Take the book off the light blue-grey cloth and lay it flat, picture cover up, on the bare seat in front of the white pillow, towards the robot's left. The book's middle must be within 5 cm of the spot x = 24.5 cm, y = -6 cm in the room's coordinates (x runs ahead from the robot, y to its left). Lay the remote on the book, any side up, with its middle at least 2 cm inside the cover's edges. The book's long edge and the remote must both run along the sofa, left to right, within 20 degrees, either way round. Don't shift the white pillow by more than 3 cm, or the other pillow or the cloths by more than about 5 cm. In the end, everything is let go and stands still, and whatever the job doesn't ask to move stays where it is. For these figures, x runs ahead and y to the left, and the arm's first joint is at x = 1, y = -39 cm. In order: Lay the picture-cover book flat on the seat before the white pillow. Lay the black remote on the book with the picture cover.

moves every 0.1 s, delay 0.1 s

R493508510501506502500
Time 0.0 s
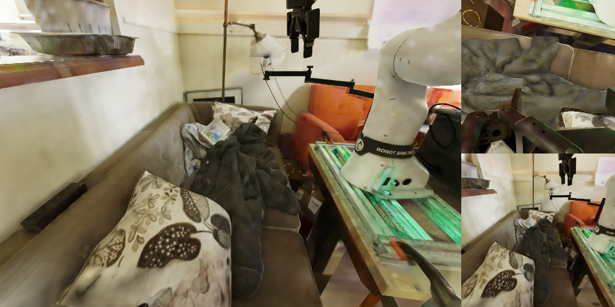C530 R554507405523596514511512401087e652433361

R485516521501511505500
R482520526502513505500
R480524531502516506500
R478525534503518506500
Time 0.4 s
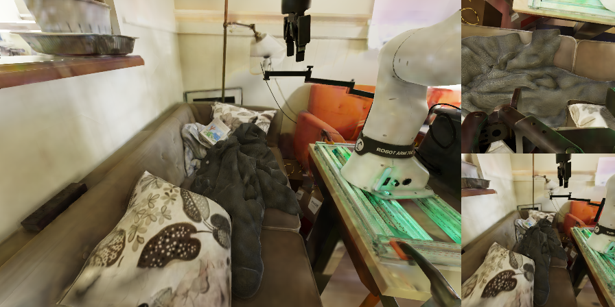C530 R549511410519597512500512401087e648431361

R480523532503516505500
R479524534503517505500
R478524536504518506500
R480521533504516505500
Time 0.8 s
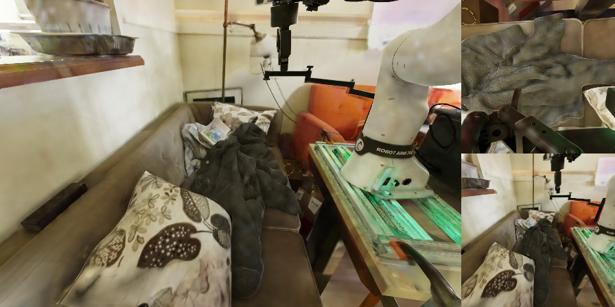C530 R543518419514598510482513402087e640427362

R479522535503517505500
R477522536503518506500
R478519535503517505500
R477520536503517505500
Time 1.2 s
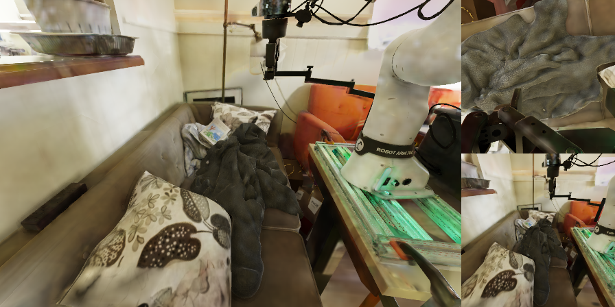C530 R537525428509599510466513407087e631423364

R475521537503518506500
R477520534503517505500
R476521535502517505500
R474522536502518506500
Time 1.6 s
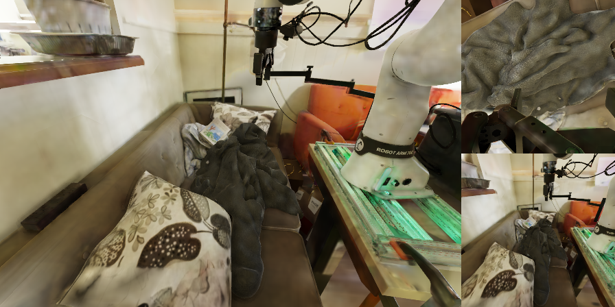C530 R531532437505599512451513414087e621421368

R476520533502517506500
R475522534502518506500
R474523535502519506500
R476521533501517506500
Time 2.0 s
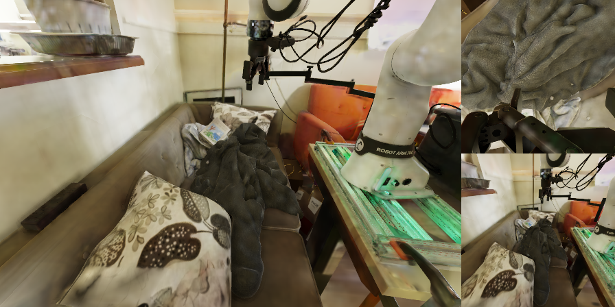C530 R526537445501599514438511422087e612420372

R475523535501517506500
R474524537502518506500
R476522535502517506500
R475524536502518506500
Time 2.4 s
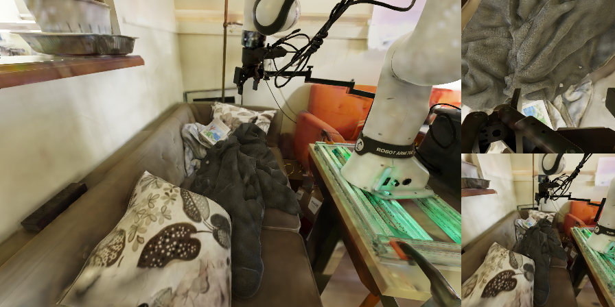C530 R519545455496599516424507435087e600421378

R474525537502518506500
R476522535502517506500
R475524536502517506500
R474525538502518507500
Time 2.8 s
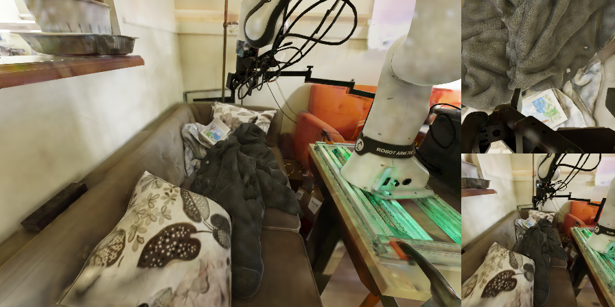C530 R513551463492598518414503449087e589424384

R476523535502517506500
R475524537502517506500
R474525538502518506500
R476523535502517506500
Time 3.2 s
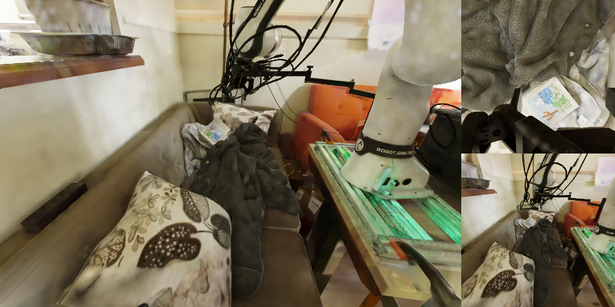C530 R507557471489597521408498461087e580428388

R475524536502517506500
R473526538502518507500
R474524535502517506500
R473526536502517507500
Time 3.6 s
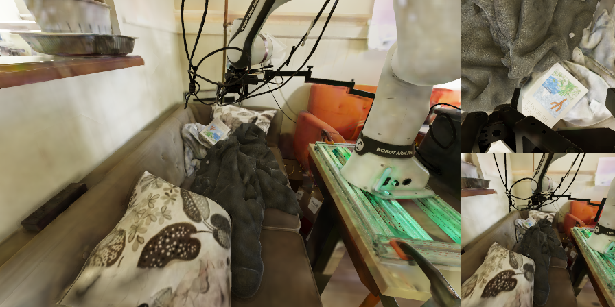C530 R501564482487596526402492479087e569435394

R472527537502518507500
R474525534502516507500
R473526536502517507500
R472527537502518508500
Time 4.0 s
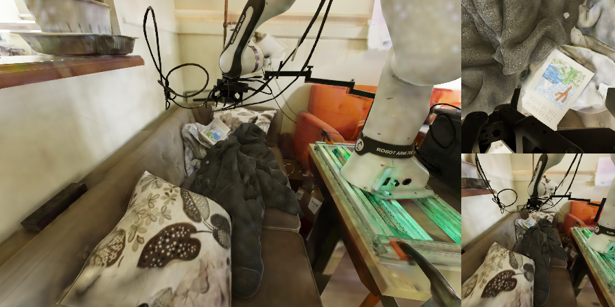C530 R495570489486595529401487493087e562442398

R473524535502517507500
R472526536502517507500
R472527538502518508500
R474525536502516507500
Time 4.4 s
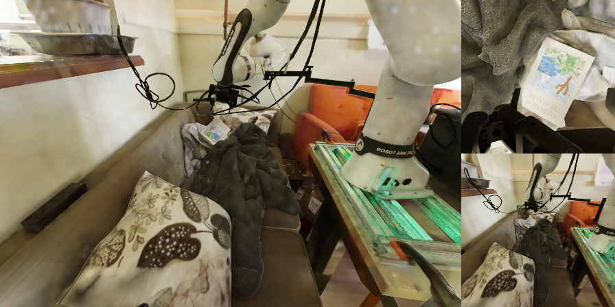C530 R489577498484593533402480509087e554451402

R474526539503517507500
R475526538503517507500
R475524536503516507500
R480519527503511505500
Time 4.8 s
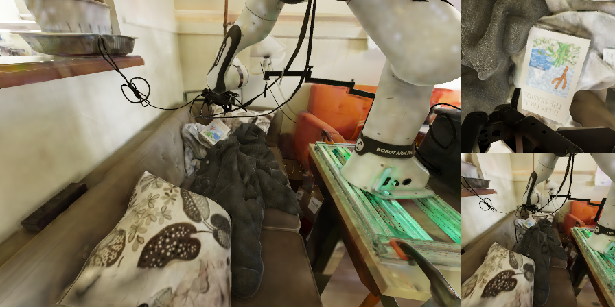C530 R483583507484591537407474525087e548461406

R482516524503510504500
R483513521502509504500
R484511519502508504500
R486511517501507503500
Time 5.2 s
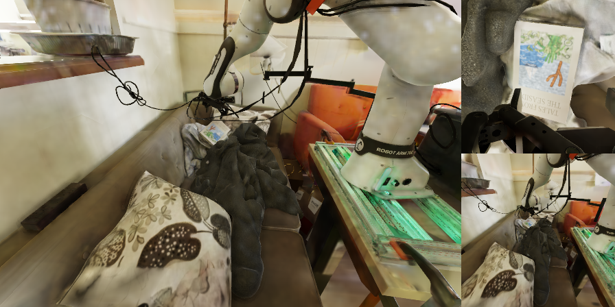C530 R479588513484590540411469533087e545469408

R488510514501507502500
R490509512501506502500
R491509510500506502500
R491508509500505501500
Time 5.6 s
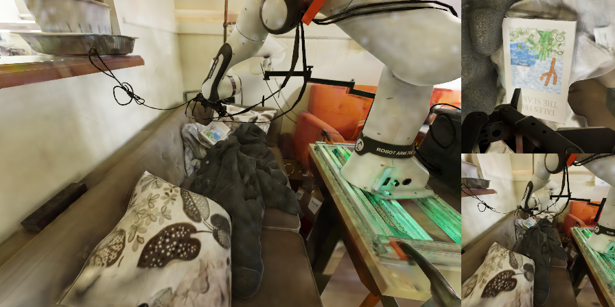C530 R476590517483589543414466538087e543475409

R492508509500505501500
R493507507499504501500
R495506504499503500500
R496504502499503500500
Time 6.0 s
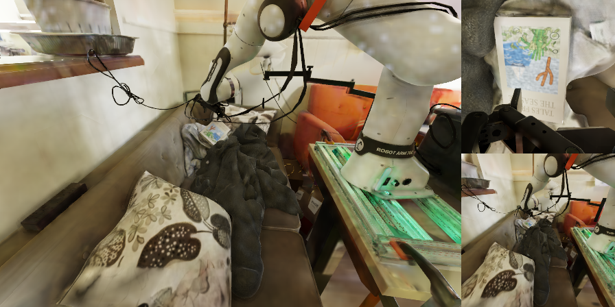C530 R475591519483588544415464539087e542477409

R498503501
R498503500
R499503499
R499503499
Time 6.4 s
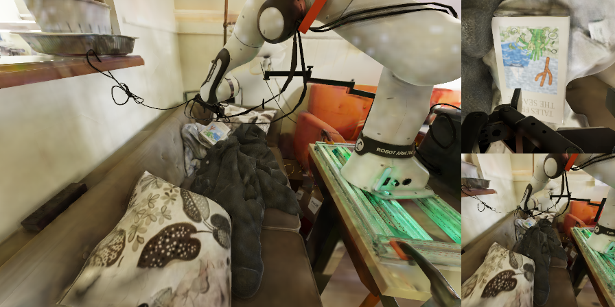C530 R474592519483588544416464541087e542479409

R499502499
hold
hold
hold
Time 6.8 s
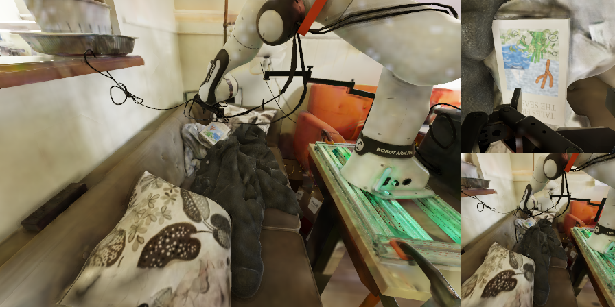C530 R474592519484588544416464542087e541480409

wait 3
R499514506498498500500
R499527512497497500500
R497539519497496501500
R497535519498496502500
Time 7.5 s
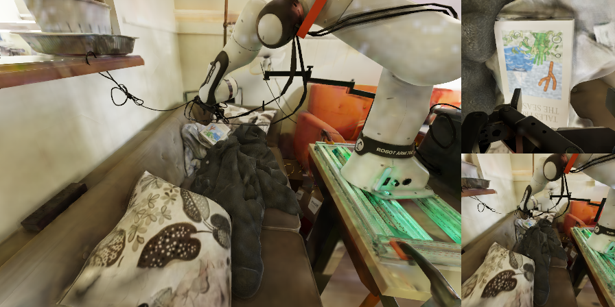C530 R474596520485589542416466543087e541482411

R495537521498495502500
R493535520498494502500
R491532519498494502500
R491527518498495502500
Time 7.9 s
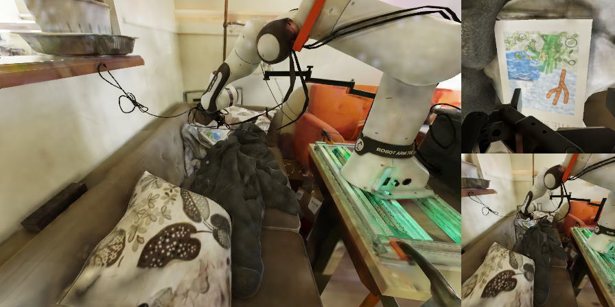C530 R475608525483591539415467542087e544494417

R491523516499496502500
R491518514500496502500
R491515512500496502500
R492510510500496501500
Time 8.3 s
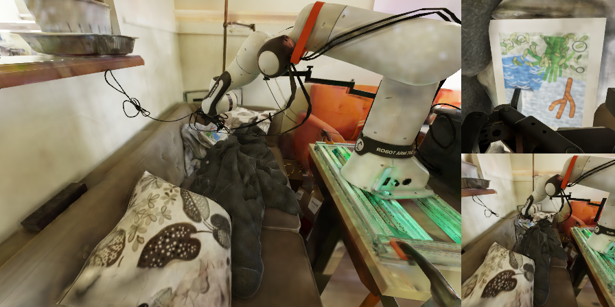C530 R473615528482591538415466541087e546503420

R494508509500497501500
R495507509
R496508509
R497509510
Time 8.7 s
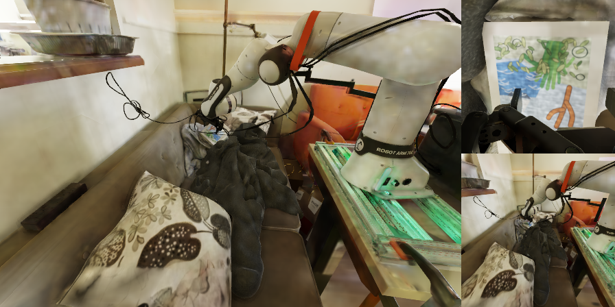C530 R472617529482591537415466540087e547508421

R498509510
R499507509
R499504509
R500501507
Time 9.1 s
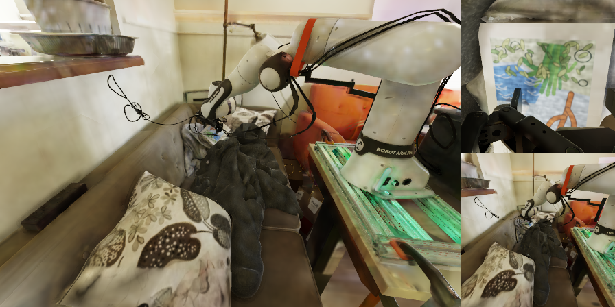C530 R471620530481591537415466540087e548513422

R500499507
R501499506
R502499506
R503499505
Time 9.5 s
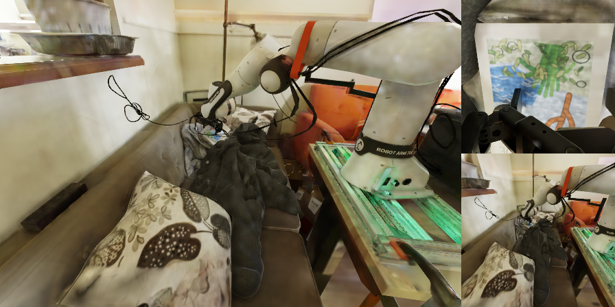C530 R471620530481591537415466539087e549514422

R502500503
hold
hold
R498500499
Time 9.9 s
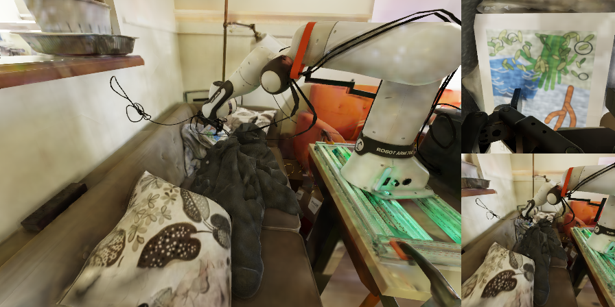C530 R472620531481591537415466539087e549515423

hold
hold
R504503498
R508505497
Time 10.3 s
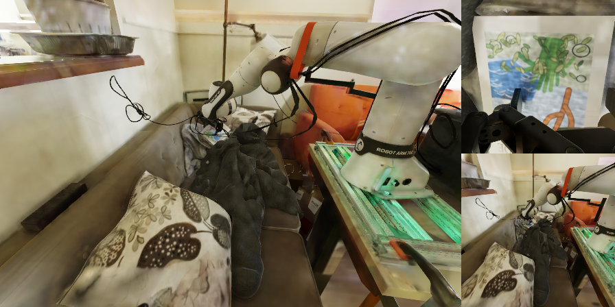C530 R471620531480591537414466539087e549515423

R512508496
R514509495
R515502493
R517496490
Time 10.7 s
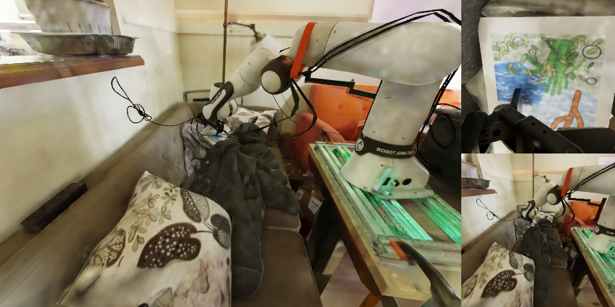C530 R472622531480590538415465539087e549514423

R520492487
R523488484
R525486480499499497500
R527485477499499497500
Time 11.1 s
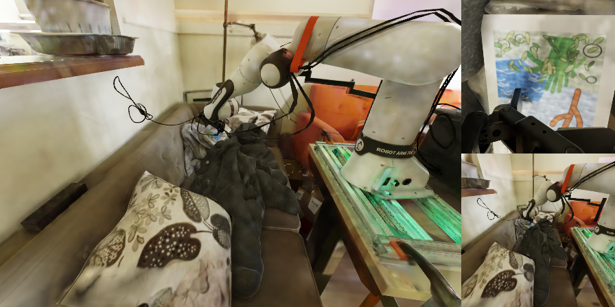C530 R474620531479590539416463539087e549510423

R529485474498499497500
R531486472498499497500
R533488471498499497500
R535489469498499497500
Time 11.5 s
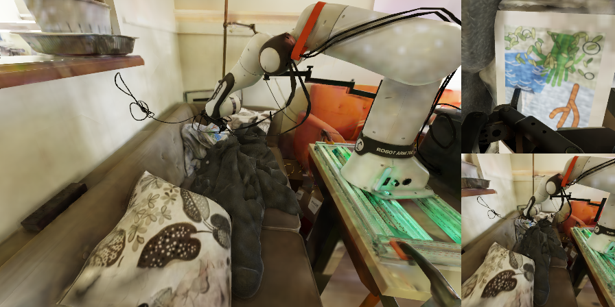C530 R477615528479589539416463538087e548500422

R536490468498500497494
R536490468497500497494
R537492467497500497487
R540494466497499496492
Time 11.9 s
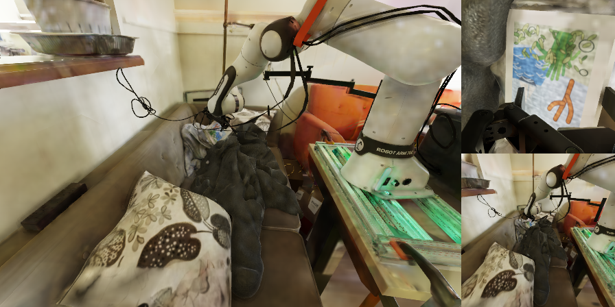C530 R481611525478589540416462538081e548491422

R540496466497499496485
R544499466497500496492
R546500469497500496487
R550503471497500496494
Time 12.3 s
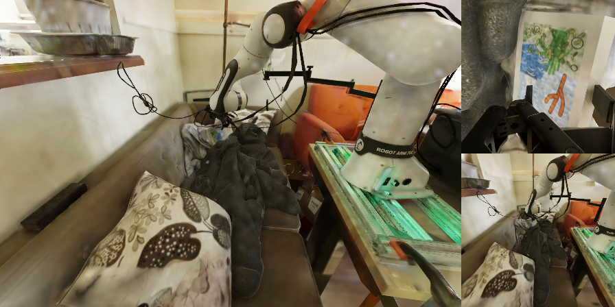C530 R485607521477589540416461538064e549483420

R550504473497500496488
R551507475497501496493
R550510477497501496488
R550514479497501496493
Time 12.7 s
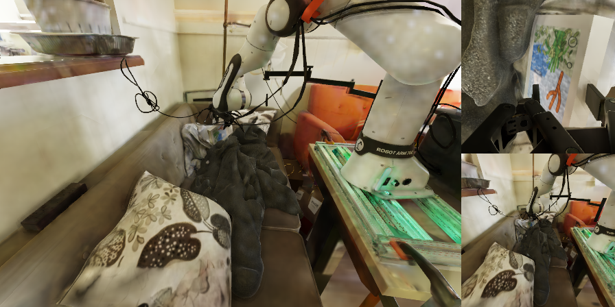C530 R490605516477589539416462537050e551477420

R549518480498501496495
R549523480498501495500
R546528481499501495500
R544532481499502495500
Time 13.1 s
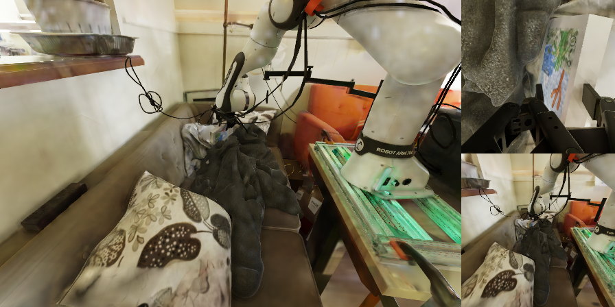C530 R494606512476589538415462537046e553474421

R543525482498502496500
R542519482498502496500
R534508486497505502508
R526499491496509508508
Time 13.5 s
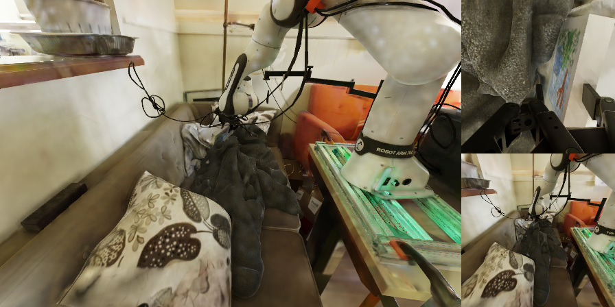C530 R497608510477589538416462538046e554473422

R519495496497509509513
R514491500498508509506
R511490502499507507505
R506490500500506506500
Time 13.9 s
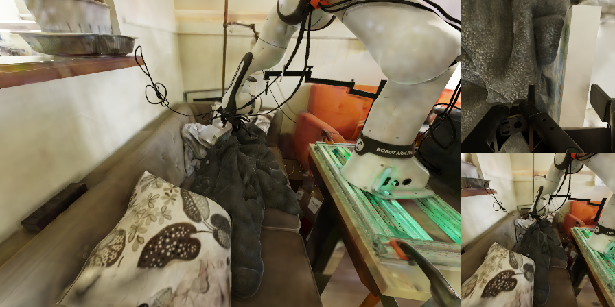C530 R500608510470588536425455548060e561472428

R502490499501505506500
R502491498501504505500
R504494497501504503500
R507496497501503501500
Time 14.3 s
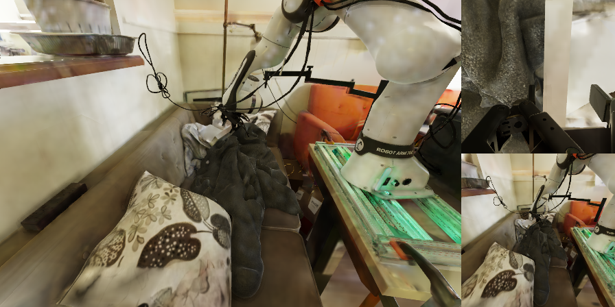C530 R498606511467587536429451551060e565472430

R508497497
R508498496
R508498497
R508498496
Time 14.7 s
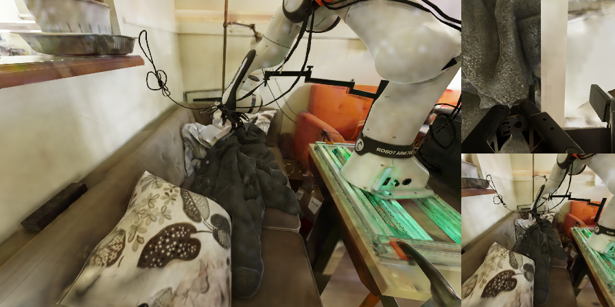C530 R498606511466586537431450552060e565472430

R507499495
R505498495
R503497496
R501496498
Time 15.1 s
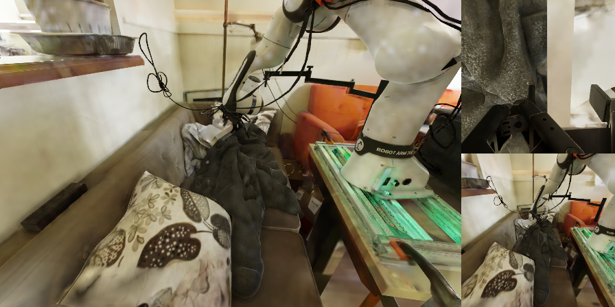C530 R500606510467586538430450552060e565472430

R500496499
R500498500
hold
hold
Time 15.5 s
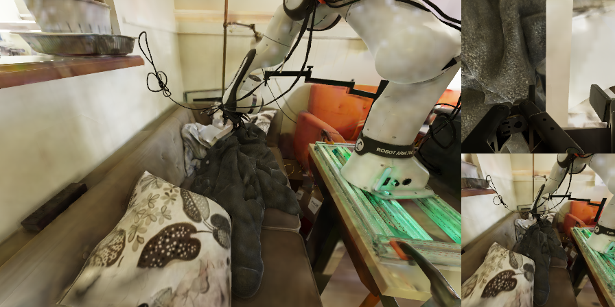C530 R500605510467586538430450552060e565471430

hold
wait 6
R494510504500499499500
R490517508501499498500
R489518509
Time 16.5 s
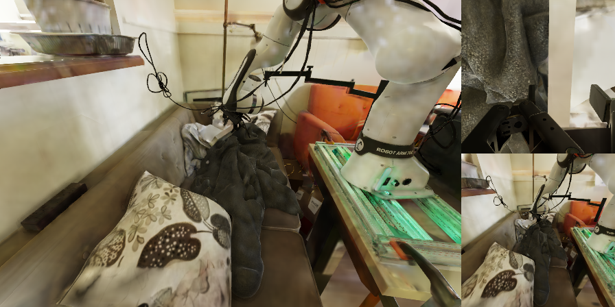C530 R500606510468587538429451551060e565471429

R487521512
R488521513
R490521514
R492516513
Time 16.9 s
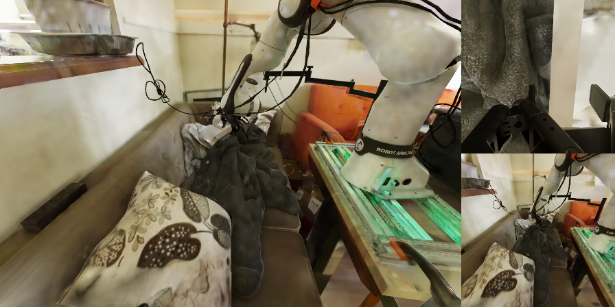C530 R498611511469587538428452550060e561476429

R492515512
R492513511
R491513510
R492514510
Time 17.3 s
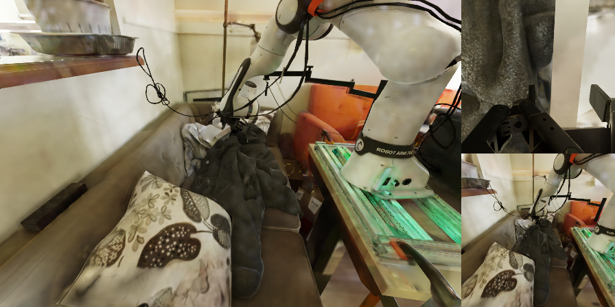C530 R497613513469587538428452550060e561479430

R492515509
R493514509
R494511508500501501460
R495508507500501501460
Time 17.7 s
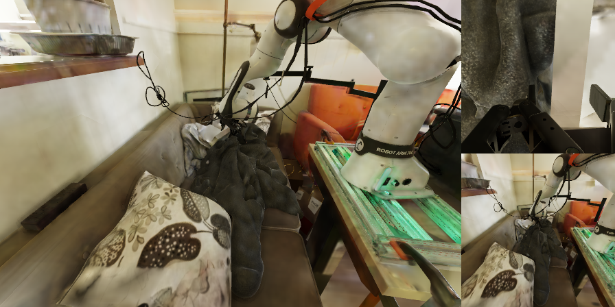C530 R496616514469587538428452550057e560482430

R495506506500501501460
R496505505500501501460
R496506505500501501462
R498507504499501500469
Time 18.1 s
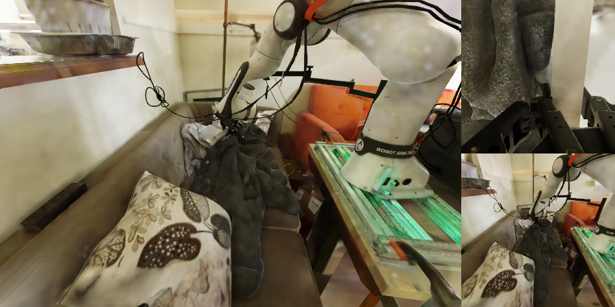C530 R495615515468586539428451549029e559483430

R502509501499501500471
R503510499499501499472
R504510498499501499473
R504509498499501499473
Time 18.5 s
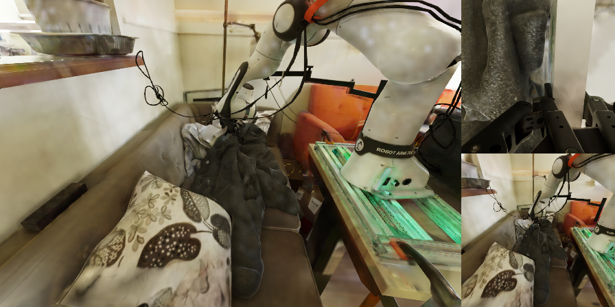C530 R494615516468586539428451549027e559483430

R504509498
R504509498
R504509498
R504509498
R504509498
R504509498
R504509498
R504509498
R504509498
R504509498
R504509498
R504509498
R506495495
R509481492
R511468488
R513455484
R513447477
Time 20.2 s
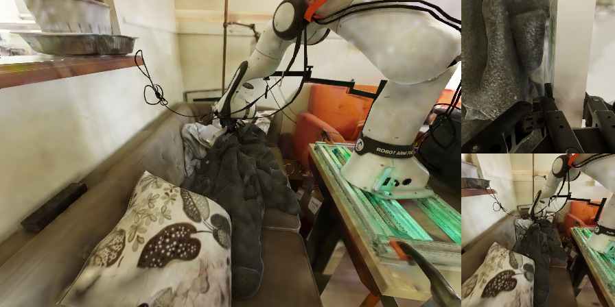C530 R495612515468586539429451550027e559480429

R512443470
R512446459497498496490
R512451451495496491490
R511461457495496492490
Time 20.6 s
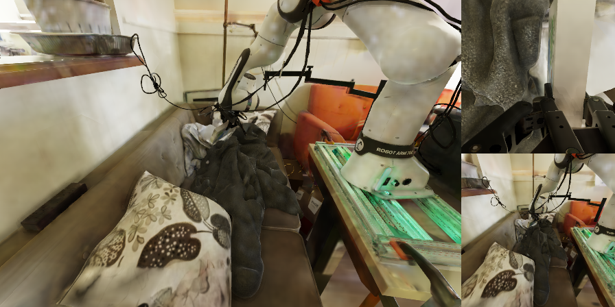C530 R496603510470588538427453550027e559470425

R510466454495496490490
R511471451494496489490
R513475451494496488490
R511475448494496489490
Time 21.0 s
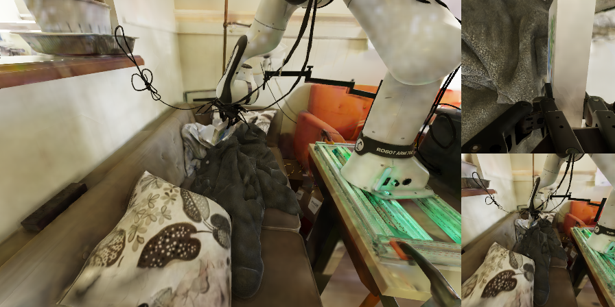C530 R497597496480593530418467548027e554459411

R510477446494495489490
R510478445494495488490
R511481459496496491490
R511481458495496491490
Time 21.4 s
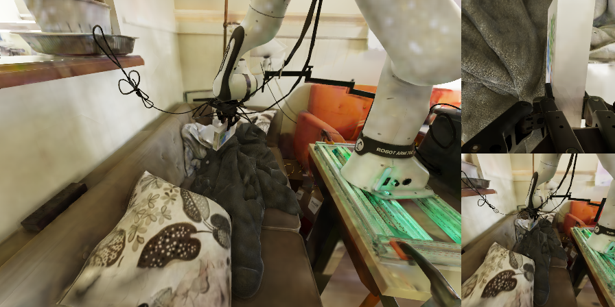C530 R497594483490597524413480545022e550454400

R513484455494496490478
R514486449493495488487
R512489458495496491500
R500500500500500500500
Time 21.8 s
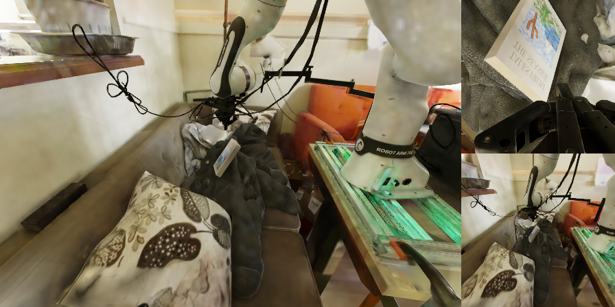C530 R497591471498598518409491541000e549450392

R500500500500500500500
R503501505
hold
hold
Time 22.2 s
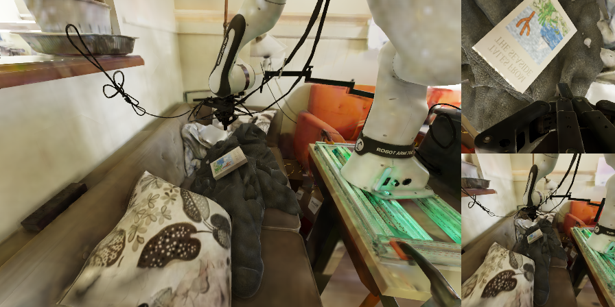C530 R497591472499598518410491542000e549450391

hold
R502502498e502499503
R506505498499499499500e501500503
R512508497497500498500e500501503
R520513495495499497500e499503503
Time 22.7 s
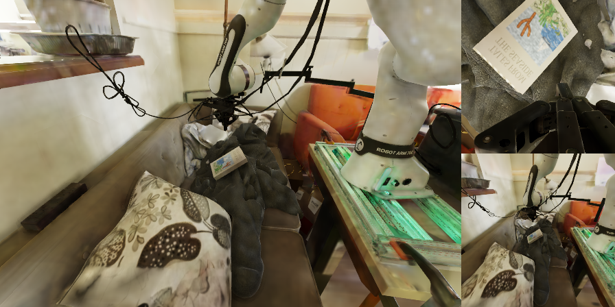C530 R498592471499598518409492541000e549450391

R528518492493499496500e498504503
R535521489491498495500e497505503
R541524486489497494500e496506503
R545526482487497495500e495507502
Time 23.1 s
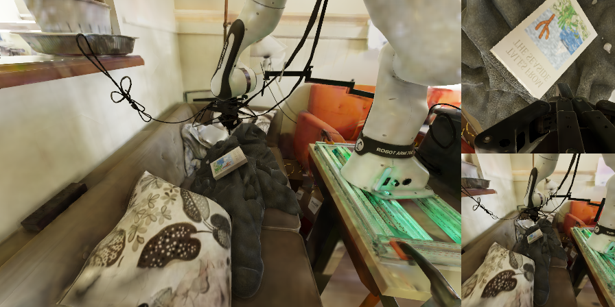C530 R505597469504599511409499542000e548452392

R547527479485496496500e494509502
R549527476484496497500e493510502
R548527473484496499500e493511502
R547526470483496501500e492511501
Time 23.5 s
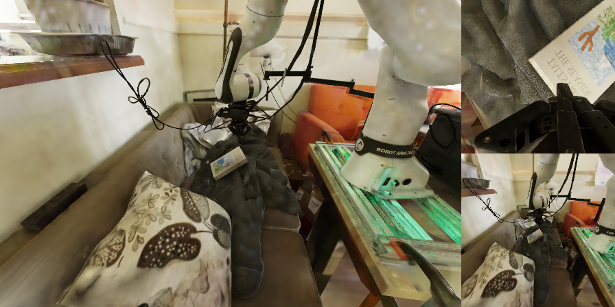C530 R520607462509599494408511539000e546456394

R544525467483495503500e492512501
R540523467483495506500e491513500
R536520467484495509500e491514500
R530518469486496512500e490515499
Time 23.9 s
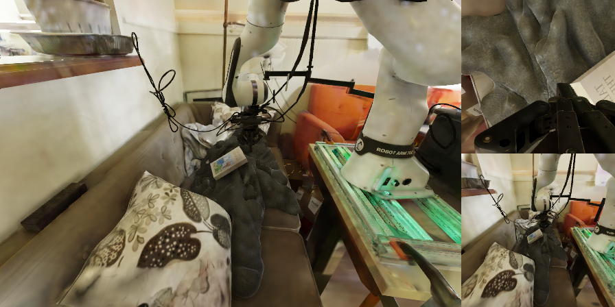C530 R532615452506597475407514533000e543460395

R525516471488496514500e490515498
R519514474491496517500e490516498
R514512479494495519500e490516498
R509510485497495522500e490517497
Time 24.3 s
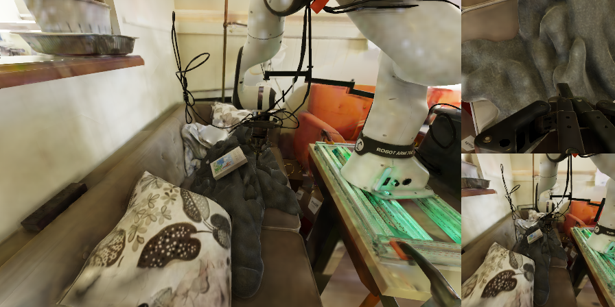C530 R537620443491592462405503530000e541465396

R505508491500496523500e490517497
R502506499504496524500e490517497
R500504506508496524500e491517497
R498501512512496524500e491516496
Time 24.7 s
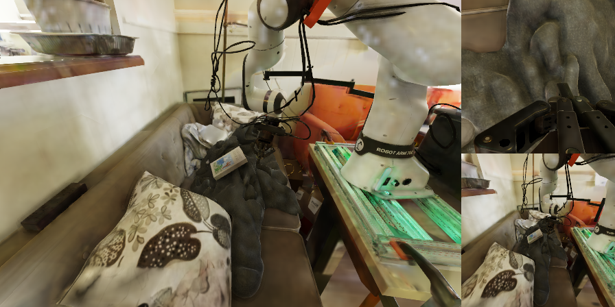C530 R537622441472587460406482527000e539470397

R497499517516496524500e492516496
R497496522519495523500e492515495
R498494526521495521500e492515495
R499492530523495519500e493515495
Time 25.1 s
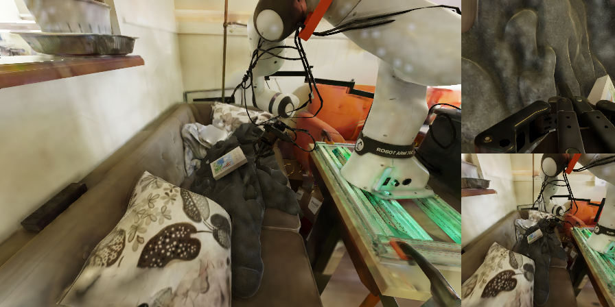C530 R533622447448580470415451519000e537475398

R501490532524496518500e493514495
R502489533525496516500e494513495
R505488533525497513500e494512495
R506487531524497511500e495511495
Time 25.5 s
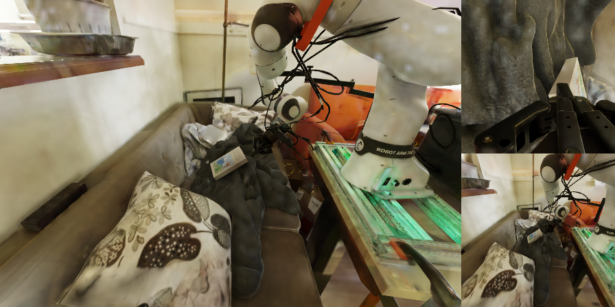C530 R530619455435574483425435505000e535479398

R507487529523497509500e495509494
R507487525521497507500e495508494
R508489521518498505500e496506494
R509491517515499503500e496504494
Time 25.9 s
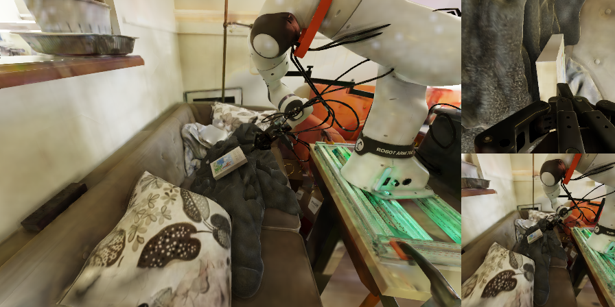C530 R530616463427568495433427490000e535482398

R509493512512500501500e497503494
R509495507509500500500e497501494
R509496504506500499500
R509497503505501499500
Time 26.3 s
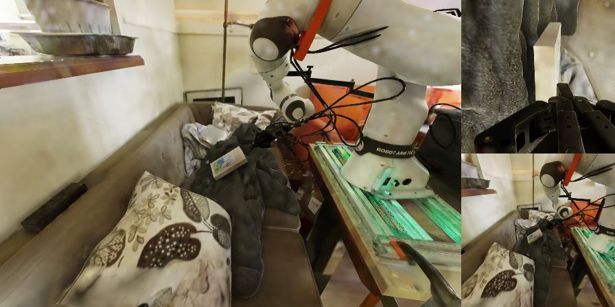C530 R529614466425566499436426483000e534483398

R509498503505501499500
R509498503505501498500
R508498501504501498500
R506499501
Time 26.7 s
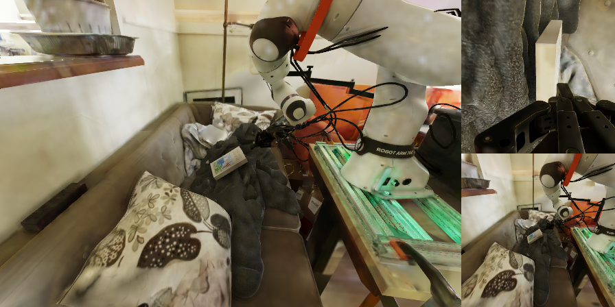C530 R531614467425566501435426481000e534483397

R503500500
hold
hold
R500501502
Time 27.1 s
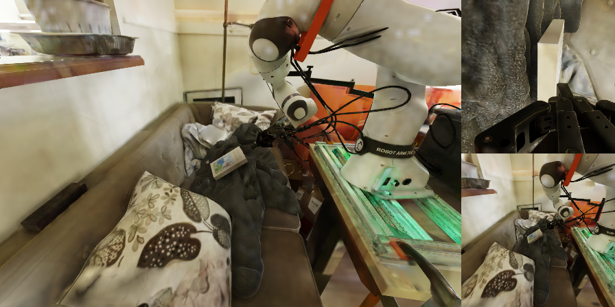C530 R532614467425566502435427480000e534483396

R500501502
hold
hold
hold
hold
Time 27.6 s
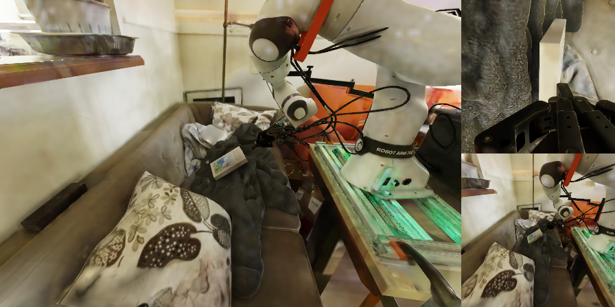C530 R532614467426567503434428480000e534483396

R498500501
R498500501
hold
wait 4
R494507502498499503520
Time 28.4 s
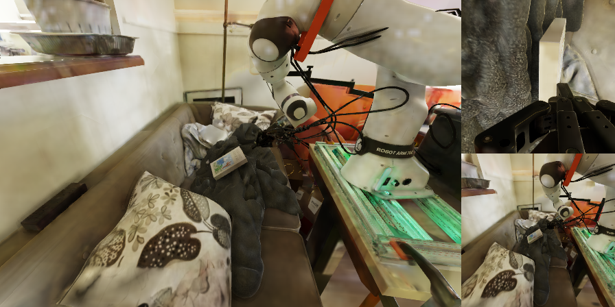C530 R532614467426567503434428480000e534484397

R488514504496497506520
R484521506495495509538
R484525508494494510529
R485526507494494510525
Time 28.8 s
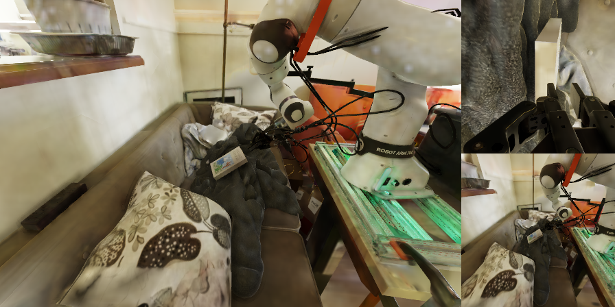C530 R527617468422563499439423480030e535487401

R486525504495494510516
R486521500496495507508
R485518497497496505500
R485515496498497504500
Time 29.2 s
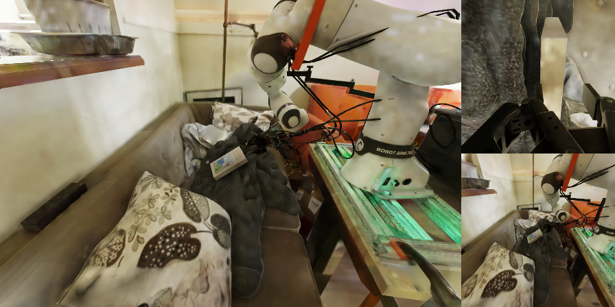C530 R522622470418558495444419481046e536492406

R485513495499498503500
R491511497
R493511497
R495511498
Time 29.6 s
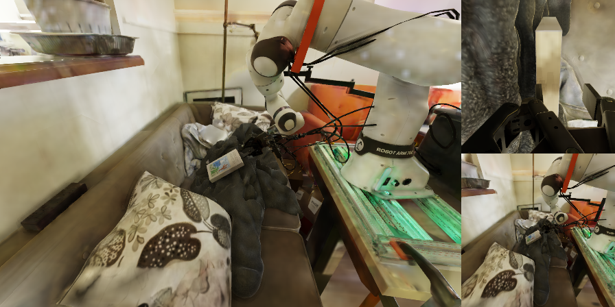C530 R517624469417555493447418480046e536495406

R495511498
R497511498
R497511498
R497511498
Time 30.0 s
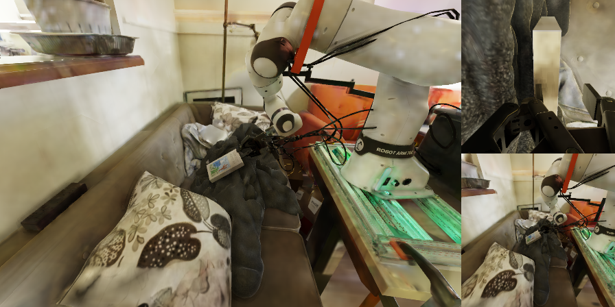C530 R515625469416555493448417480046e536495406

R496512498
R496511497
R496511497498500499460
R497510497498500500460
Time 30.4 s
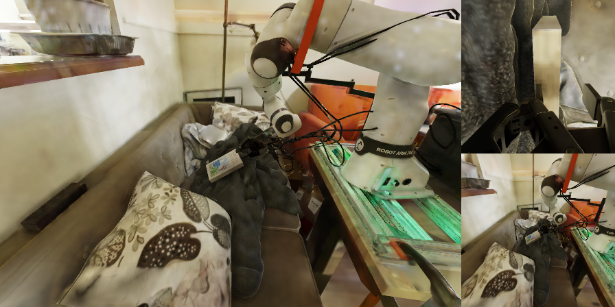C530 R514626469417555494447418479044e536496406

R497509497498500500460
R495507496498500501466
R493505496498499501475
R492504496498499501485
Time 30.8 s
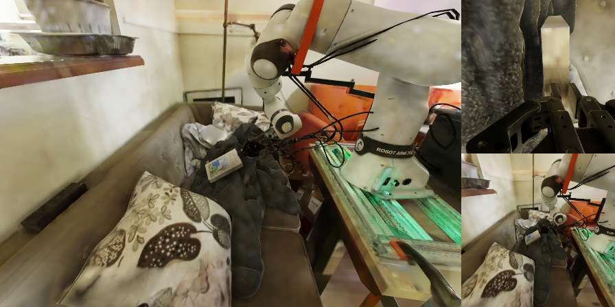C530 R515627469417556494446418480006e536497406

R494504496498499501494
R495504496
R495503496
R497502496
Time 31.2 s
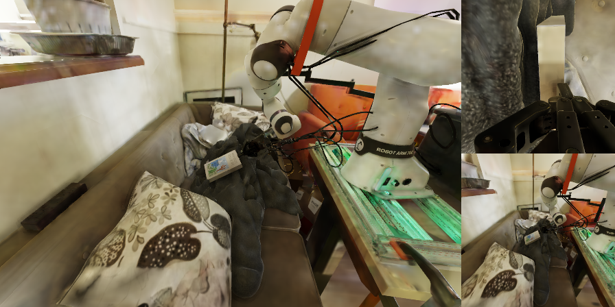C530 R514628469417556494446418480000e536497406

R498501496
R500501497
R501500498
R501500498
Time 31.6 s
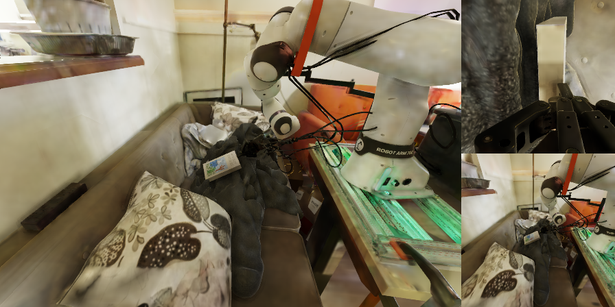C530 R513628469417555493447418481000e536498406

R501500498
R502500498
R502500498
R502500498
R502500498
R502500498
R502500498
R502500498
R507496499499500500525
R512493499499500500525
R517491500502502498540
R521489501505503496538
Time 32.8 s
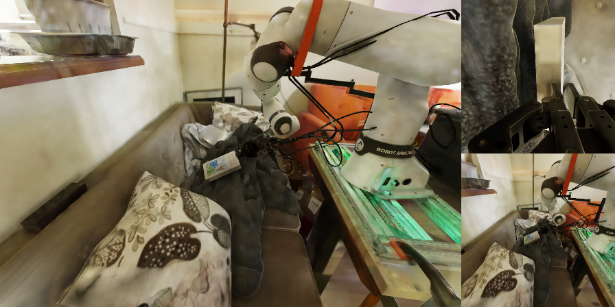C530 R513628469417555493447417481016e536498405

R519491498505503496539
R515492496505503497530
R511493495504502497522
R509494495504502497513
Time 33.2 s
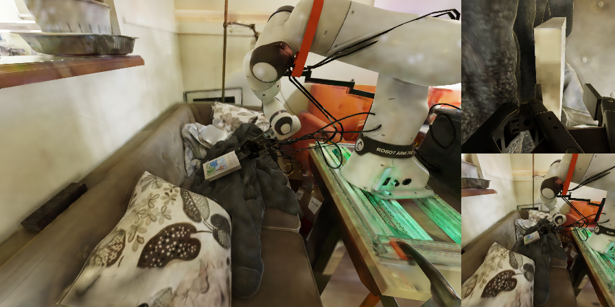C530 R513628468417555495446418481052e535498403

R510494497504502497500
R512498498504502497500
R513500500503502497500
R514500501503502497500
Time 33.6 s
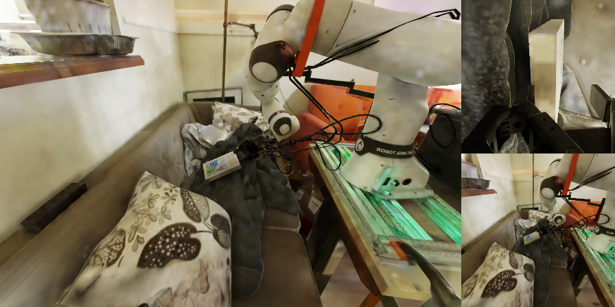C530 R511628466417555495446418480061e534498402

R514500501503502497500
R514500501503502497500
R514500501503502497500
R515500501503502497500
R515500501503502497500
R515500501503502497500
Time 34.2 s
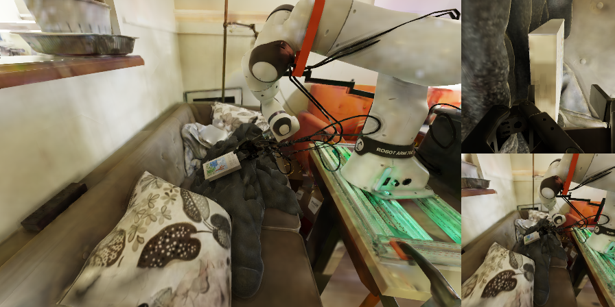C530 R511628466417556496446418480061e534497401

R514500501503501498500
R511500501
R507501500
R504501501
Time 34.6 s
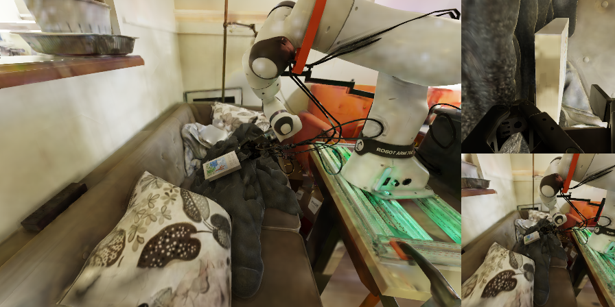C530 R514627466418557498444420478060e534495401

R502501501
hold
hold
hold
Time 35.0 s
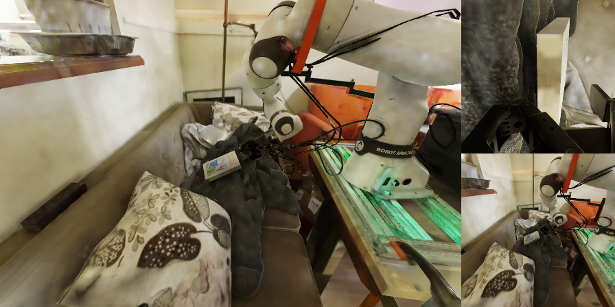C530 R515628467418557499444420478060e534495402

hold
R498503501
R496505502
R494507503
R492508503
R489510503
R489511503
R486512503
R484513503
R483514503
R480514502
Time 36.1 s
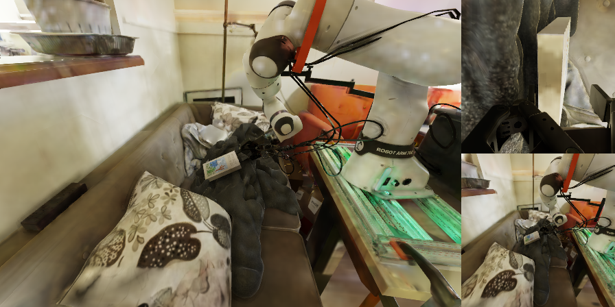C530 R515628467418558499444420478060e534495402

R500500500500500500500
R500500500
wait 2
R498497505500500498500
R495494510500500496500
R495493511500500495500
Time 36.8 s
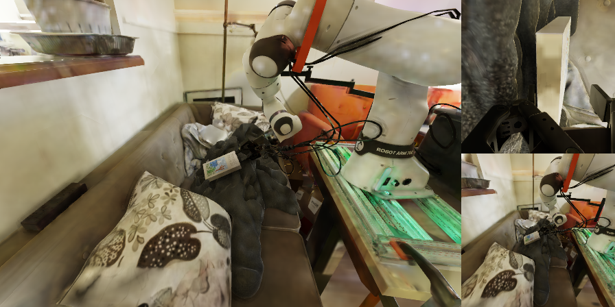C530 R514628467419558499444420478060e534495402

R492494509501500489500
R488494503500500485500
R485495500500500480500
R484496499500500479500
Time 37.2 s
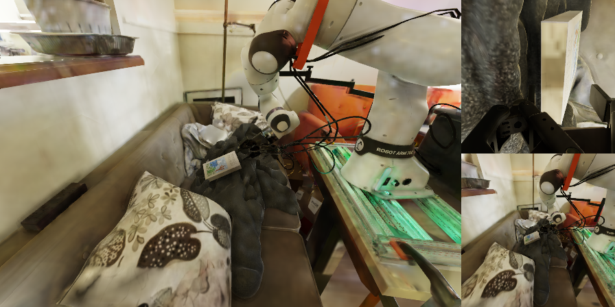C530 R515628470427569502433430477060e532492397

R483496498500500479500
R483498498500501480500
R485499500500501483500
R486499501500501486500
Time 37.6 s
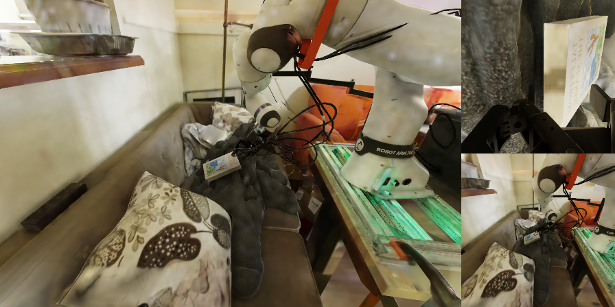C530 R513629469445583504418448475060e529490387

R487498502499501491500
R489498503498501496500
R490498503
R490498503
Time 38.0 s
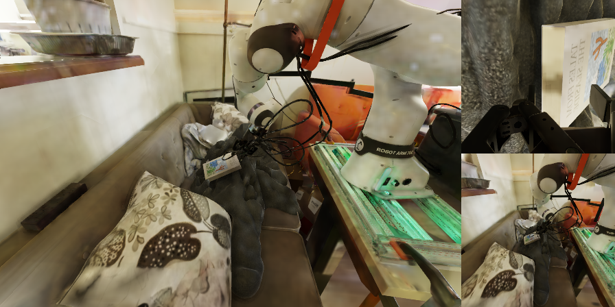C530 R512630468451587506415454475060e528490382

R490498503
R489498502
R490498501
R492499499
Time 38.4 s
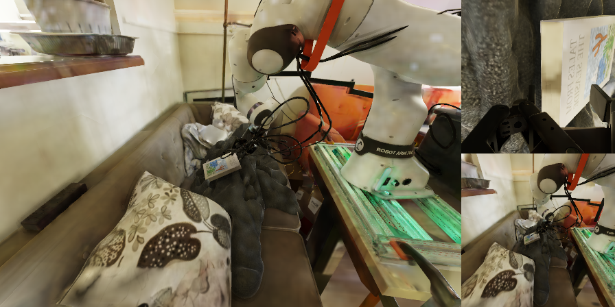C530 R511629470452587505414454477060e528490382

R495500497
R498501497
hold
hold
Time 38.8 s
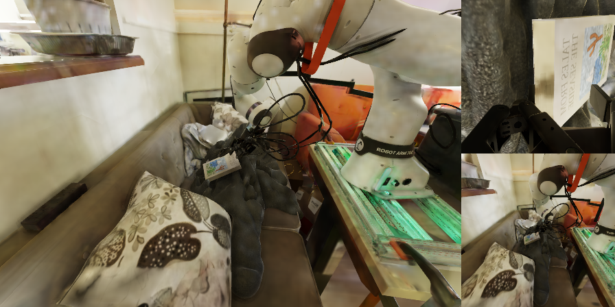C530 R510629469452587504414454477060e528491381

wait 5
R500500500
R500501500
R501503501
R502504501
R502506501
R502507502
R502507502
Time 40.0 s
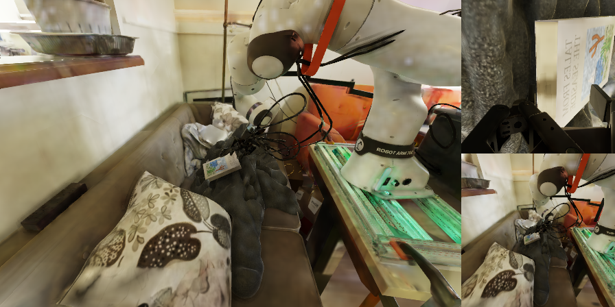C530 R511630469452588504414454477060e528492381

R502508503
R501508503
R500509503
R500509503
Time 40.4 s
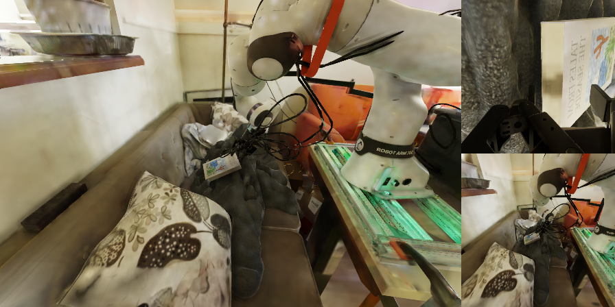C530 R512631469452588503414454477060e528493381

R500509503
R500509503
R500509504
R500511504
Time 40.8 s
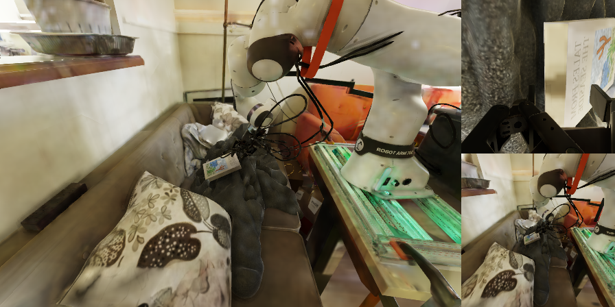C530 R512631469452588503414454477060e528493382

R501512504
R501512504
R500500500500500500500
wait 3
R500488500500500500494
R500476500500500500494
R495468498500500499489
R490463495499501499494
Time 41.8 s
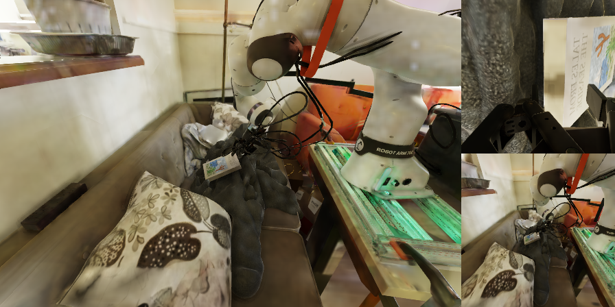C530 R512629471453588503414454477053e528492381

R477471488498502494480
R467481483498503489485
R463490483499503486485
R457496484500502484475
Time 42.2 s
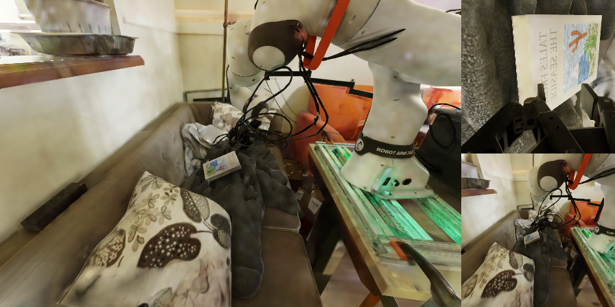C530 R504622467459591500411460479033e528487377

R456500488500502484484
R456502492500503484484
R470504499501503488494
R470508501501503487484
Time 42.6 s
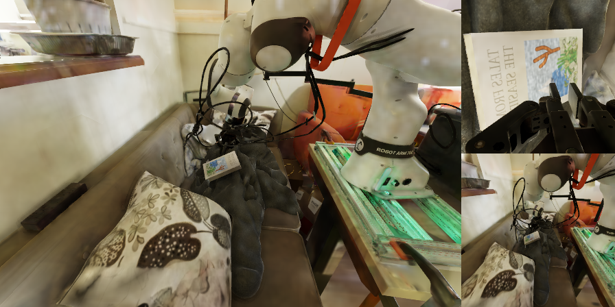C530 R490620461473596497406473481017e527488371

R469511500501503485485
R464512498501502484487
R461521496501501488495
R462530495501501492500
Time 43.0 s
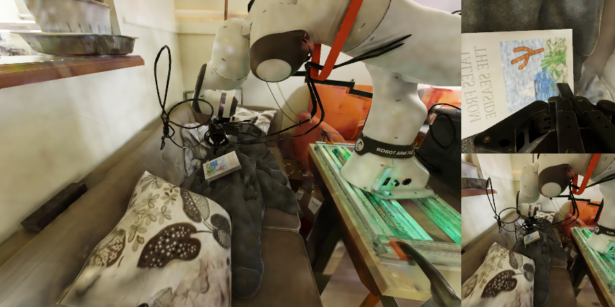C530 R480621460485599498403485483001e526493369

R476528497501501495500
R482532499500500496500
R485532500
R484530501
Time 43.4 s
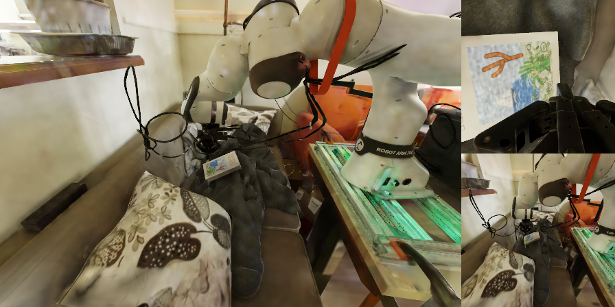C530 R473628459489599499402489484000e526501370

R487523500e501516517
R488521499e502512518
R488519499
R487516500
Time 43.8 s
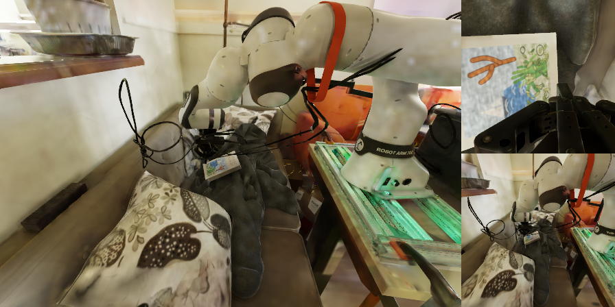C530 R471633458491600498402490483000e526506372

R488516500
R489516500
R490517500e502508513
R491517500e502507514
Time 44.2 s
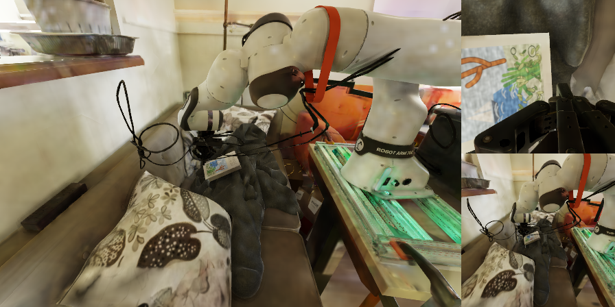C530 R468636458490599497402490483000e527508375

R491516500
R492511500
R493508500
R495507500
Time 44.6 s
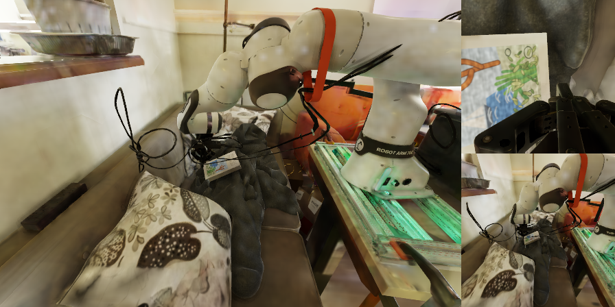C530 R467639458490599497402490483000e527509377

R496507499
R497507499
R498508499
R498507500
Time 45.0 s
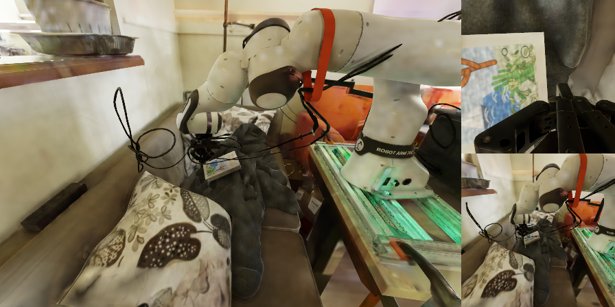C530 R466639458490599498402490483000e527509377

R499505500
R499502501
hold
hold
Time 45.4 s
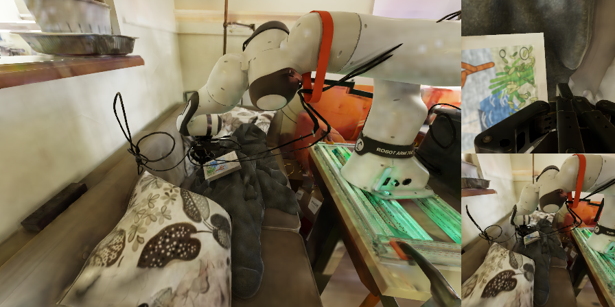C530 R466641458490599498402490484000e527510378

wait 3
R500502499
R498505499
R497507499
R497510499
R498511500
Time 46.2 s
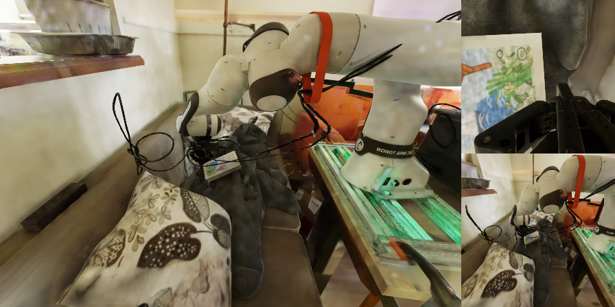C530 R465642458490599498402490484000e527511379

R499511501e502503510
R500511501e502502512
R499510501
R498508500
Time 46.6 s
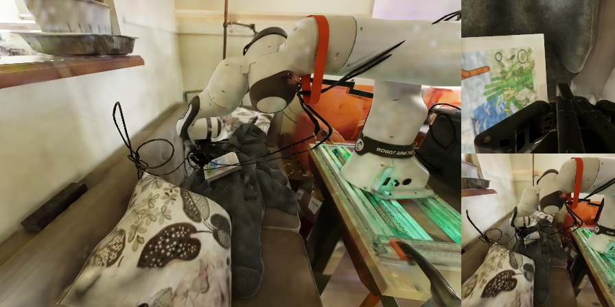C530 R465645458490600498402490483000e528512381

R498507500
R498508500
R499509500
R500510500e502503509
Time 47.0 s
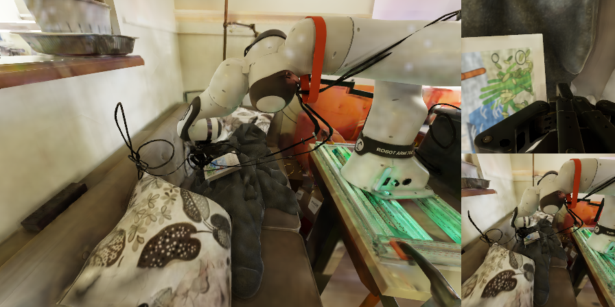C530 R465647458490599498402489484000e528513383

R501512500e503503511
R500509500
R500507499
R499506500
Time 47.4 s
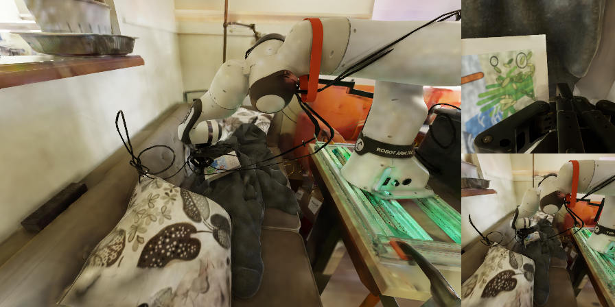C530 R465649458490599498402490484000e529514385

R500507499
R501509499
R501508499e502502506
R502507499e502501506
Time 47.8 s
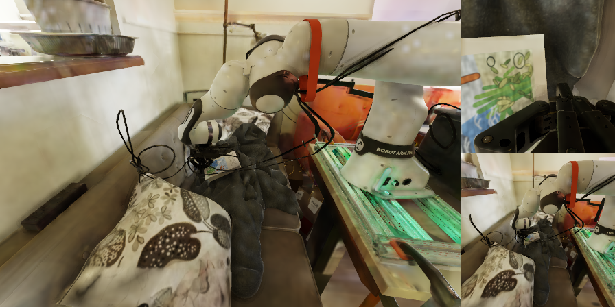C530 R464650458490599498402489484000e529515386

R501505499
R501503499
R501503498
R500500500
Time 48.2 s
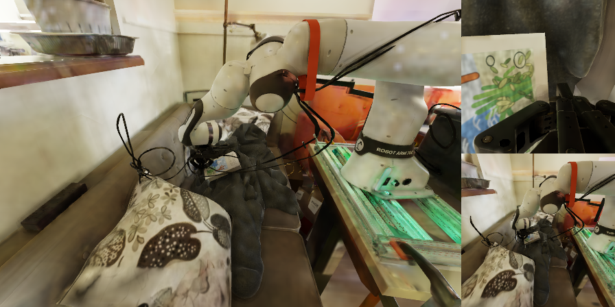C530 R464651459490599498402490483000e530515387

hold
hold
hold
hold
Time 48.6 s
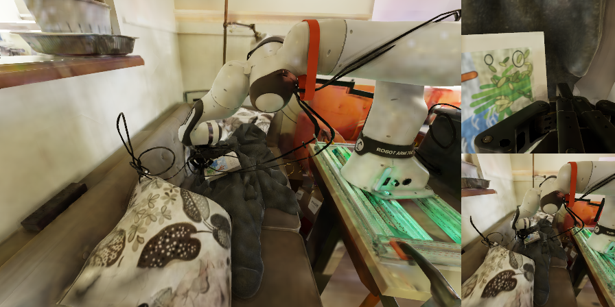C530 R464651459490599498402489484000e530515387

hold
R504499498
R507498498
R510498498
R512497497
R514497497
R515497497
R515497497
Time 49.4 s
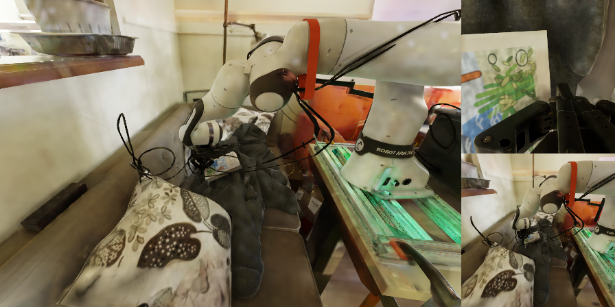C530 R465651459490599499402490485000e530515388

R516496498e498483503
R517496498e499482503
R517496498
R519496499
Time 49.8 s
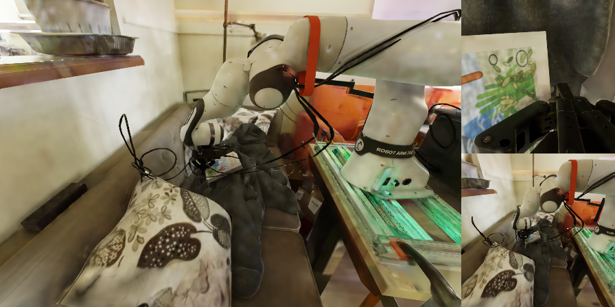C530 R467652459489599499402489485000e530513388

R520496499
R518496499
R519495499
R519495499
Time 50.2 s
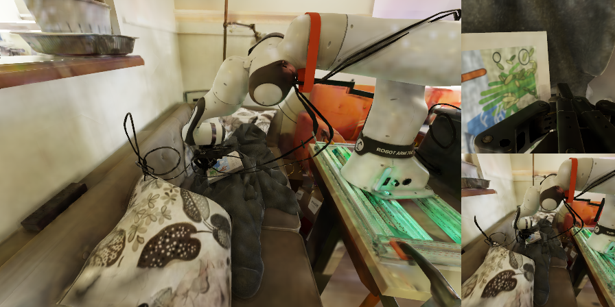C530 R469652460489599499402489485000e530512389

R519496499
R520496499
R521497499
R520497499
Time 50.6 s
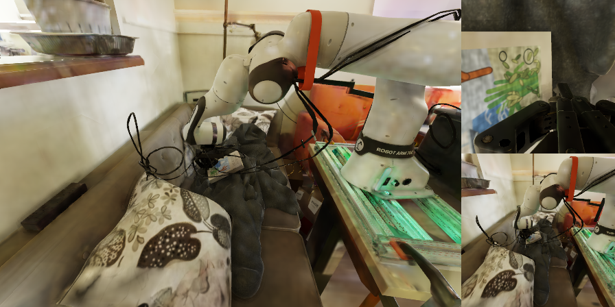C530 R471651460489599499402489485000e529510389

R521497499e500484503
R522497499e500484504
R523498499
R522498499
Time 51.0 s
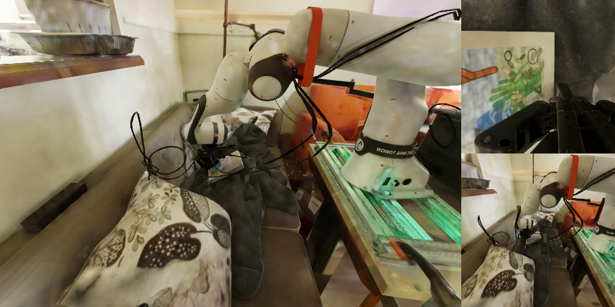C530 R472651460488599499402488485000e530509390

R522499499500498497500
R521500499500498497500
R520500499500498497500
R520500499500498497500
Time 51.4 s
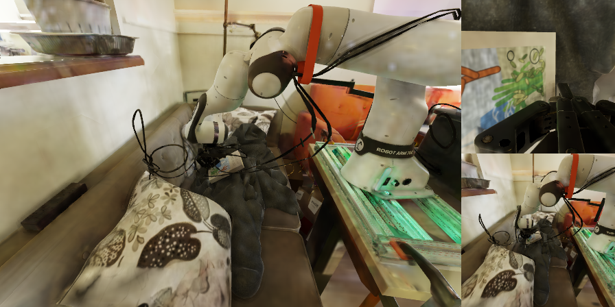C530 R472650460488599498402488485000e530507391

R520501499500499497500
R518502500
R516503500
R514504500
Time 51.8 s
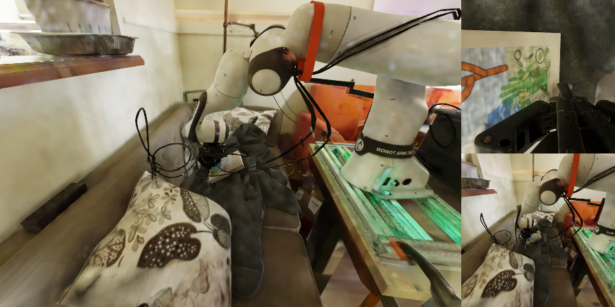C530 R474649460488599498402488484000e529506391

R512505500
R510506500
R509506500
R509506500
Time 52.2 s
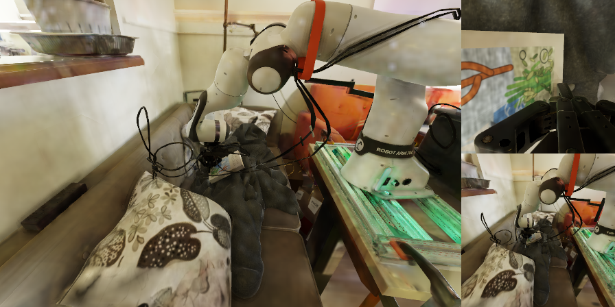C530 R475649460489599498402488484000e529505390

R509506500
R505501500
R500497499
R499493500
R497488500
R496484500
R495480499
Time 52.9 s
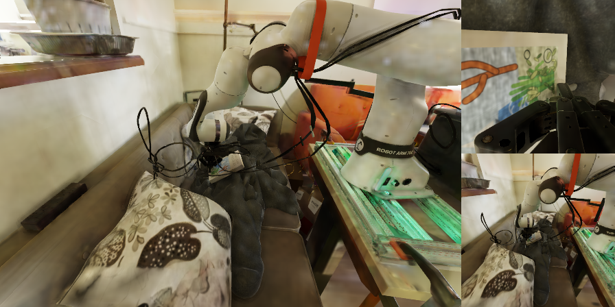C530 R476648460490599498402490483000e529504390

R492482499
R488484497
R485487496
R484488496
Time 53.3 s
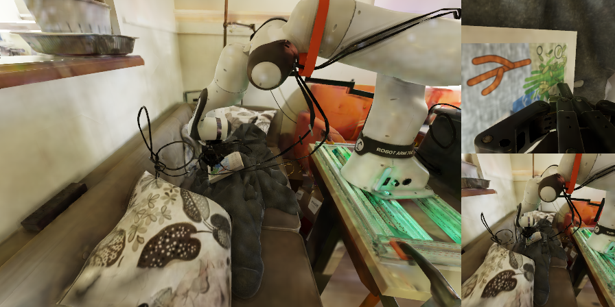C530 R479646461492600499402492483000e529502389

R483489496
R483489497
R484491497
R488494498
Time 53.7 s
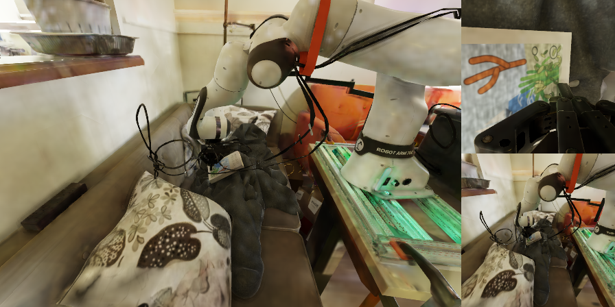C530 R477644460491600499402491483000e529501388

R492498500
R496501501
R499503502
R499504502
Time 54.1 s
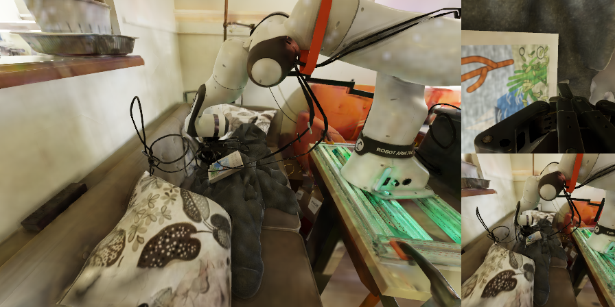C530 R475642459490600498402490484000e529500388

R500504502
R500504502
R500503502
R499503502
R499502502
R499501502
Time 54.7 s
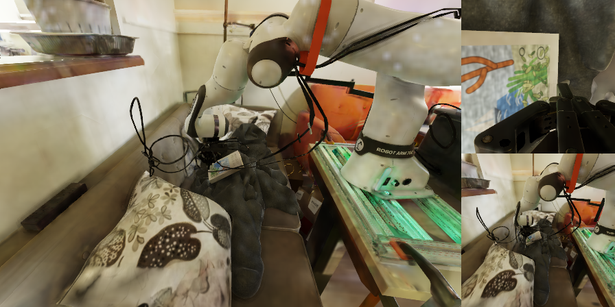C530 R475643460491600498402490484000e529501388

hold
hold
hold
hold
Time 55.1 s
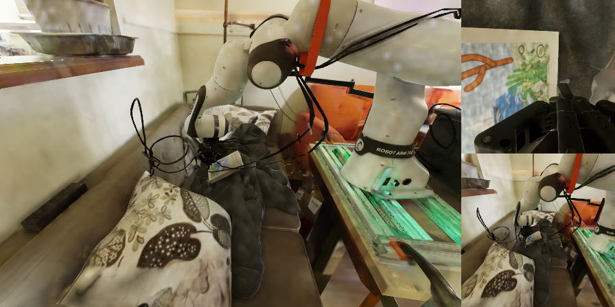C530 R475643460490600498402490484000e529501388

hold
R505477499500500502514
R510454499501500504508
R523438498501500509522
R536428494502500515513
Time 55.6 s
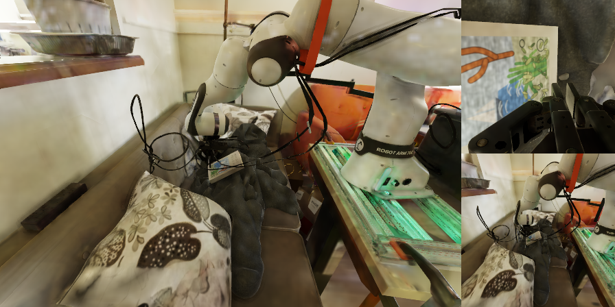C530 R475639462489599499402489484011e529497389

R554429488502500519534
R548448483501499514525
R555451480501499515517e532422513
R552457482502499517523e533433513
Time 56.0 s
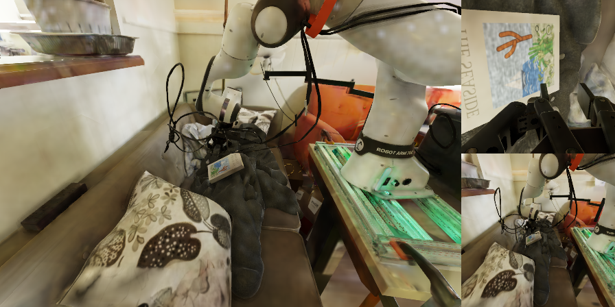C530 R485624465473596501405473486041e533478391

R554460485503499518515
R549466486503499516515
R546475489503499519505
R544483492504499523500
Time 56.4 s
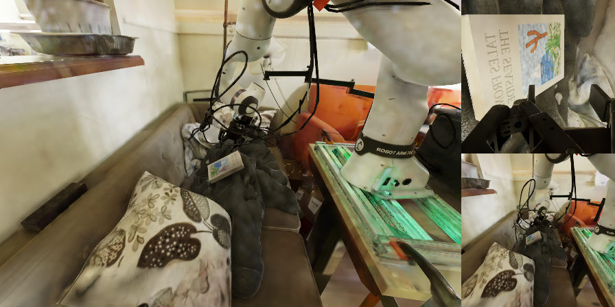C530 R498616465457590504410458487060e540466397

R545492496505499525500
R545497500506500524500
R534497500505501518500
R525503499505501512500
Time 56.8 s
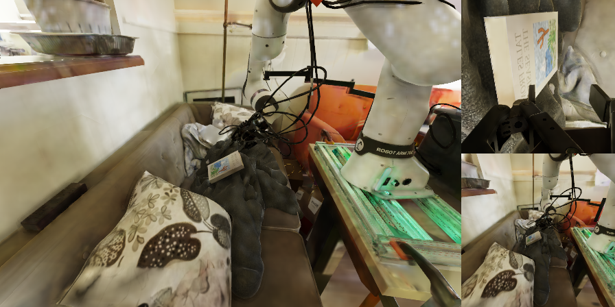C530 R509615466435576506424437486060e547463405

R516508497505500508500
R511513495504499506500
R509512493503499503500
R509512495503500502500
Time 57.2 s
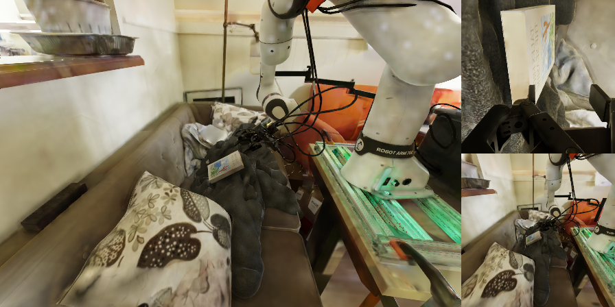C530 R514617467427568507432428485060e549466411

R508511498504501502500
R507510499504501503500
R507511499504501503500
R508512500504500502500
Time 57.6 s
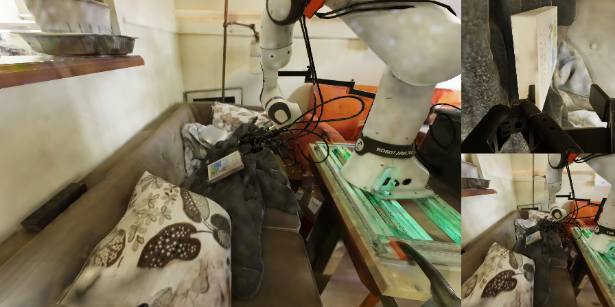C530 R515619467425566508434427485060e549468413

R507512500504500502500
R506510500503500501500
R504508499503501501500
R503506499503501500500
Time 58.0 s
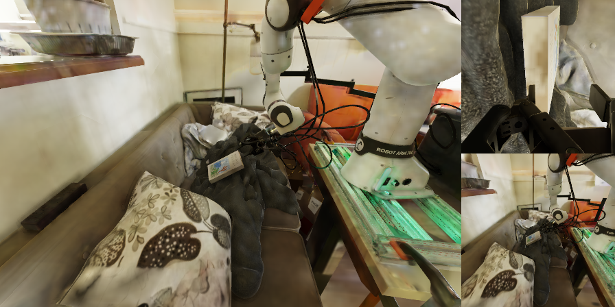C530 R517621467423563508436425485060e549471415

R502504498503501499500
R502503498503500499500
R503502498503500499500
R503503498503500499500
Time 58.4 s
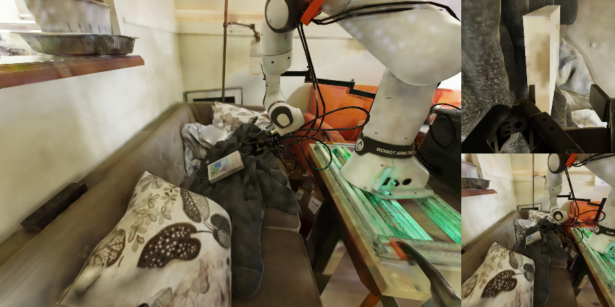C530 R517622467423563508437424485060e549472416

R504503498503501499500
R504502498
R504501498
R503500498
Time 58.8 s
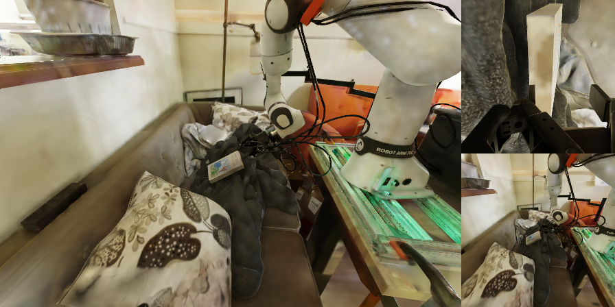C530 R517622467423563510437425483060e549472416

R502499499
hold
R500498500
R500497500
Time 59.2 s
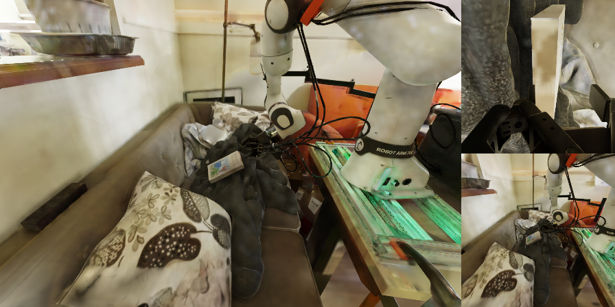C530 R518623467423563511436425483060e549472416

R499497500
R499497500
R499497500
R500498499
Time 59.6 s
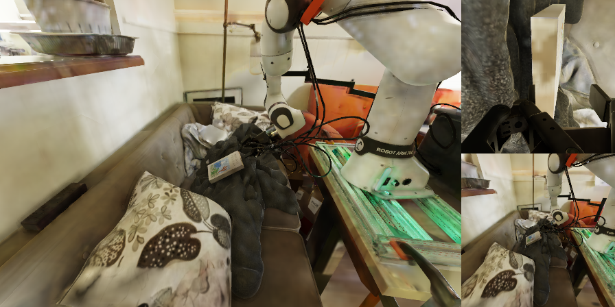C530 R518623467423563511436425483060e549472416

hold
hold
hold
hold
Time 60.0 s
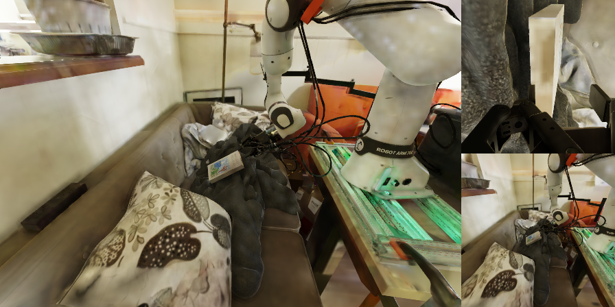C530 R518622466423563511436425483060e549472416

hold
R501502501
R502503501
R502505501
R503507502
R500509502
R497512503
R494514503
R491517504
R493516505
R493516506
R494516507
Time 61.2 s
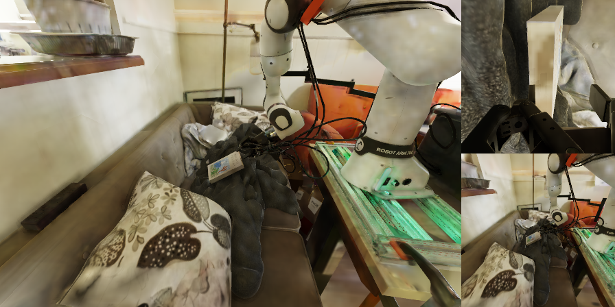C530 R516624466423563511436425483060e549473416

R494515507
R493515506
R493515506
R493514505
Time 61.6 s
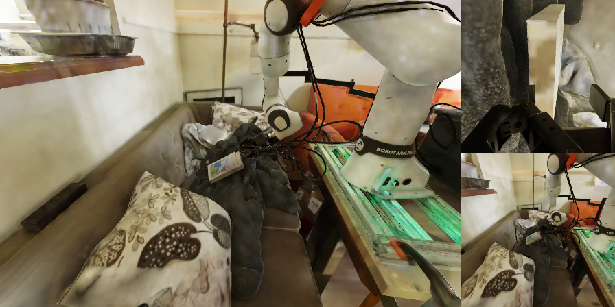C530 R514625467423563511436425483060e548474416

R493513505
R494512505
R495512504
R495511504
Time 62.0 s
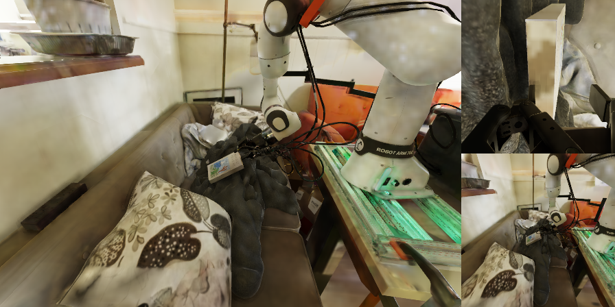C530 R513626467423563511436425483060e548475416

R495511504
R495511504
R495511504
R495510503
R496508502
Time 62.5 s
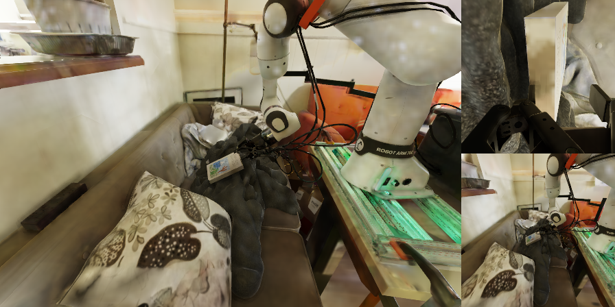C530 R513627468423563511436425482060e548476416

R498505501
R499502500
hold
hold
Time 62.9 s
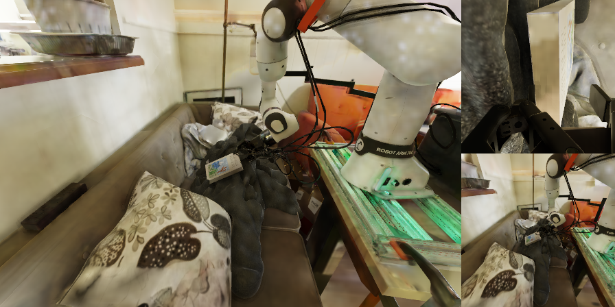C530 R512629468424563511436425483060e547478417

hold
R503492499
R506485498
R506473498499499496495
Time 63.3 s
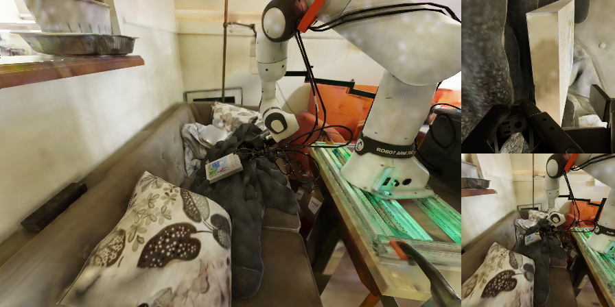C530 R512629468424563511436425483060e547477416

R505460498499499493495
R501454496498499488489
R497451492498499485493
R488463487497499481487
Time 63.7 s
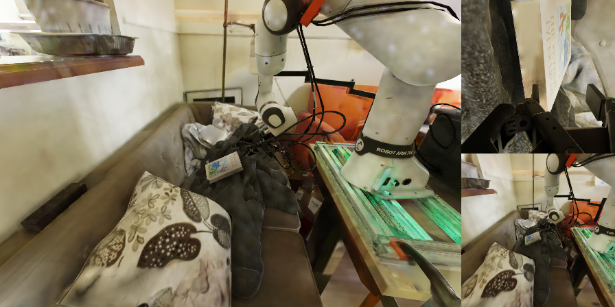C530 R510621470430570510429431484047e546471411

R483477484497499478492
R479490484496499475485
R475499487497499474492
R473504491497499473485
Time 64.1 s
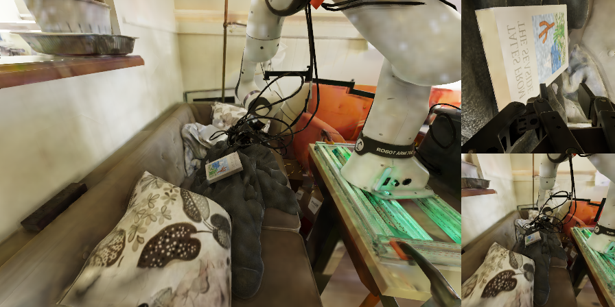C530 R503617466445583507417446485034e543465401

R473508495498499474492
R475511498498500473485
R476514500499500473492
R477515501499500472484e473540464
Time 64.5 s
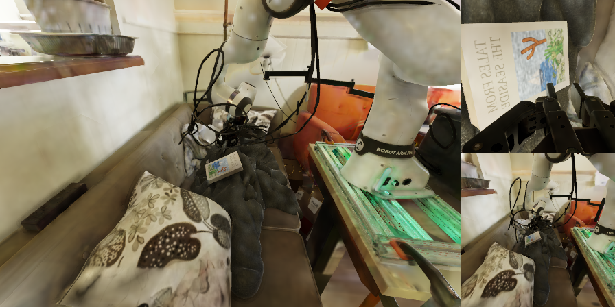C530 R491618461468595502406469486020e537469392

R477515503499500472489e473547463
R477518502499500474486
R480522503499500476493
R484531506499500482494
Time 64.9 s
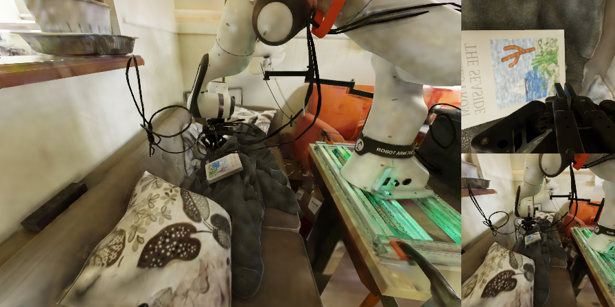C530 R479621458492600501401493486003e530480382

R488537509499500488500
R492539511499500492500
R495536511499500494500
R496530511498500495500
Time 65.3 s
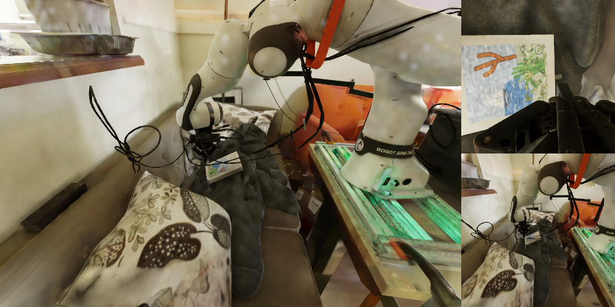C530 R471632456502600502401502486000e527495380

R501519511498500496500
R502514511497500497500
R503510510497500497500
R504509509497500497500
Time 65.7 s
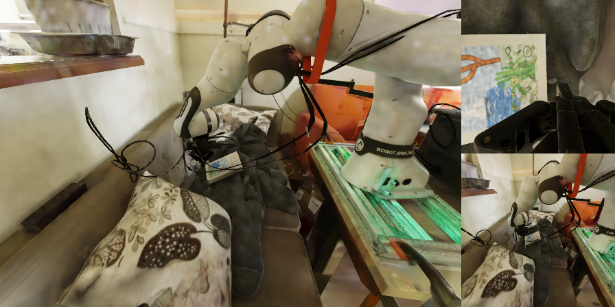C530 R468638457502600503401503486000e527503381

R505508508497500497500
R507508507497500496500
R507508507497501496500
R507508507497501496500
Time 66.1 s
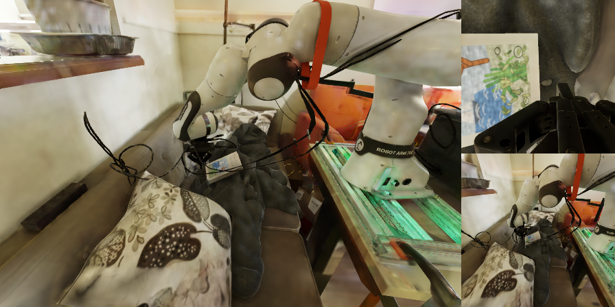C530 R465641456502600503401503485000e528507383

R508507508497500497500
R510505509497500497500
R511502509497500497500
R512500509497501497500
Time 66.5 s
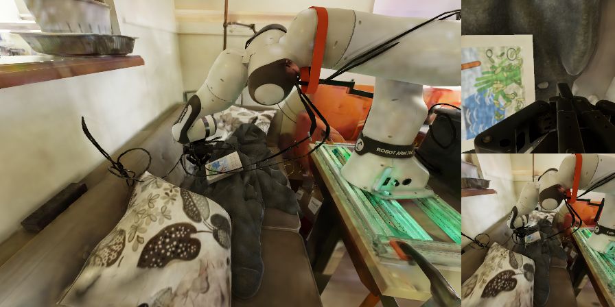C530 R464643456502600503401503485000e528509383

R512499508497501497500
R513498507497501496500
R511498507497500497500
R507498504498500498500
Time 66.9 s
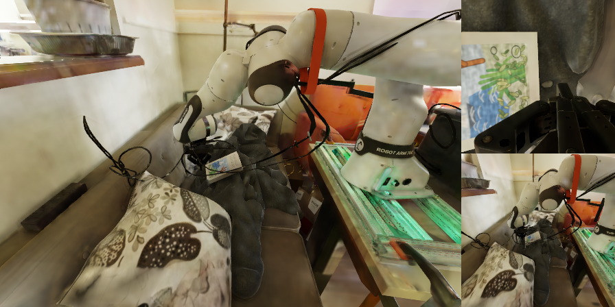C530 R466643458505600502401505486000e528510385

R503498501
R500498497
R499498496
R499498496
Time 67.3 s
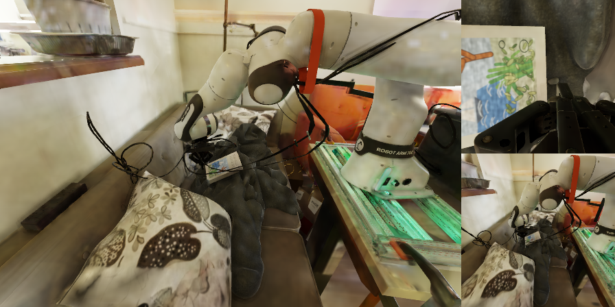C530 R467643459505600500401505486000e529510387

R501498498
R501498499
R502498499
R502498499
R502499499
R503499499
R503499500
R503499500
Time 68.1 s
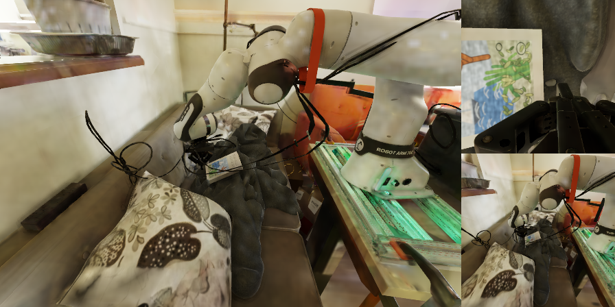C530 R467643458505600500401505486000e529509386

hold
hold
hold
hold
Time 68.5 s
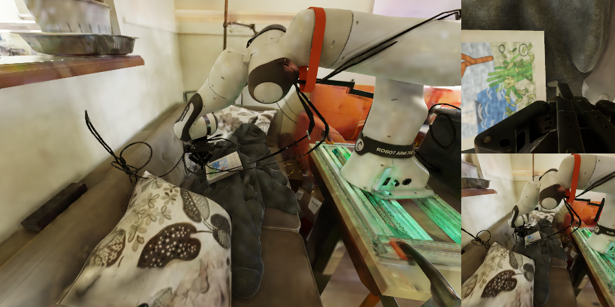C530 R467643458506600500401506486000e528509386

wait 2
R500504501
R500507501
R500509501
R500511501
R500514501
R499516501
R498517502
R496518502e505514512
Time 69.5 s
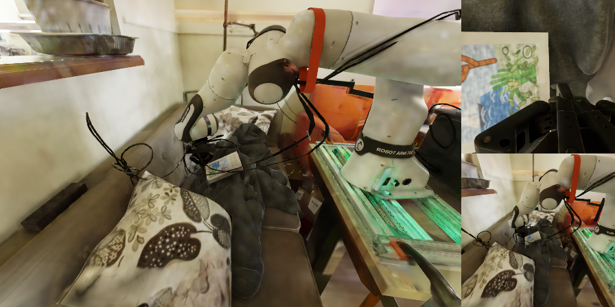C530 R469644458507600500401507486000e529509386

R494516503e505513513
R492517504
R491516506500501503500
R490514507501501503500
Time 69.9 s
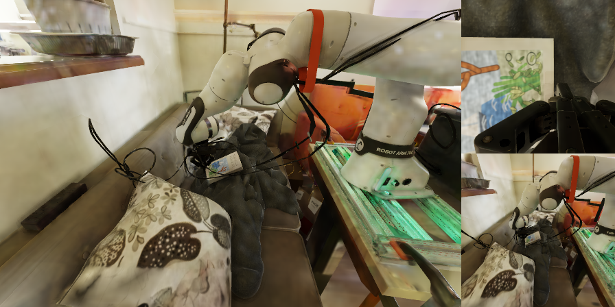C530 R470647457508600499402508484000e529510387

R490515507501501503500
R491516507501501503500
R491518506501502503500
R491519507502502503500
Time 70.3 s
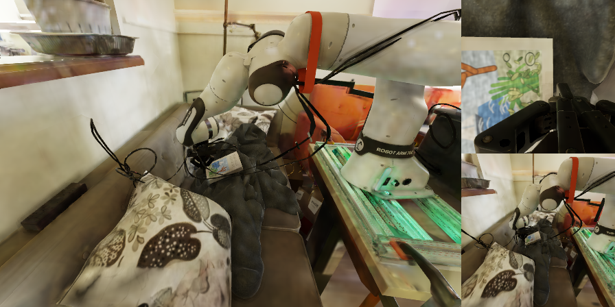C530 R470648457508600499402507484000e529511388

R491519507502502503500
R491518507502501503500e508518515
R491516506501501502500e507515515
R491513506501501503500
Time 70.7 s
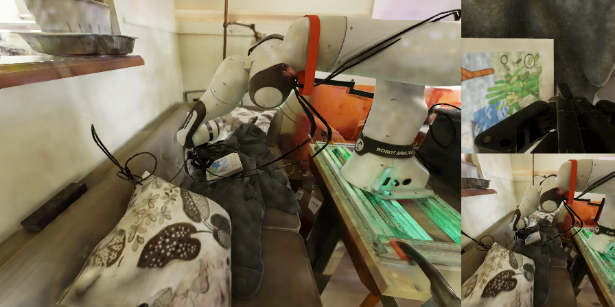C530 R470651457508600500402508484000e530513389

R491510507501502503500
R492509507501502503500
R492509506501502503500
R492509506501502503500
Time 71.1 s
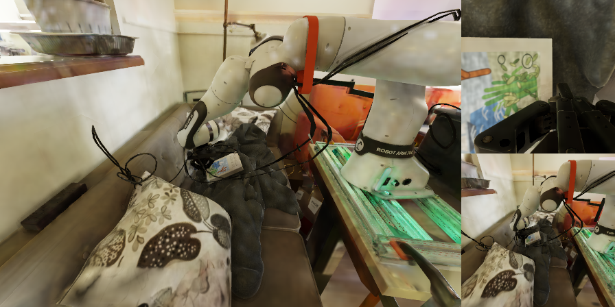C530 R469651457508600499401507485000e530514391

R493508506
R495506505
R500500500500500500500
R500500500
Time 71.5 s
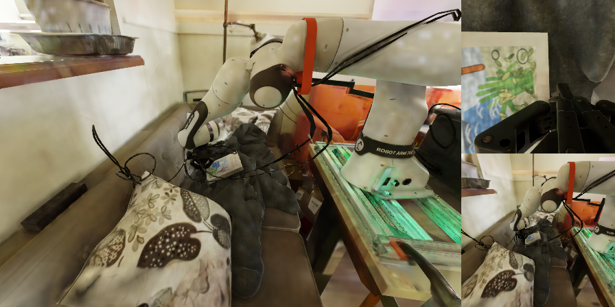C530 R468652459506600499401506486000e531515392

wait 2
R501501500501500500500
R502501500501499501500
R504502501
R507503501
R510505500
R512506500
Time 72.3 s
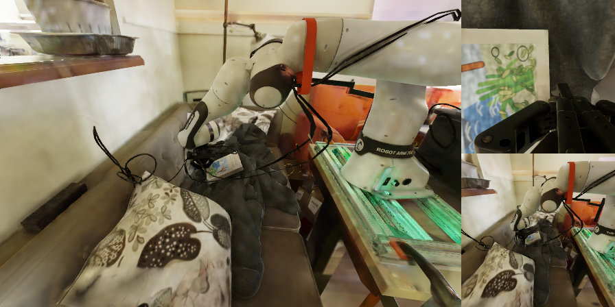C530 R468652459506600500401506486000e531515392

R514507500
R516508499
R518507499
R520506499e500489504
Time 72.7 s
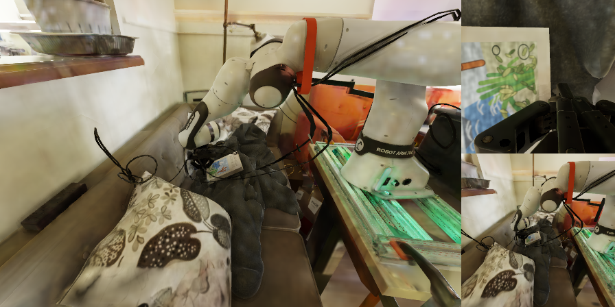C530 R469652460505600501401505486000e531514392

R522504499e499486504
R524503499
R525501498
R525499497
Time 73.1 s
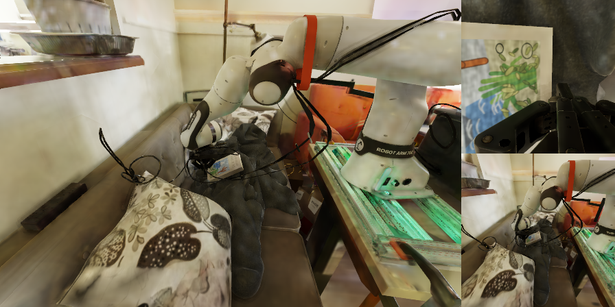C530 R470653461504600502401504487000e531513393

R524496496
R526494496498498498500
R527493496498498497500
R529493497498499497500
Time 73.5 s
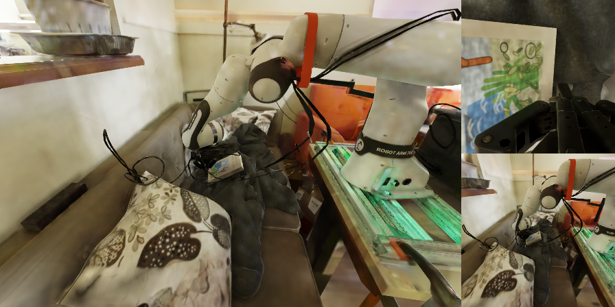C530 R471652461503600502401503487000e531512393

R527494497498499497500
R525495497498498497500
R523496497498498497500
R522497496498498497500
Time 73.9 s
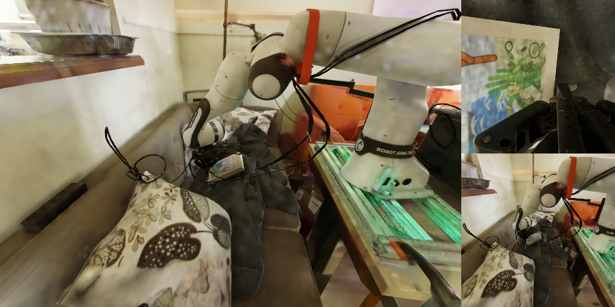C530 R473651461503600502401503487000e531510393

R522497496499499498500
R521497496499499498500
R521497496498498497500
R521497496498498497500
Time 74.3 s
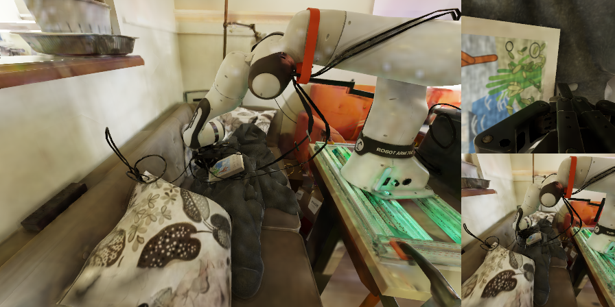C530 R473651461503600502401503487000e531509393

R521498496498499497500
R519500496498500497500
R515501496
R509502496
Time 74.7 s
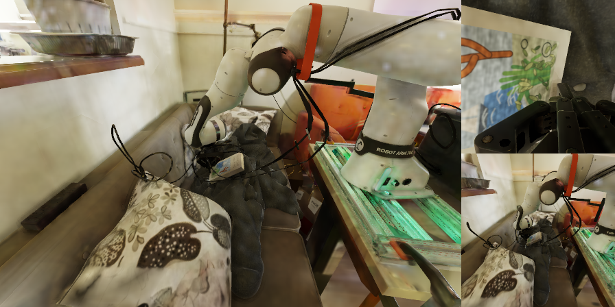C530 R477650461504600501401504485000e530507393

R506504496
R504505497
R503505498
R502505499
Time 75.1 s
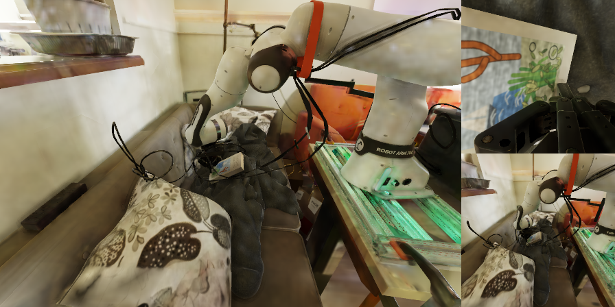C530 R478649460505600501401505485000e530505393

R502505499
R500501499
R499497499
R498492500
R496488500
R495482501
R492477501
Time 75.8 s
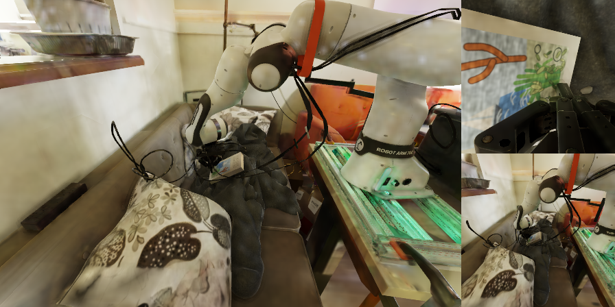C530 R479648460506600500401506486000e530504392

R490480501
R489484501
R488489501
R488493502
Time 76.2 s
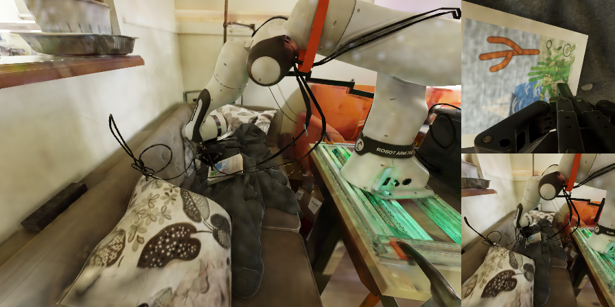C530 R480645460507600500401507486000e530501391

R488494503
R487494503
R487495503
R489497503
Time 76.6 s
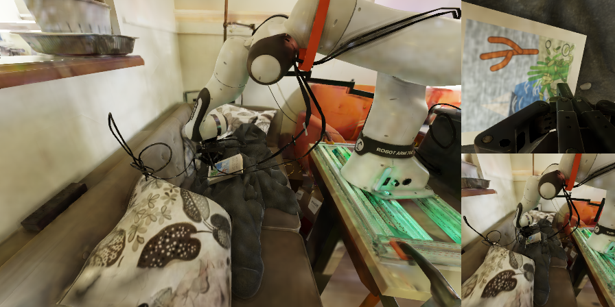C530 R479644460506600500401506486000e530500391

R493499502
R496501502
R499503502
R500503502
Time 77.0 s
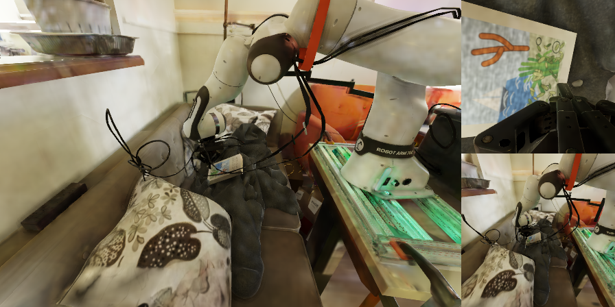C530 R477642460505600500401505485000e530500391

R500503502
R500503502
R500503502
R500503502
R500502502
hold
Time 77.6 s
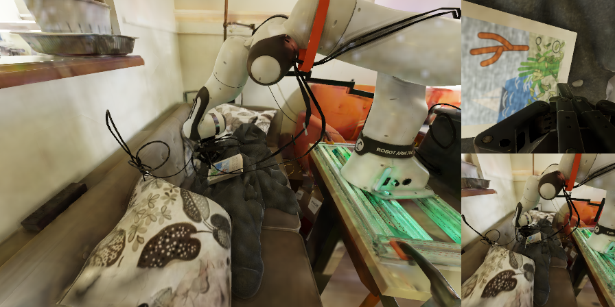C530 R477643460506600500401505485000e530500391

hold
hold
hold
hold
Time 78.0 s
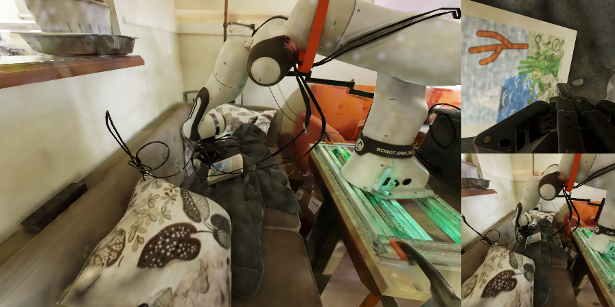C530 R477643461506600500401506486000e530500392

hold
R504479499500500502514
R508457498501500504507
R519442497501500509519
R530433493501499514510
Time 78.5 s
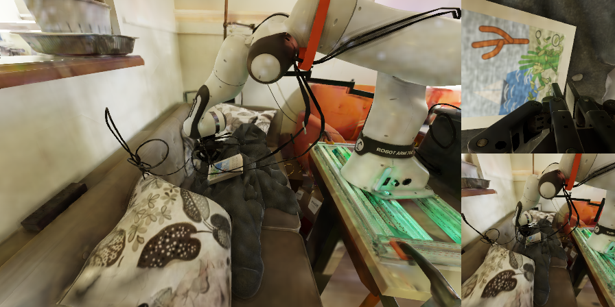C530 R477639462504600501401504486011e530497392

R545436486500499519531
R556442480500499522522e539403521
R562448478500498523537e550411535
R552459480501498517531
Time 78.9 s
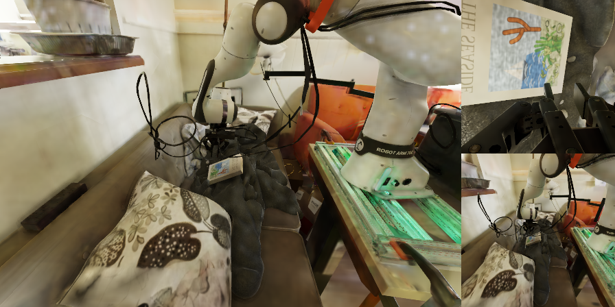C530 R487624464482598503402482488037e537476397

R549461482502497515522
R538467485503497511513
R537476484503497511505
R532484486503498509500
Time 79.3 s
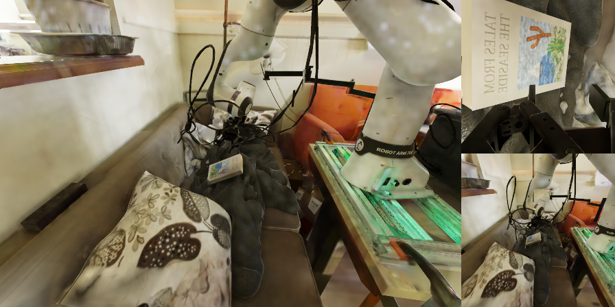C530 R496616462465594502407466488059e547464407

R538490485504498512500
R543496485504498516500
R547500483504498520500
R548503486504499521500
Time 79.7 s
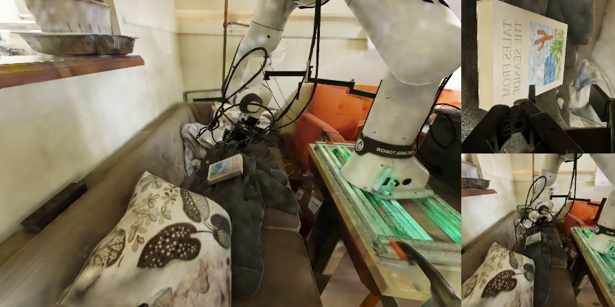C530 R504616460450586503414450487060e555460413

R546504489505499519500
R534501490504499512500e514494509
R525505490504499508500e506501506
R517510490503499505500
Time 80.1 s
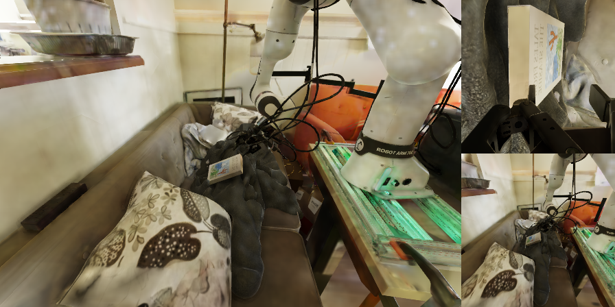C530 R513618460435576505425436486060e560460419

R514514490503500504500
R514513491
R515513493503500500500
R515512495503500500500
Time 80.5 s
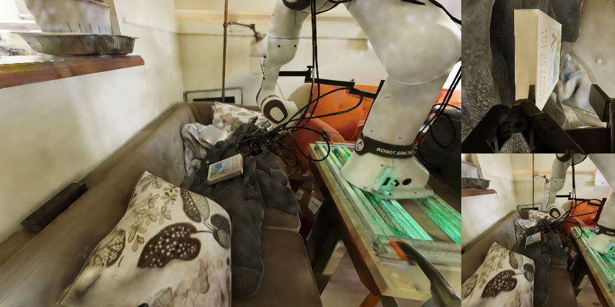C530 R515621459430571505429431486060e561463422

R514511497503500500500
R514512498503501501500
R514513498
R514514499503501500500
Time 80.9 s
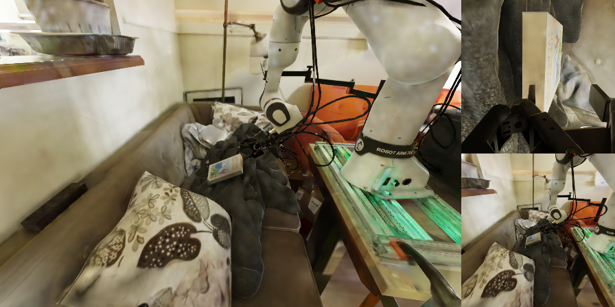C530 R516622459427568505432428485060e561465424

R512512498
R510509498503500499500
R509507498503500498500
R508506497503500497500
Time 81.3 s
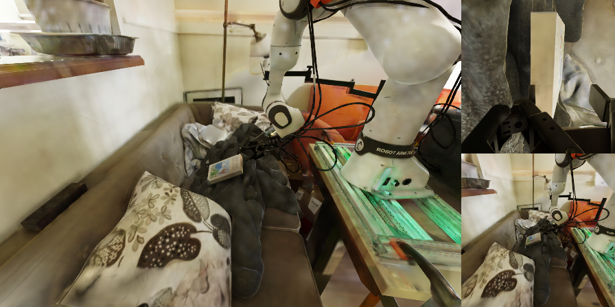C530 R517624459426567505434427485060e562467425

R509505497503501497500
R509505496503501497500
R509505496502500497500
R507503495501500497500
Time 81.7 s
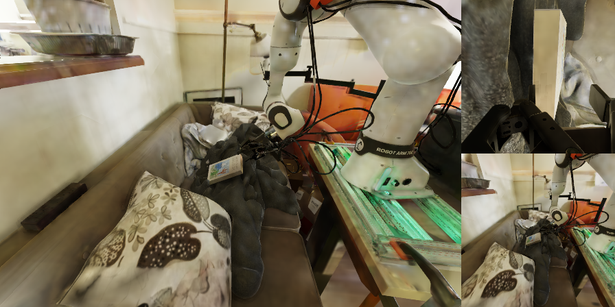C530 R518625460426567506433427484060e562468425

R505501496
R503500498
R501499498
R500498499
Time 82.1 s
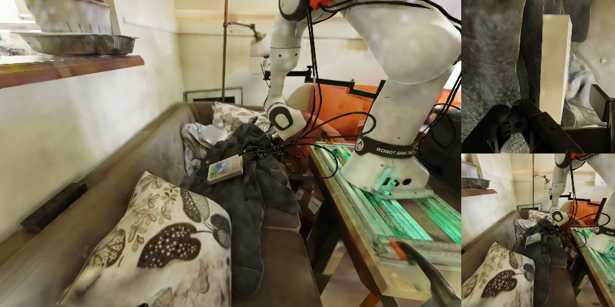C530 R519626459427568507432429484060e561468425

R499497499
R499497500
R499497500
R500497500
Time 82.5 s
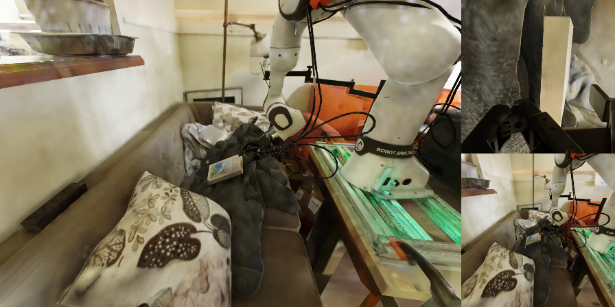C530 R519626459428569507431429483060e561468425

R500498500
hold
hold
hold
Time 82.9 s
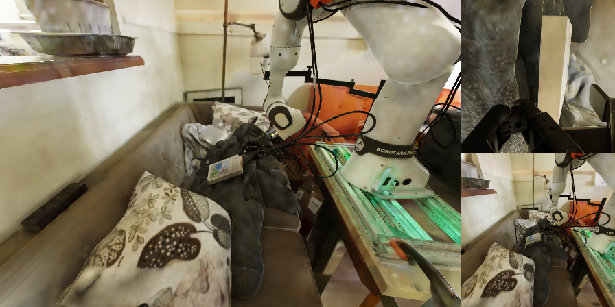C530 R519625459427569507431429484060e561467425

hold
R499502501
R499505501
R498507501
R497510501
R497512500
R497513500
R496515500
R496515501
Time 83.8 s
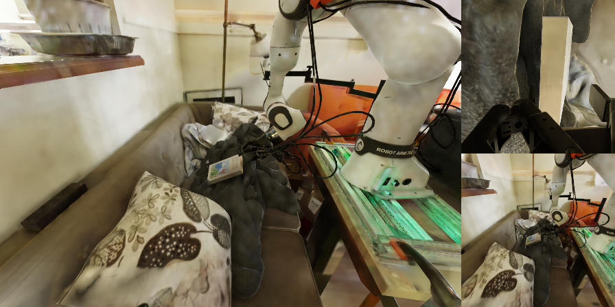C530 R519626458428569507431429484060e561468425

R495516502
R495516503
R495516503
R495516503
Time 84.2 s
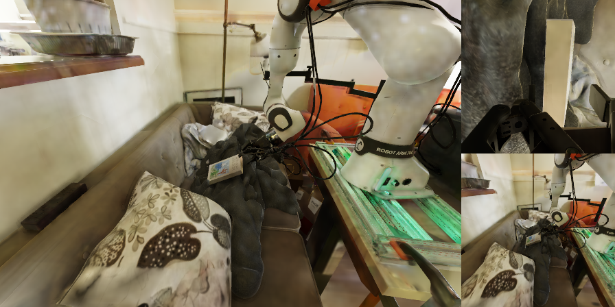C530 R519628458428569507431429485060e560469425

R495515503
R495515502
R495515502
R495515502
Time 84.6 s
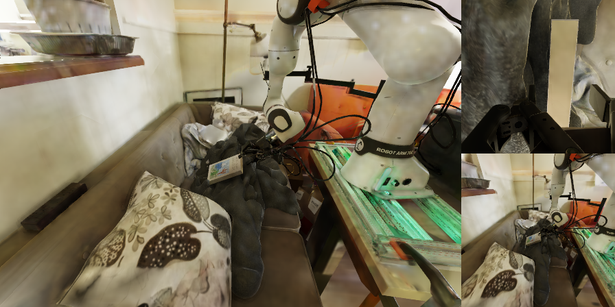C530 R519629458428569507431430485060e560470426

R495516502
R495518502
R500500500500500500500
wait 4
R499501500
R498502500
R497502500
R496503500
R495504500
R494504500
R494505501
R493506501
R493506502
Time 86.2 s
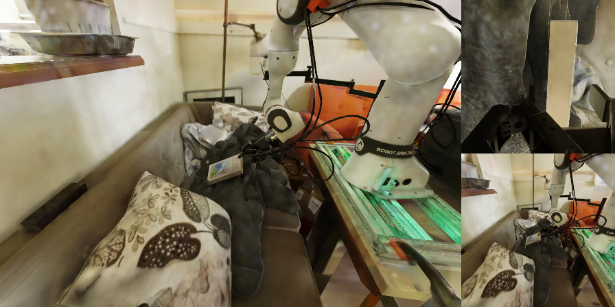C530 R519629458428569507431430485060e560470425

R492507502
R492508503
R492509503
R493511503
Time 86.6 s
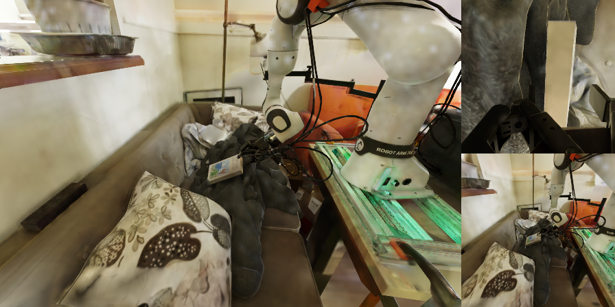C530 R518629458428569507431430485060e560470425

R493513503
R493515503
R493516503
R493515502
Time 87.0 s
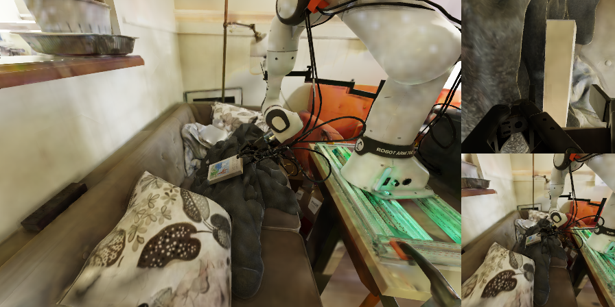C530 R517629458428569507431429485060e559471425

R495515502
R496514502
R496514502
R500500500
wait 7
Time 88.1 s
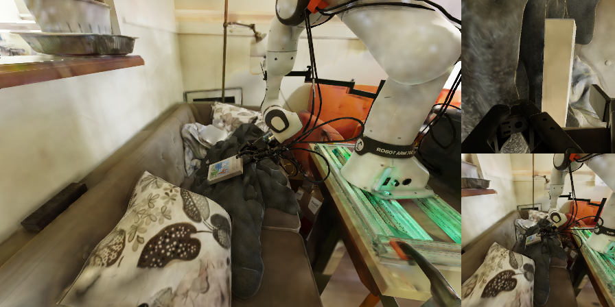C530 R516629458428569507431430485060e559471425

R499500500
R498501500
R497502500
R496502500
R495502500
R494503500
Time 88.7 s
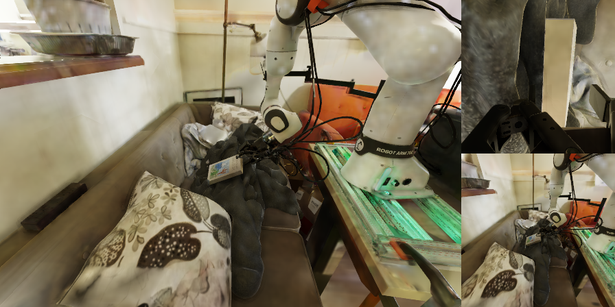C530 R516629458428569507430430485060e559471425

R494503500
R494504500
R494504500
R494505501
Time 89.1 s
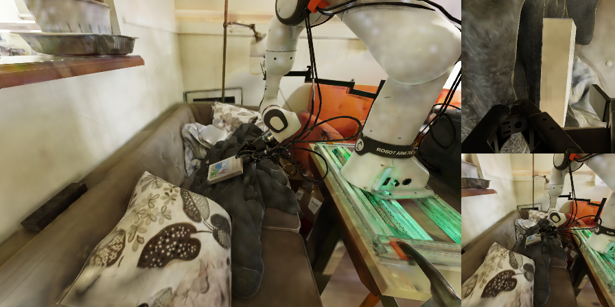C530 R515629458429570507430430485060e559471425

R494506501
R494507501
R493509501
R493510501
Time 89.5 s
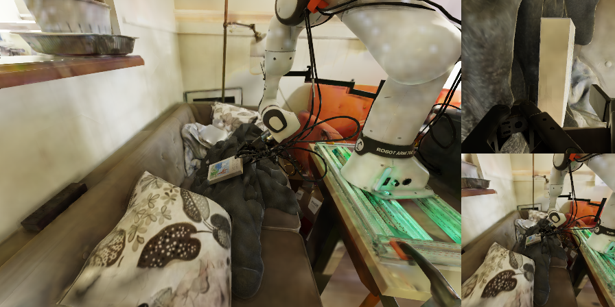C530 R514630458429570507430430484060e558471425

R494509501
R496509501
R497509500
R498509500
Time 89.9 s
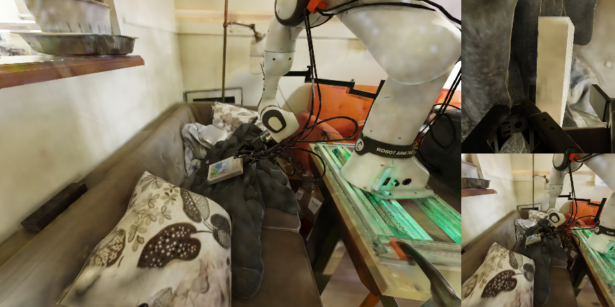C530 R513630459428569507430430484060e558471425

R500500500
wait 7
R499498500
R498497499
R496494499
R494492498
R492490498
R491488498
R489485498
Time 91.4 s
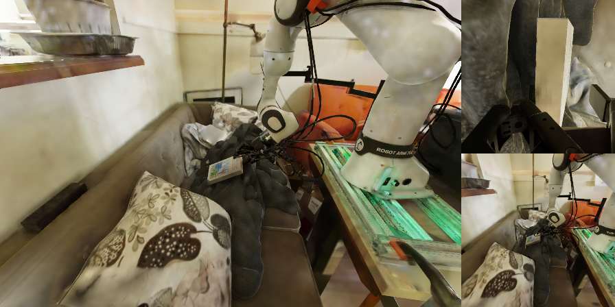C530 R513630458429570507430430485060e558471424

R487483498
R485481497
R484481497
R483482496
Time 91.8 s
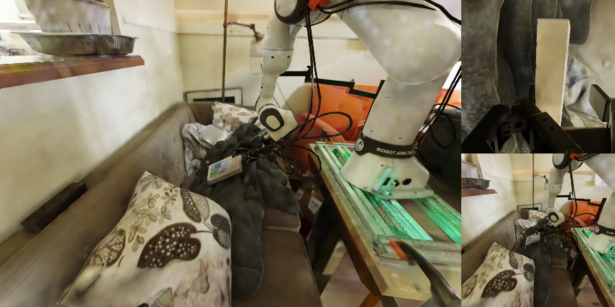C530 R510628458429570507430430485060e557470423

R484483496
R484486496
R484488497
R484490498
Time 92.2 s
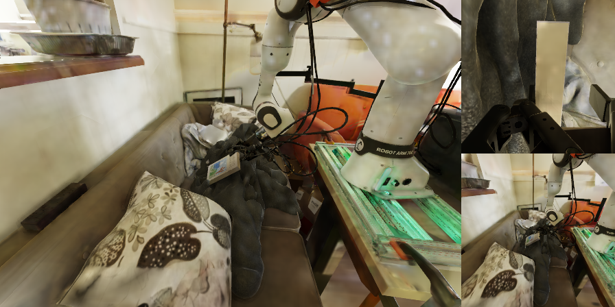C530 R508626458429570507430430485060e557468422

R484493499
R485495500
R485496501
R487498502
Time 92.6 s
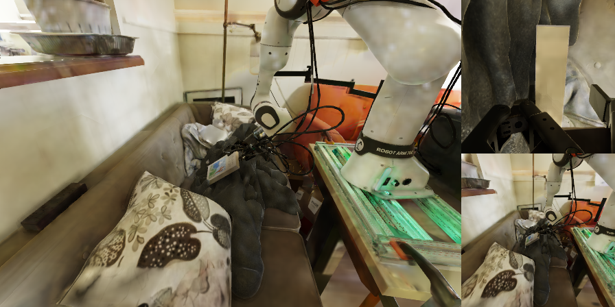C530 R505625457429570507430430485060e556468421

R488499502
R490499502
R491500502
R492500502
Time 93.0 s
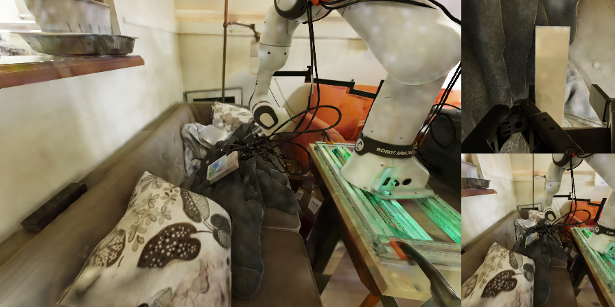C530 R503625457429570507430430485060e556468420

R493500501
R493500501
R493500501
R494500501
R496500501
hold
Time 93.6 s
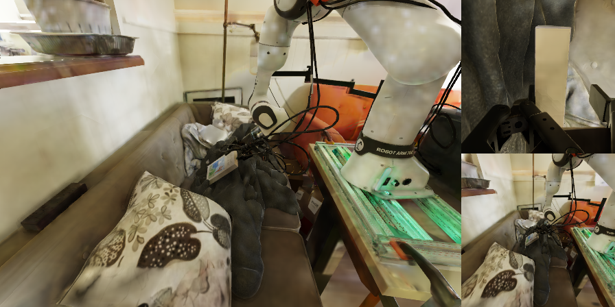C530 R502625457428569507431430485060e555468420

hold
hold
hold
R503502501500500500488
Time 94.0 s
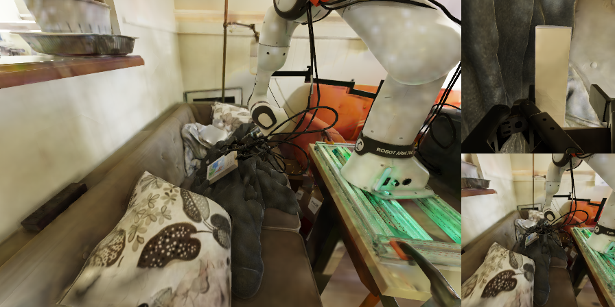C530 R501625458428569507431430485060e555469421

R506503502500499500488
R506503502500499500491
R507504502500499500488
R509504502501499500489
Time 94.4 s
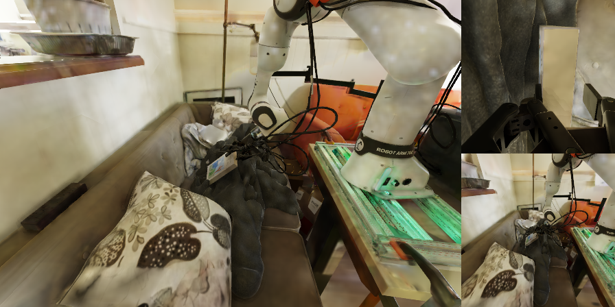C530 R502626458429570507430430485046e555469421

R508503502501499500490
R507502502501499501493
R507501502501499501494
R506500502501499501466
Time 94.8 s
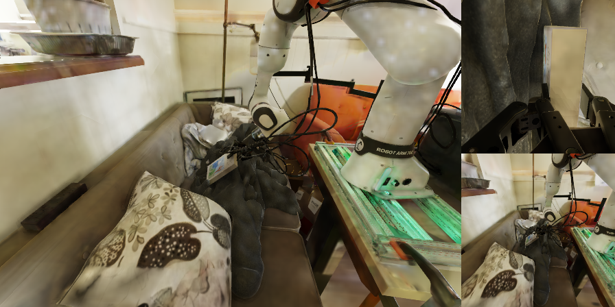C530 R504627458429570507430431485032e555470421

R505499502501499501470
R504499502501499502473
R504499502501499502473
R504499502501499502473
R504499502
R504499502
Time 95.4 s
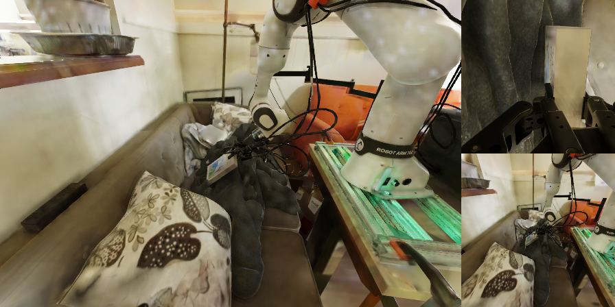C530 R504627458429570507430431485027e555470421

R504498501
R503498501
R502497501
R501497500
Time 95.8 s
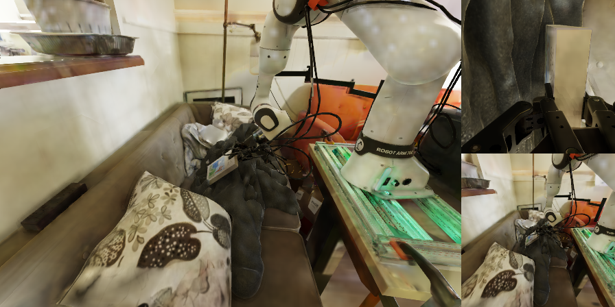C530 R505627458428569507431430484027e556471422

R501497500
R501497499
R501497499
R500497499
R500497499
R500497499
R500497499
R500497499
R500497499
R499498499
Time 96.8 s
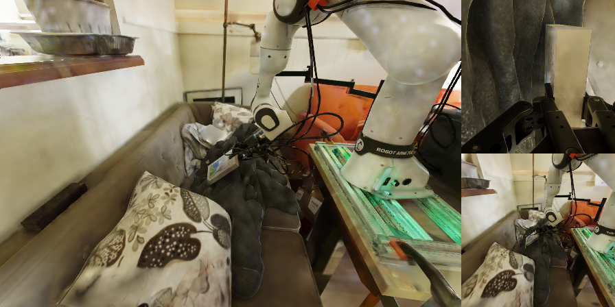C530 R505627459428569507431430484027e556470422

R498498499
R498498499
R498499499
R498500498
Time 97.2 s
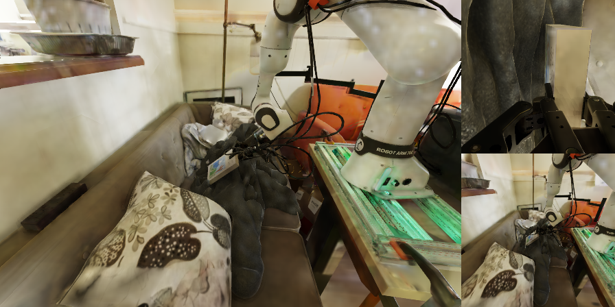C530 R505627459428569507431430484027e556470422

R498500498
R498500498
R498500498
hold
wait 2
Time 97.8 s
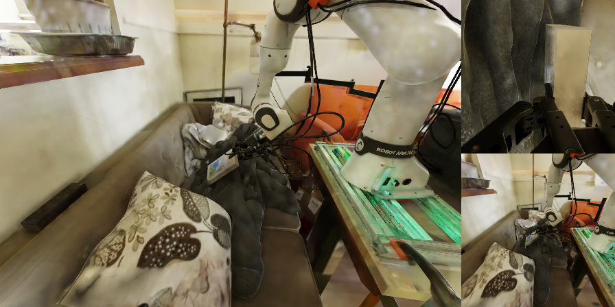C530 R505627458428569507431430484027e556469422

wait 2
R502493500
R503485500
R503476499
R504469499
R503462496499502498490
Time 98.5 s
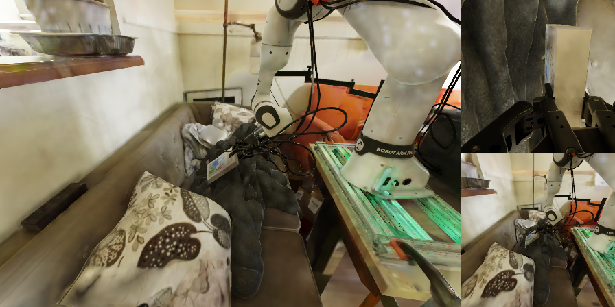C530 R505623458428569507431429484027e557467421

R503458493498503496490
R502455488497504495490
R500452483496504495490
R502453476494507494490
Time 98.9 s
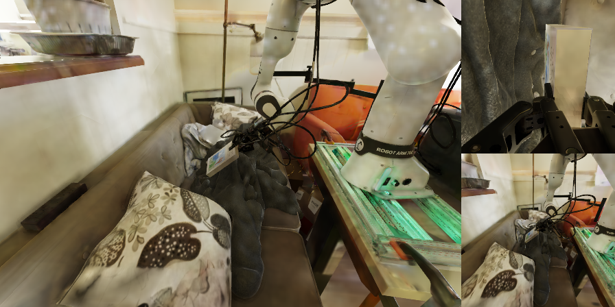C530 R505610456430571508429431488027e561455415

R504455472492510492490
R508458465490513490490
R509460460488516488490
R510462457487519487490e515463456
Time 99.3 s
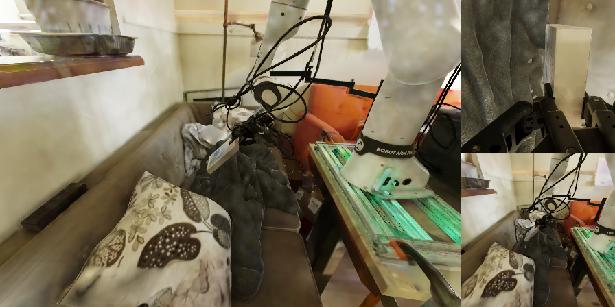C530 R506600448436577507423436500027e564445407

R510463455487520487490
R510463455487520487490
R510463455487520488490
R511467457488519488490
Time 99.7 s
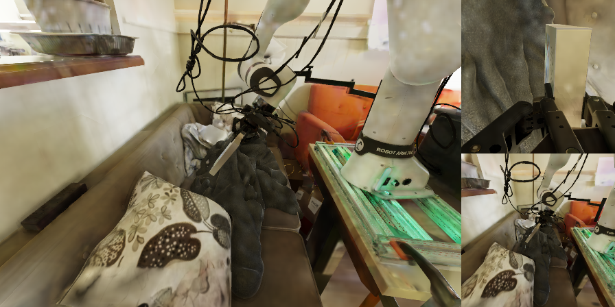C530 R509590432451587505417451527027e569435395

R512470459489519489490
R510477469492515491490
R511484468492514492490
R512489467492515492490
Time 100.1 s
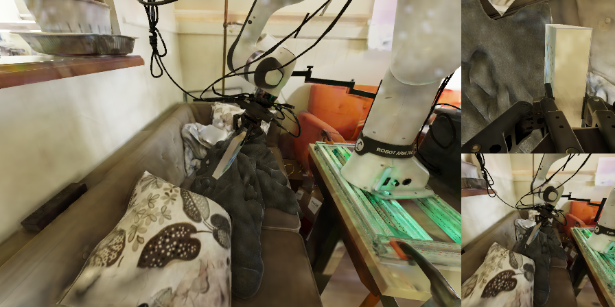C530 R512583419461592502417465544027e574430387

R512492468492514492490
R512495464492514492490
R512497461492514493490
R513499458492514493490
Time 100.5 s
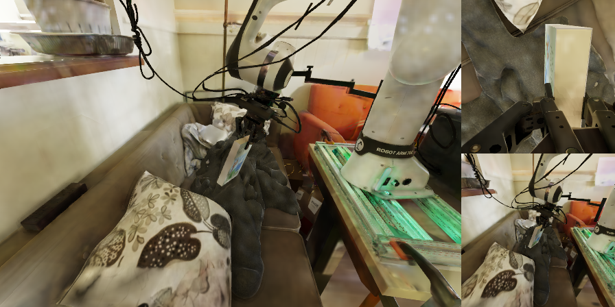C530 R516583409469595498421476556027e577427383

R509498470495510495490
R507499468495510495490
R506499464494511495490
R506500457492512494490
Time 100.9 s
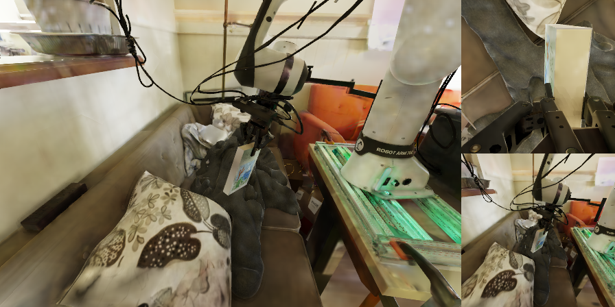C530 R521584397477597494427487567027e579426378

R503499464493509496490
R504500462493509496490
R504501459492511495490
R505502454490512494490
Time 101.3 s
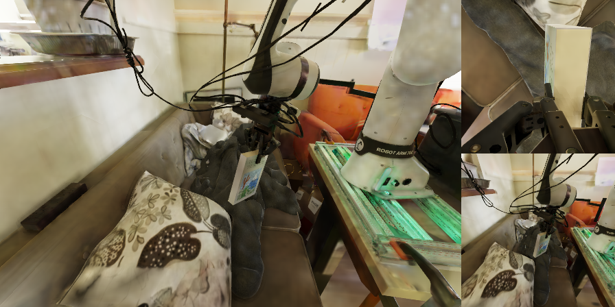C530 R525586387483598490433496574027e579425374

R502501462492509496490
R502502461492509496490
R502505458491509496490
R503508452489511495490
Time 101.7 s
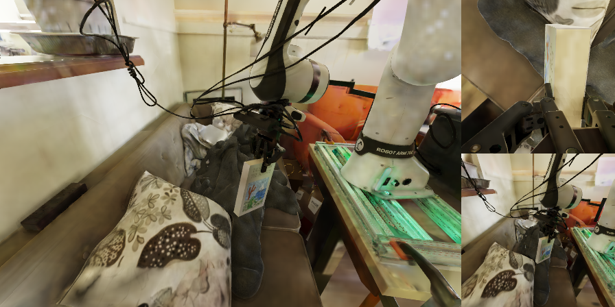C530 R529588376488598485440505580027e579425372

R500507460491509496490
R499511459490509496490
R499515456488509496490
R499519450486510495490
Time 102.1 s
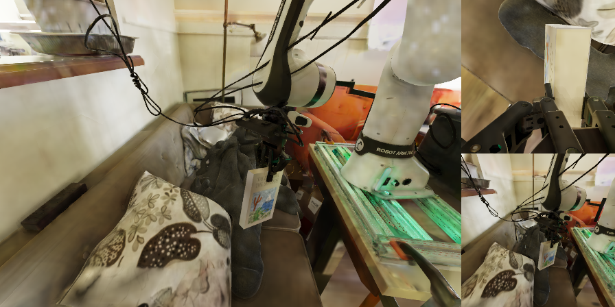C530 R533590367491597479448514584027e577426371

R494516458488507497490e471513505
R492519457488507497490e466517506
R491521454488507497490
R492524450487508497490
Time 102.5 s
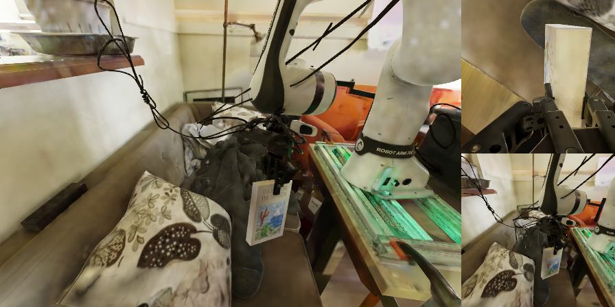C530 R536594357494596472455523587027e572428371

R491521459489507498490
R492523458488507497490
R493524456487508497490
R494526451486509496490
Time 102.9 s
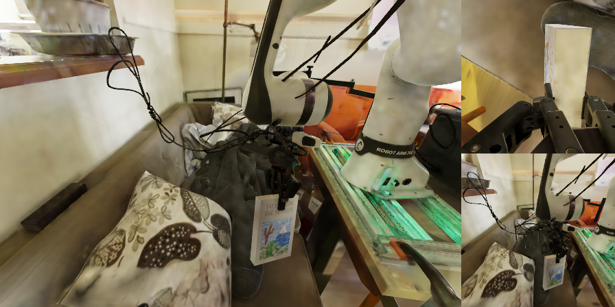C530 R538600345496592462464534587027e563433373

R492523459489507498490
R493524458489507497490
R494526456488508497490
R495528451487509497490
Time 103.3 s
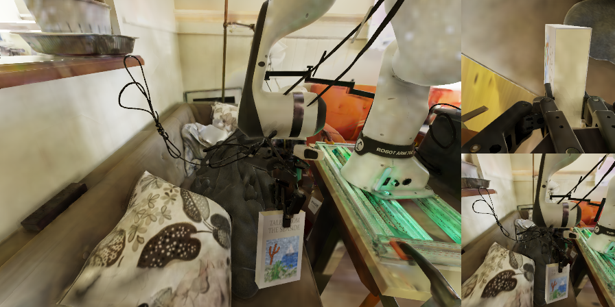C530 R540604336497589455471543586027e556439374

R494524460490507498490
R495526459490507497490
R495526456489508497490
R496528451488509496490
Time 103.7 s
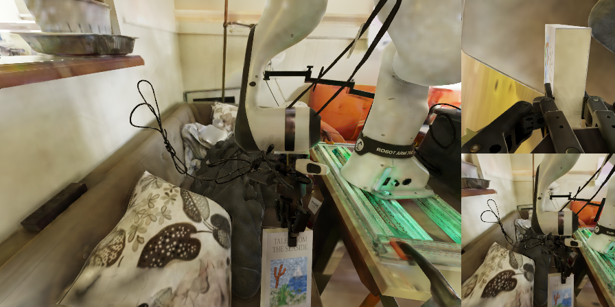C530 R542609326498584446480552583027e549446375

R496525460490508497490
R497527459490508497490
R497528457490509497490
R498529454489509497490
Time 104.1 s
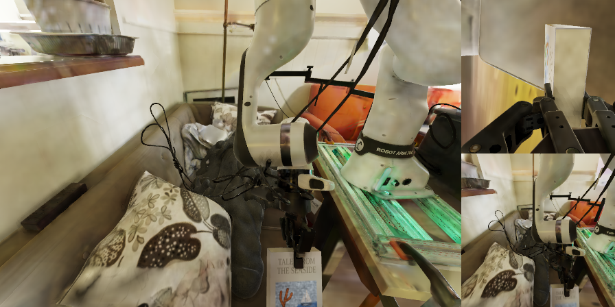C530 R544615314497578437490562578027e541455375

R498527461491508498490
R498526464492507498490
R497524468493507498490
R495521471494506499490
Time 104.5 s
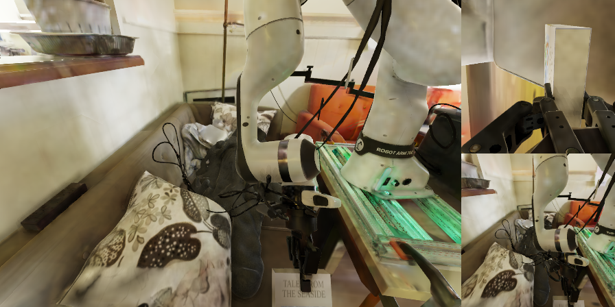C530 R546619305497573432497568573027e536463374

R495519473495506499490
R495517477495505500490
R495516479496504500490
R495515481496504501490
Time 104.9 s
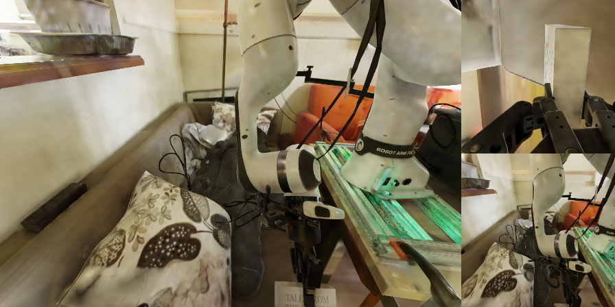C530 R546622300496570429502571570027e533469374

R495514482497504501490
R495513483497504501490
R495513483497503501490
R495512485498503501490
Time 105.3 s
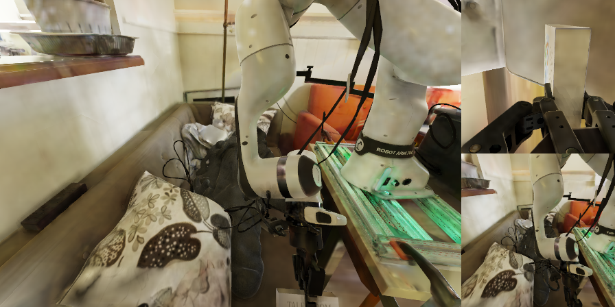C530 R547624297495568427504573568027e532472374

R494510488498502501490
R494509490
R494508491
R495507491
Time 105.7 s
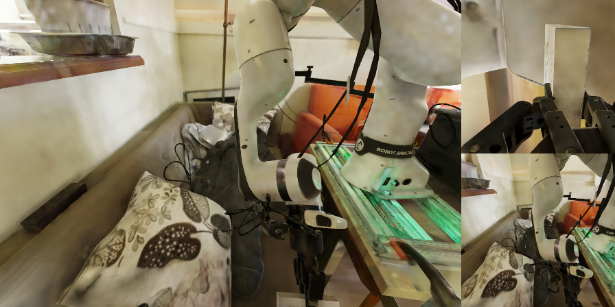C530 R547625296495567426505574567027e531474374

R495507492
R496507493
R498506495
R499503497
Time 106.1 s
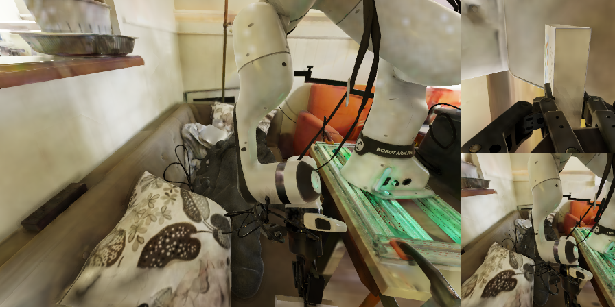C530 R546626294493567426505575566027e530475374

hold
hold
R499498501
R499498501
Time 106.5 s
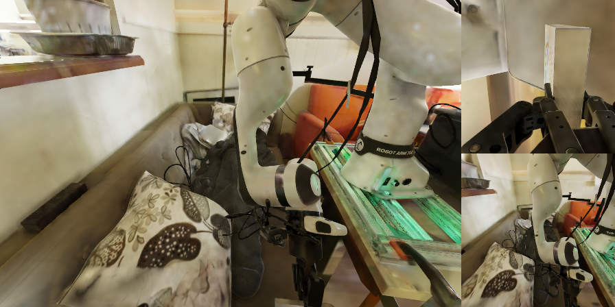C530 R545627293493567426505575566027e530477373

R500498501
R500498501
R500498501
R500498501
R500498501
R500498501
R500498501
R500498501
R500498501
R500498501
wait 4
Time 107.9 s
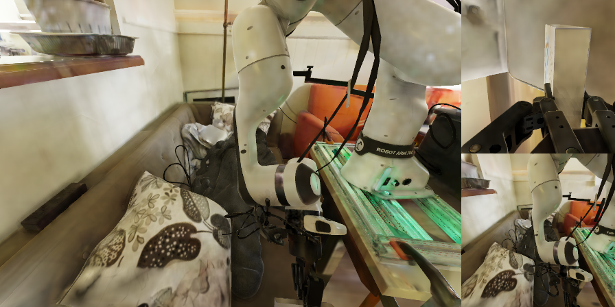C530 R545627293493567426504575566027e530476373

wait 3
R499503499
R499506498
R499509496
R499511495
R499512495
R499515494
R500518493
R500520492
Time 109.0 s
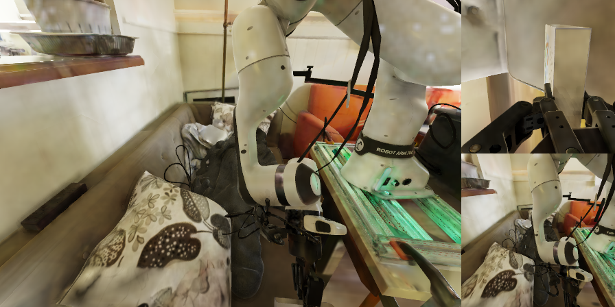C530 R545627293493567426505575566027e530477373

R501521492
R501521492
R500521493
R500521494
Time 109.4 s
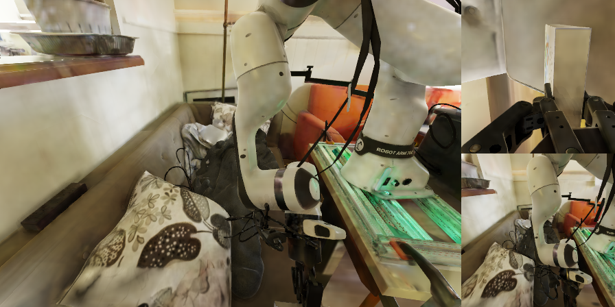C530 R545630292493567426505575566027e529480372

R500521495
R501521495
R501519495
R502520496
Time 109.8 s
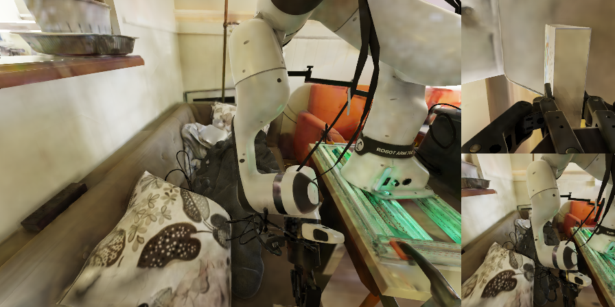C530 R545633292492567426506575566027e528482371

R502520496
R502519496
R502520496
R502520496
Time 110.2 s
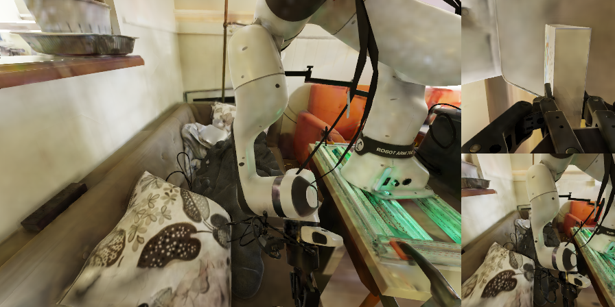C530 R545635292492567426506575566027e528484371

R503519496
R503519496
R500500500500500500490
hold
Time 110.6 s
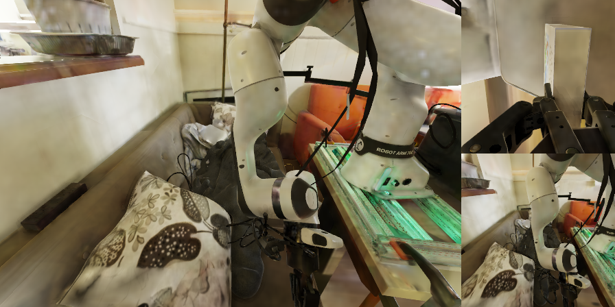C530 R545636292492566426506575566027e528485371

hold
hold
hold
R502501500
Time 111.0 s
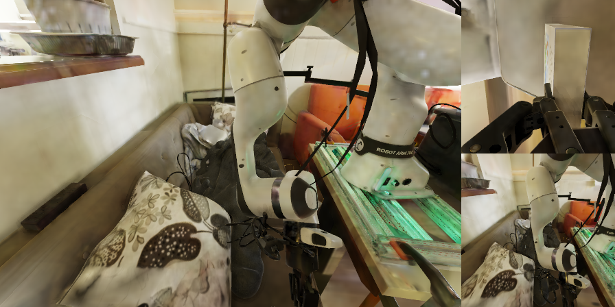C530 R544636292492566426505575566027e528485371

R502501500
R502501498500499499514
R501500496501499499511
R501501497501499499521
R501503499501499499515
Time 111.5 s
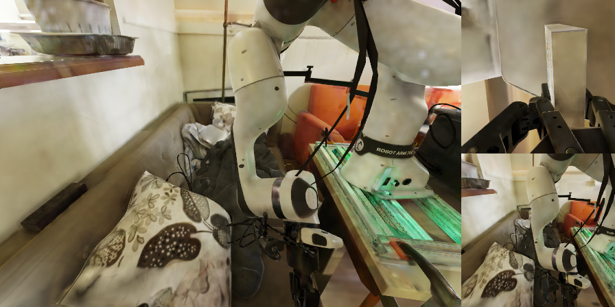C530 R545635291492566425505575566040e528485370

R502508503501499499516
R502512507501499499508
R502519512501499499506
R502526516
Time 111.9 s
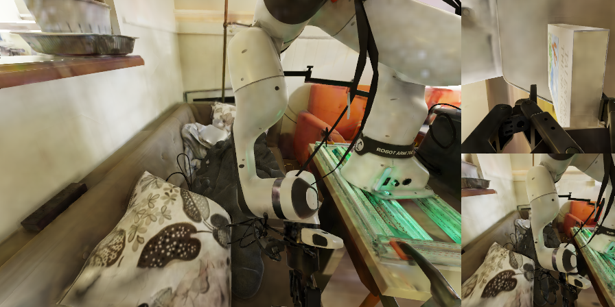C530 R545635291492566426505575566057e528485371

R503532516
R503536515
R503538512
R503539511
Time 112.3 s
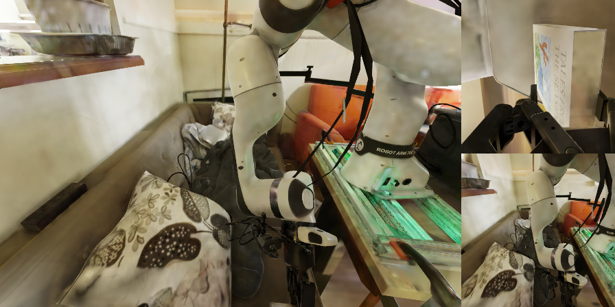C530 R545641297492567427505574567056e527489372

R502539508
R502537506
R502535504
R503532503
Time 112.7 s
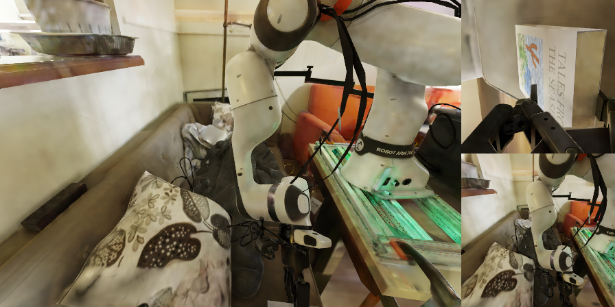C530 R545649300492568427505574567056e526495373

R503529502
R503526501
R503521504
R504518508
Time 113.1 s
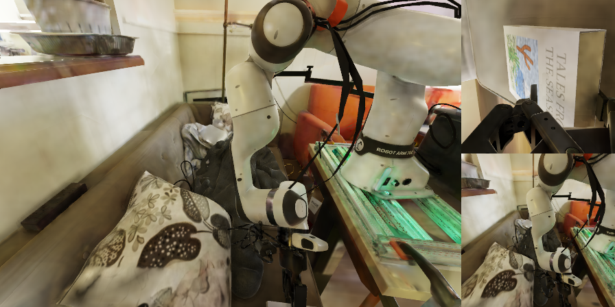C530 R545653301492567427505574567056e526499373

R505515512
R505513515
R505512516
R506511517
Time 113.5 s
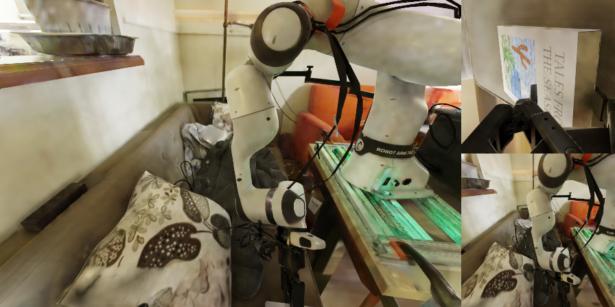C530 R544654304492568427504574567056e526500375

R507510516
R508508516
R509500514
R509492514
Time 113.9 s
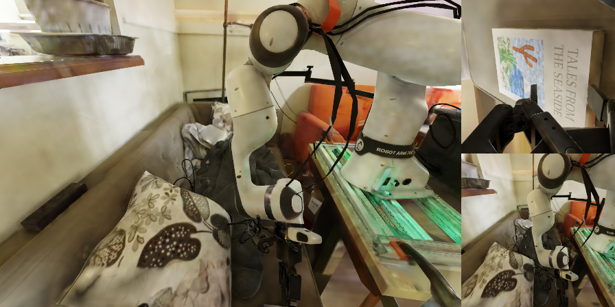C530 R544655308491567426505574567056e527499377

R508476513
R507461514
R506444511500499499494
R505432509500498499494
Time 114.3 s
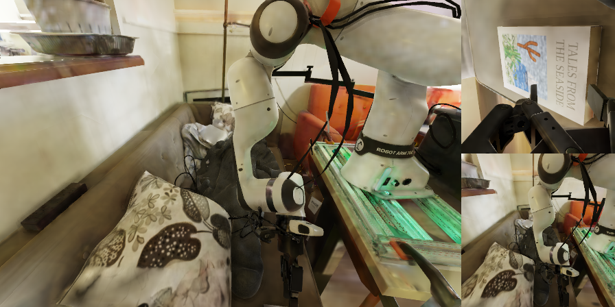C530 R545649311491567426505574567055e528494380

R504427505
R504427503
R505448504502498498500
R505470506502499498500
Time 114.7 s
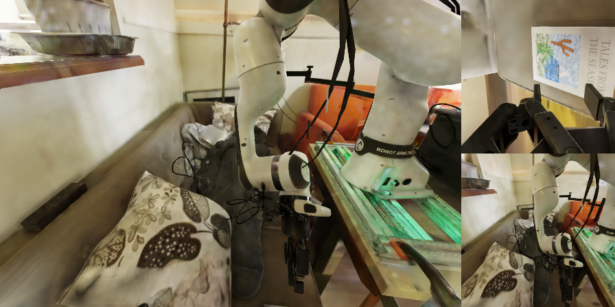C530 R545629310491565425504576565050e531476382

R505489507502499498500
R504500506502500497500
R503504504502500497500
R501505504
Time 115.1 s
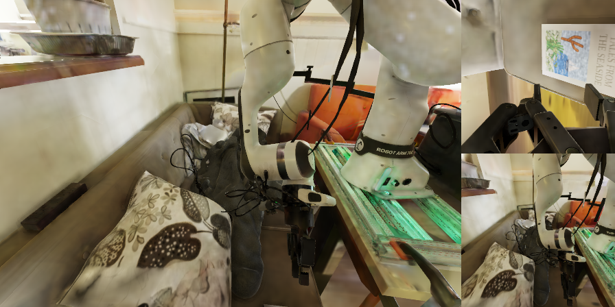C530 R546622311492566425504575566050e535468382

R500505503
R499504502
R498503500
R497503499
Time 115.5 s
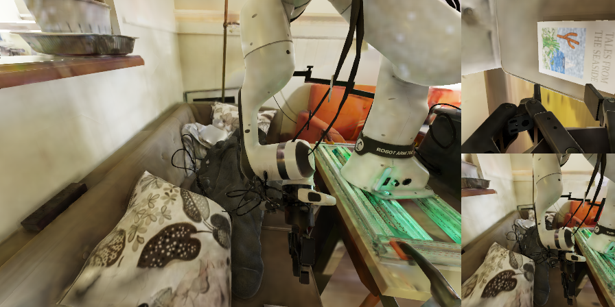C530 R547623312493567426506574567050e535468382

R498502499
R500502499
R501502499
R502502499
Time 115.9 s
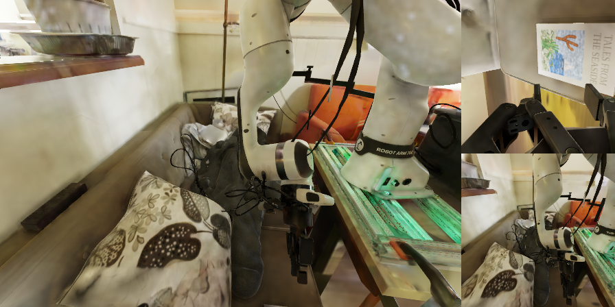C530 R546623312493567426506574567050e535468382

R501502499
hold
hold
hold
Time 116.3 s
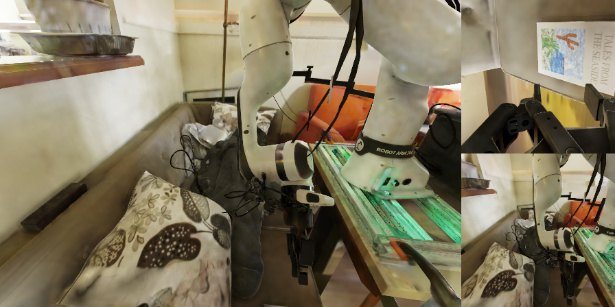C530 R546624312493567426506574567050e534469382

hold
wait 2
R492489504502493505500
R484478507504487509500
R476468510506481513500
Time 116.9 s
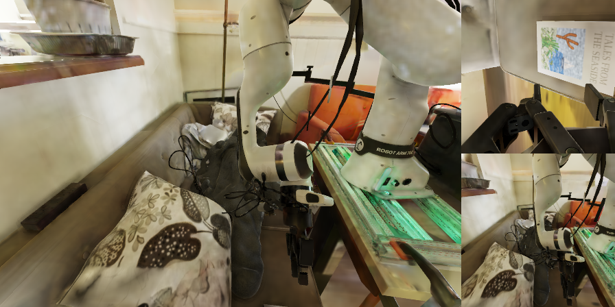C530 R546623312495567426502574567050e535468381

R471460512508479516500
R470455512508478516500
R474453512508478516500
R479453512509477515500
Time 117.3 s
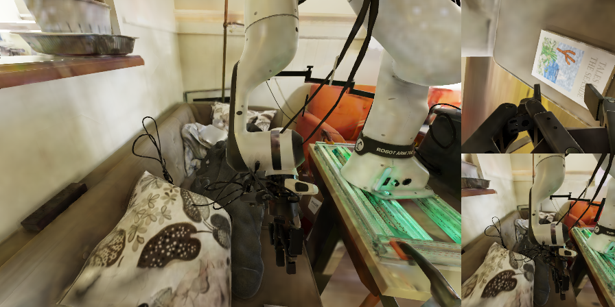C530 R535614315500572430474567569050e541456378

R482454512509477515500
R483455512509477515500
R483456511509477515500
R482457512508478515500
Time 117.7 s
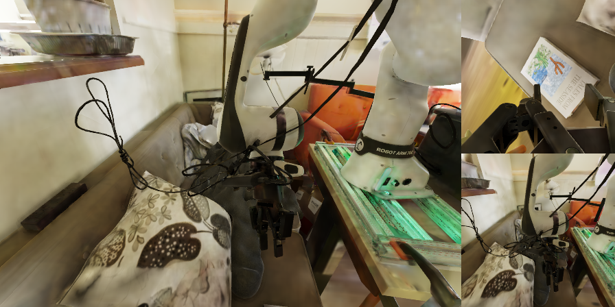C530 R526603319503578437448555565050e550444374

R481459512508478514500
R479462513508478514500
R478465514509478514500
R475468515508478514500
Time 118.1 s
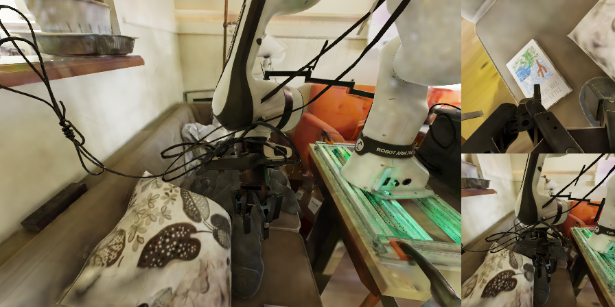C530 R516593323504583444426540554050e559436370

R472470515508478514500
R468473515507478514500
R466475514507478514500
R477482509504485509500
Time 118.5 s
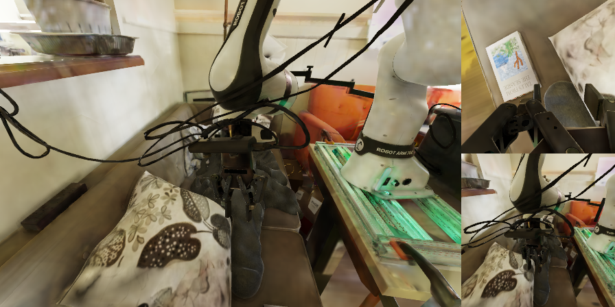C530 R507587328503588452412525540050e564432369

R477483508504484509500
R475484510505482510500
R481487507504485508500
R477485508504483509500
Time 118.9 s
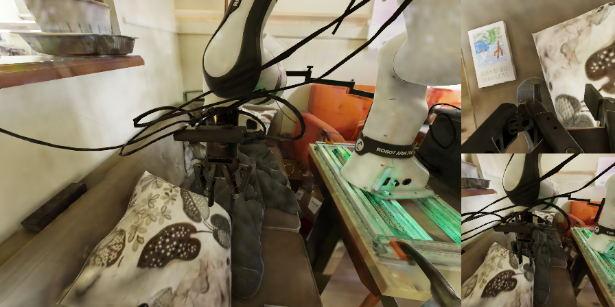C530 R496582332500591459404511525050e566431368

R474484510504481510500
R480487508503484508500
R477485510504483509500e503498493
R474485511505480510500e502499493
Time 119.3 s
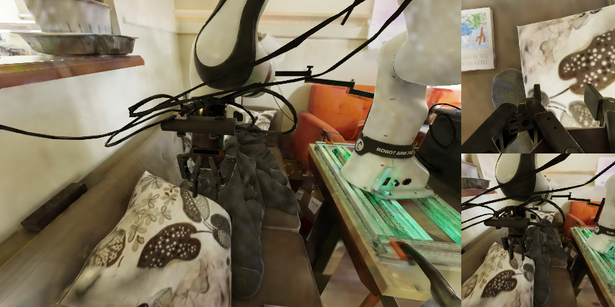C530 R487578336496593463401500512050e566431368

R481487507504483508500
R477485507504482508500
R474485510504480509500
R481488508503483507500
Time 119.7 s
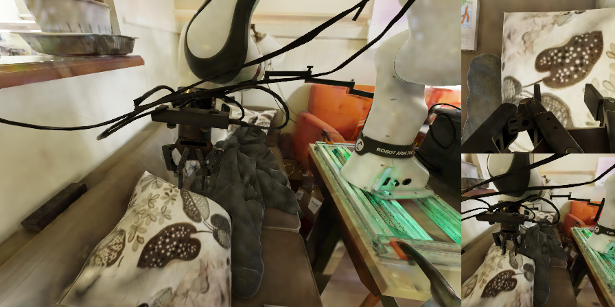C530 R479574338492594467400491497050e566431367

R477489510504482508500
R473490511505480509500
R480494508504484506500
R475497509504482508500
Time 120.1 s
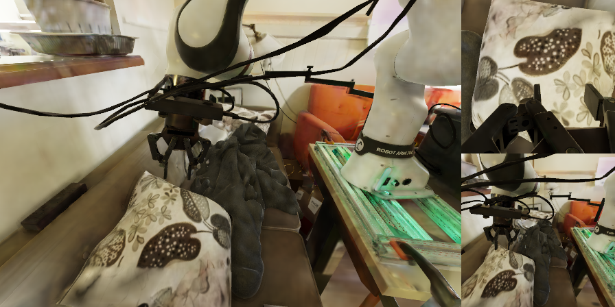C530 R469568342486595471404480479050e565432368

R470500510505480509500
R463503513509478511500
R458505515511478511500
R456509514513478511500
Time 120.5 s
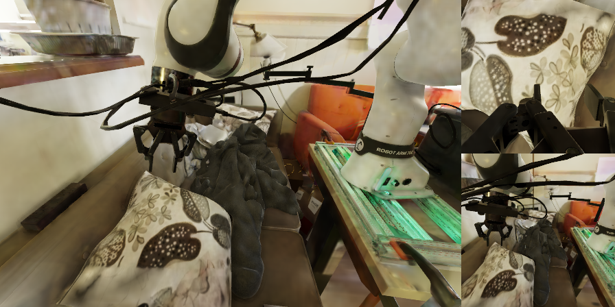C530 R460566345481595475411472463050e563433368

R455512512514478511500e473520489
R454516511515478511500e471523486
R454518510516478512500
R453519511516478512500
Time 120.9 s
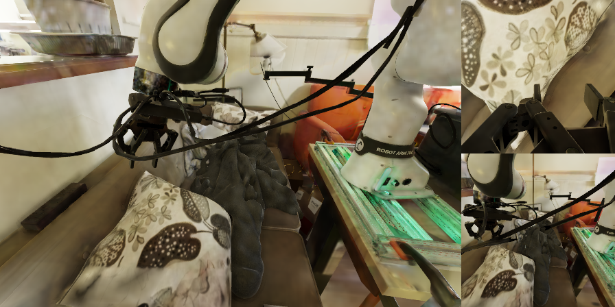C530 R444567350470594485427468440050e556439367

R453519513516478511500
R453519514516478511500
R452519515517478511500
R452519515517478512500
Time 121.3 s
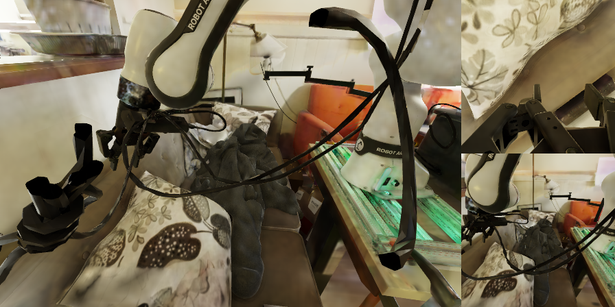C530 R432570353461592492443469424050e549445365

R451520514517478512500
R451520514518478512500
R450520515518479512500e471542491
R452519514518480511500
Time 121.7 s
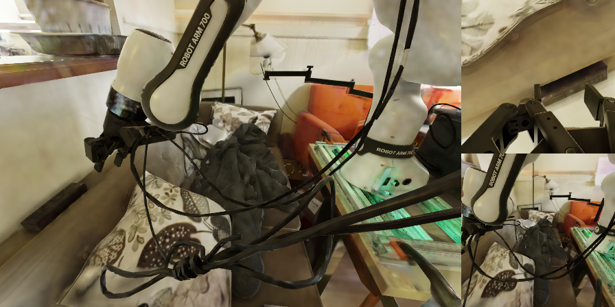C530 R417573357447585497466476409050e541455364

R457517512516482510500
R463515510514484508500
R474513508511489505500
R478511508509490504500
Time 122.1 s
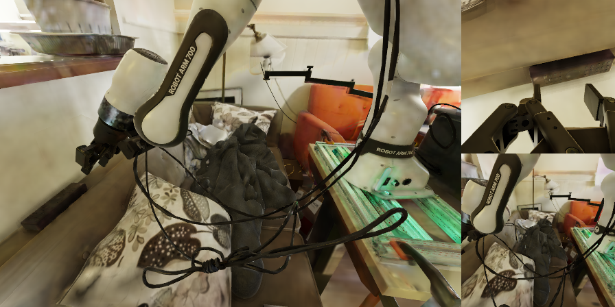C530 R407576359440580498481483403050e536463364

R481510508509491503500
R483509508508492503500
R485509509508493503500
R487510509507493502500
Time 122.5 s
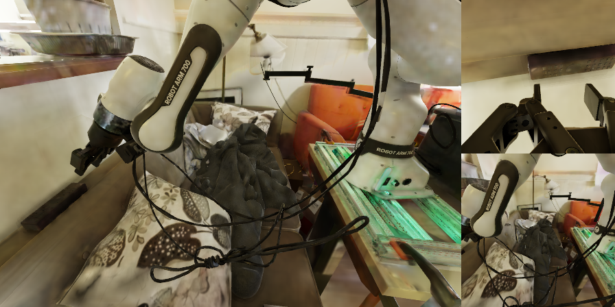C530 R402577360436577499488488402050e533468364

R488510509507493502500
R488510508507494502500
R489509507506494502500
R491509506506495501500
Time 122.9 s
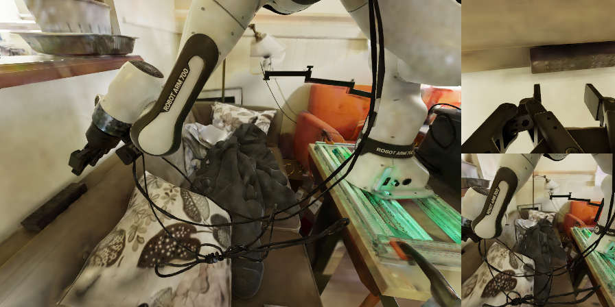C530 R398577361433575499493492401050e532471365

R494508506505496500500
R497508506504497499500
R498507505504497499500
R499507505504497499500
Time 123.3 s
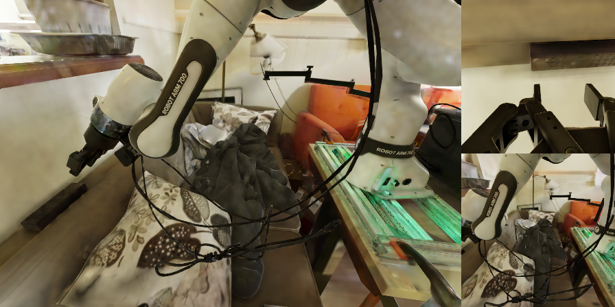C530 R397578361433574499494493400050e531473365

R500507505504497499500
R500507505503498499500
R500505504
R500503502
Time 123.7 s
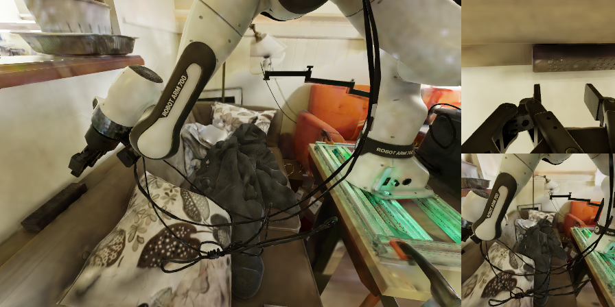C530 R397579362433574499496496400050e531474365

hold
hold
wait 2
R498502485500499499500
R495504471500498498500
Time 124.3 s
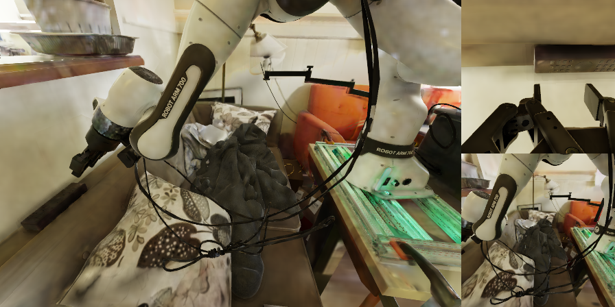C530 R396580362433574499497496400050e531475364

R492506458501497498500
R492506463501497499500
R491507462500498499500
R490508462500499499500
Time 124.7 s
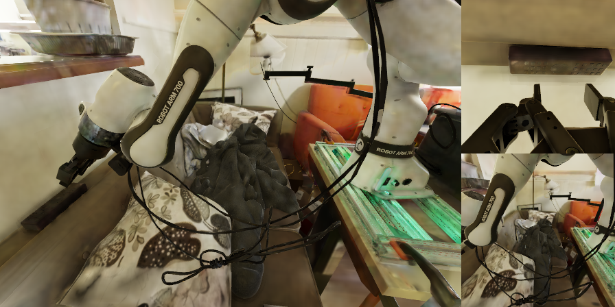C530 R395581350434575497503498400050e530477360

R489508460500499499500
R490506467
R489507465499500499500
R488507464499499499500
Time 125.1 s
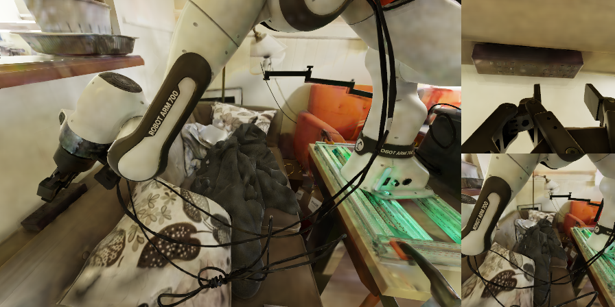C530 R393582338435576495507499400050e530481354

R487508459500499499500
R489507467e500522479
R489508465499500500500
R488509462500499500500
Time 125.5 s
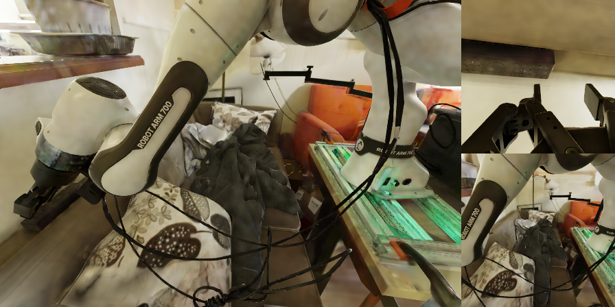C530 R390584327436576494509499400050e529486349

R487510459500498500500
R485517472
R483524486
R482530499
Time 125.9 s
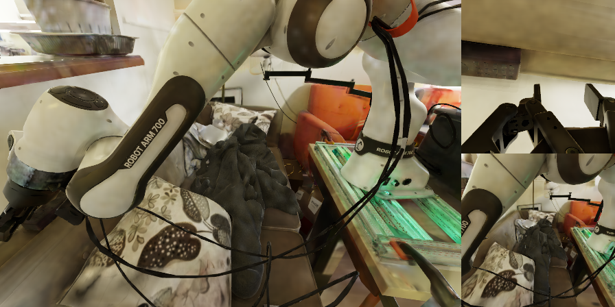C530 R388587316437577492513500401050e529495345

R481533505
R482531507
R482527508
R484517511498502501500
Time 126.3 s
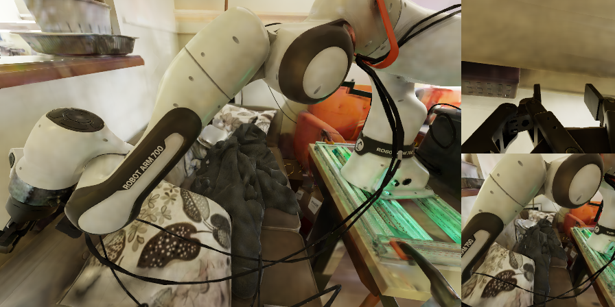C530 R385596318437577493512501401050e529506346

R487509515498503501500
R490503519498504501500
R493500522498505500500
R495500525498506500500
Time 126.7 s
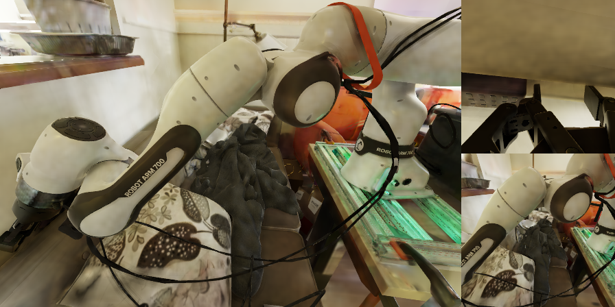C530 R382599323436576495510501401050e529515349

R497500527498507499500
R499501528498507499500
R501501529498507499500
R503502529498507499500
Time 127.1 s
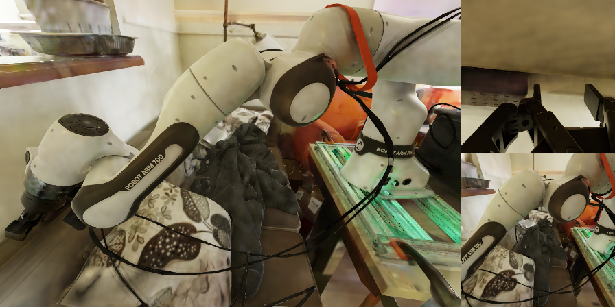C530 R380599330435576497507502400050e529515351

R504501529498506499500e497483501
R504499529497506499500
R505498529498505499500
R506497529499504499500
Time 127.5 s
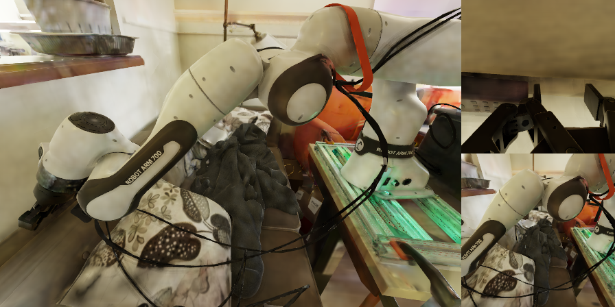C530 R380600337436577499502501400050e528514353

R506497530499504499500
R507497531499503499500
R507497531499503499500
R508494522498503499500
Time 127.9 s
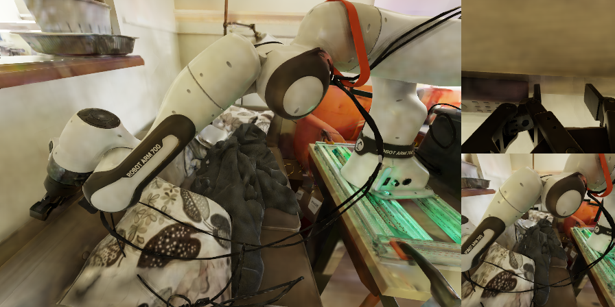C530 R380600345436577502499502400050e528512354

R509491513498503499500
R513482507498501499500
R517475505
R523469508498498499500
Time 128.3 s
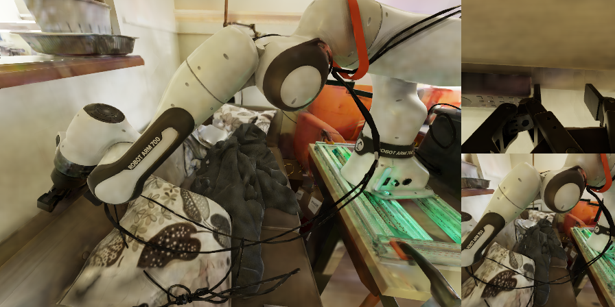C530 R380597349435576502498502400050e527508356

R528466511498497498500
R532464514498497498500
R535463515498497497500
R531473510498497497500
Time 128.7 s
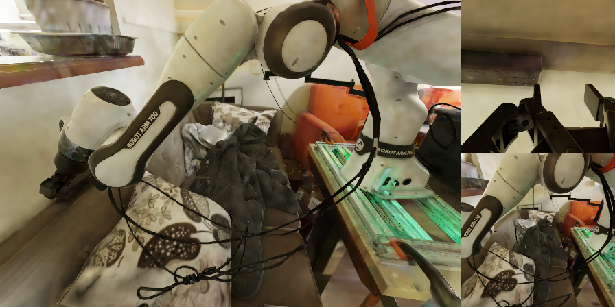C530 R384587353434575500501501400050e527494357

R527483503499498497500
R522492499e506470500
R517497496
R514499496
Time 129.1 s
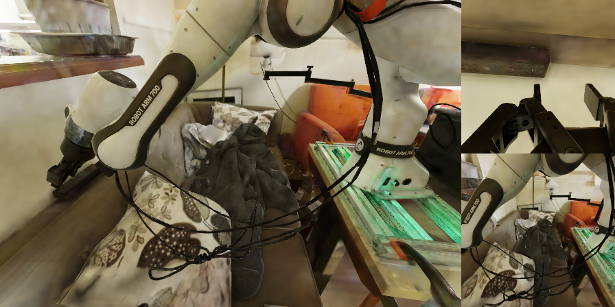C530 R387583355436577499503501400050e528485359

R512498497
R511499499
R510502501
R508504501
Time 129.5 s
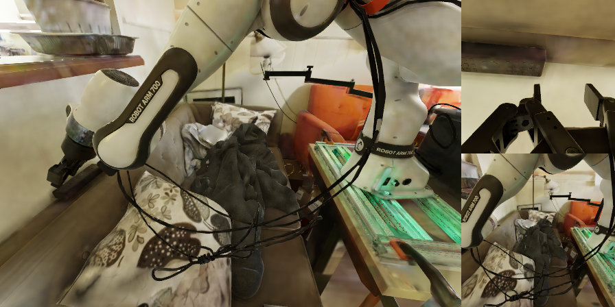C530 R389582354435576498503500400050e529483359

R505504501
R502503500
R499502500
R498501500
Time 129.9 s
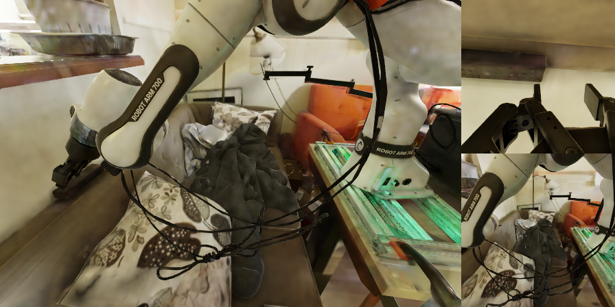C530 R391583354437577498502500400050e529481359

R497500500
R497500500
R497500500
R497500500
R497500500
R497500500
R497500500
R498500500
R498501500
R498502500
R499502500
R499502500
R499502500
R499502500
hold
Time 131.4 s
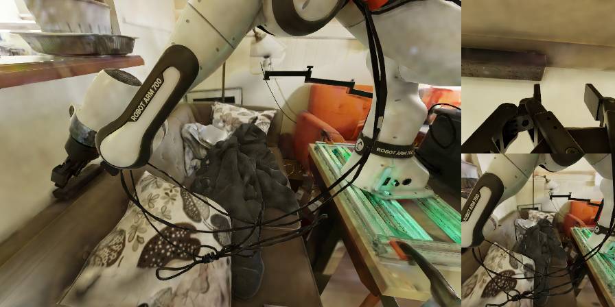C530 R390583354436577498503500400050e529482359

hold
hold
hold
hold
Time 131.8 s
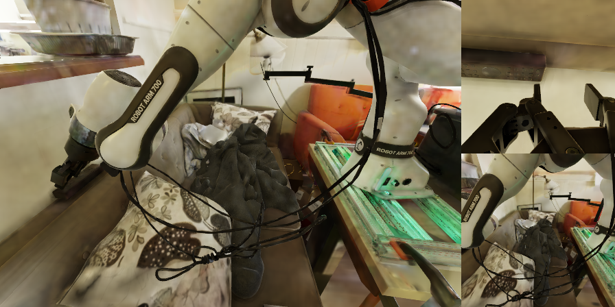C530 R390583354436577498503500400050e529482358

R495506498500508501478
R490511496500516502478
R486517491500523504460
R482519484500525505468
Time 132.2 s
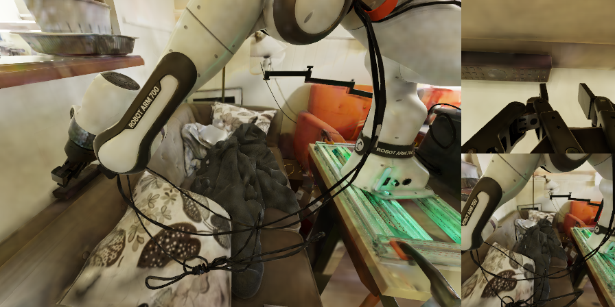C530 R389585355436577506491500400028e529487352

R480521485500520505472
R479523492500514504482
R479525502500509503491
R479526512500506502500
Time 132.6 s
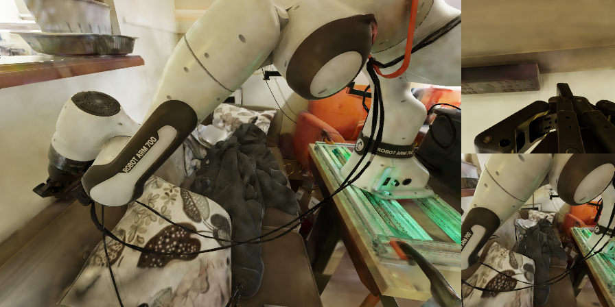C530 R385591348435574517475500403000e530500341

R479525514500504502500
R480525512499503501500
R482522512498503501500
R483519512498502501500
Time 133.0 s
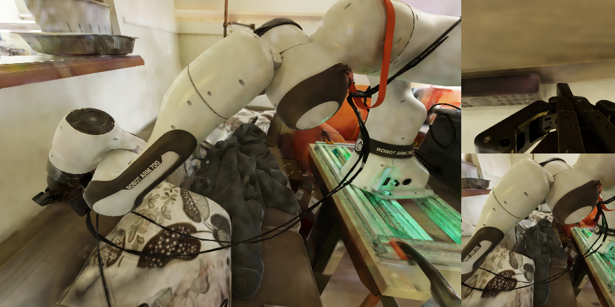C530 R381597350435574519474501404000e530511345

R487512515
R491506518
R495502520
R499500521
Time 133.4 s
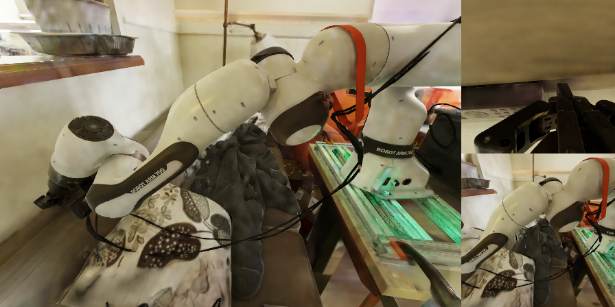C530 R378601352435574517474500403000e530521352

R502498522
R504497523
R507498525
R509497526
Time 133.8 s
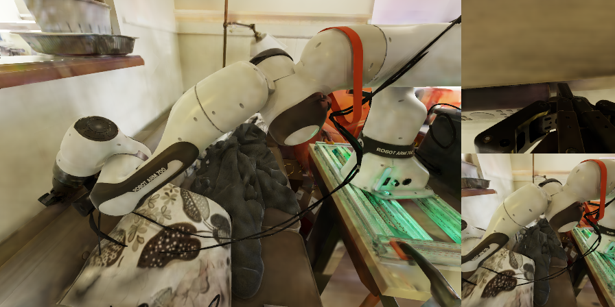C530 R378601356434573518474499404000e530521353

R511497525
R512497524
R513497523
R514497523
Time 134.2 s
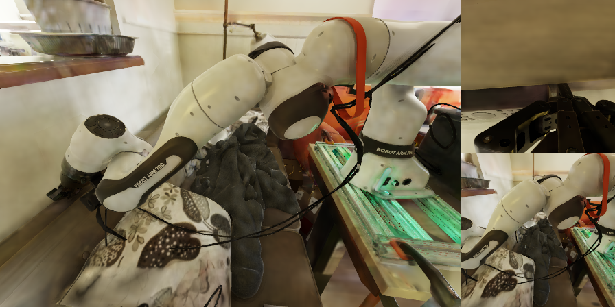C530 R379601360434573518474500404000e529517352

R515497522
R515497522
R515497521
R514497520
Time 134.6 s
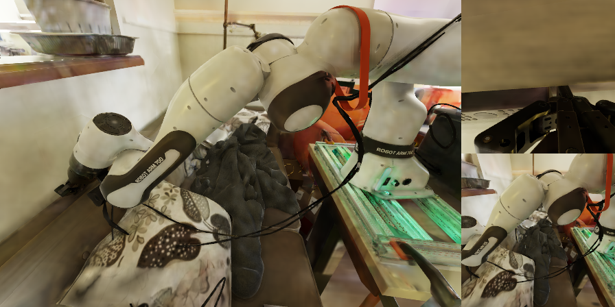C530 R381601364434573518473500404000e528514351

R514498518
R513498517
R513497516
R513497516
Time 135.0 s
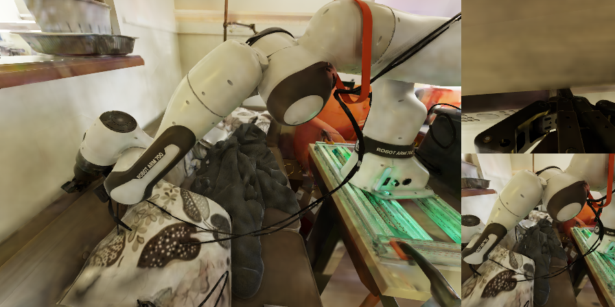C530 R383601367434573518473500404000e528511351

R511497514
R510497511
R509497509
R508497507
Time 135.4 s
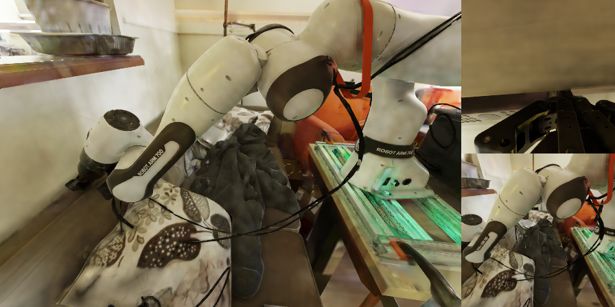C530 R384601369434573519473500404000e528509352

R508497507
R507497507
R508499507
R507501507
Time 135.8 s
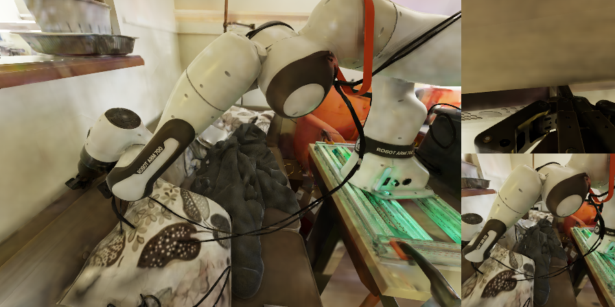C530 R384600369434573518473499404000e528508352

R507504506
R505504504
R502504503
R500502502
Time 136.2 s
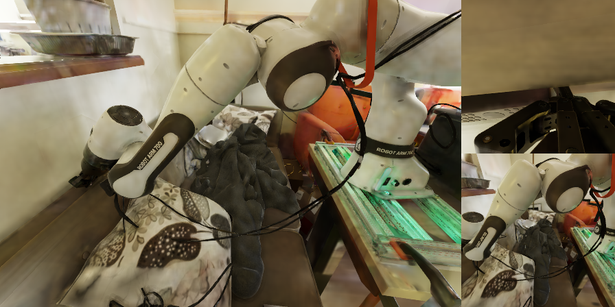C530 R386600371435574518472499404000e527505352

hold
R498499500
R498499500
R498499500
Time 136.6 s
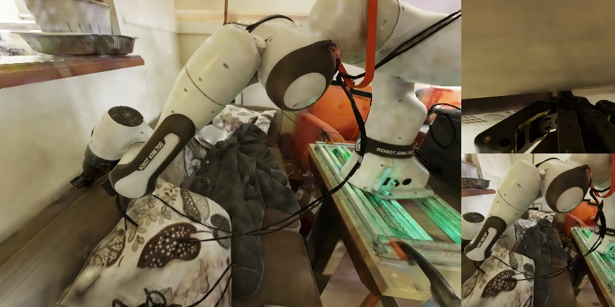C530 R386600371435574518472500404000e527505352

R498499500
R498499500
R498500500
R498500500
R498500500
R498500500
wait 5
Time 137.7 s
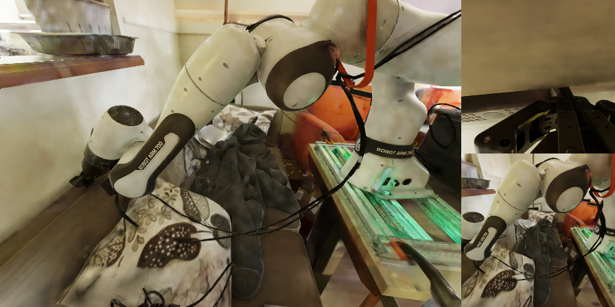C530 R386600371435574518472499404000e527505352

R501498495
R502495491
R503485491505494499519
R504477492509489498519
R505471497512484497533
R508469500513482496524
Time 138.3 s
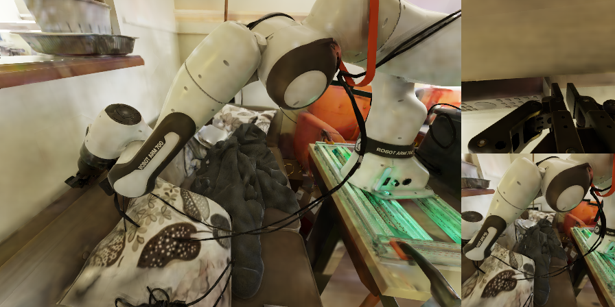C530 R384596369433572518480505402021e527503352

R507477505513480495522
R505486507514479494513
R503494509515477494511
R501498509515477494507
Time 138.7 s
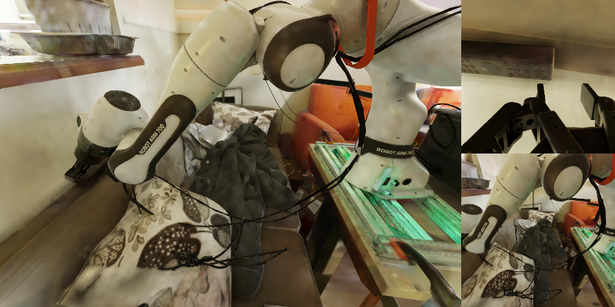C530 R383590372433572515499520402044e527498357

R498499508515476495512
R494498507515476496507
R492499505513479496509
R491502504511482496500
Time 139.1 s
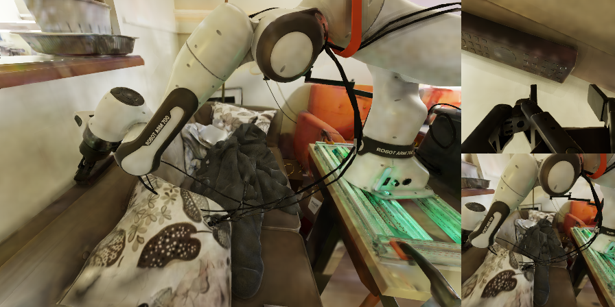C530 R382590376432573511521534408057e526498364

R491509500507488497500
R490515497504492498500
R490520495503495498500
R489522494502496499500
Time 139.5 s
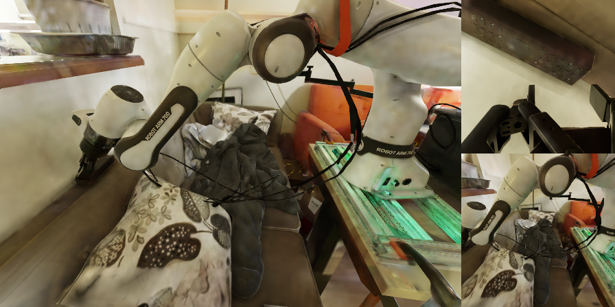C530 R380591378433574510528538412060e526501368

R490519496501497499500
R490515498501497500500
R493510502501497500500
R495506505501497500500
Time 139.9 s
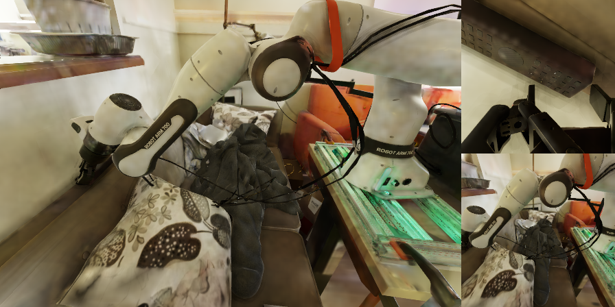C530 R378596378433574510529538412060e526510369

R499503505
R501502505501497499500
R504502504501497498500
R505502503501497498500
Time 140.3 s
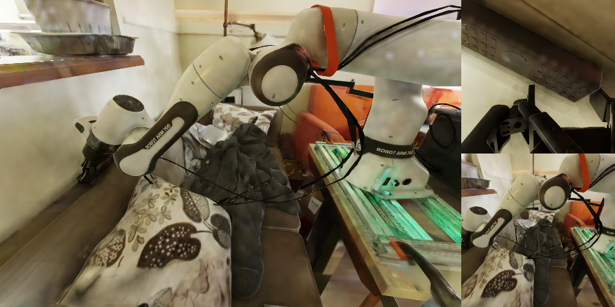C530 R378597381433573510529539412060e527513371

R507502503501497498500
R509502503501497498500
R510501503501497499500
R511500503500497499500
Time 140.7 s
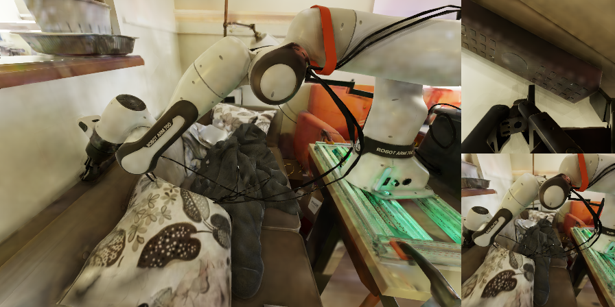C530 R378598385432573510529539412060e527512372

R512500502500497498500
R513499502500497498500e498475498
R513499502501497498500e498474498
R514499501501498498500
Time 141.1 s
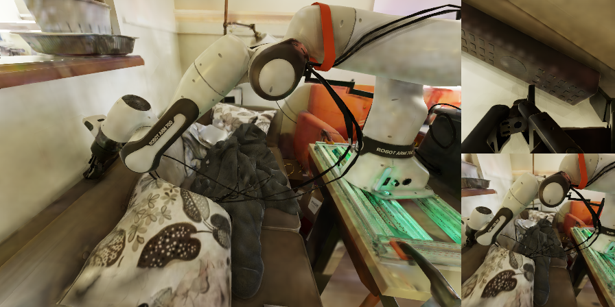C530 R380598388432573510529539413060e527510374

R514498501501498498500
R515498503500498498500
R513494500500498498500
R512490496500498497500
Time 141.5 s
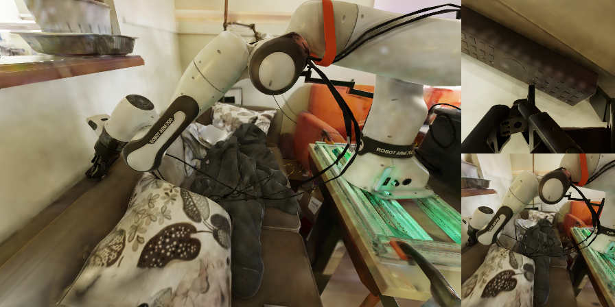C530 R381598389432573510529539413060e526508374

R516482495495503498500
R521476497490507499500
R528472501485512499493
R533470504481515499493
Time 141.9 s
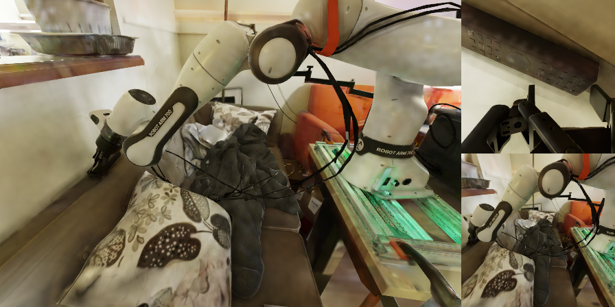C530 R383592391431572509523534409059e527500375

R536469505480517499492
R539469504479517499500
R534479498485512498500
R528488493491506497500
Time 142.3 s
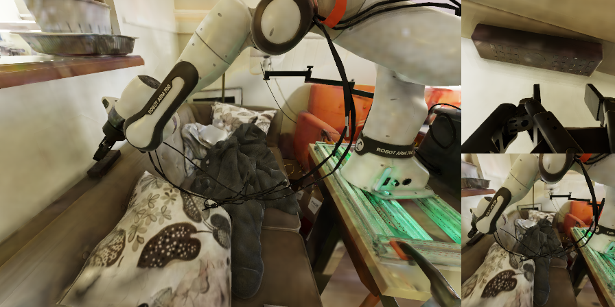C530 R388584396431572507507516402051e528488378

R522495490495503497500
R517499489497501498500
R514500490
R512499491
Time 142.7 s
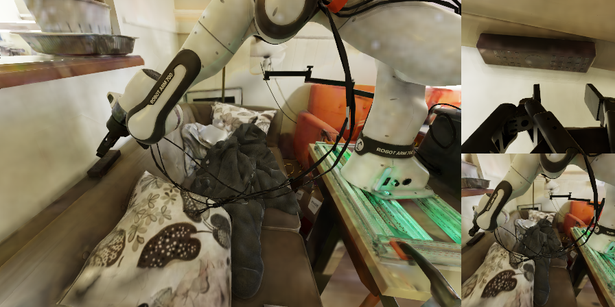C530 R391583395432573506505513401051e529483379

R511500493
R510502495
R508503497
R504504499
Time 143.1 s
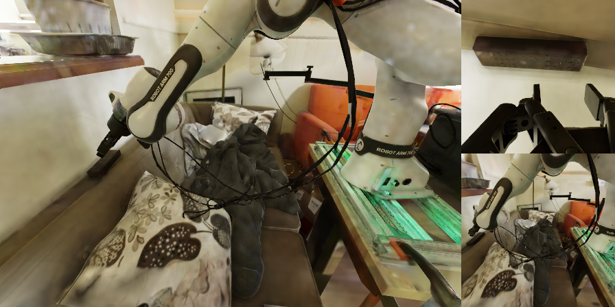C530 R393582394433574505504511401051e530481379

R501503499
R499502500
R498500500
R497500500
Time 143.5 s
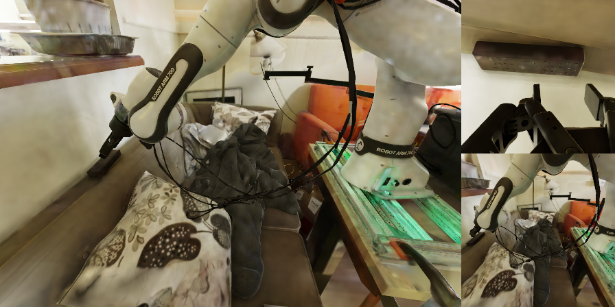C530 R394583393433574505505512401051e530480379

R497500500
R497500500
R497500501
R497500501
R497500501
R497500501
R498500501
R498501501
R499502501
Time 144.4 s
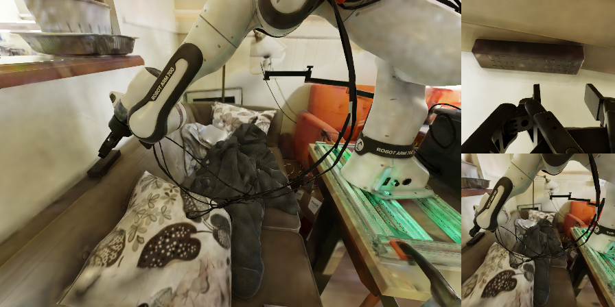C530 R394582393433574505505512401051e530480379

R499502501
R499502501
R499502500
R499502500
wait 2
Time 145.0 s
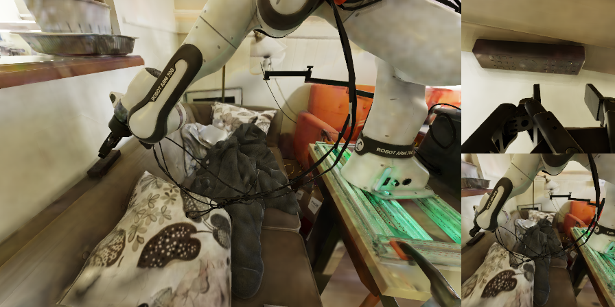C530 R393583393433574505505512401051e530480379

hold
hold
hold
R493506494503495499500
R487512488507489498500
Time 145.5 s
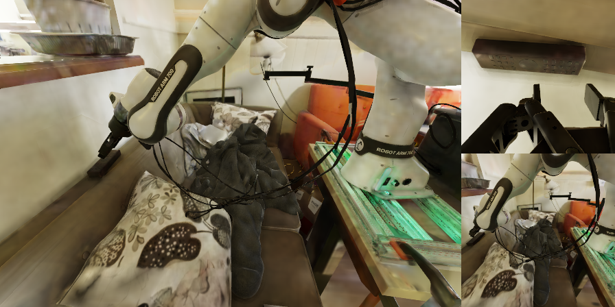C530 R393583393433574505506513401051e529482379

R481517483510484498500
R477521480512481497500
R476520484510483498500
R475518488509486498500
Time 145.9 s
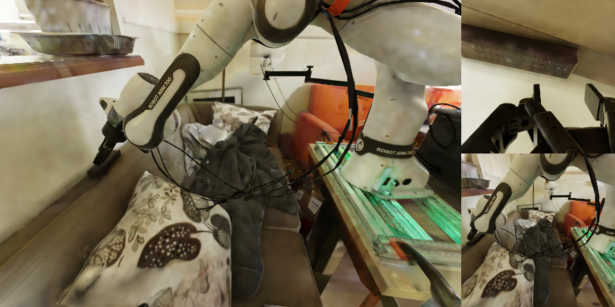C530 R388587387434575502522522405051e528488378

R476515495505491499500
R478513500503495500500
R479511502502497500500
R480511503
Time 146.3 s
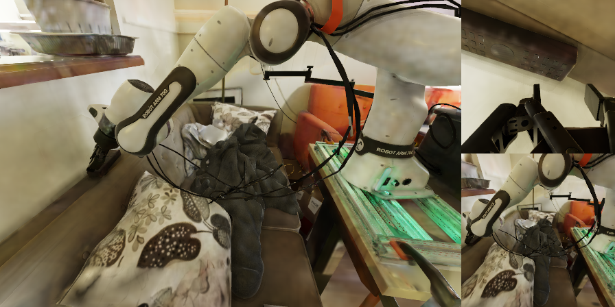C530 R383591386435576501528526408051e527497377

R480511503
R480510503
R483511504
R487511505
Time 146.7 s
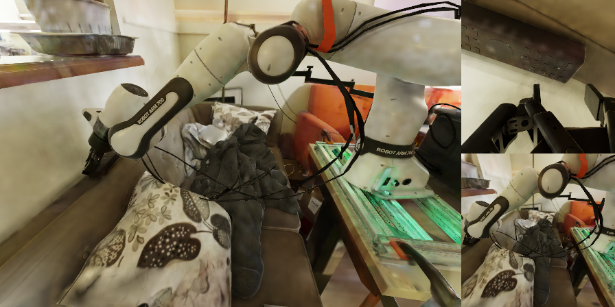C530 R379594385435576501529526408051e527507376

R491510506
R494510506
R496509506
R498508506
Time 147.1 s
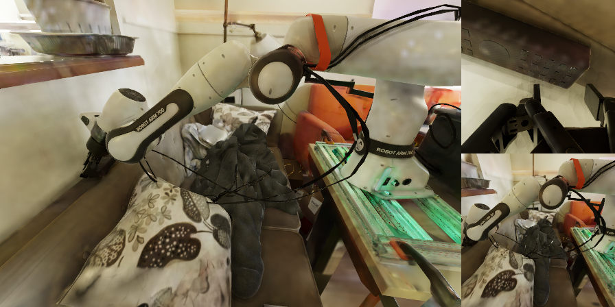C530 R376597385435576501529527408051e528518375

R499508506
R500508506
R501507506
R501506507
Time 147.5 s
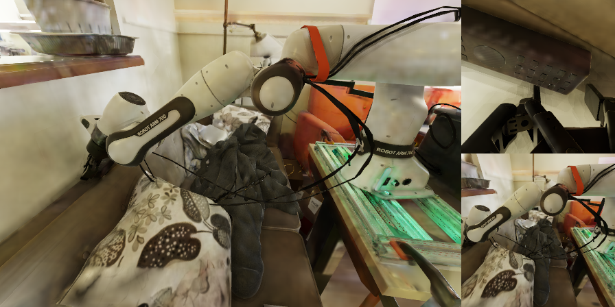C530 R376599385435576501530527408051e529523374

R500500500
R500500500
hold
R500499503
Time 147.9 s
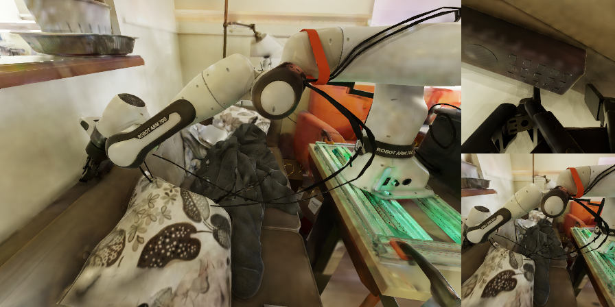C530 R376600383435576501530527409051e529524374

R500499506
R501499508
R501499508
R501499508
R501499508
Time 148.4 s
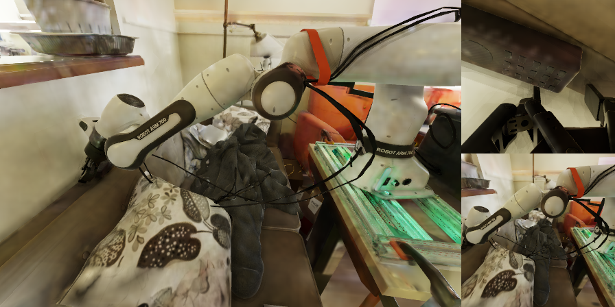C530 R376600382435576501531527409051e529524373

R501499506
R500499506
R500499505
R500499503
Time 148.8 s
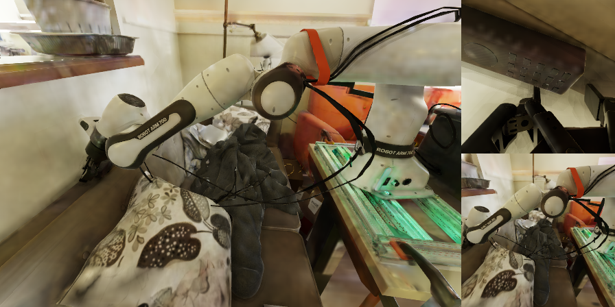C530 R376600384434575501530527409051e529524374

hold
hold
R500499498
R500500498
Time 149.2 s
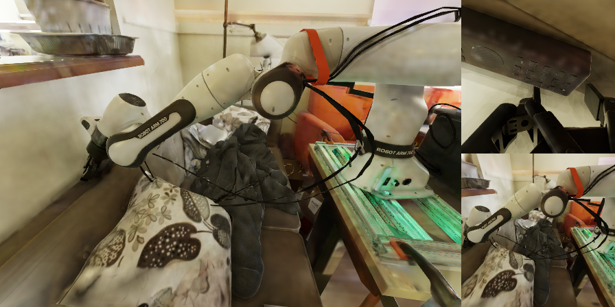C530 R376600385434575501529527408051e529524374

R500500498
R501500499
R502499500
R503500501
R504500502
R505501504
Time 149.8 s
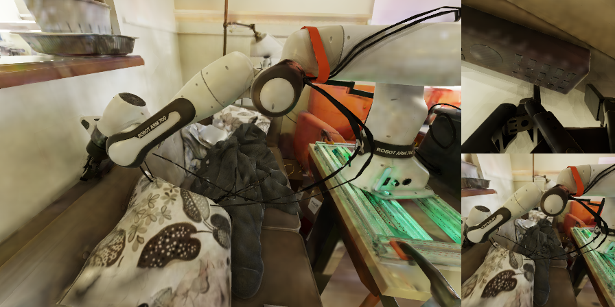C530 R376599384434575501529527408051e529522374

R506502505
R506502506
R506502505
R506502505
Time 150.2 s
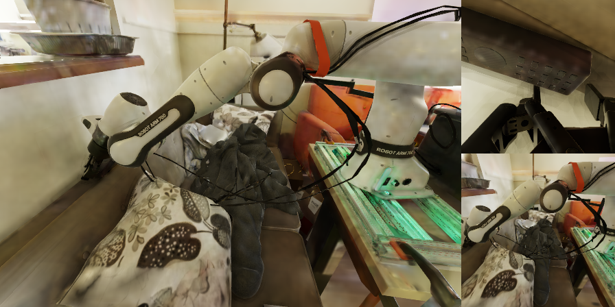C530 R377599385434575502529527408051e528519375

R506502504
R506502503
R507502502
R507503501
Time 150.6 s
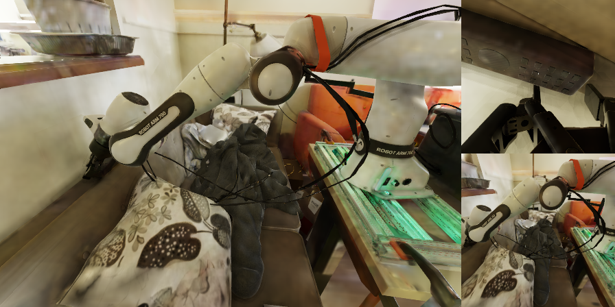C530 R378599386434575502528527408051e528516375

R508503501
R509504501
R509504501
R510505500
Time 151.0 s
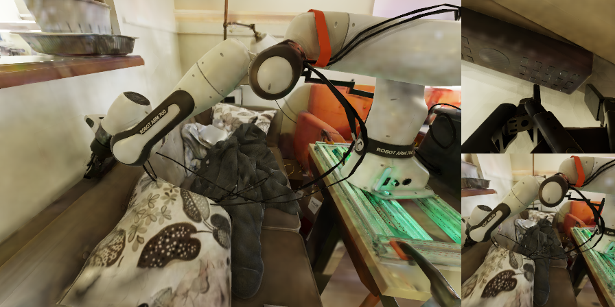C530 R378598386434575502528527408051e527513376

R511505500
R511506500
R511506500
R509507499
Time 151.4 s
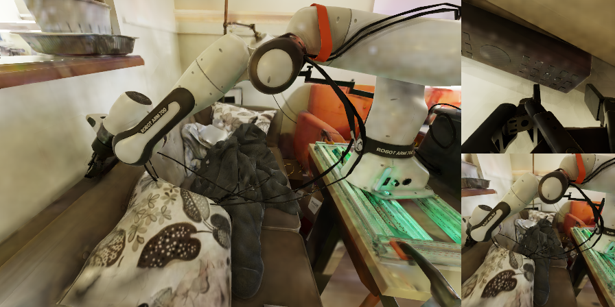C530 R379598386433574502528527408051e527510376

R508507499
R508508500
R507508500
R506508500
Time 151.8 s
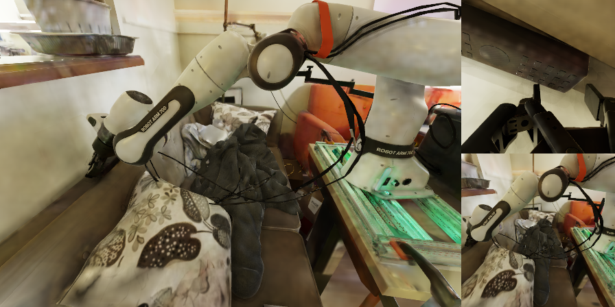C530 R380597386433575502528527408051e527508376

R506508500
R505508500
R504508500
R504508500
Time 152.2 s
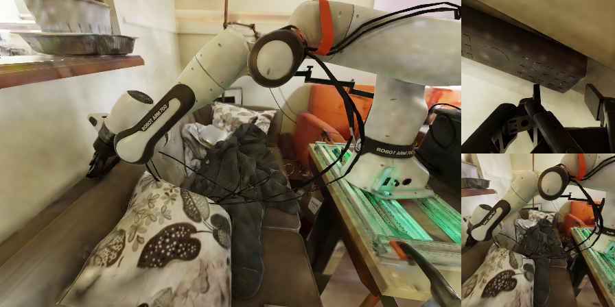C530 R381597386434575501529527408051e527507377

R503508500
R503508500
R501504502
R499500504
R497498507500501499500
R494495510
R492495513
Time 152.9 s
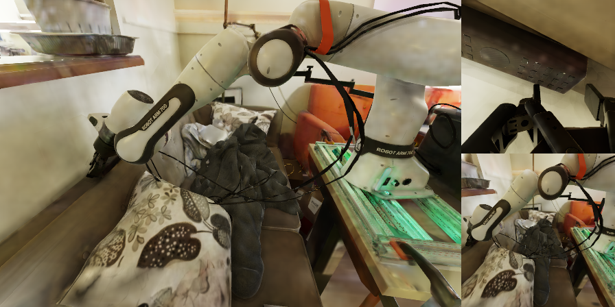C530 R381597386434575501529527408051e527507377

R490496515
R490496513
R488498509
R487500505
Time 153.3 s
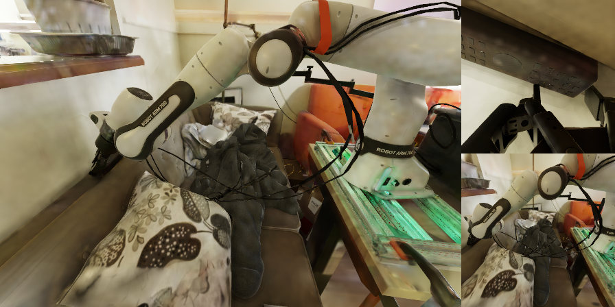C530 R381597390436577501528526408051e527508378

R487502503
R488504502
R489506502
R491507502
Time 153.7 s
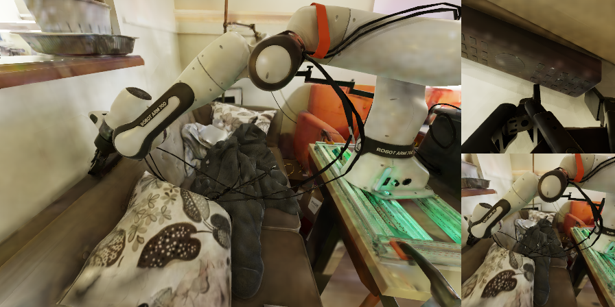C530 R379597390435576501528525407051e527511378

R493508502
R494509501
R495509501
R496509501
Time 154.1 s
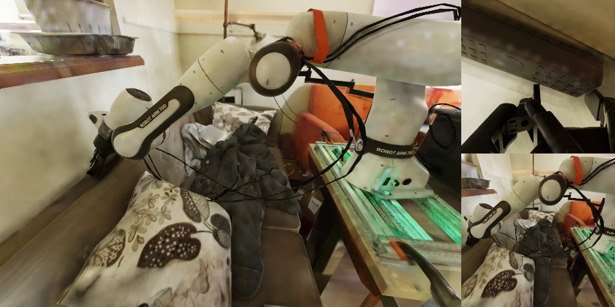C530 R378597390434575501528526407051e527513378

R497509501
R498509501
R498509501
R498509501
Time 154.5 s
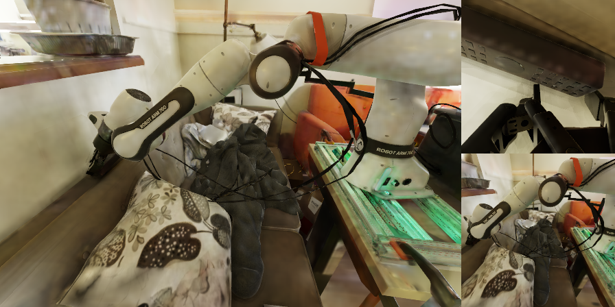C530 R378597390434575501528526407051e528514378

R498508501
R499508501
R499508501
R499508501
R500509501
R500509501
R501509501
R502509500
R503509500
R503509500
R504509500
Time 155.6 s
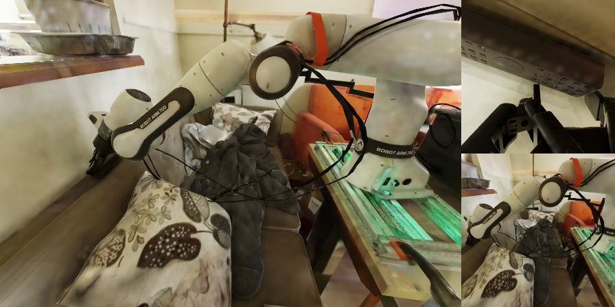C530 R378597390434575501528526407051e528515378

R505509500
R506509500
R508509500
R509509500
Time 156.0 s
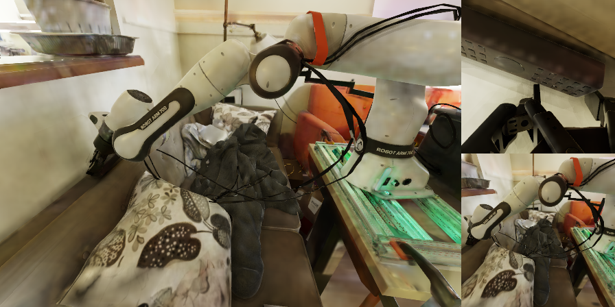C530 R378597390433574501527527408051e528513378

R510509500
R510509500
R510509500
R510509500
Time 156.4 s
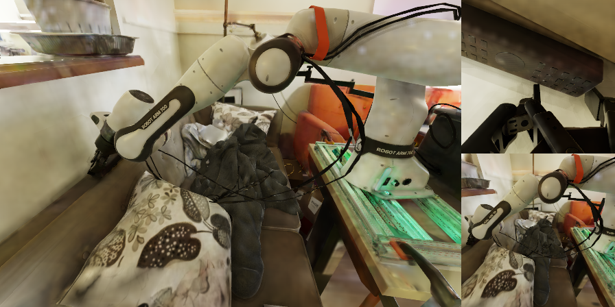C530 R379597390433574501527527408051e527511378

R510509500
R510509500
R510509500
R509509501
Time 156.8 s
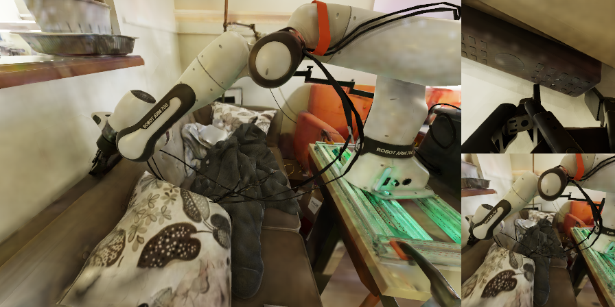C530 R381597390433574501528527408051e527508379

R508509501
R506509501
R505509501
R505509501
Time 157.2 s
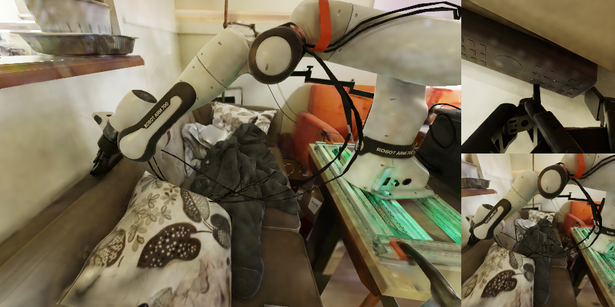C530 R382597390433574501528527408051e527506379

R504509502
R504509502
R504509502
R504509502
R502503502
R500497502
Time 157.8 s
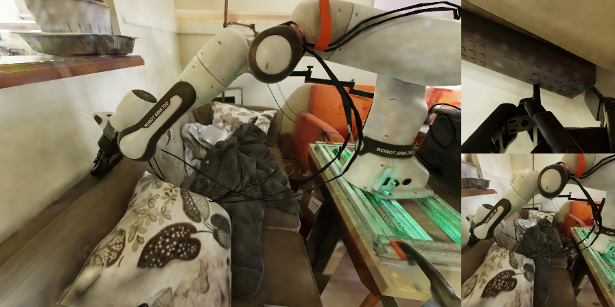C530 R382597390433575501528527408051e527506379

R500494501
R500490500
R496489501
R492488502
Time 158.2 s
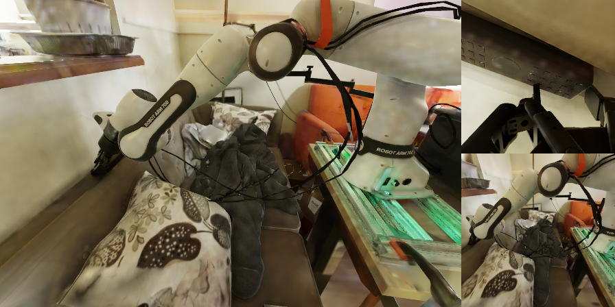C530 R383597389434575501528526408051e527505379

R487489503
R483491503
R481493503
R479495503
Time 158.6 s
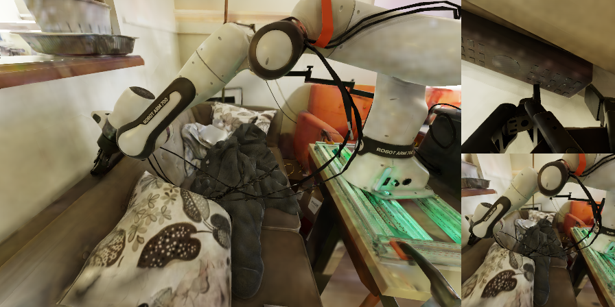C530 R382596390436577501529525408051e527505379

R481499502
R482502501501501503500
R484502500501501503500
R486503500
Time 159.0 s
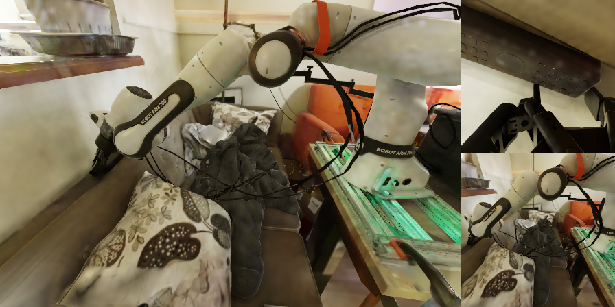C530 R380597390436577501529525408051e527509379

R489505500
R491507499
R493507499
R494508499
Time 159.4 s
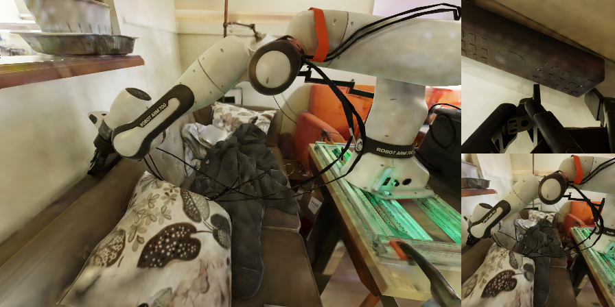C530 R379598390435576501528526408051e527513378

R495507499
R495505499
R495504499
R495504499
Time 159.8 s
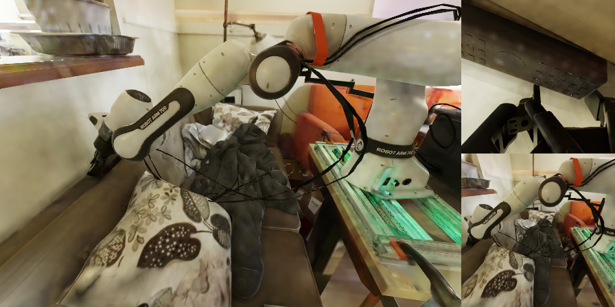C530 R378599390435576501528526408051e528515378

R496504499
R496503500
R497503500
R497502500
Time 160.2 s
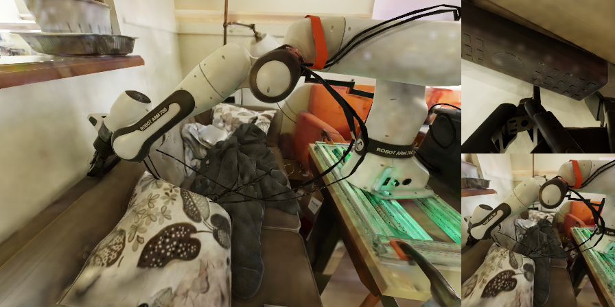C530 R378599390435576501529526408051e528517377

R497501500
R498501500
R498500500
R499500500
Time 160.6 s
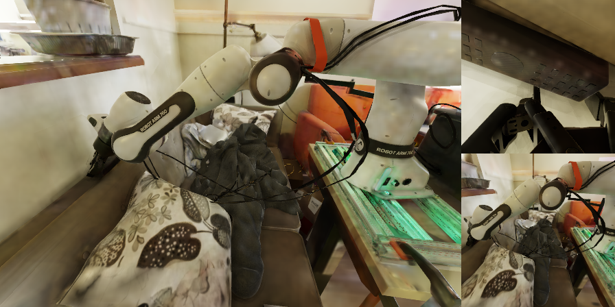C530 R378600390435576501529526408051e528518377

R500500500
hold
R501500500
R502500500
R503500500
R503500500
R504500500
R506500500
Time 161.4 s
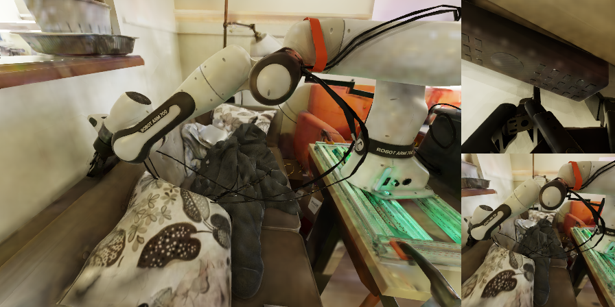C530 R378600390434575501528527408051e528517377

R507500500
R508500500
R508499500
R509499500
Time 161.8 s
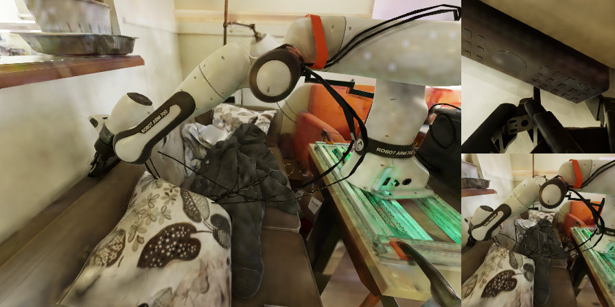C530 R379600390434575502528527408051e528516377

R510500500
R511501500
R512501500
R513502500
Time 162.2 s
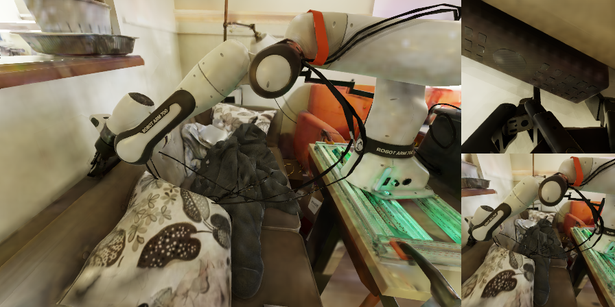C530 R379599390433574502528528408051e527513378

R514503500499501497500
R514504500499501497500
R514505500499501497500
R513506501499501497500
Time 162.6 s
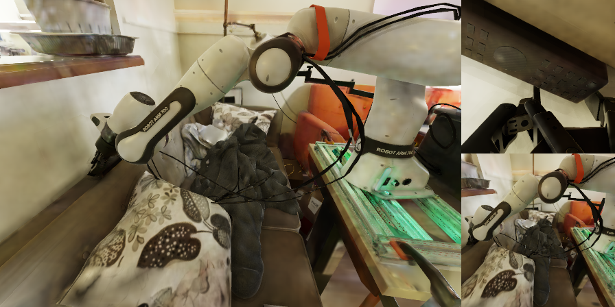C530 R380598390432573502528528408051e527510378

R513507501499501496500
R512508501499501496500
R512508501499501496500
R511509501499501496500
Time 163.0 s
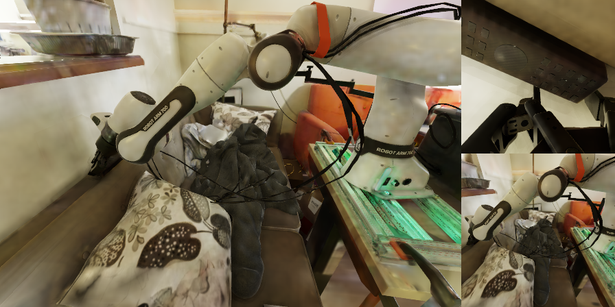C530 R380597390432574502528528408051e527509378

R511509501499501497500
R511509501499501497500
R511509501499501497500
R513506501498502495500
R514504501497502494500
R515502501497503493500
R515501501496504492500
R515501501495505491500
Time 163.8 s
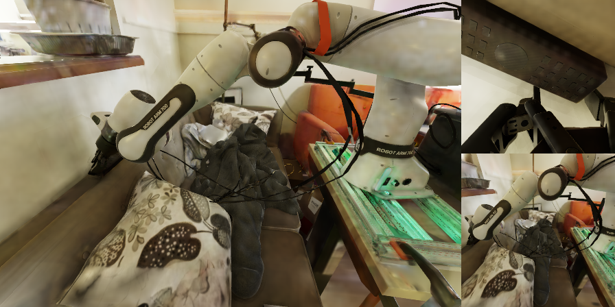C530 R381597389433574502528528408051e527508378

R515500501494507490500
R515500501493508490500
R515500501493508491500
R515500501493509492500
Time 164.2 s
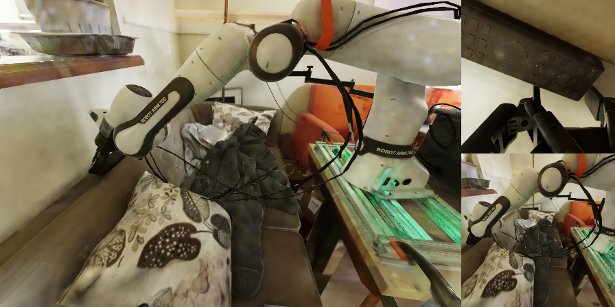C530 R382595389437578501525522406051e527504378

R515501501493509494500
R515501501493509495500
R514501501493510495500
R515501501493510496500
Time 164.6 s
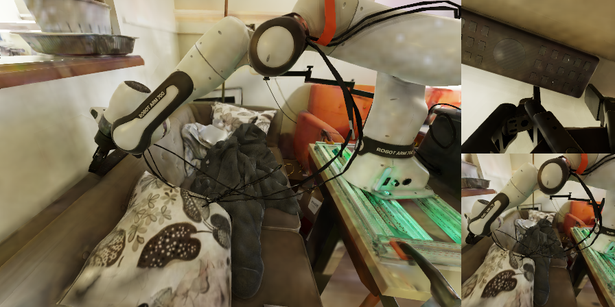C530 R383594389438579501521517404051e527502378

R516502501493510496500
R516502501493510496500
R517503501493510496500
R518504501493510496500
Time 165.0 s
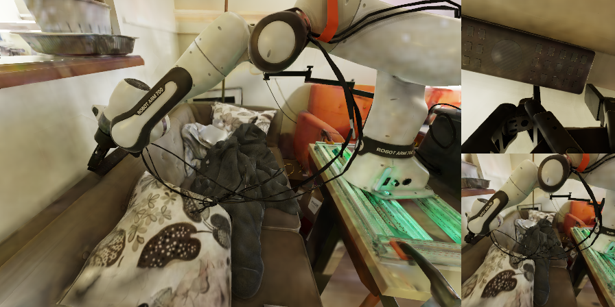C530 R383593389438579501513512402051e527499378

R518505501494509496500
R519506501494509496500
R519507502494509496500
R520508502494509495500
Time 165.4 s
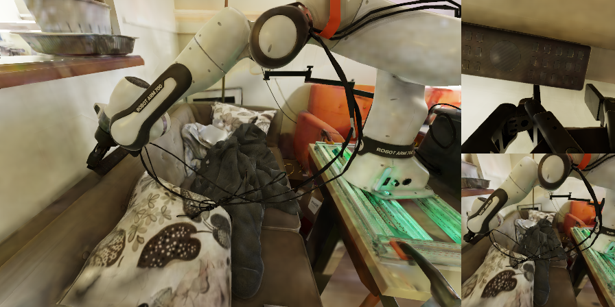C530 R384591389438578501508507401051e527497377

R520509502494509495500
R521509502494509495500
R521510502494509495500
R522511501495508495500
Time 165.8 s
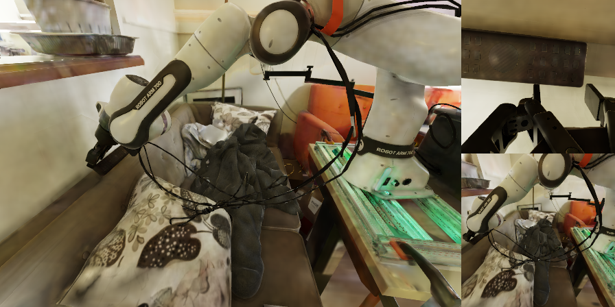C530 R384590389438578501503504400051e527495377

R522512501496506495500
R523513501497505495500
R523514501497504495500
R524514501497504495500
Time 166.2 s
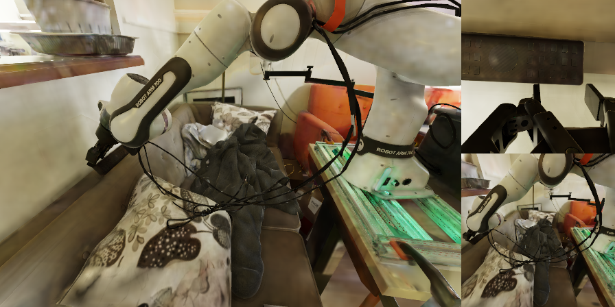C530 R385589389438578501500502400051e527493377

R524515501497504495500
R524515501497504495500
R524516501497504494500
R524516501497503494500
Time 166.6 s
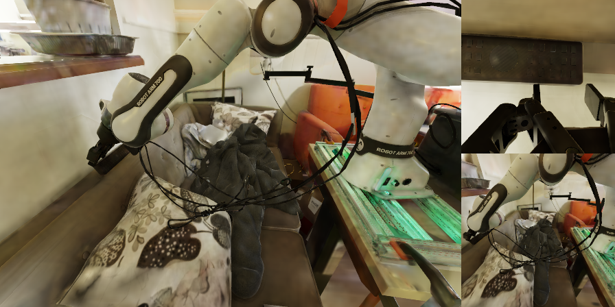C530 R386589389437578502500502400051e527491377

R524516501497503494500
R524517501497503495500
R524517501497503495500
R517510501498503497500
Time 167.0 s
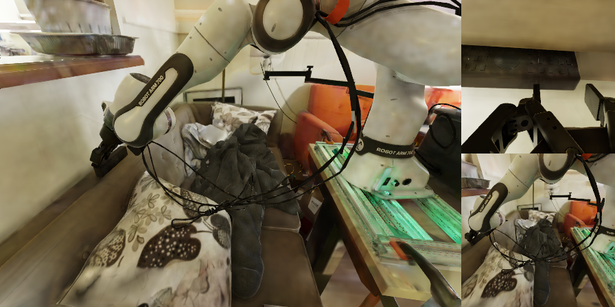C530 R389591389439580501500502400051e527489377

R500500500500500500500
hold
R499499500
R499498500
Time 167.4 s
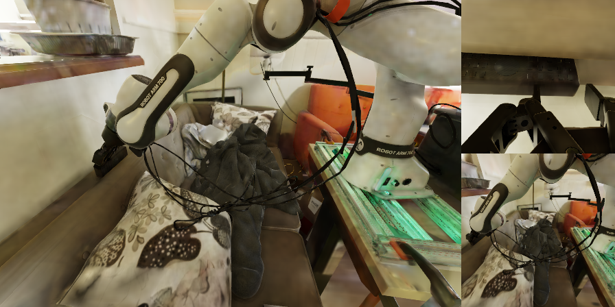C530 R390591389440580501500502400051e528489377

R499497500
R499496500
R499495500
R499494500
R499493500
R500492500
R500491500
R500490500
R500489500
R499489500
R498489500
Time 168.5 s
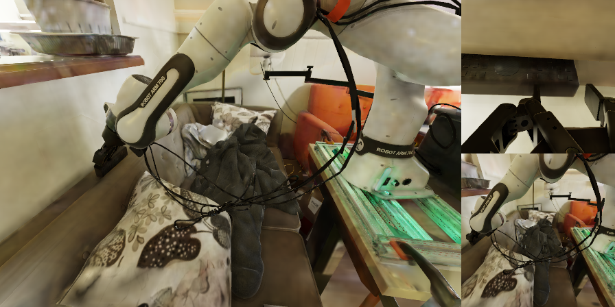C530 R391591389440580501500502400051e528488377

R498489500
R498489500
R498482500
R499476500
R504466501
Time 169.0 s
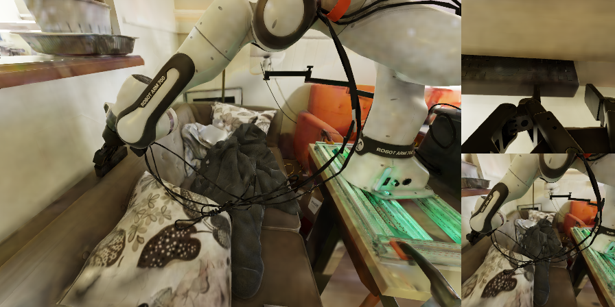C530 R391591389440580501500502400051e528488377

R507456501501499501500
R505455504505492501500
R501457508509485500500
R498464511512480500500
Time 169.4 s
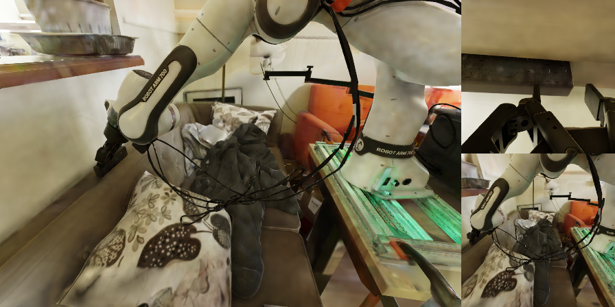C530 R394588388442582501506505400051e529483378

R496470513513478500500
R494473513513477500500
R492474512513476500500
R490473512513476500500
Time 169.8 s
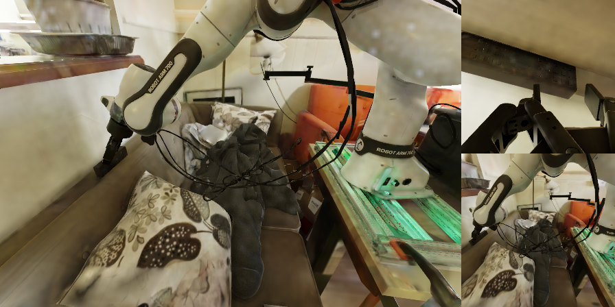C530 R397588391446584498528516405051e530481382

R487471513514476501500e504495510
R484470514514477501500e503497508
R483471513514477501500
R482471513514476501500
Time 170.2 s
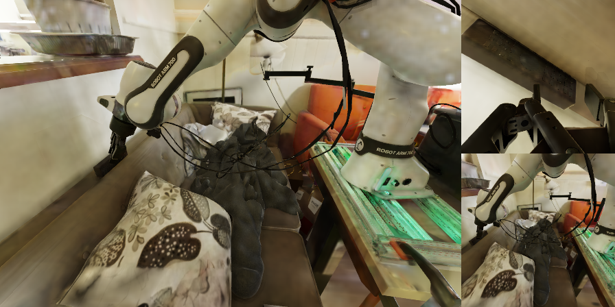C530 R398588394451587497551526418051e531481386

R482472514514476502500
R481474516513476502500
R481476517513477502500
R480477517513477502500
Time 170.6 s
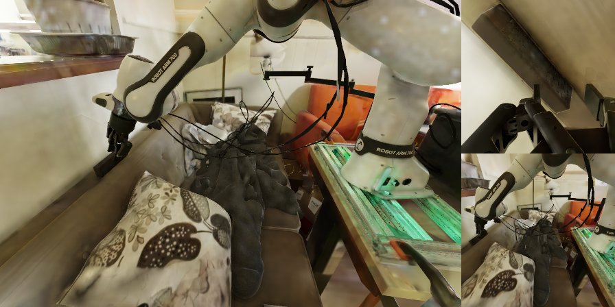C530 R399587396455589496568532434051e531481388

R479477517514477503500
R478477517514477503500
R478477517514477503500
R478477517513477503500
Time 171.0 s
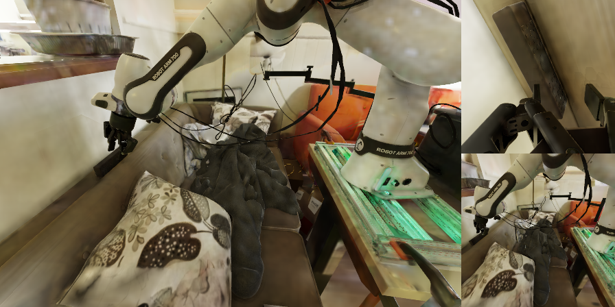C530 R399588399459591498583536456051e532482390

R478477518513477502500
R478478518513477502500
R478477519513477502500
R478477515510483504500e497510497
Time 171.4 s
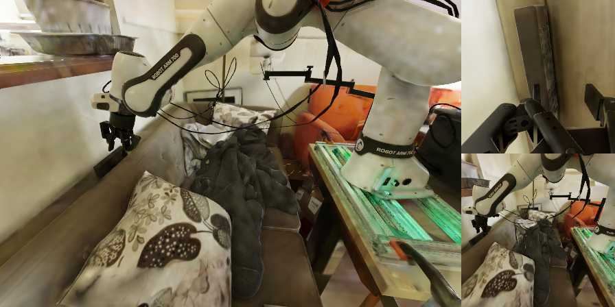C530 R399588402463593500591536482051e531485391

R478477512506490505500e497507496
R479477509503496506500
R480476507502498505500
R479476506501499506500
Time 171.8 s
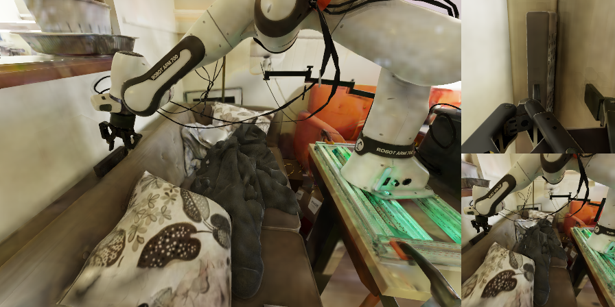C530 R399588404464593501593536495051e531486391

R479475505501500506500
R482478505501500505500
R487484504501500504500
R493492503
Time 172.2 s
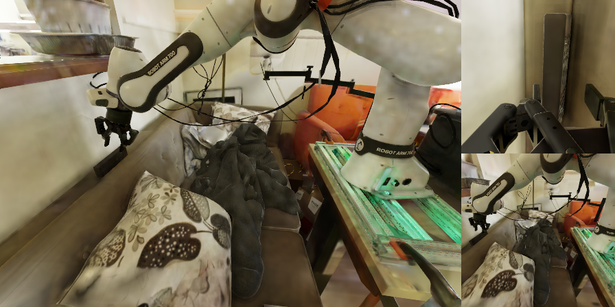C530 R395583404461592501592539495051e531486390

R497498502
R500501502
R500502501
hold
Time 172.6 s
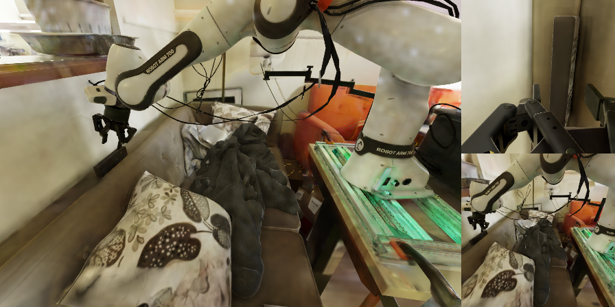C530 R393582405459591502591541496051e531487390

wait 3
R496506500
R493514500500501501500
R489521499
R487525499500502501500
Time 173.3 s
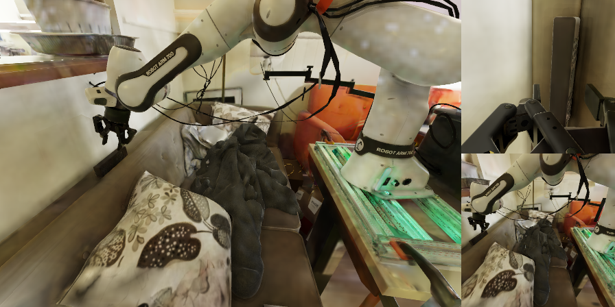C530 R392585405459591502591541495051e530490390

R487525500
R489522501
R492518502
R494515502
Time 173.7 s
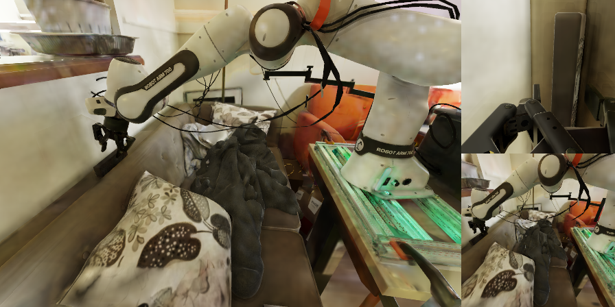C530 R390592404458591502590542494051e529499388

R496513502
R497512502
R499510502
R502507502500501499492e500504498
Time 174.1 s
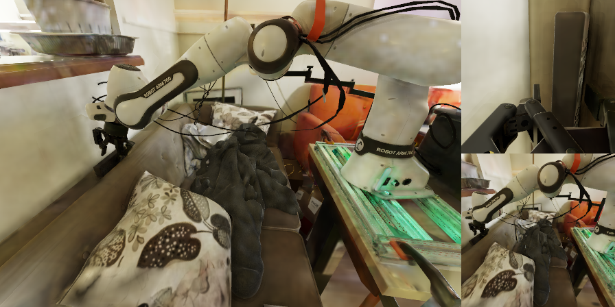C530 R388595405457590502590543494051e528505387

R505504501500501499492
R507502501500501499485
R508502500500500499491
R508501500500500499460
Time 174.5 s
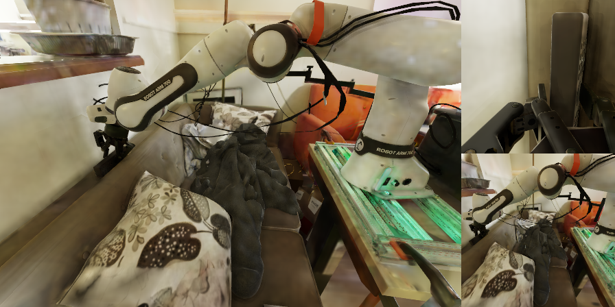C530 R389597405457590502590543494034e528506386

R508500500500500499467
R509500500500500499467
R509500500500500499467
R509501500
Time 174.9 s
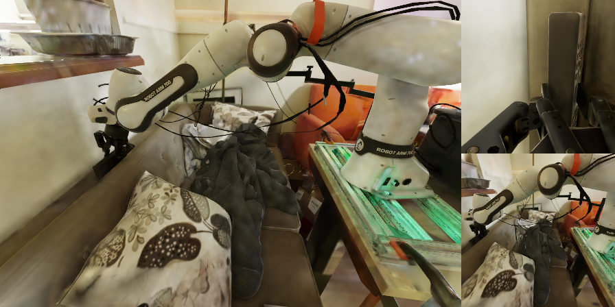C530 R389596405456590503590544494033e528505387

R509501500
R509501500
R508502500
R507504498
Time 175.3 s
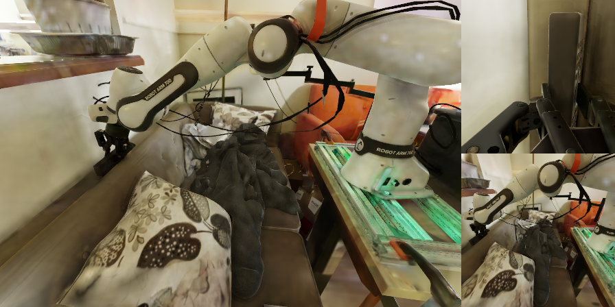C530 R389595406456590503590544495033e528503387

R505505497
R503505496
R502505497
R501505498
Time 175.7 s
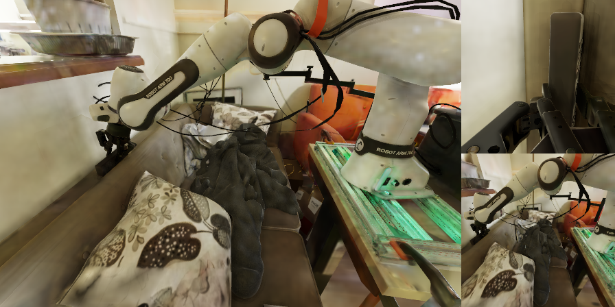C530 R390595405457590503590543494031e529501388

R501505498
R501504499
R501504499
R501504499
R501504499
R504492498
R508481498
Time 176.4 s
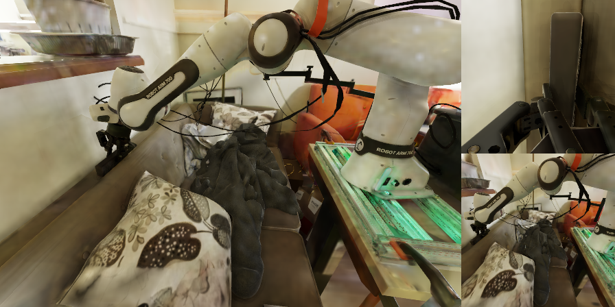C530 R391596405457590503590543494031e529499388

R514470497
R517460498
R526455495500501499490
R533453492500501498490
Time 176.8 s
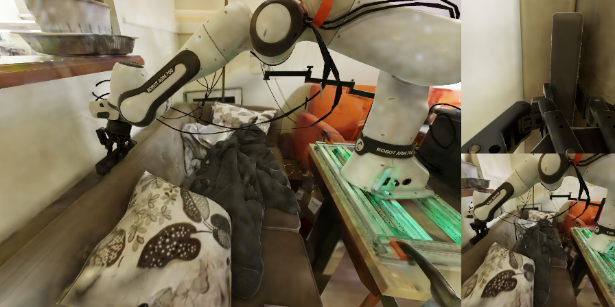C530 R394590403459591502591541494029e530490388

R541458487500501497490
R546463483501501496490
R545468483501501496490e522435490
R546472482501500496490
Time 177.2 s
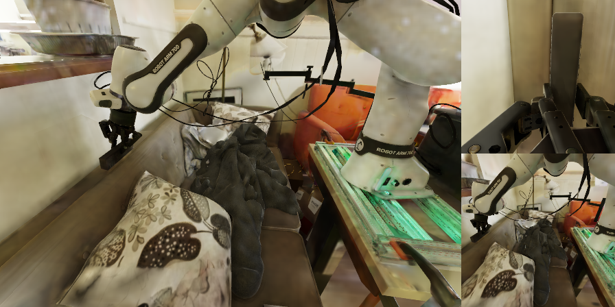C530 R405583398464593501593536493029e534474388

R546473482501501496490
R545473480501501497490
R533475485
R532476483501501499490
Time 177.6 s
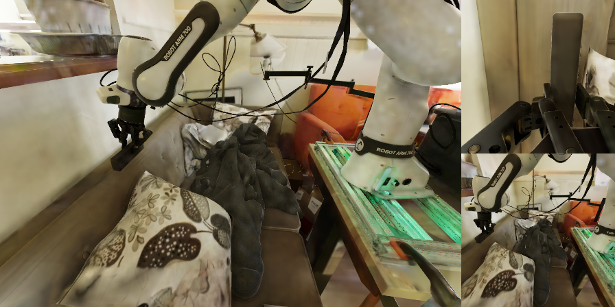C530 R416580393470595501595530494029e538463386

R532478481501501499490
R535478477500501498490
R525479482
R525480480501501500490e518472482
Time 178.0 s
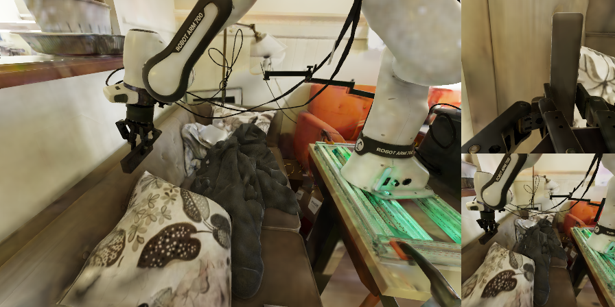C530 R429578386475597501597525493029e543454383

R526482478501501500490e519472481
R530483473501501500490
R521483479
R521484478500501501490
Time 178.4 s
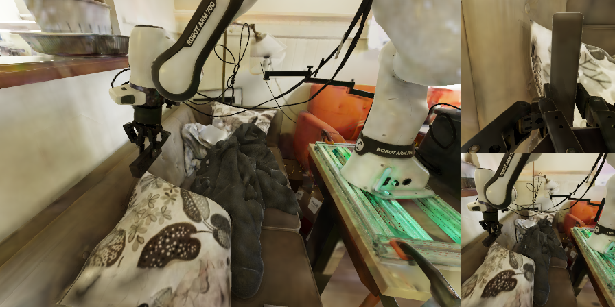C530 R438578379479598501598521493029e547448379

R523485477
R526487473500501501490
R518487477
R519487476500500501490
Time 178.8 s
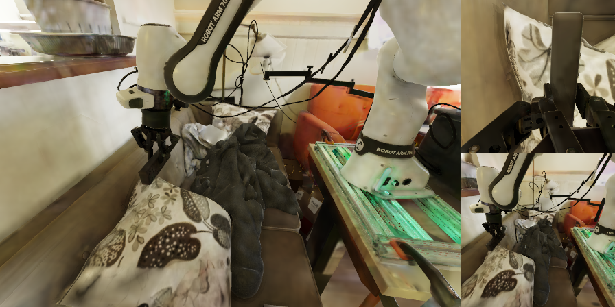C530 R448578373483598501598517492029e551444376

R519488474501500501490
R523489471501500501490
R515488476
R517488475501500502490
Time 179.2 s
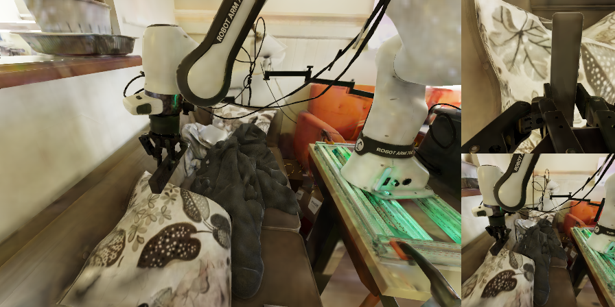C530 R456580366486599500599514492029e553441373

R518488475501500502490
R522489472500500501490
R514488478
R515488476500499502490e516487484
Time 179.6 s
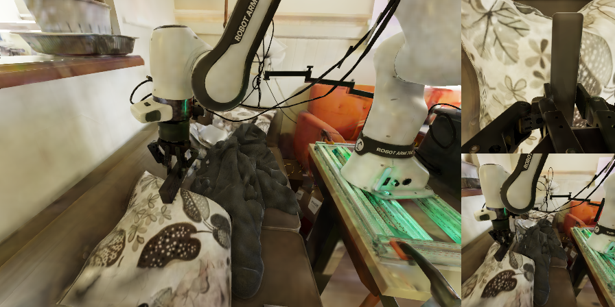C530 R466581358490600500599510492029e557438369

R517488473500499502490e517487483
R521489467500500502490
R514488473
R515488473500500502490
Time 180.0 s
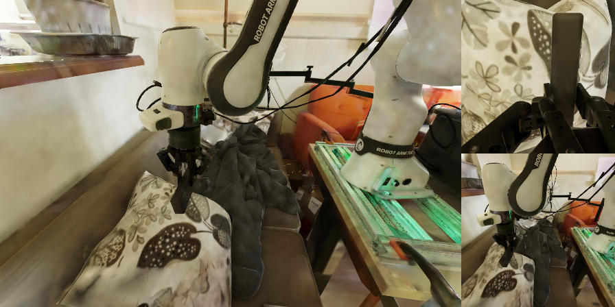C530 R475582350493600501599507492029e560436366

R516489473500500502490
R518490470499500501490
R513489474
R510488475
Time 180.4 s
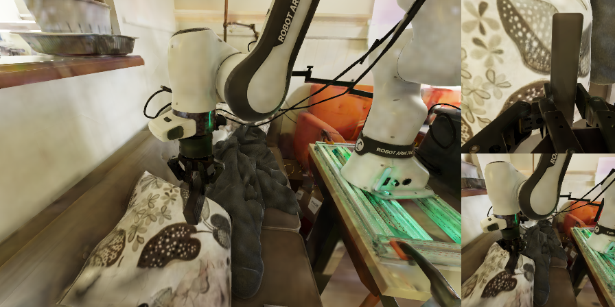C530 R484584344497600501600503492029e562434363

R506488477499500503490
R504488478
R502488479499500503490
R499487480499500503490
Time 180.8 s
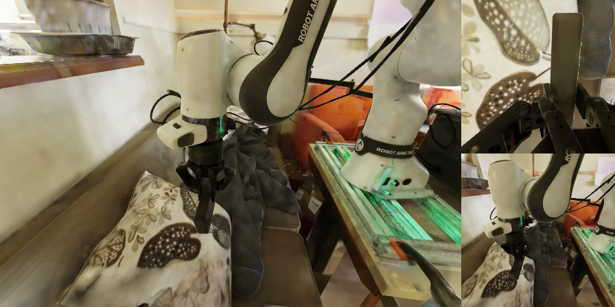C530 R490584340498600501600502492029e564433361

R497487482499500503490
R495487484499499503490
R495487485499499503490
R495487485499500503490
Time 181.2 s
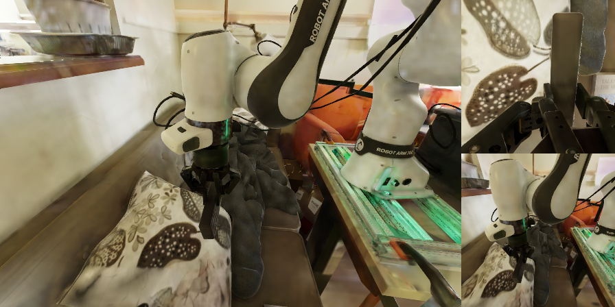C530 R492585337499600501600501492029e565432360

R495487485499500503490
R493487486498500503490
R491487487498499504490
R489486489499499504490
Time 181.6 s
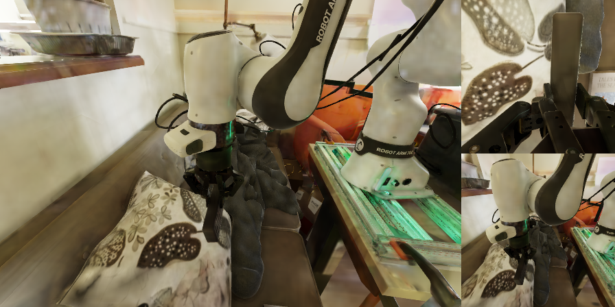C530 R494585336500600501600500491029e565432360

R488486490499499504490
R487486491499499504490
R487486491499499504490
R488488492499500504490
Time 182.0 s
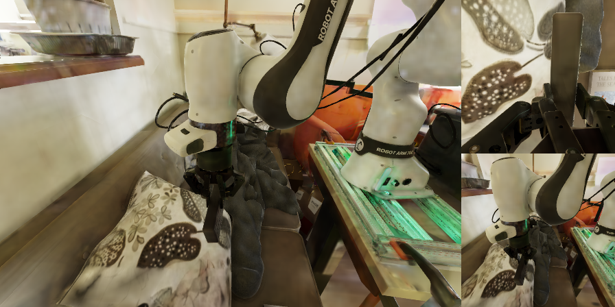C530 R494584335499600501600501492029e566432360

R491492493
R494497496
R497500498
R498502500
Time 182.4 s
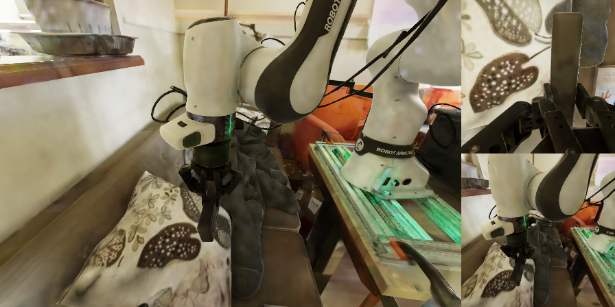C530 R492581333496600500600504492029e567431360

R498503500
R498503500
R499503500
R499503500
R499503500
R499503500
R499502500
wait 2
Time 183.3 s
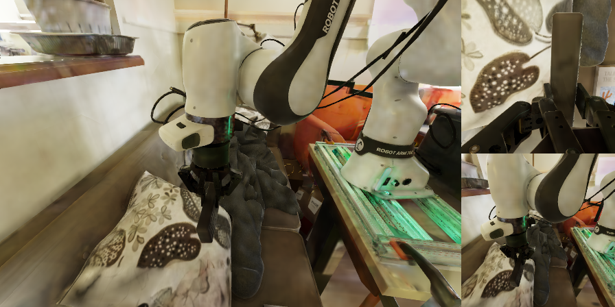C530 R491582333496600500600504492029e567431360

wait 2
R501503499500499499490e497502500
R504513491500499496490e489507497
R509528480499499492490e476516492
R517545466499498486490e462528486
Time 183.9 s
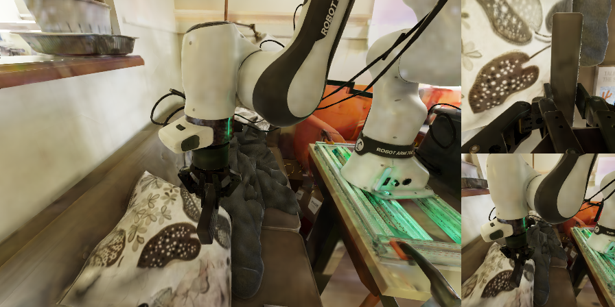C530 R492584332498600500600502492029e563434358

R526562453499498481490e450541480
R536576443498497477490e442555474
R546586436498497474490e440567469
R557591434498498471490e441578466
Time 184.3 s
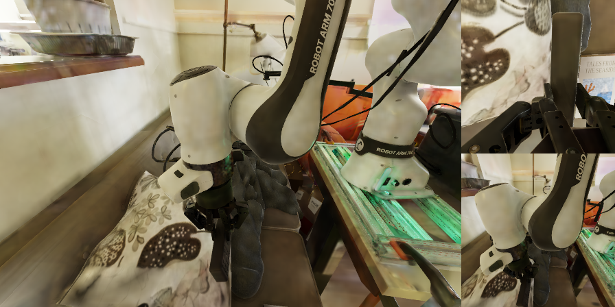C530 R502603317517599498598483494029e551446353

R567592434498498470490e447586465
R573589437498498470490e456590465
R577582442498498471490e465590468
R576572450498499473490e475585471
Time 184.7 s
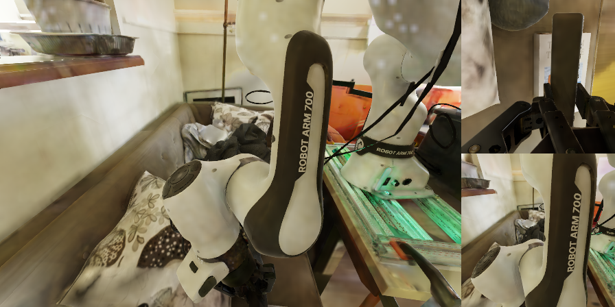C530 R522626301541591497591459495029e539465344

R569560458499499477490e484576476
R556545468499499481490e491561482
R538528478499499486490e495543488
R520512487499500491490e498524494
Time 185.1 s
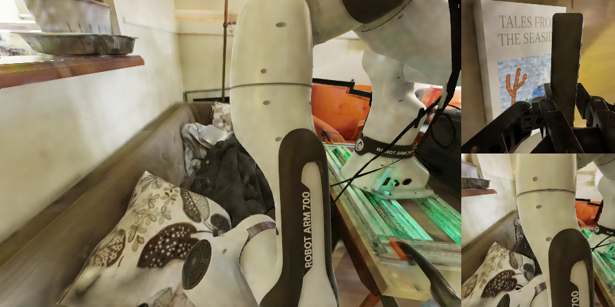C530 R545646288560580497579440495029e533486337

R508501493499500494490
R503495496499499495490
R503492497499498496490
R504493498499498496490
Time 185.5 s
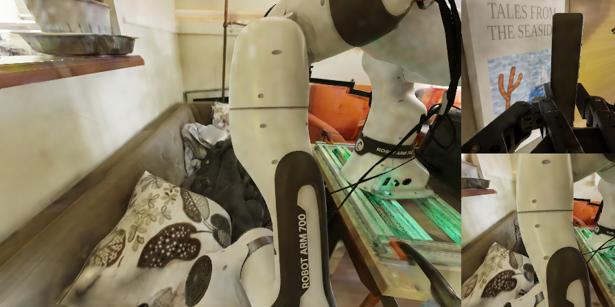C530 R545648287562578496578438494029e533491336

R506494499499498496490
R505495499499498497490
R504496500
R502498500
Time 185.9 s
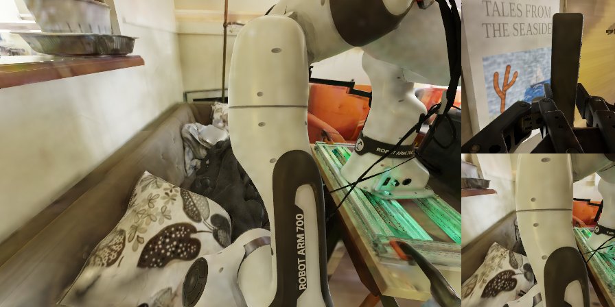C530 R546647286564577496576436495029e533491335

hold
hold
hold
hold
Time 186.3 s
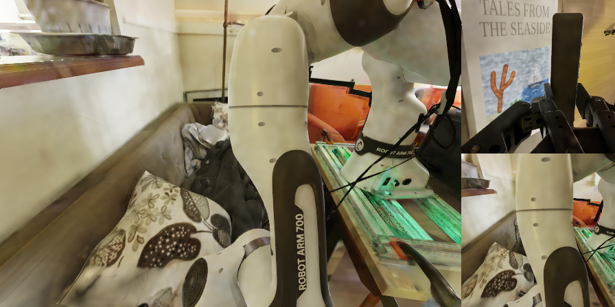C530 R547646286565576496576435496029e533491335

R499502501
R499505501
R499505501
R500508501
R500511501
R500511501
R499513501
R499514501
R498512501
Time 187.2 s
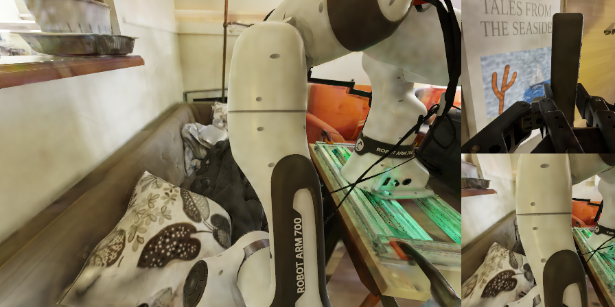C530 R547648286565576496576435496029e533493335

R498513502
R498514502
R498513502
R499514502
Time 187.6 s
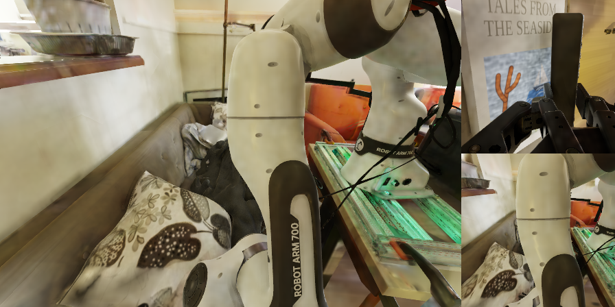C530 R547650286565576496575434496029e533495335

R499515502
R498513502
R498514502
R498515502
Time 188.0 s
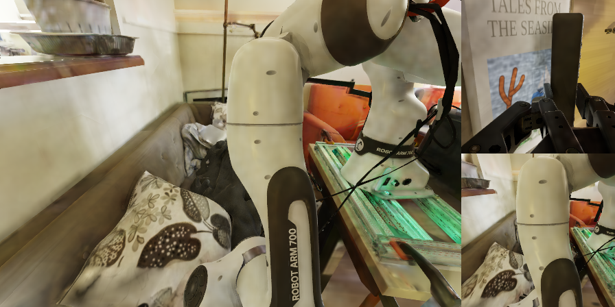C530 R547652286566575495575434496029e533497335

R498513503
R498512504
R497511504
R497510504
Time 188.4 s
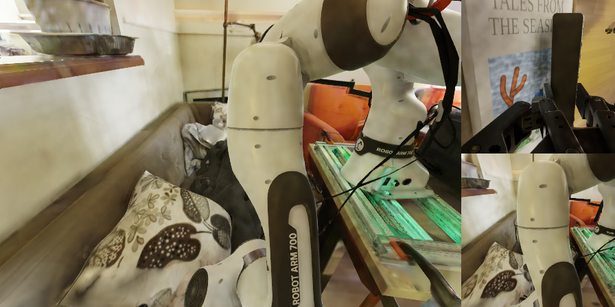C530 R547653285566575495575434496029e533498335

R497509504
R500500500500500500490
R500500500
hold
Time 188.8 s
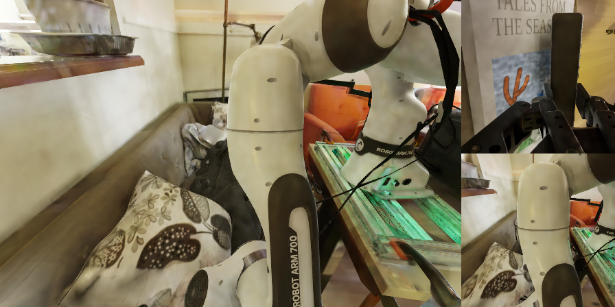C530 R547654286565575496575434496029e533498334

hold
R502498500500500501514
R504497500501500502511
R505495500501500502520
R507494500501500502513
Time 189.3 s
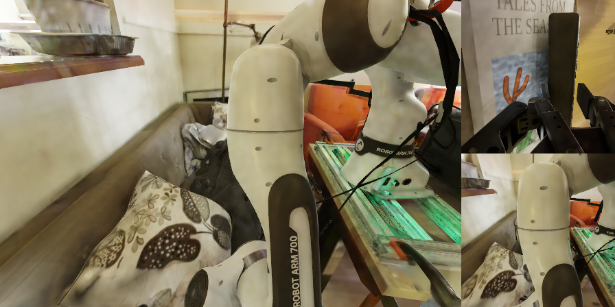C530 R548654285565575496575434496042e533498334

R503495500501501502506
R499497501
R495497501
R492498501
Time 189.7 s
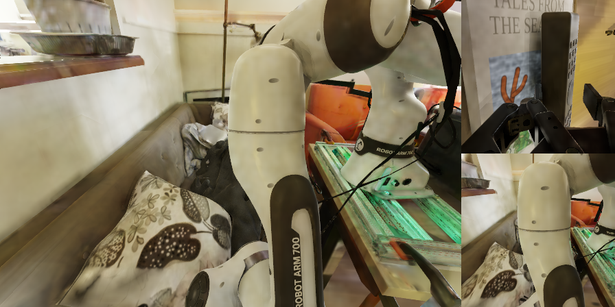C530 R548654285566575496575434496048e533498334

R488498501
R486497501
R484497502
R482496502
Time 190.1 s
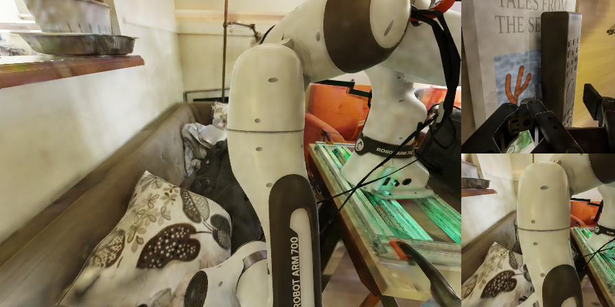C530 R546654285565576496576435496048e533498334

R482489503
R481482504
R482466505
R482452506
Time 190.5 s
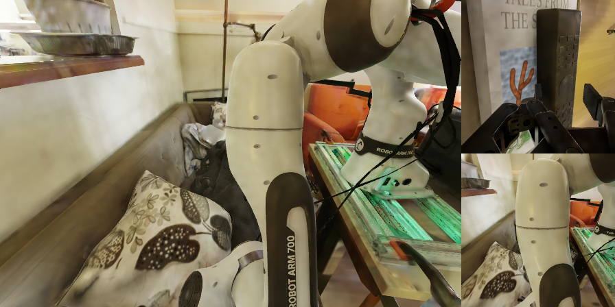C530 R544652284565576496576435497048e533497334

R483434507
R489421508
R497415508
R502414507
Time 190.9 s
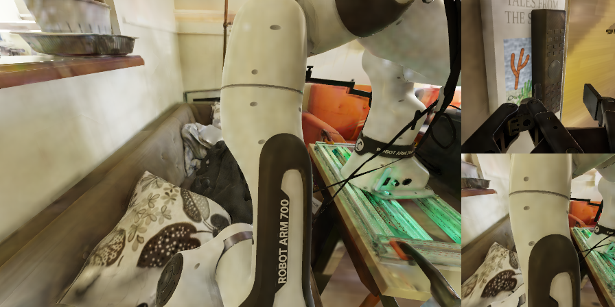C530 R537638284564577496577436498048e534486336

R507436508
R510459508502502499500
R513478508502502499500
R513489507502502499500
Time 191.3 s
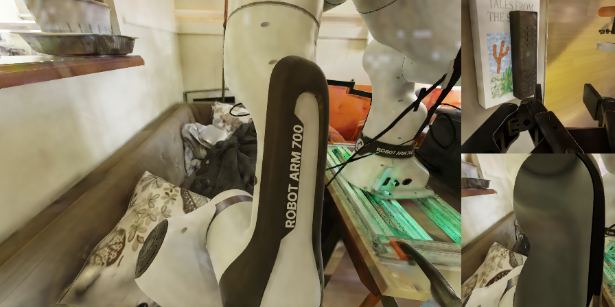C530 R535622285564577496577436498048e536473339

R512492505502503499500
R509492503501503499500
R505492502
R502493501
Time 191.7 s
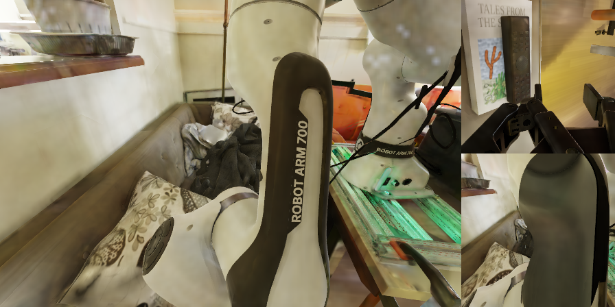C530 R538621286565576496576435496048e537471340

R500495500
R500498499
hold
R499503498
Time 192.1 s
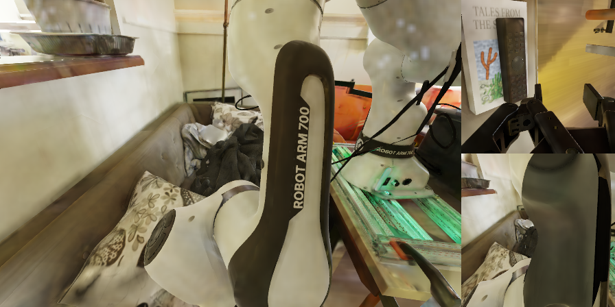C530 R538619286565576496576435495048e537470341

R499503499
R499503499
R499502499
R499502499
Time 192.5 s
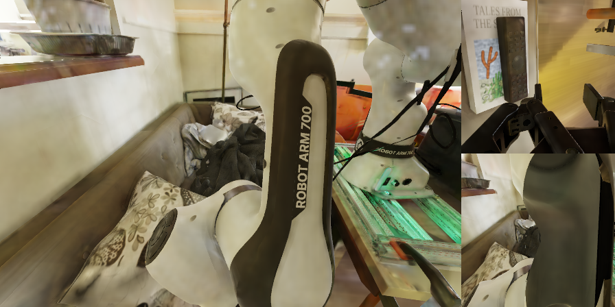C530 R538619286564576496576435495048e537469341

R499502500
R499502500
R499502500
R499502500
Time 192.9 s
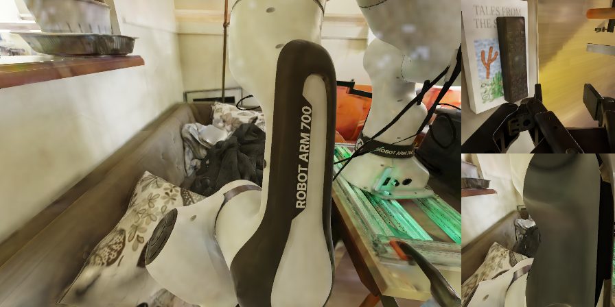C530 R538619286564576496576435495048e537469341

R499502500
R499502500
R499502500
R499502499
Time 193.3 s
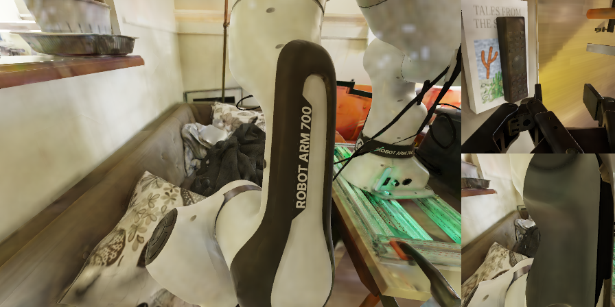C530 R538619286564576496576435495048e537469341

R499502499
R499501499
hold
hold
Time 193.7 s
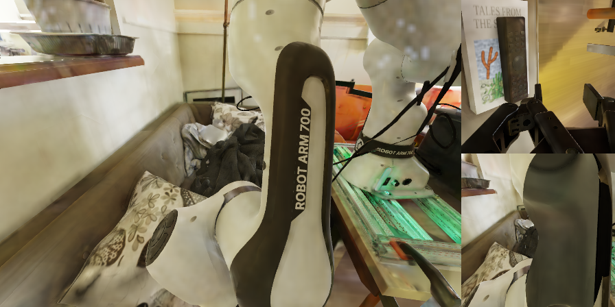C530 R538619286565576496576435495048e537470341

hold
hold
hold
hold
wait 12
done
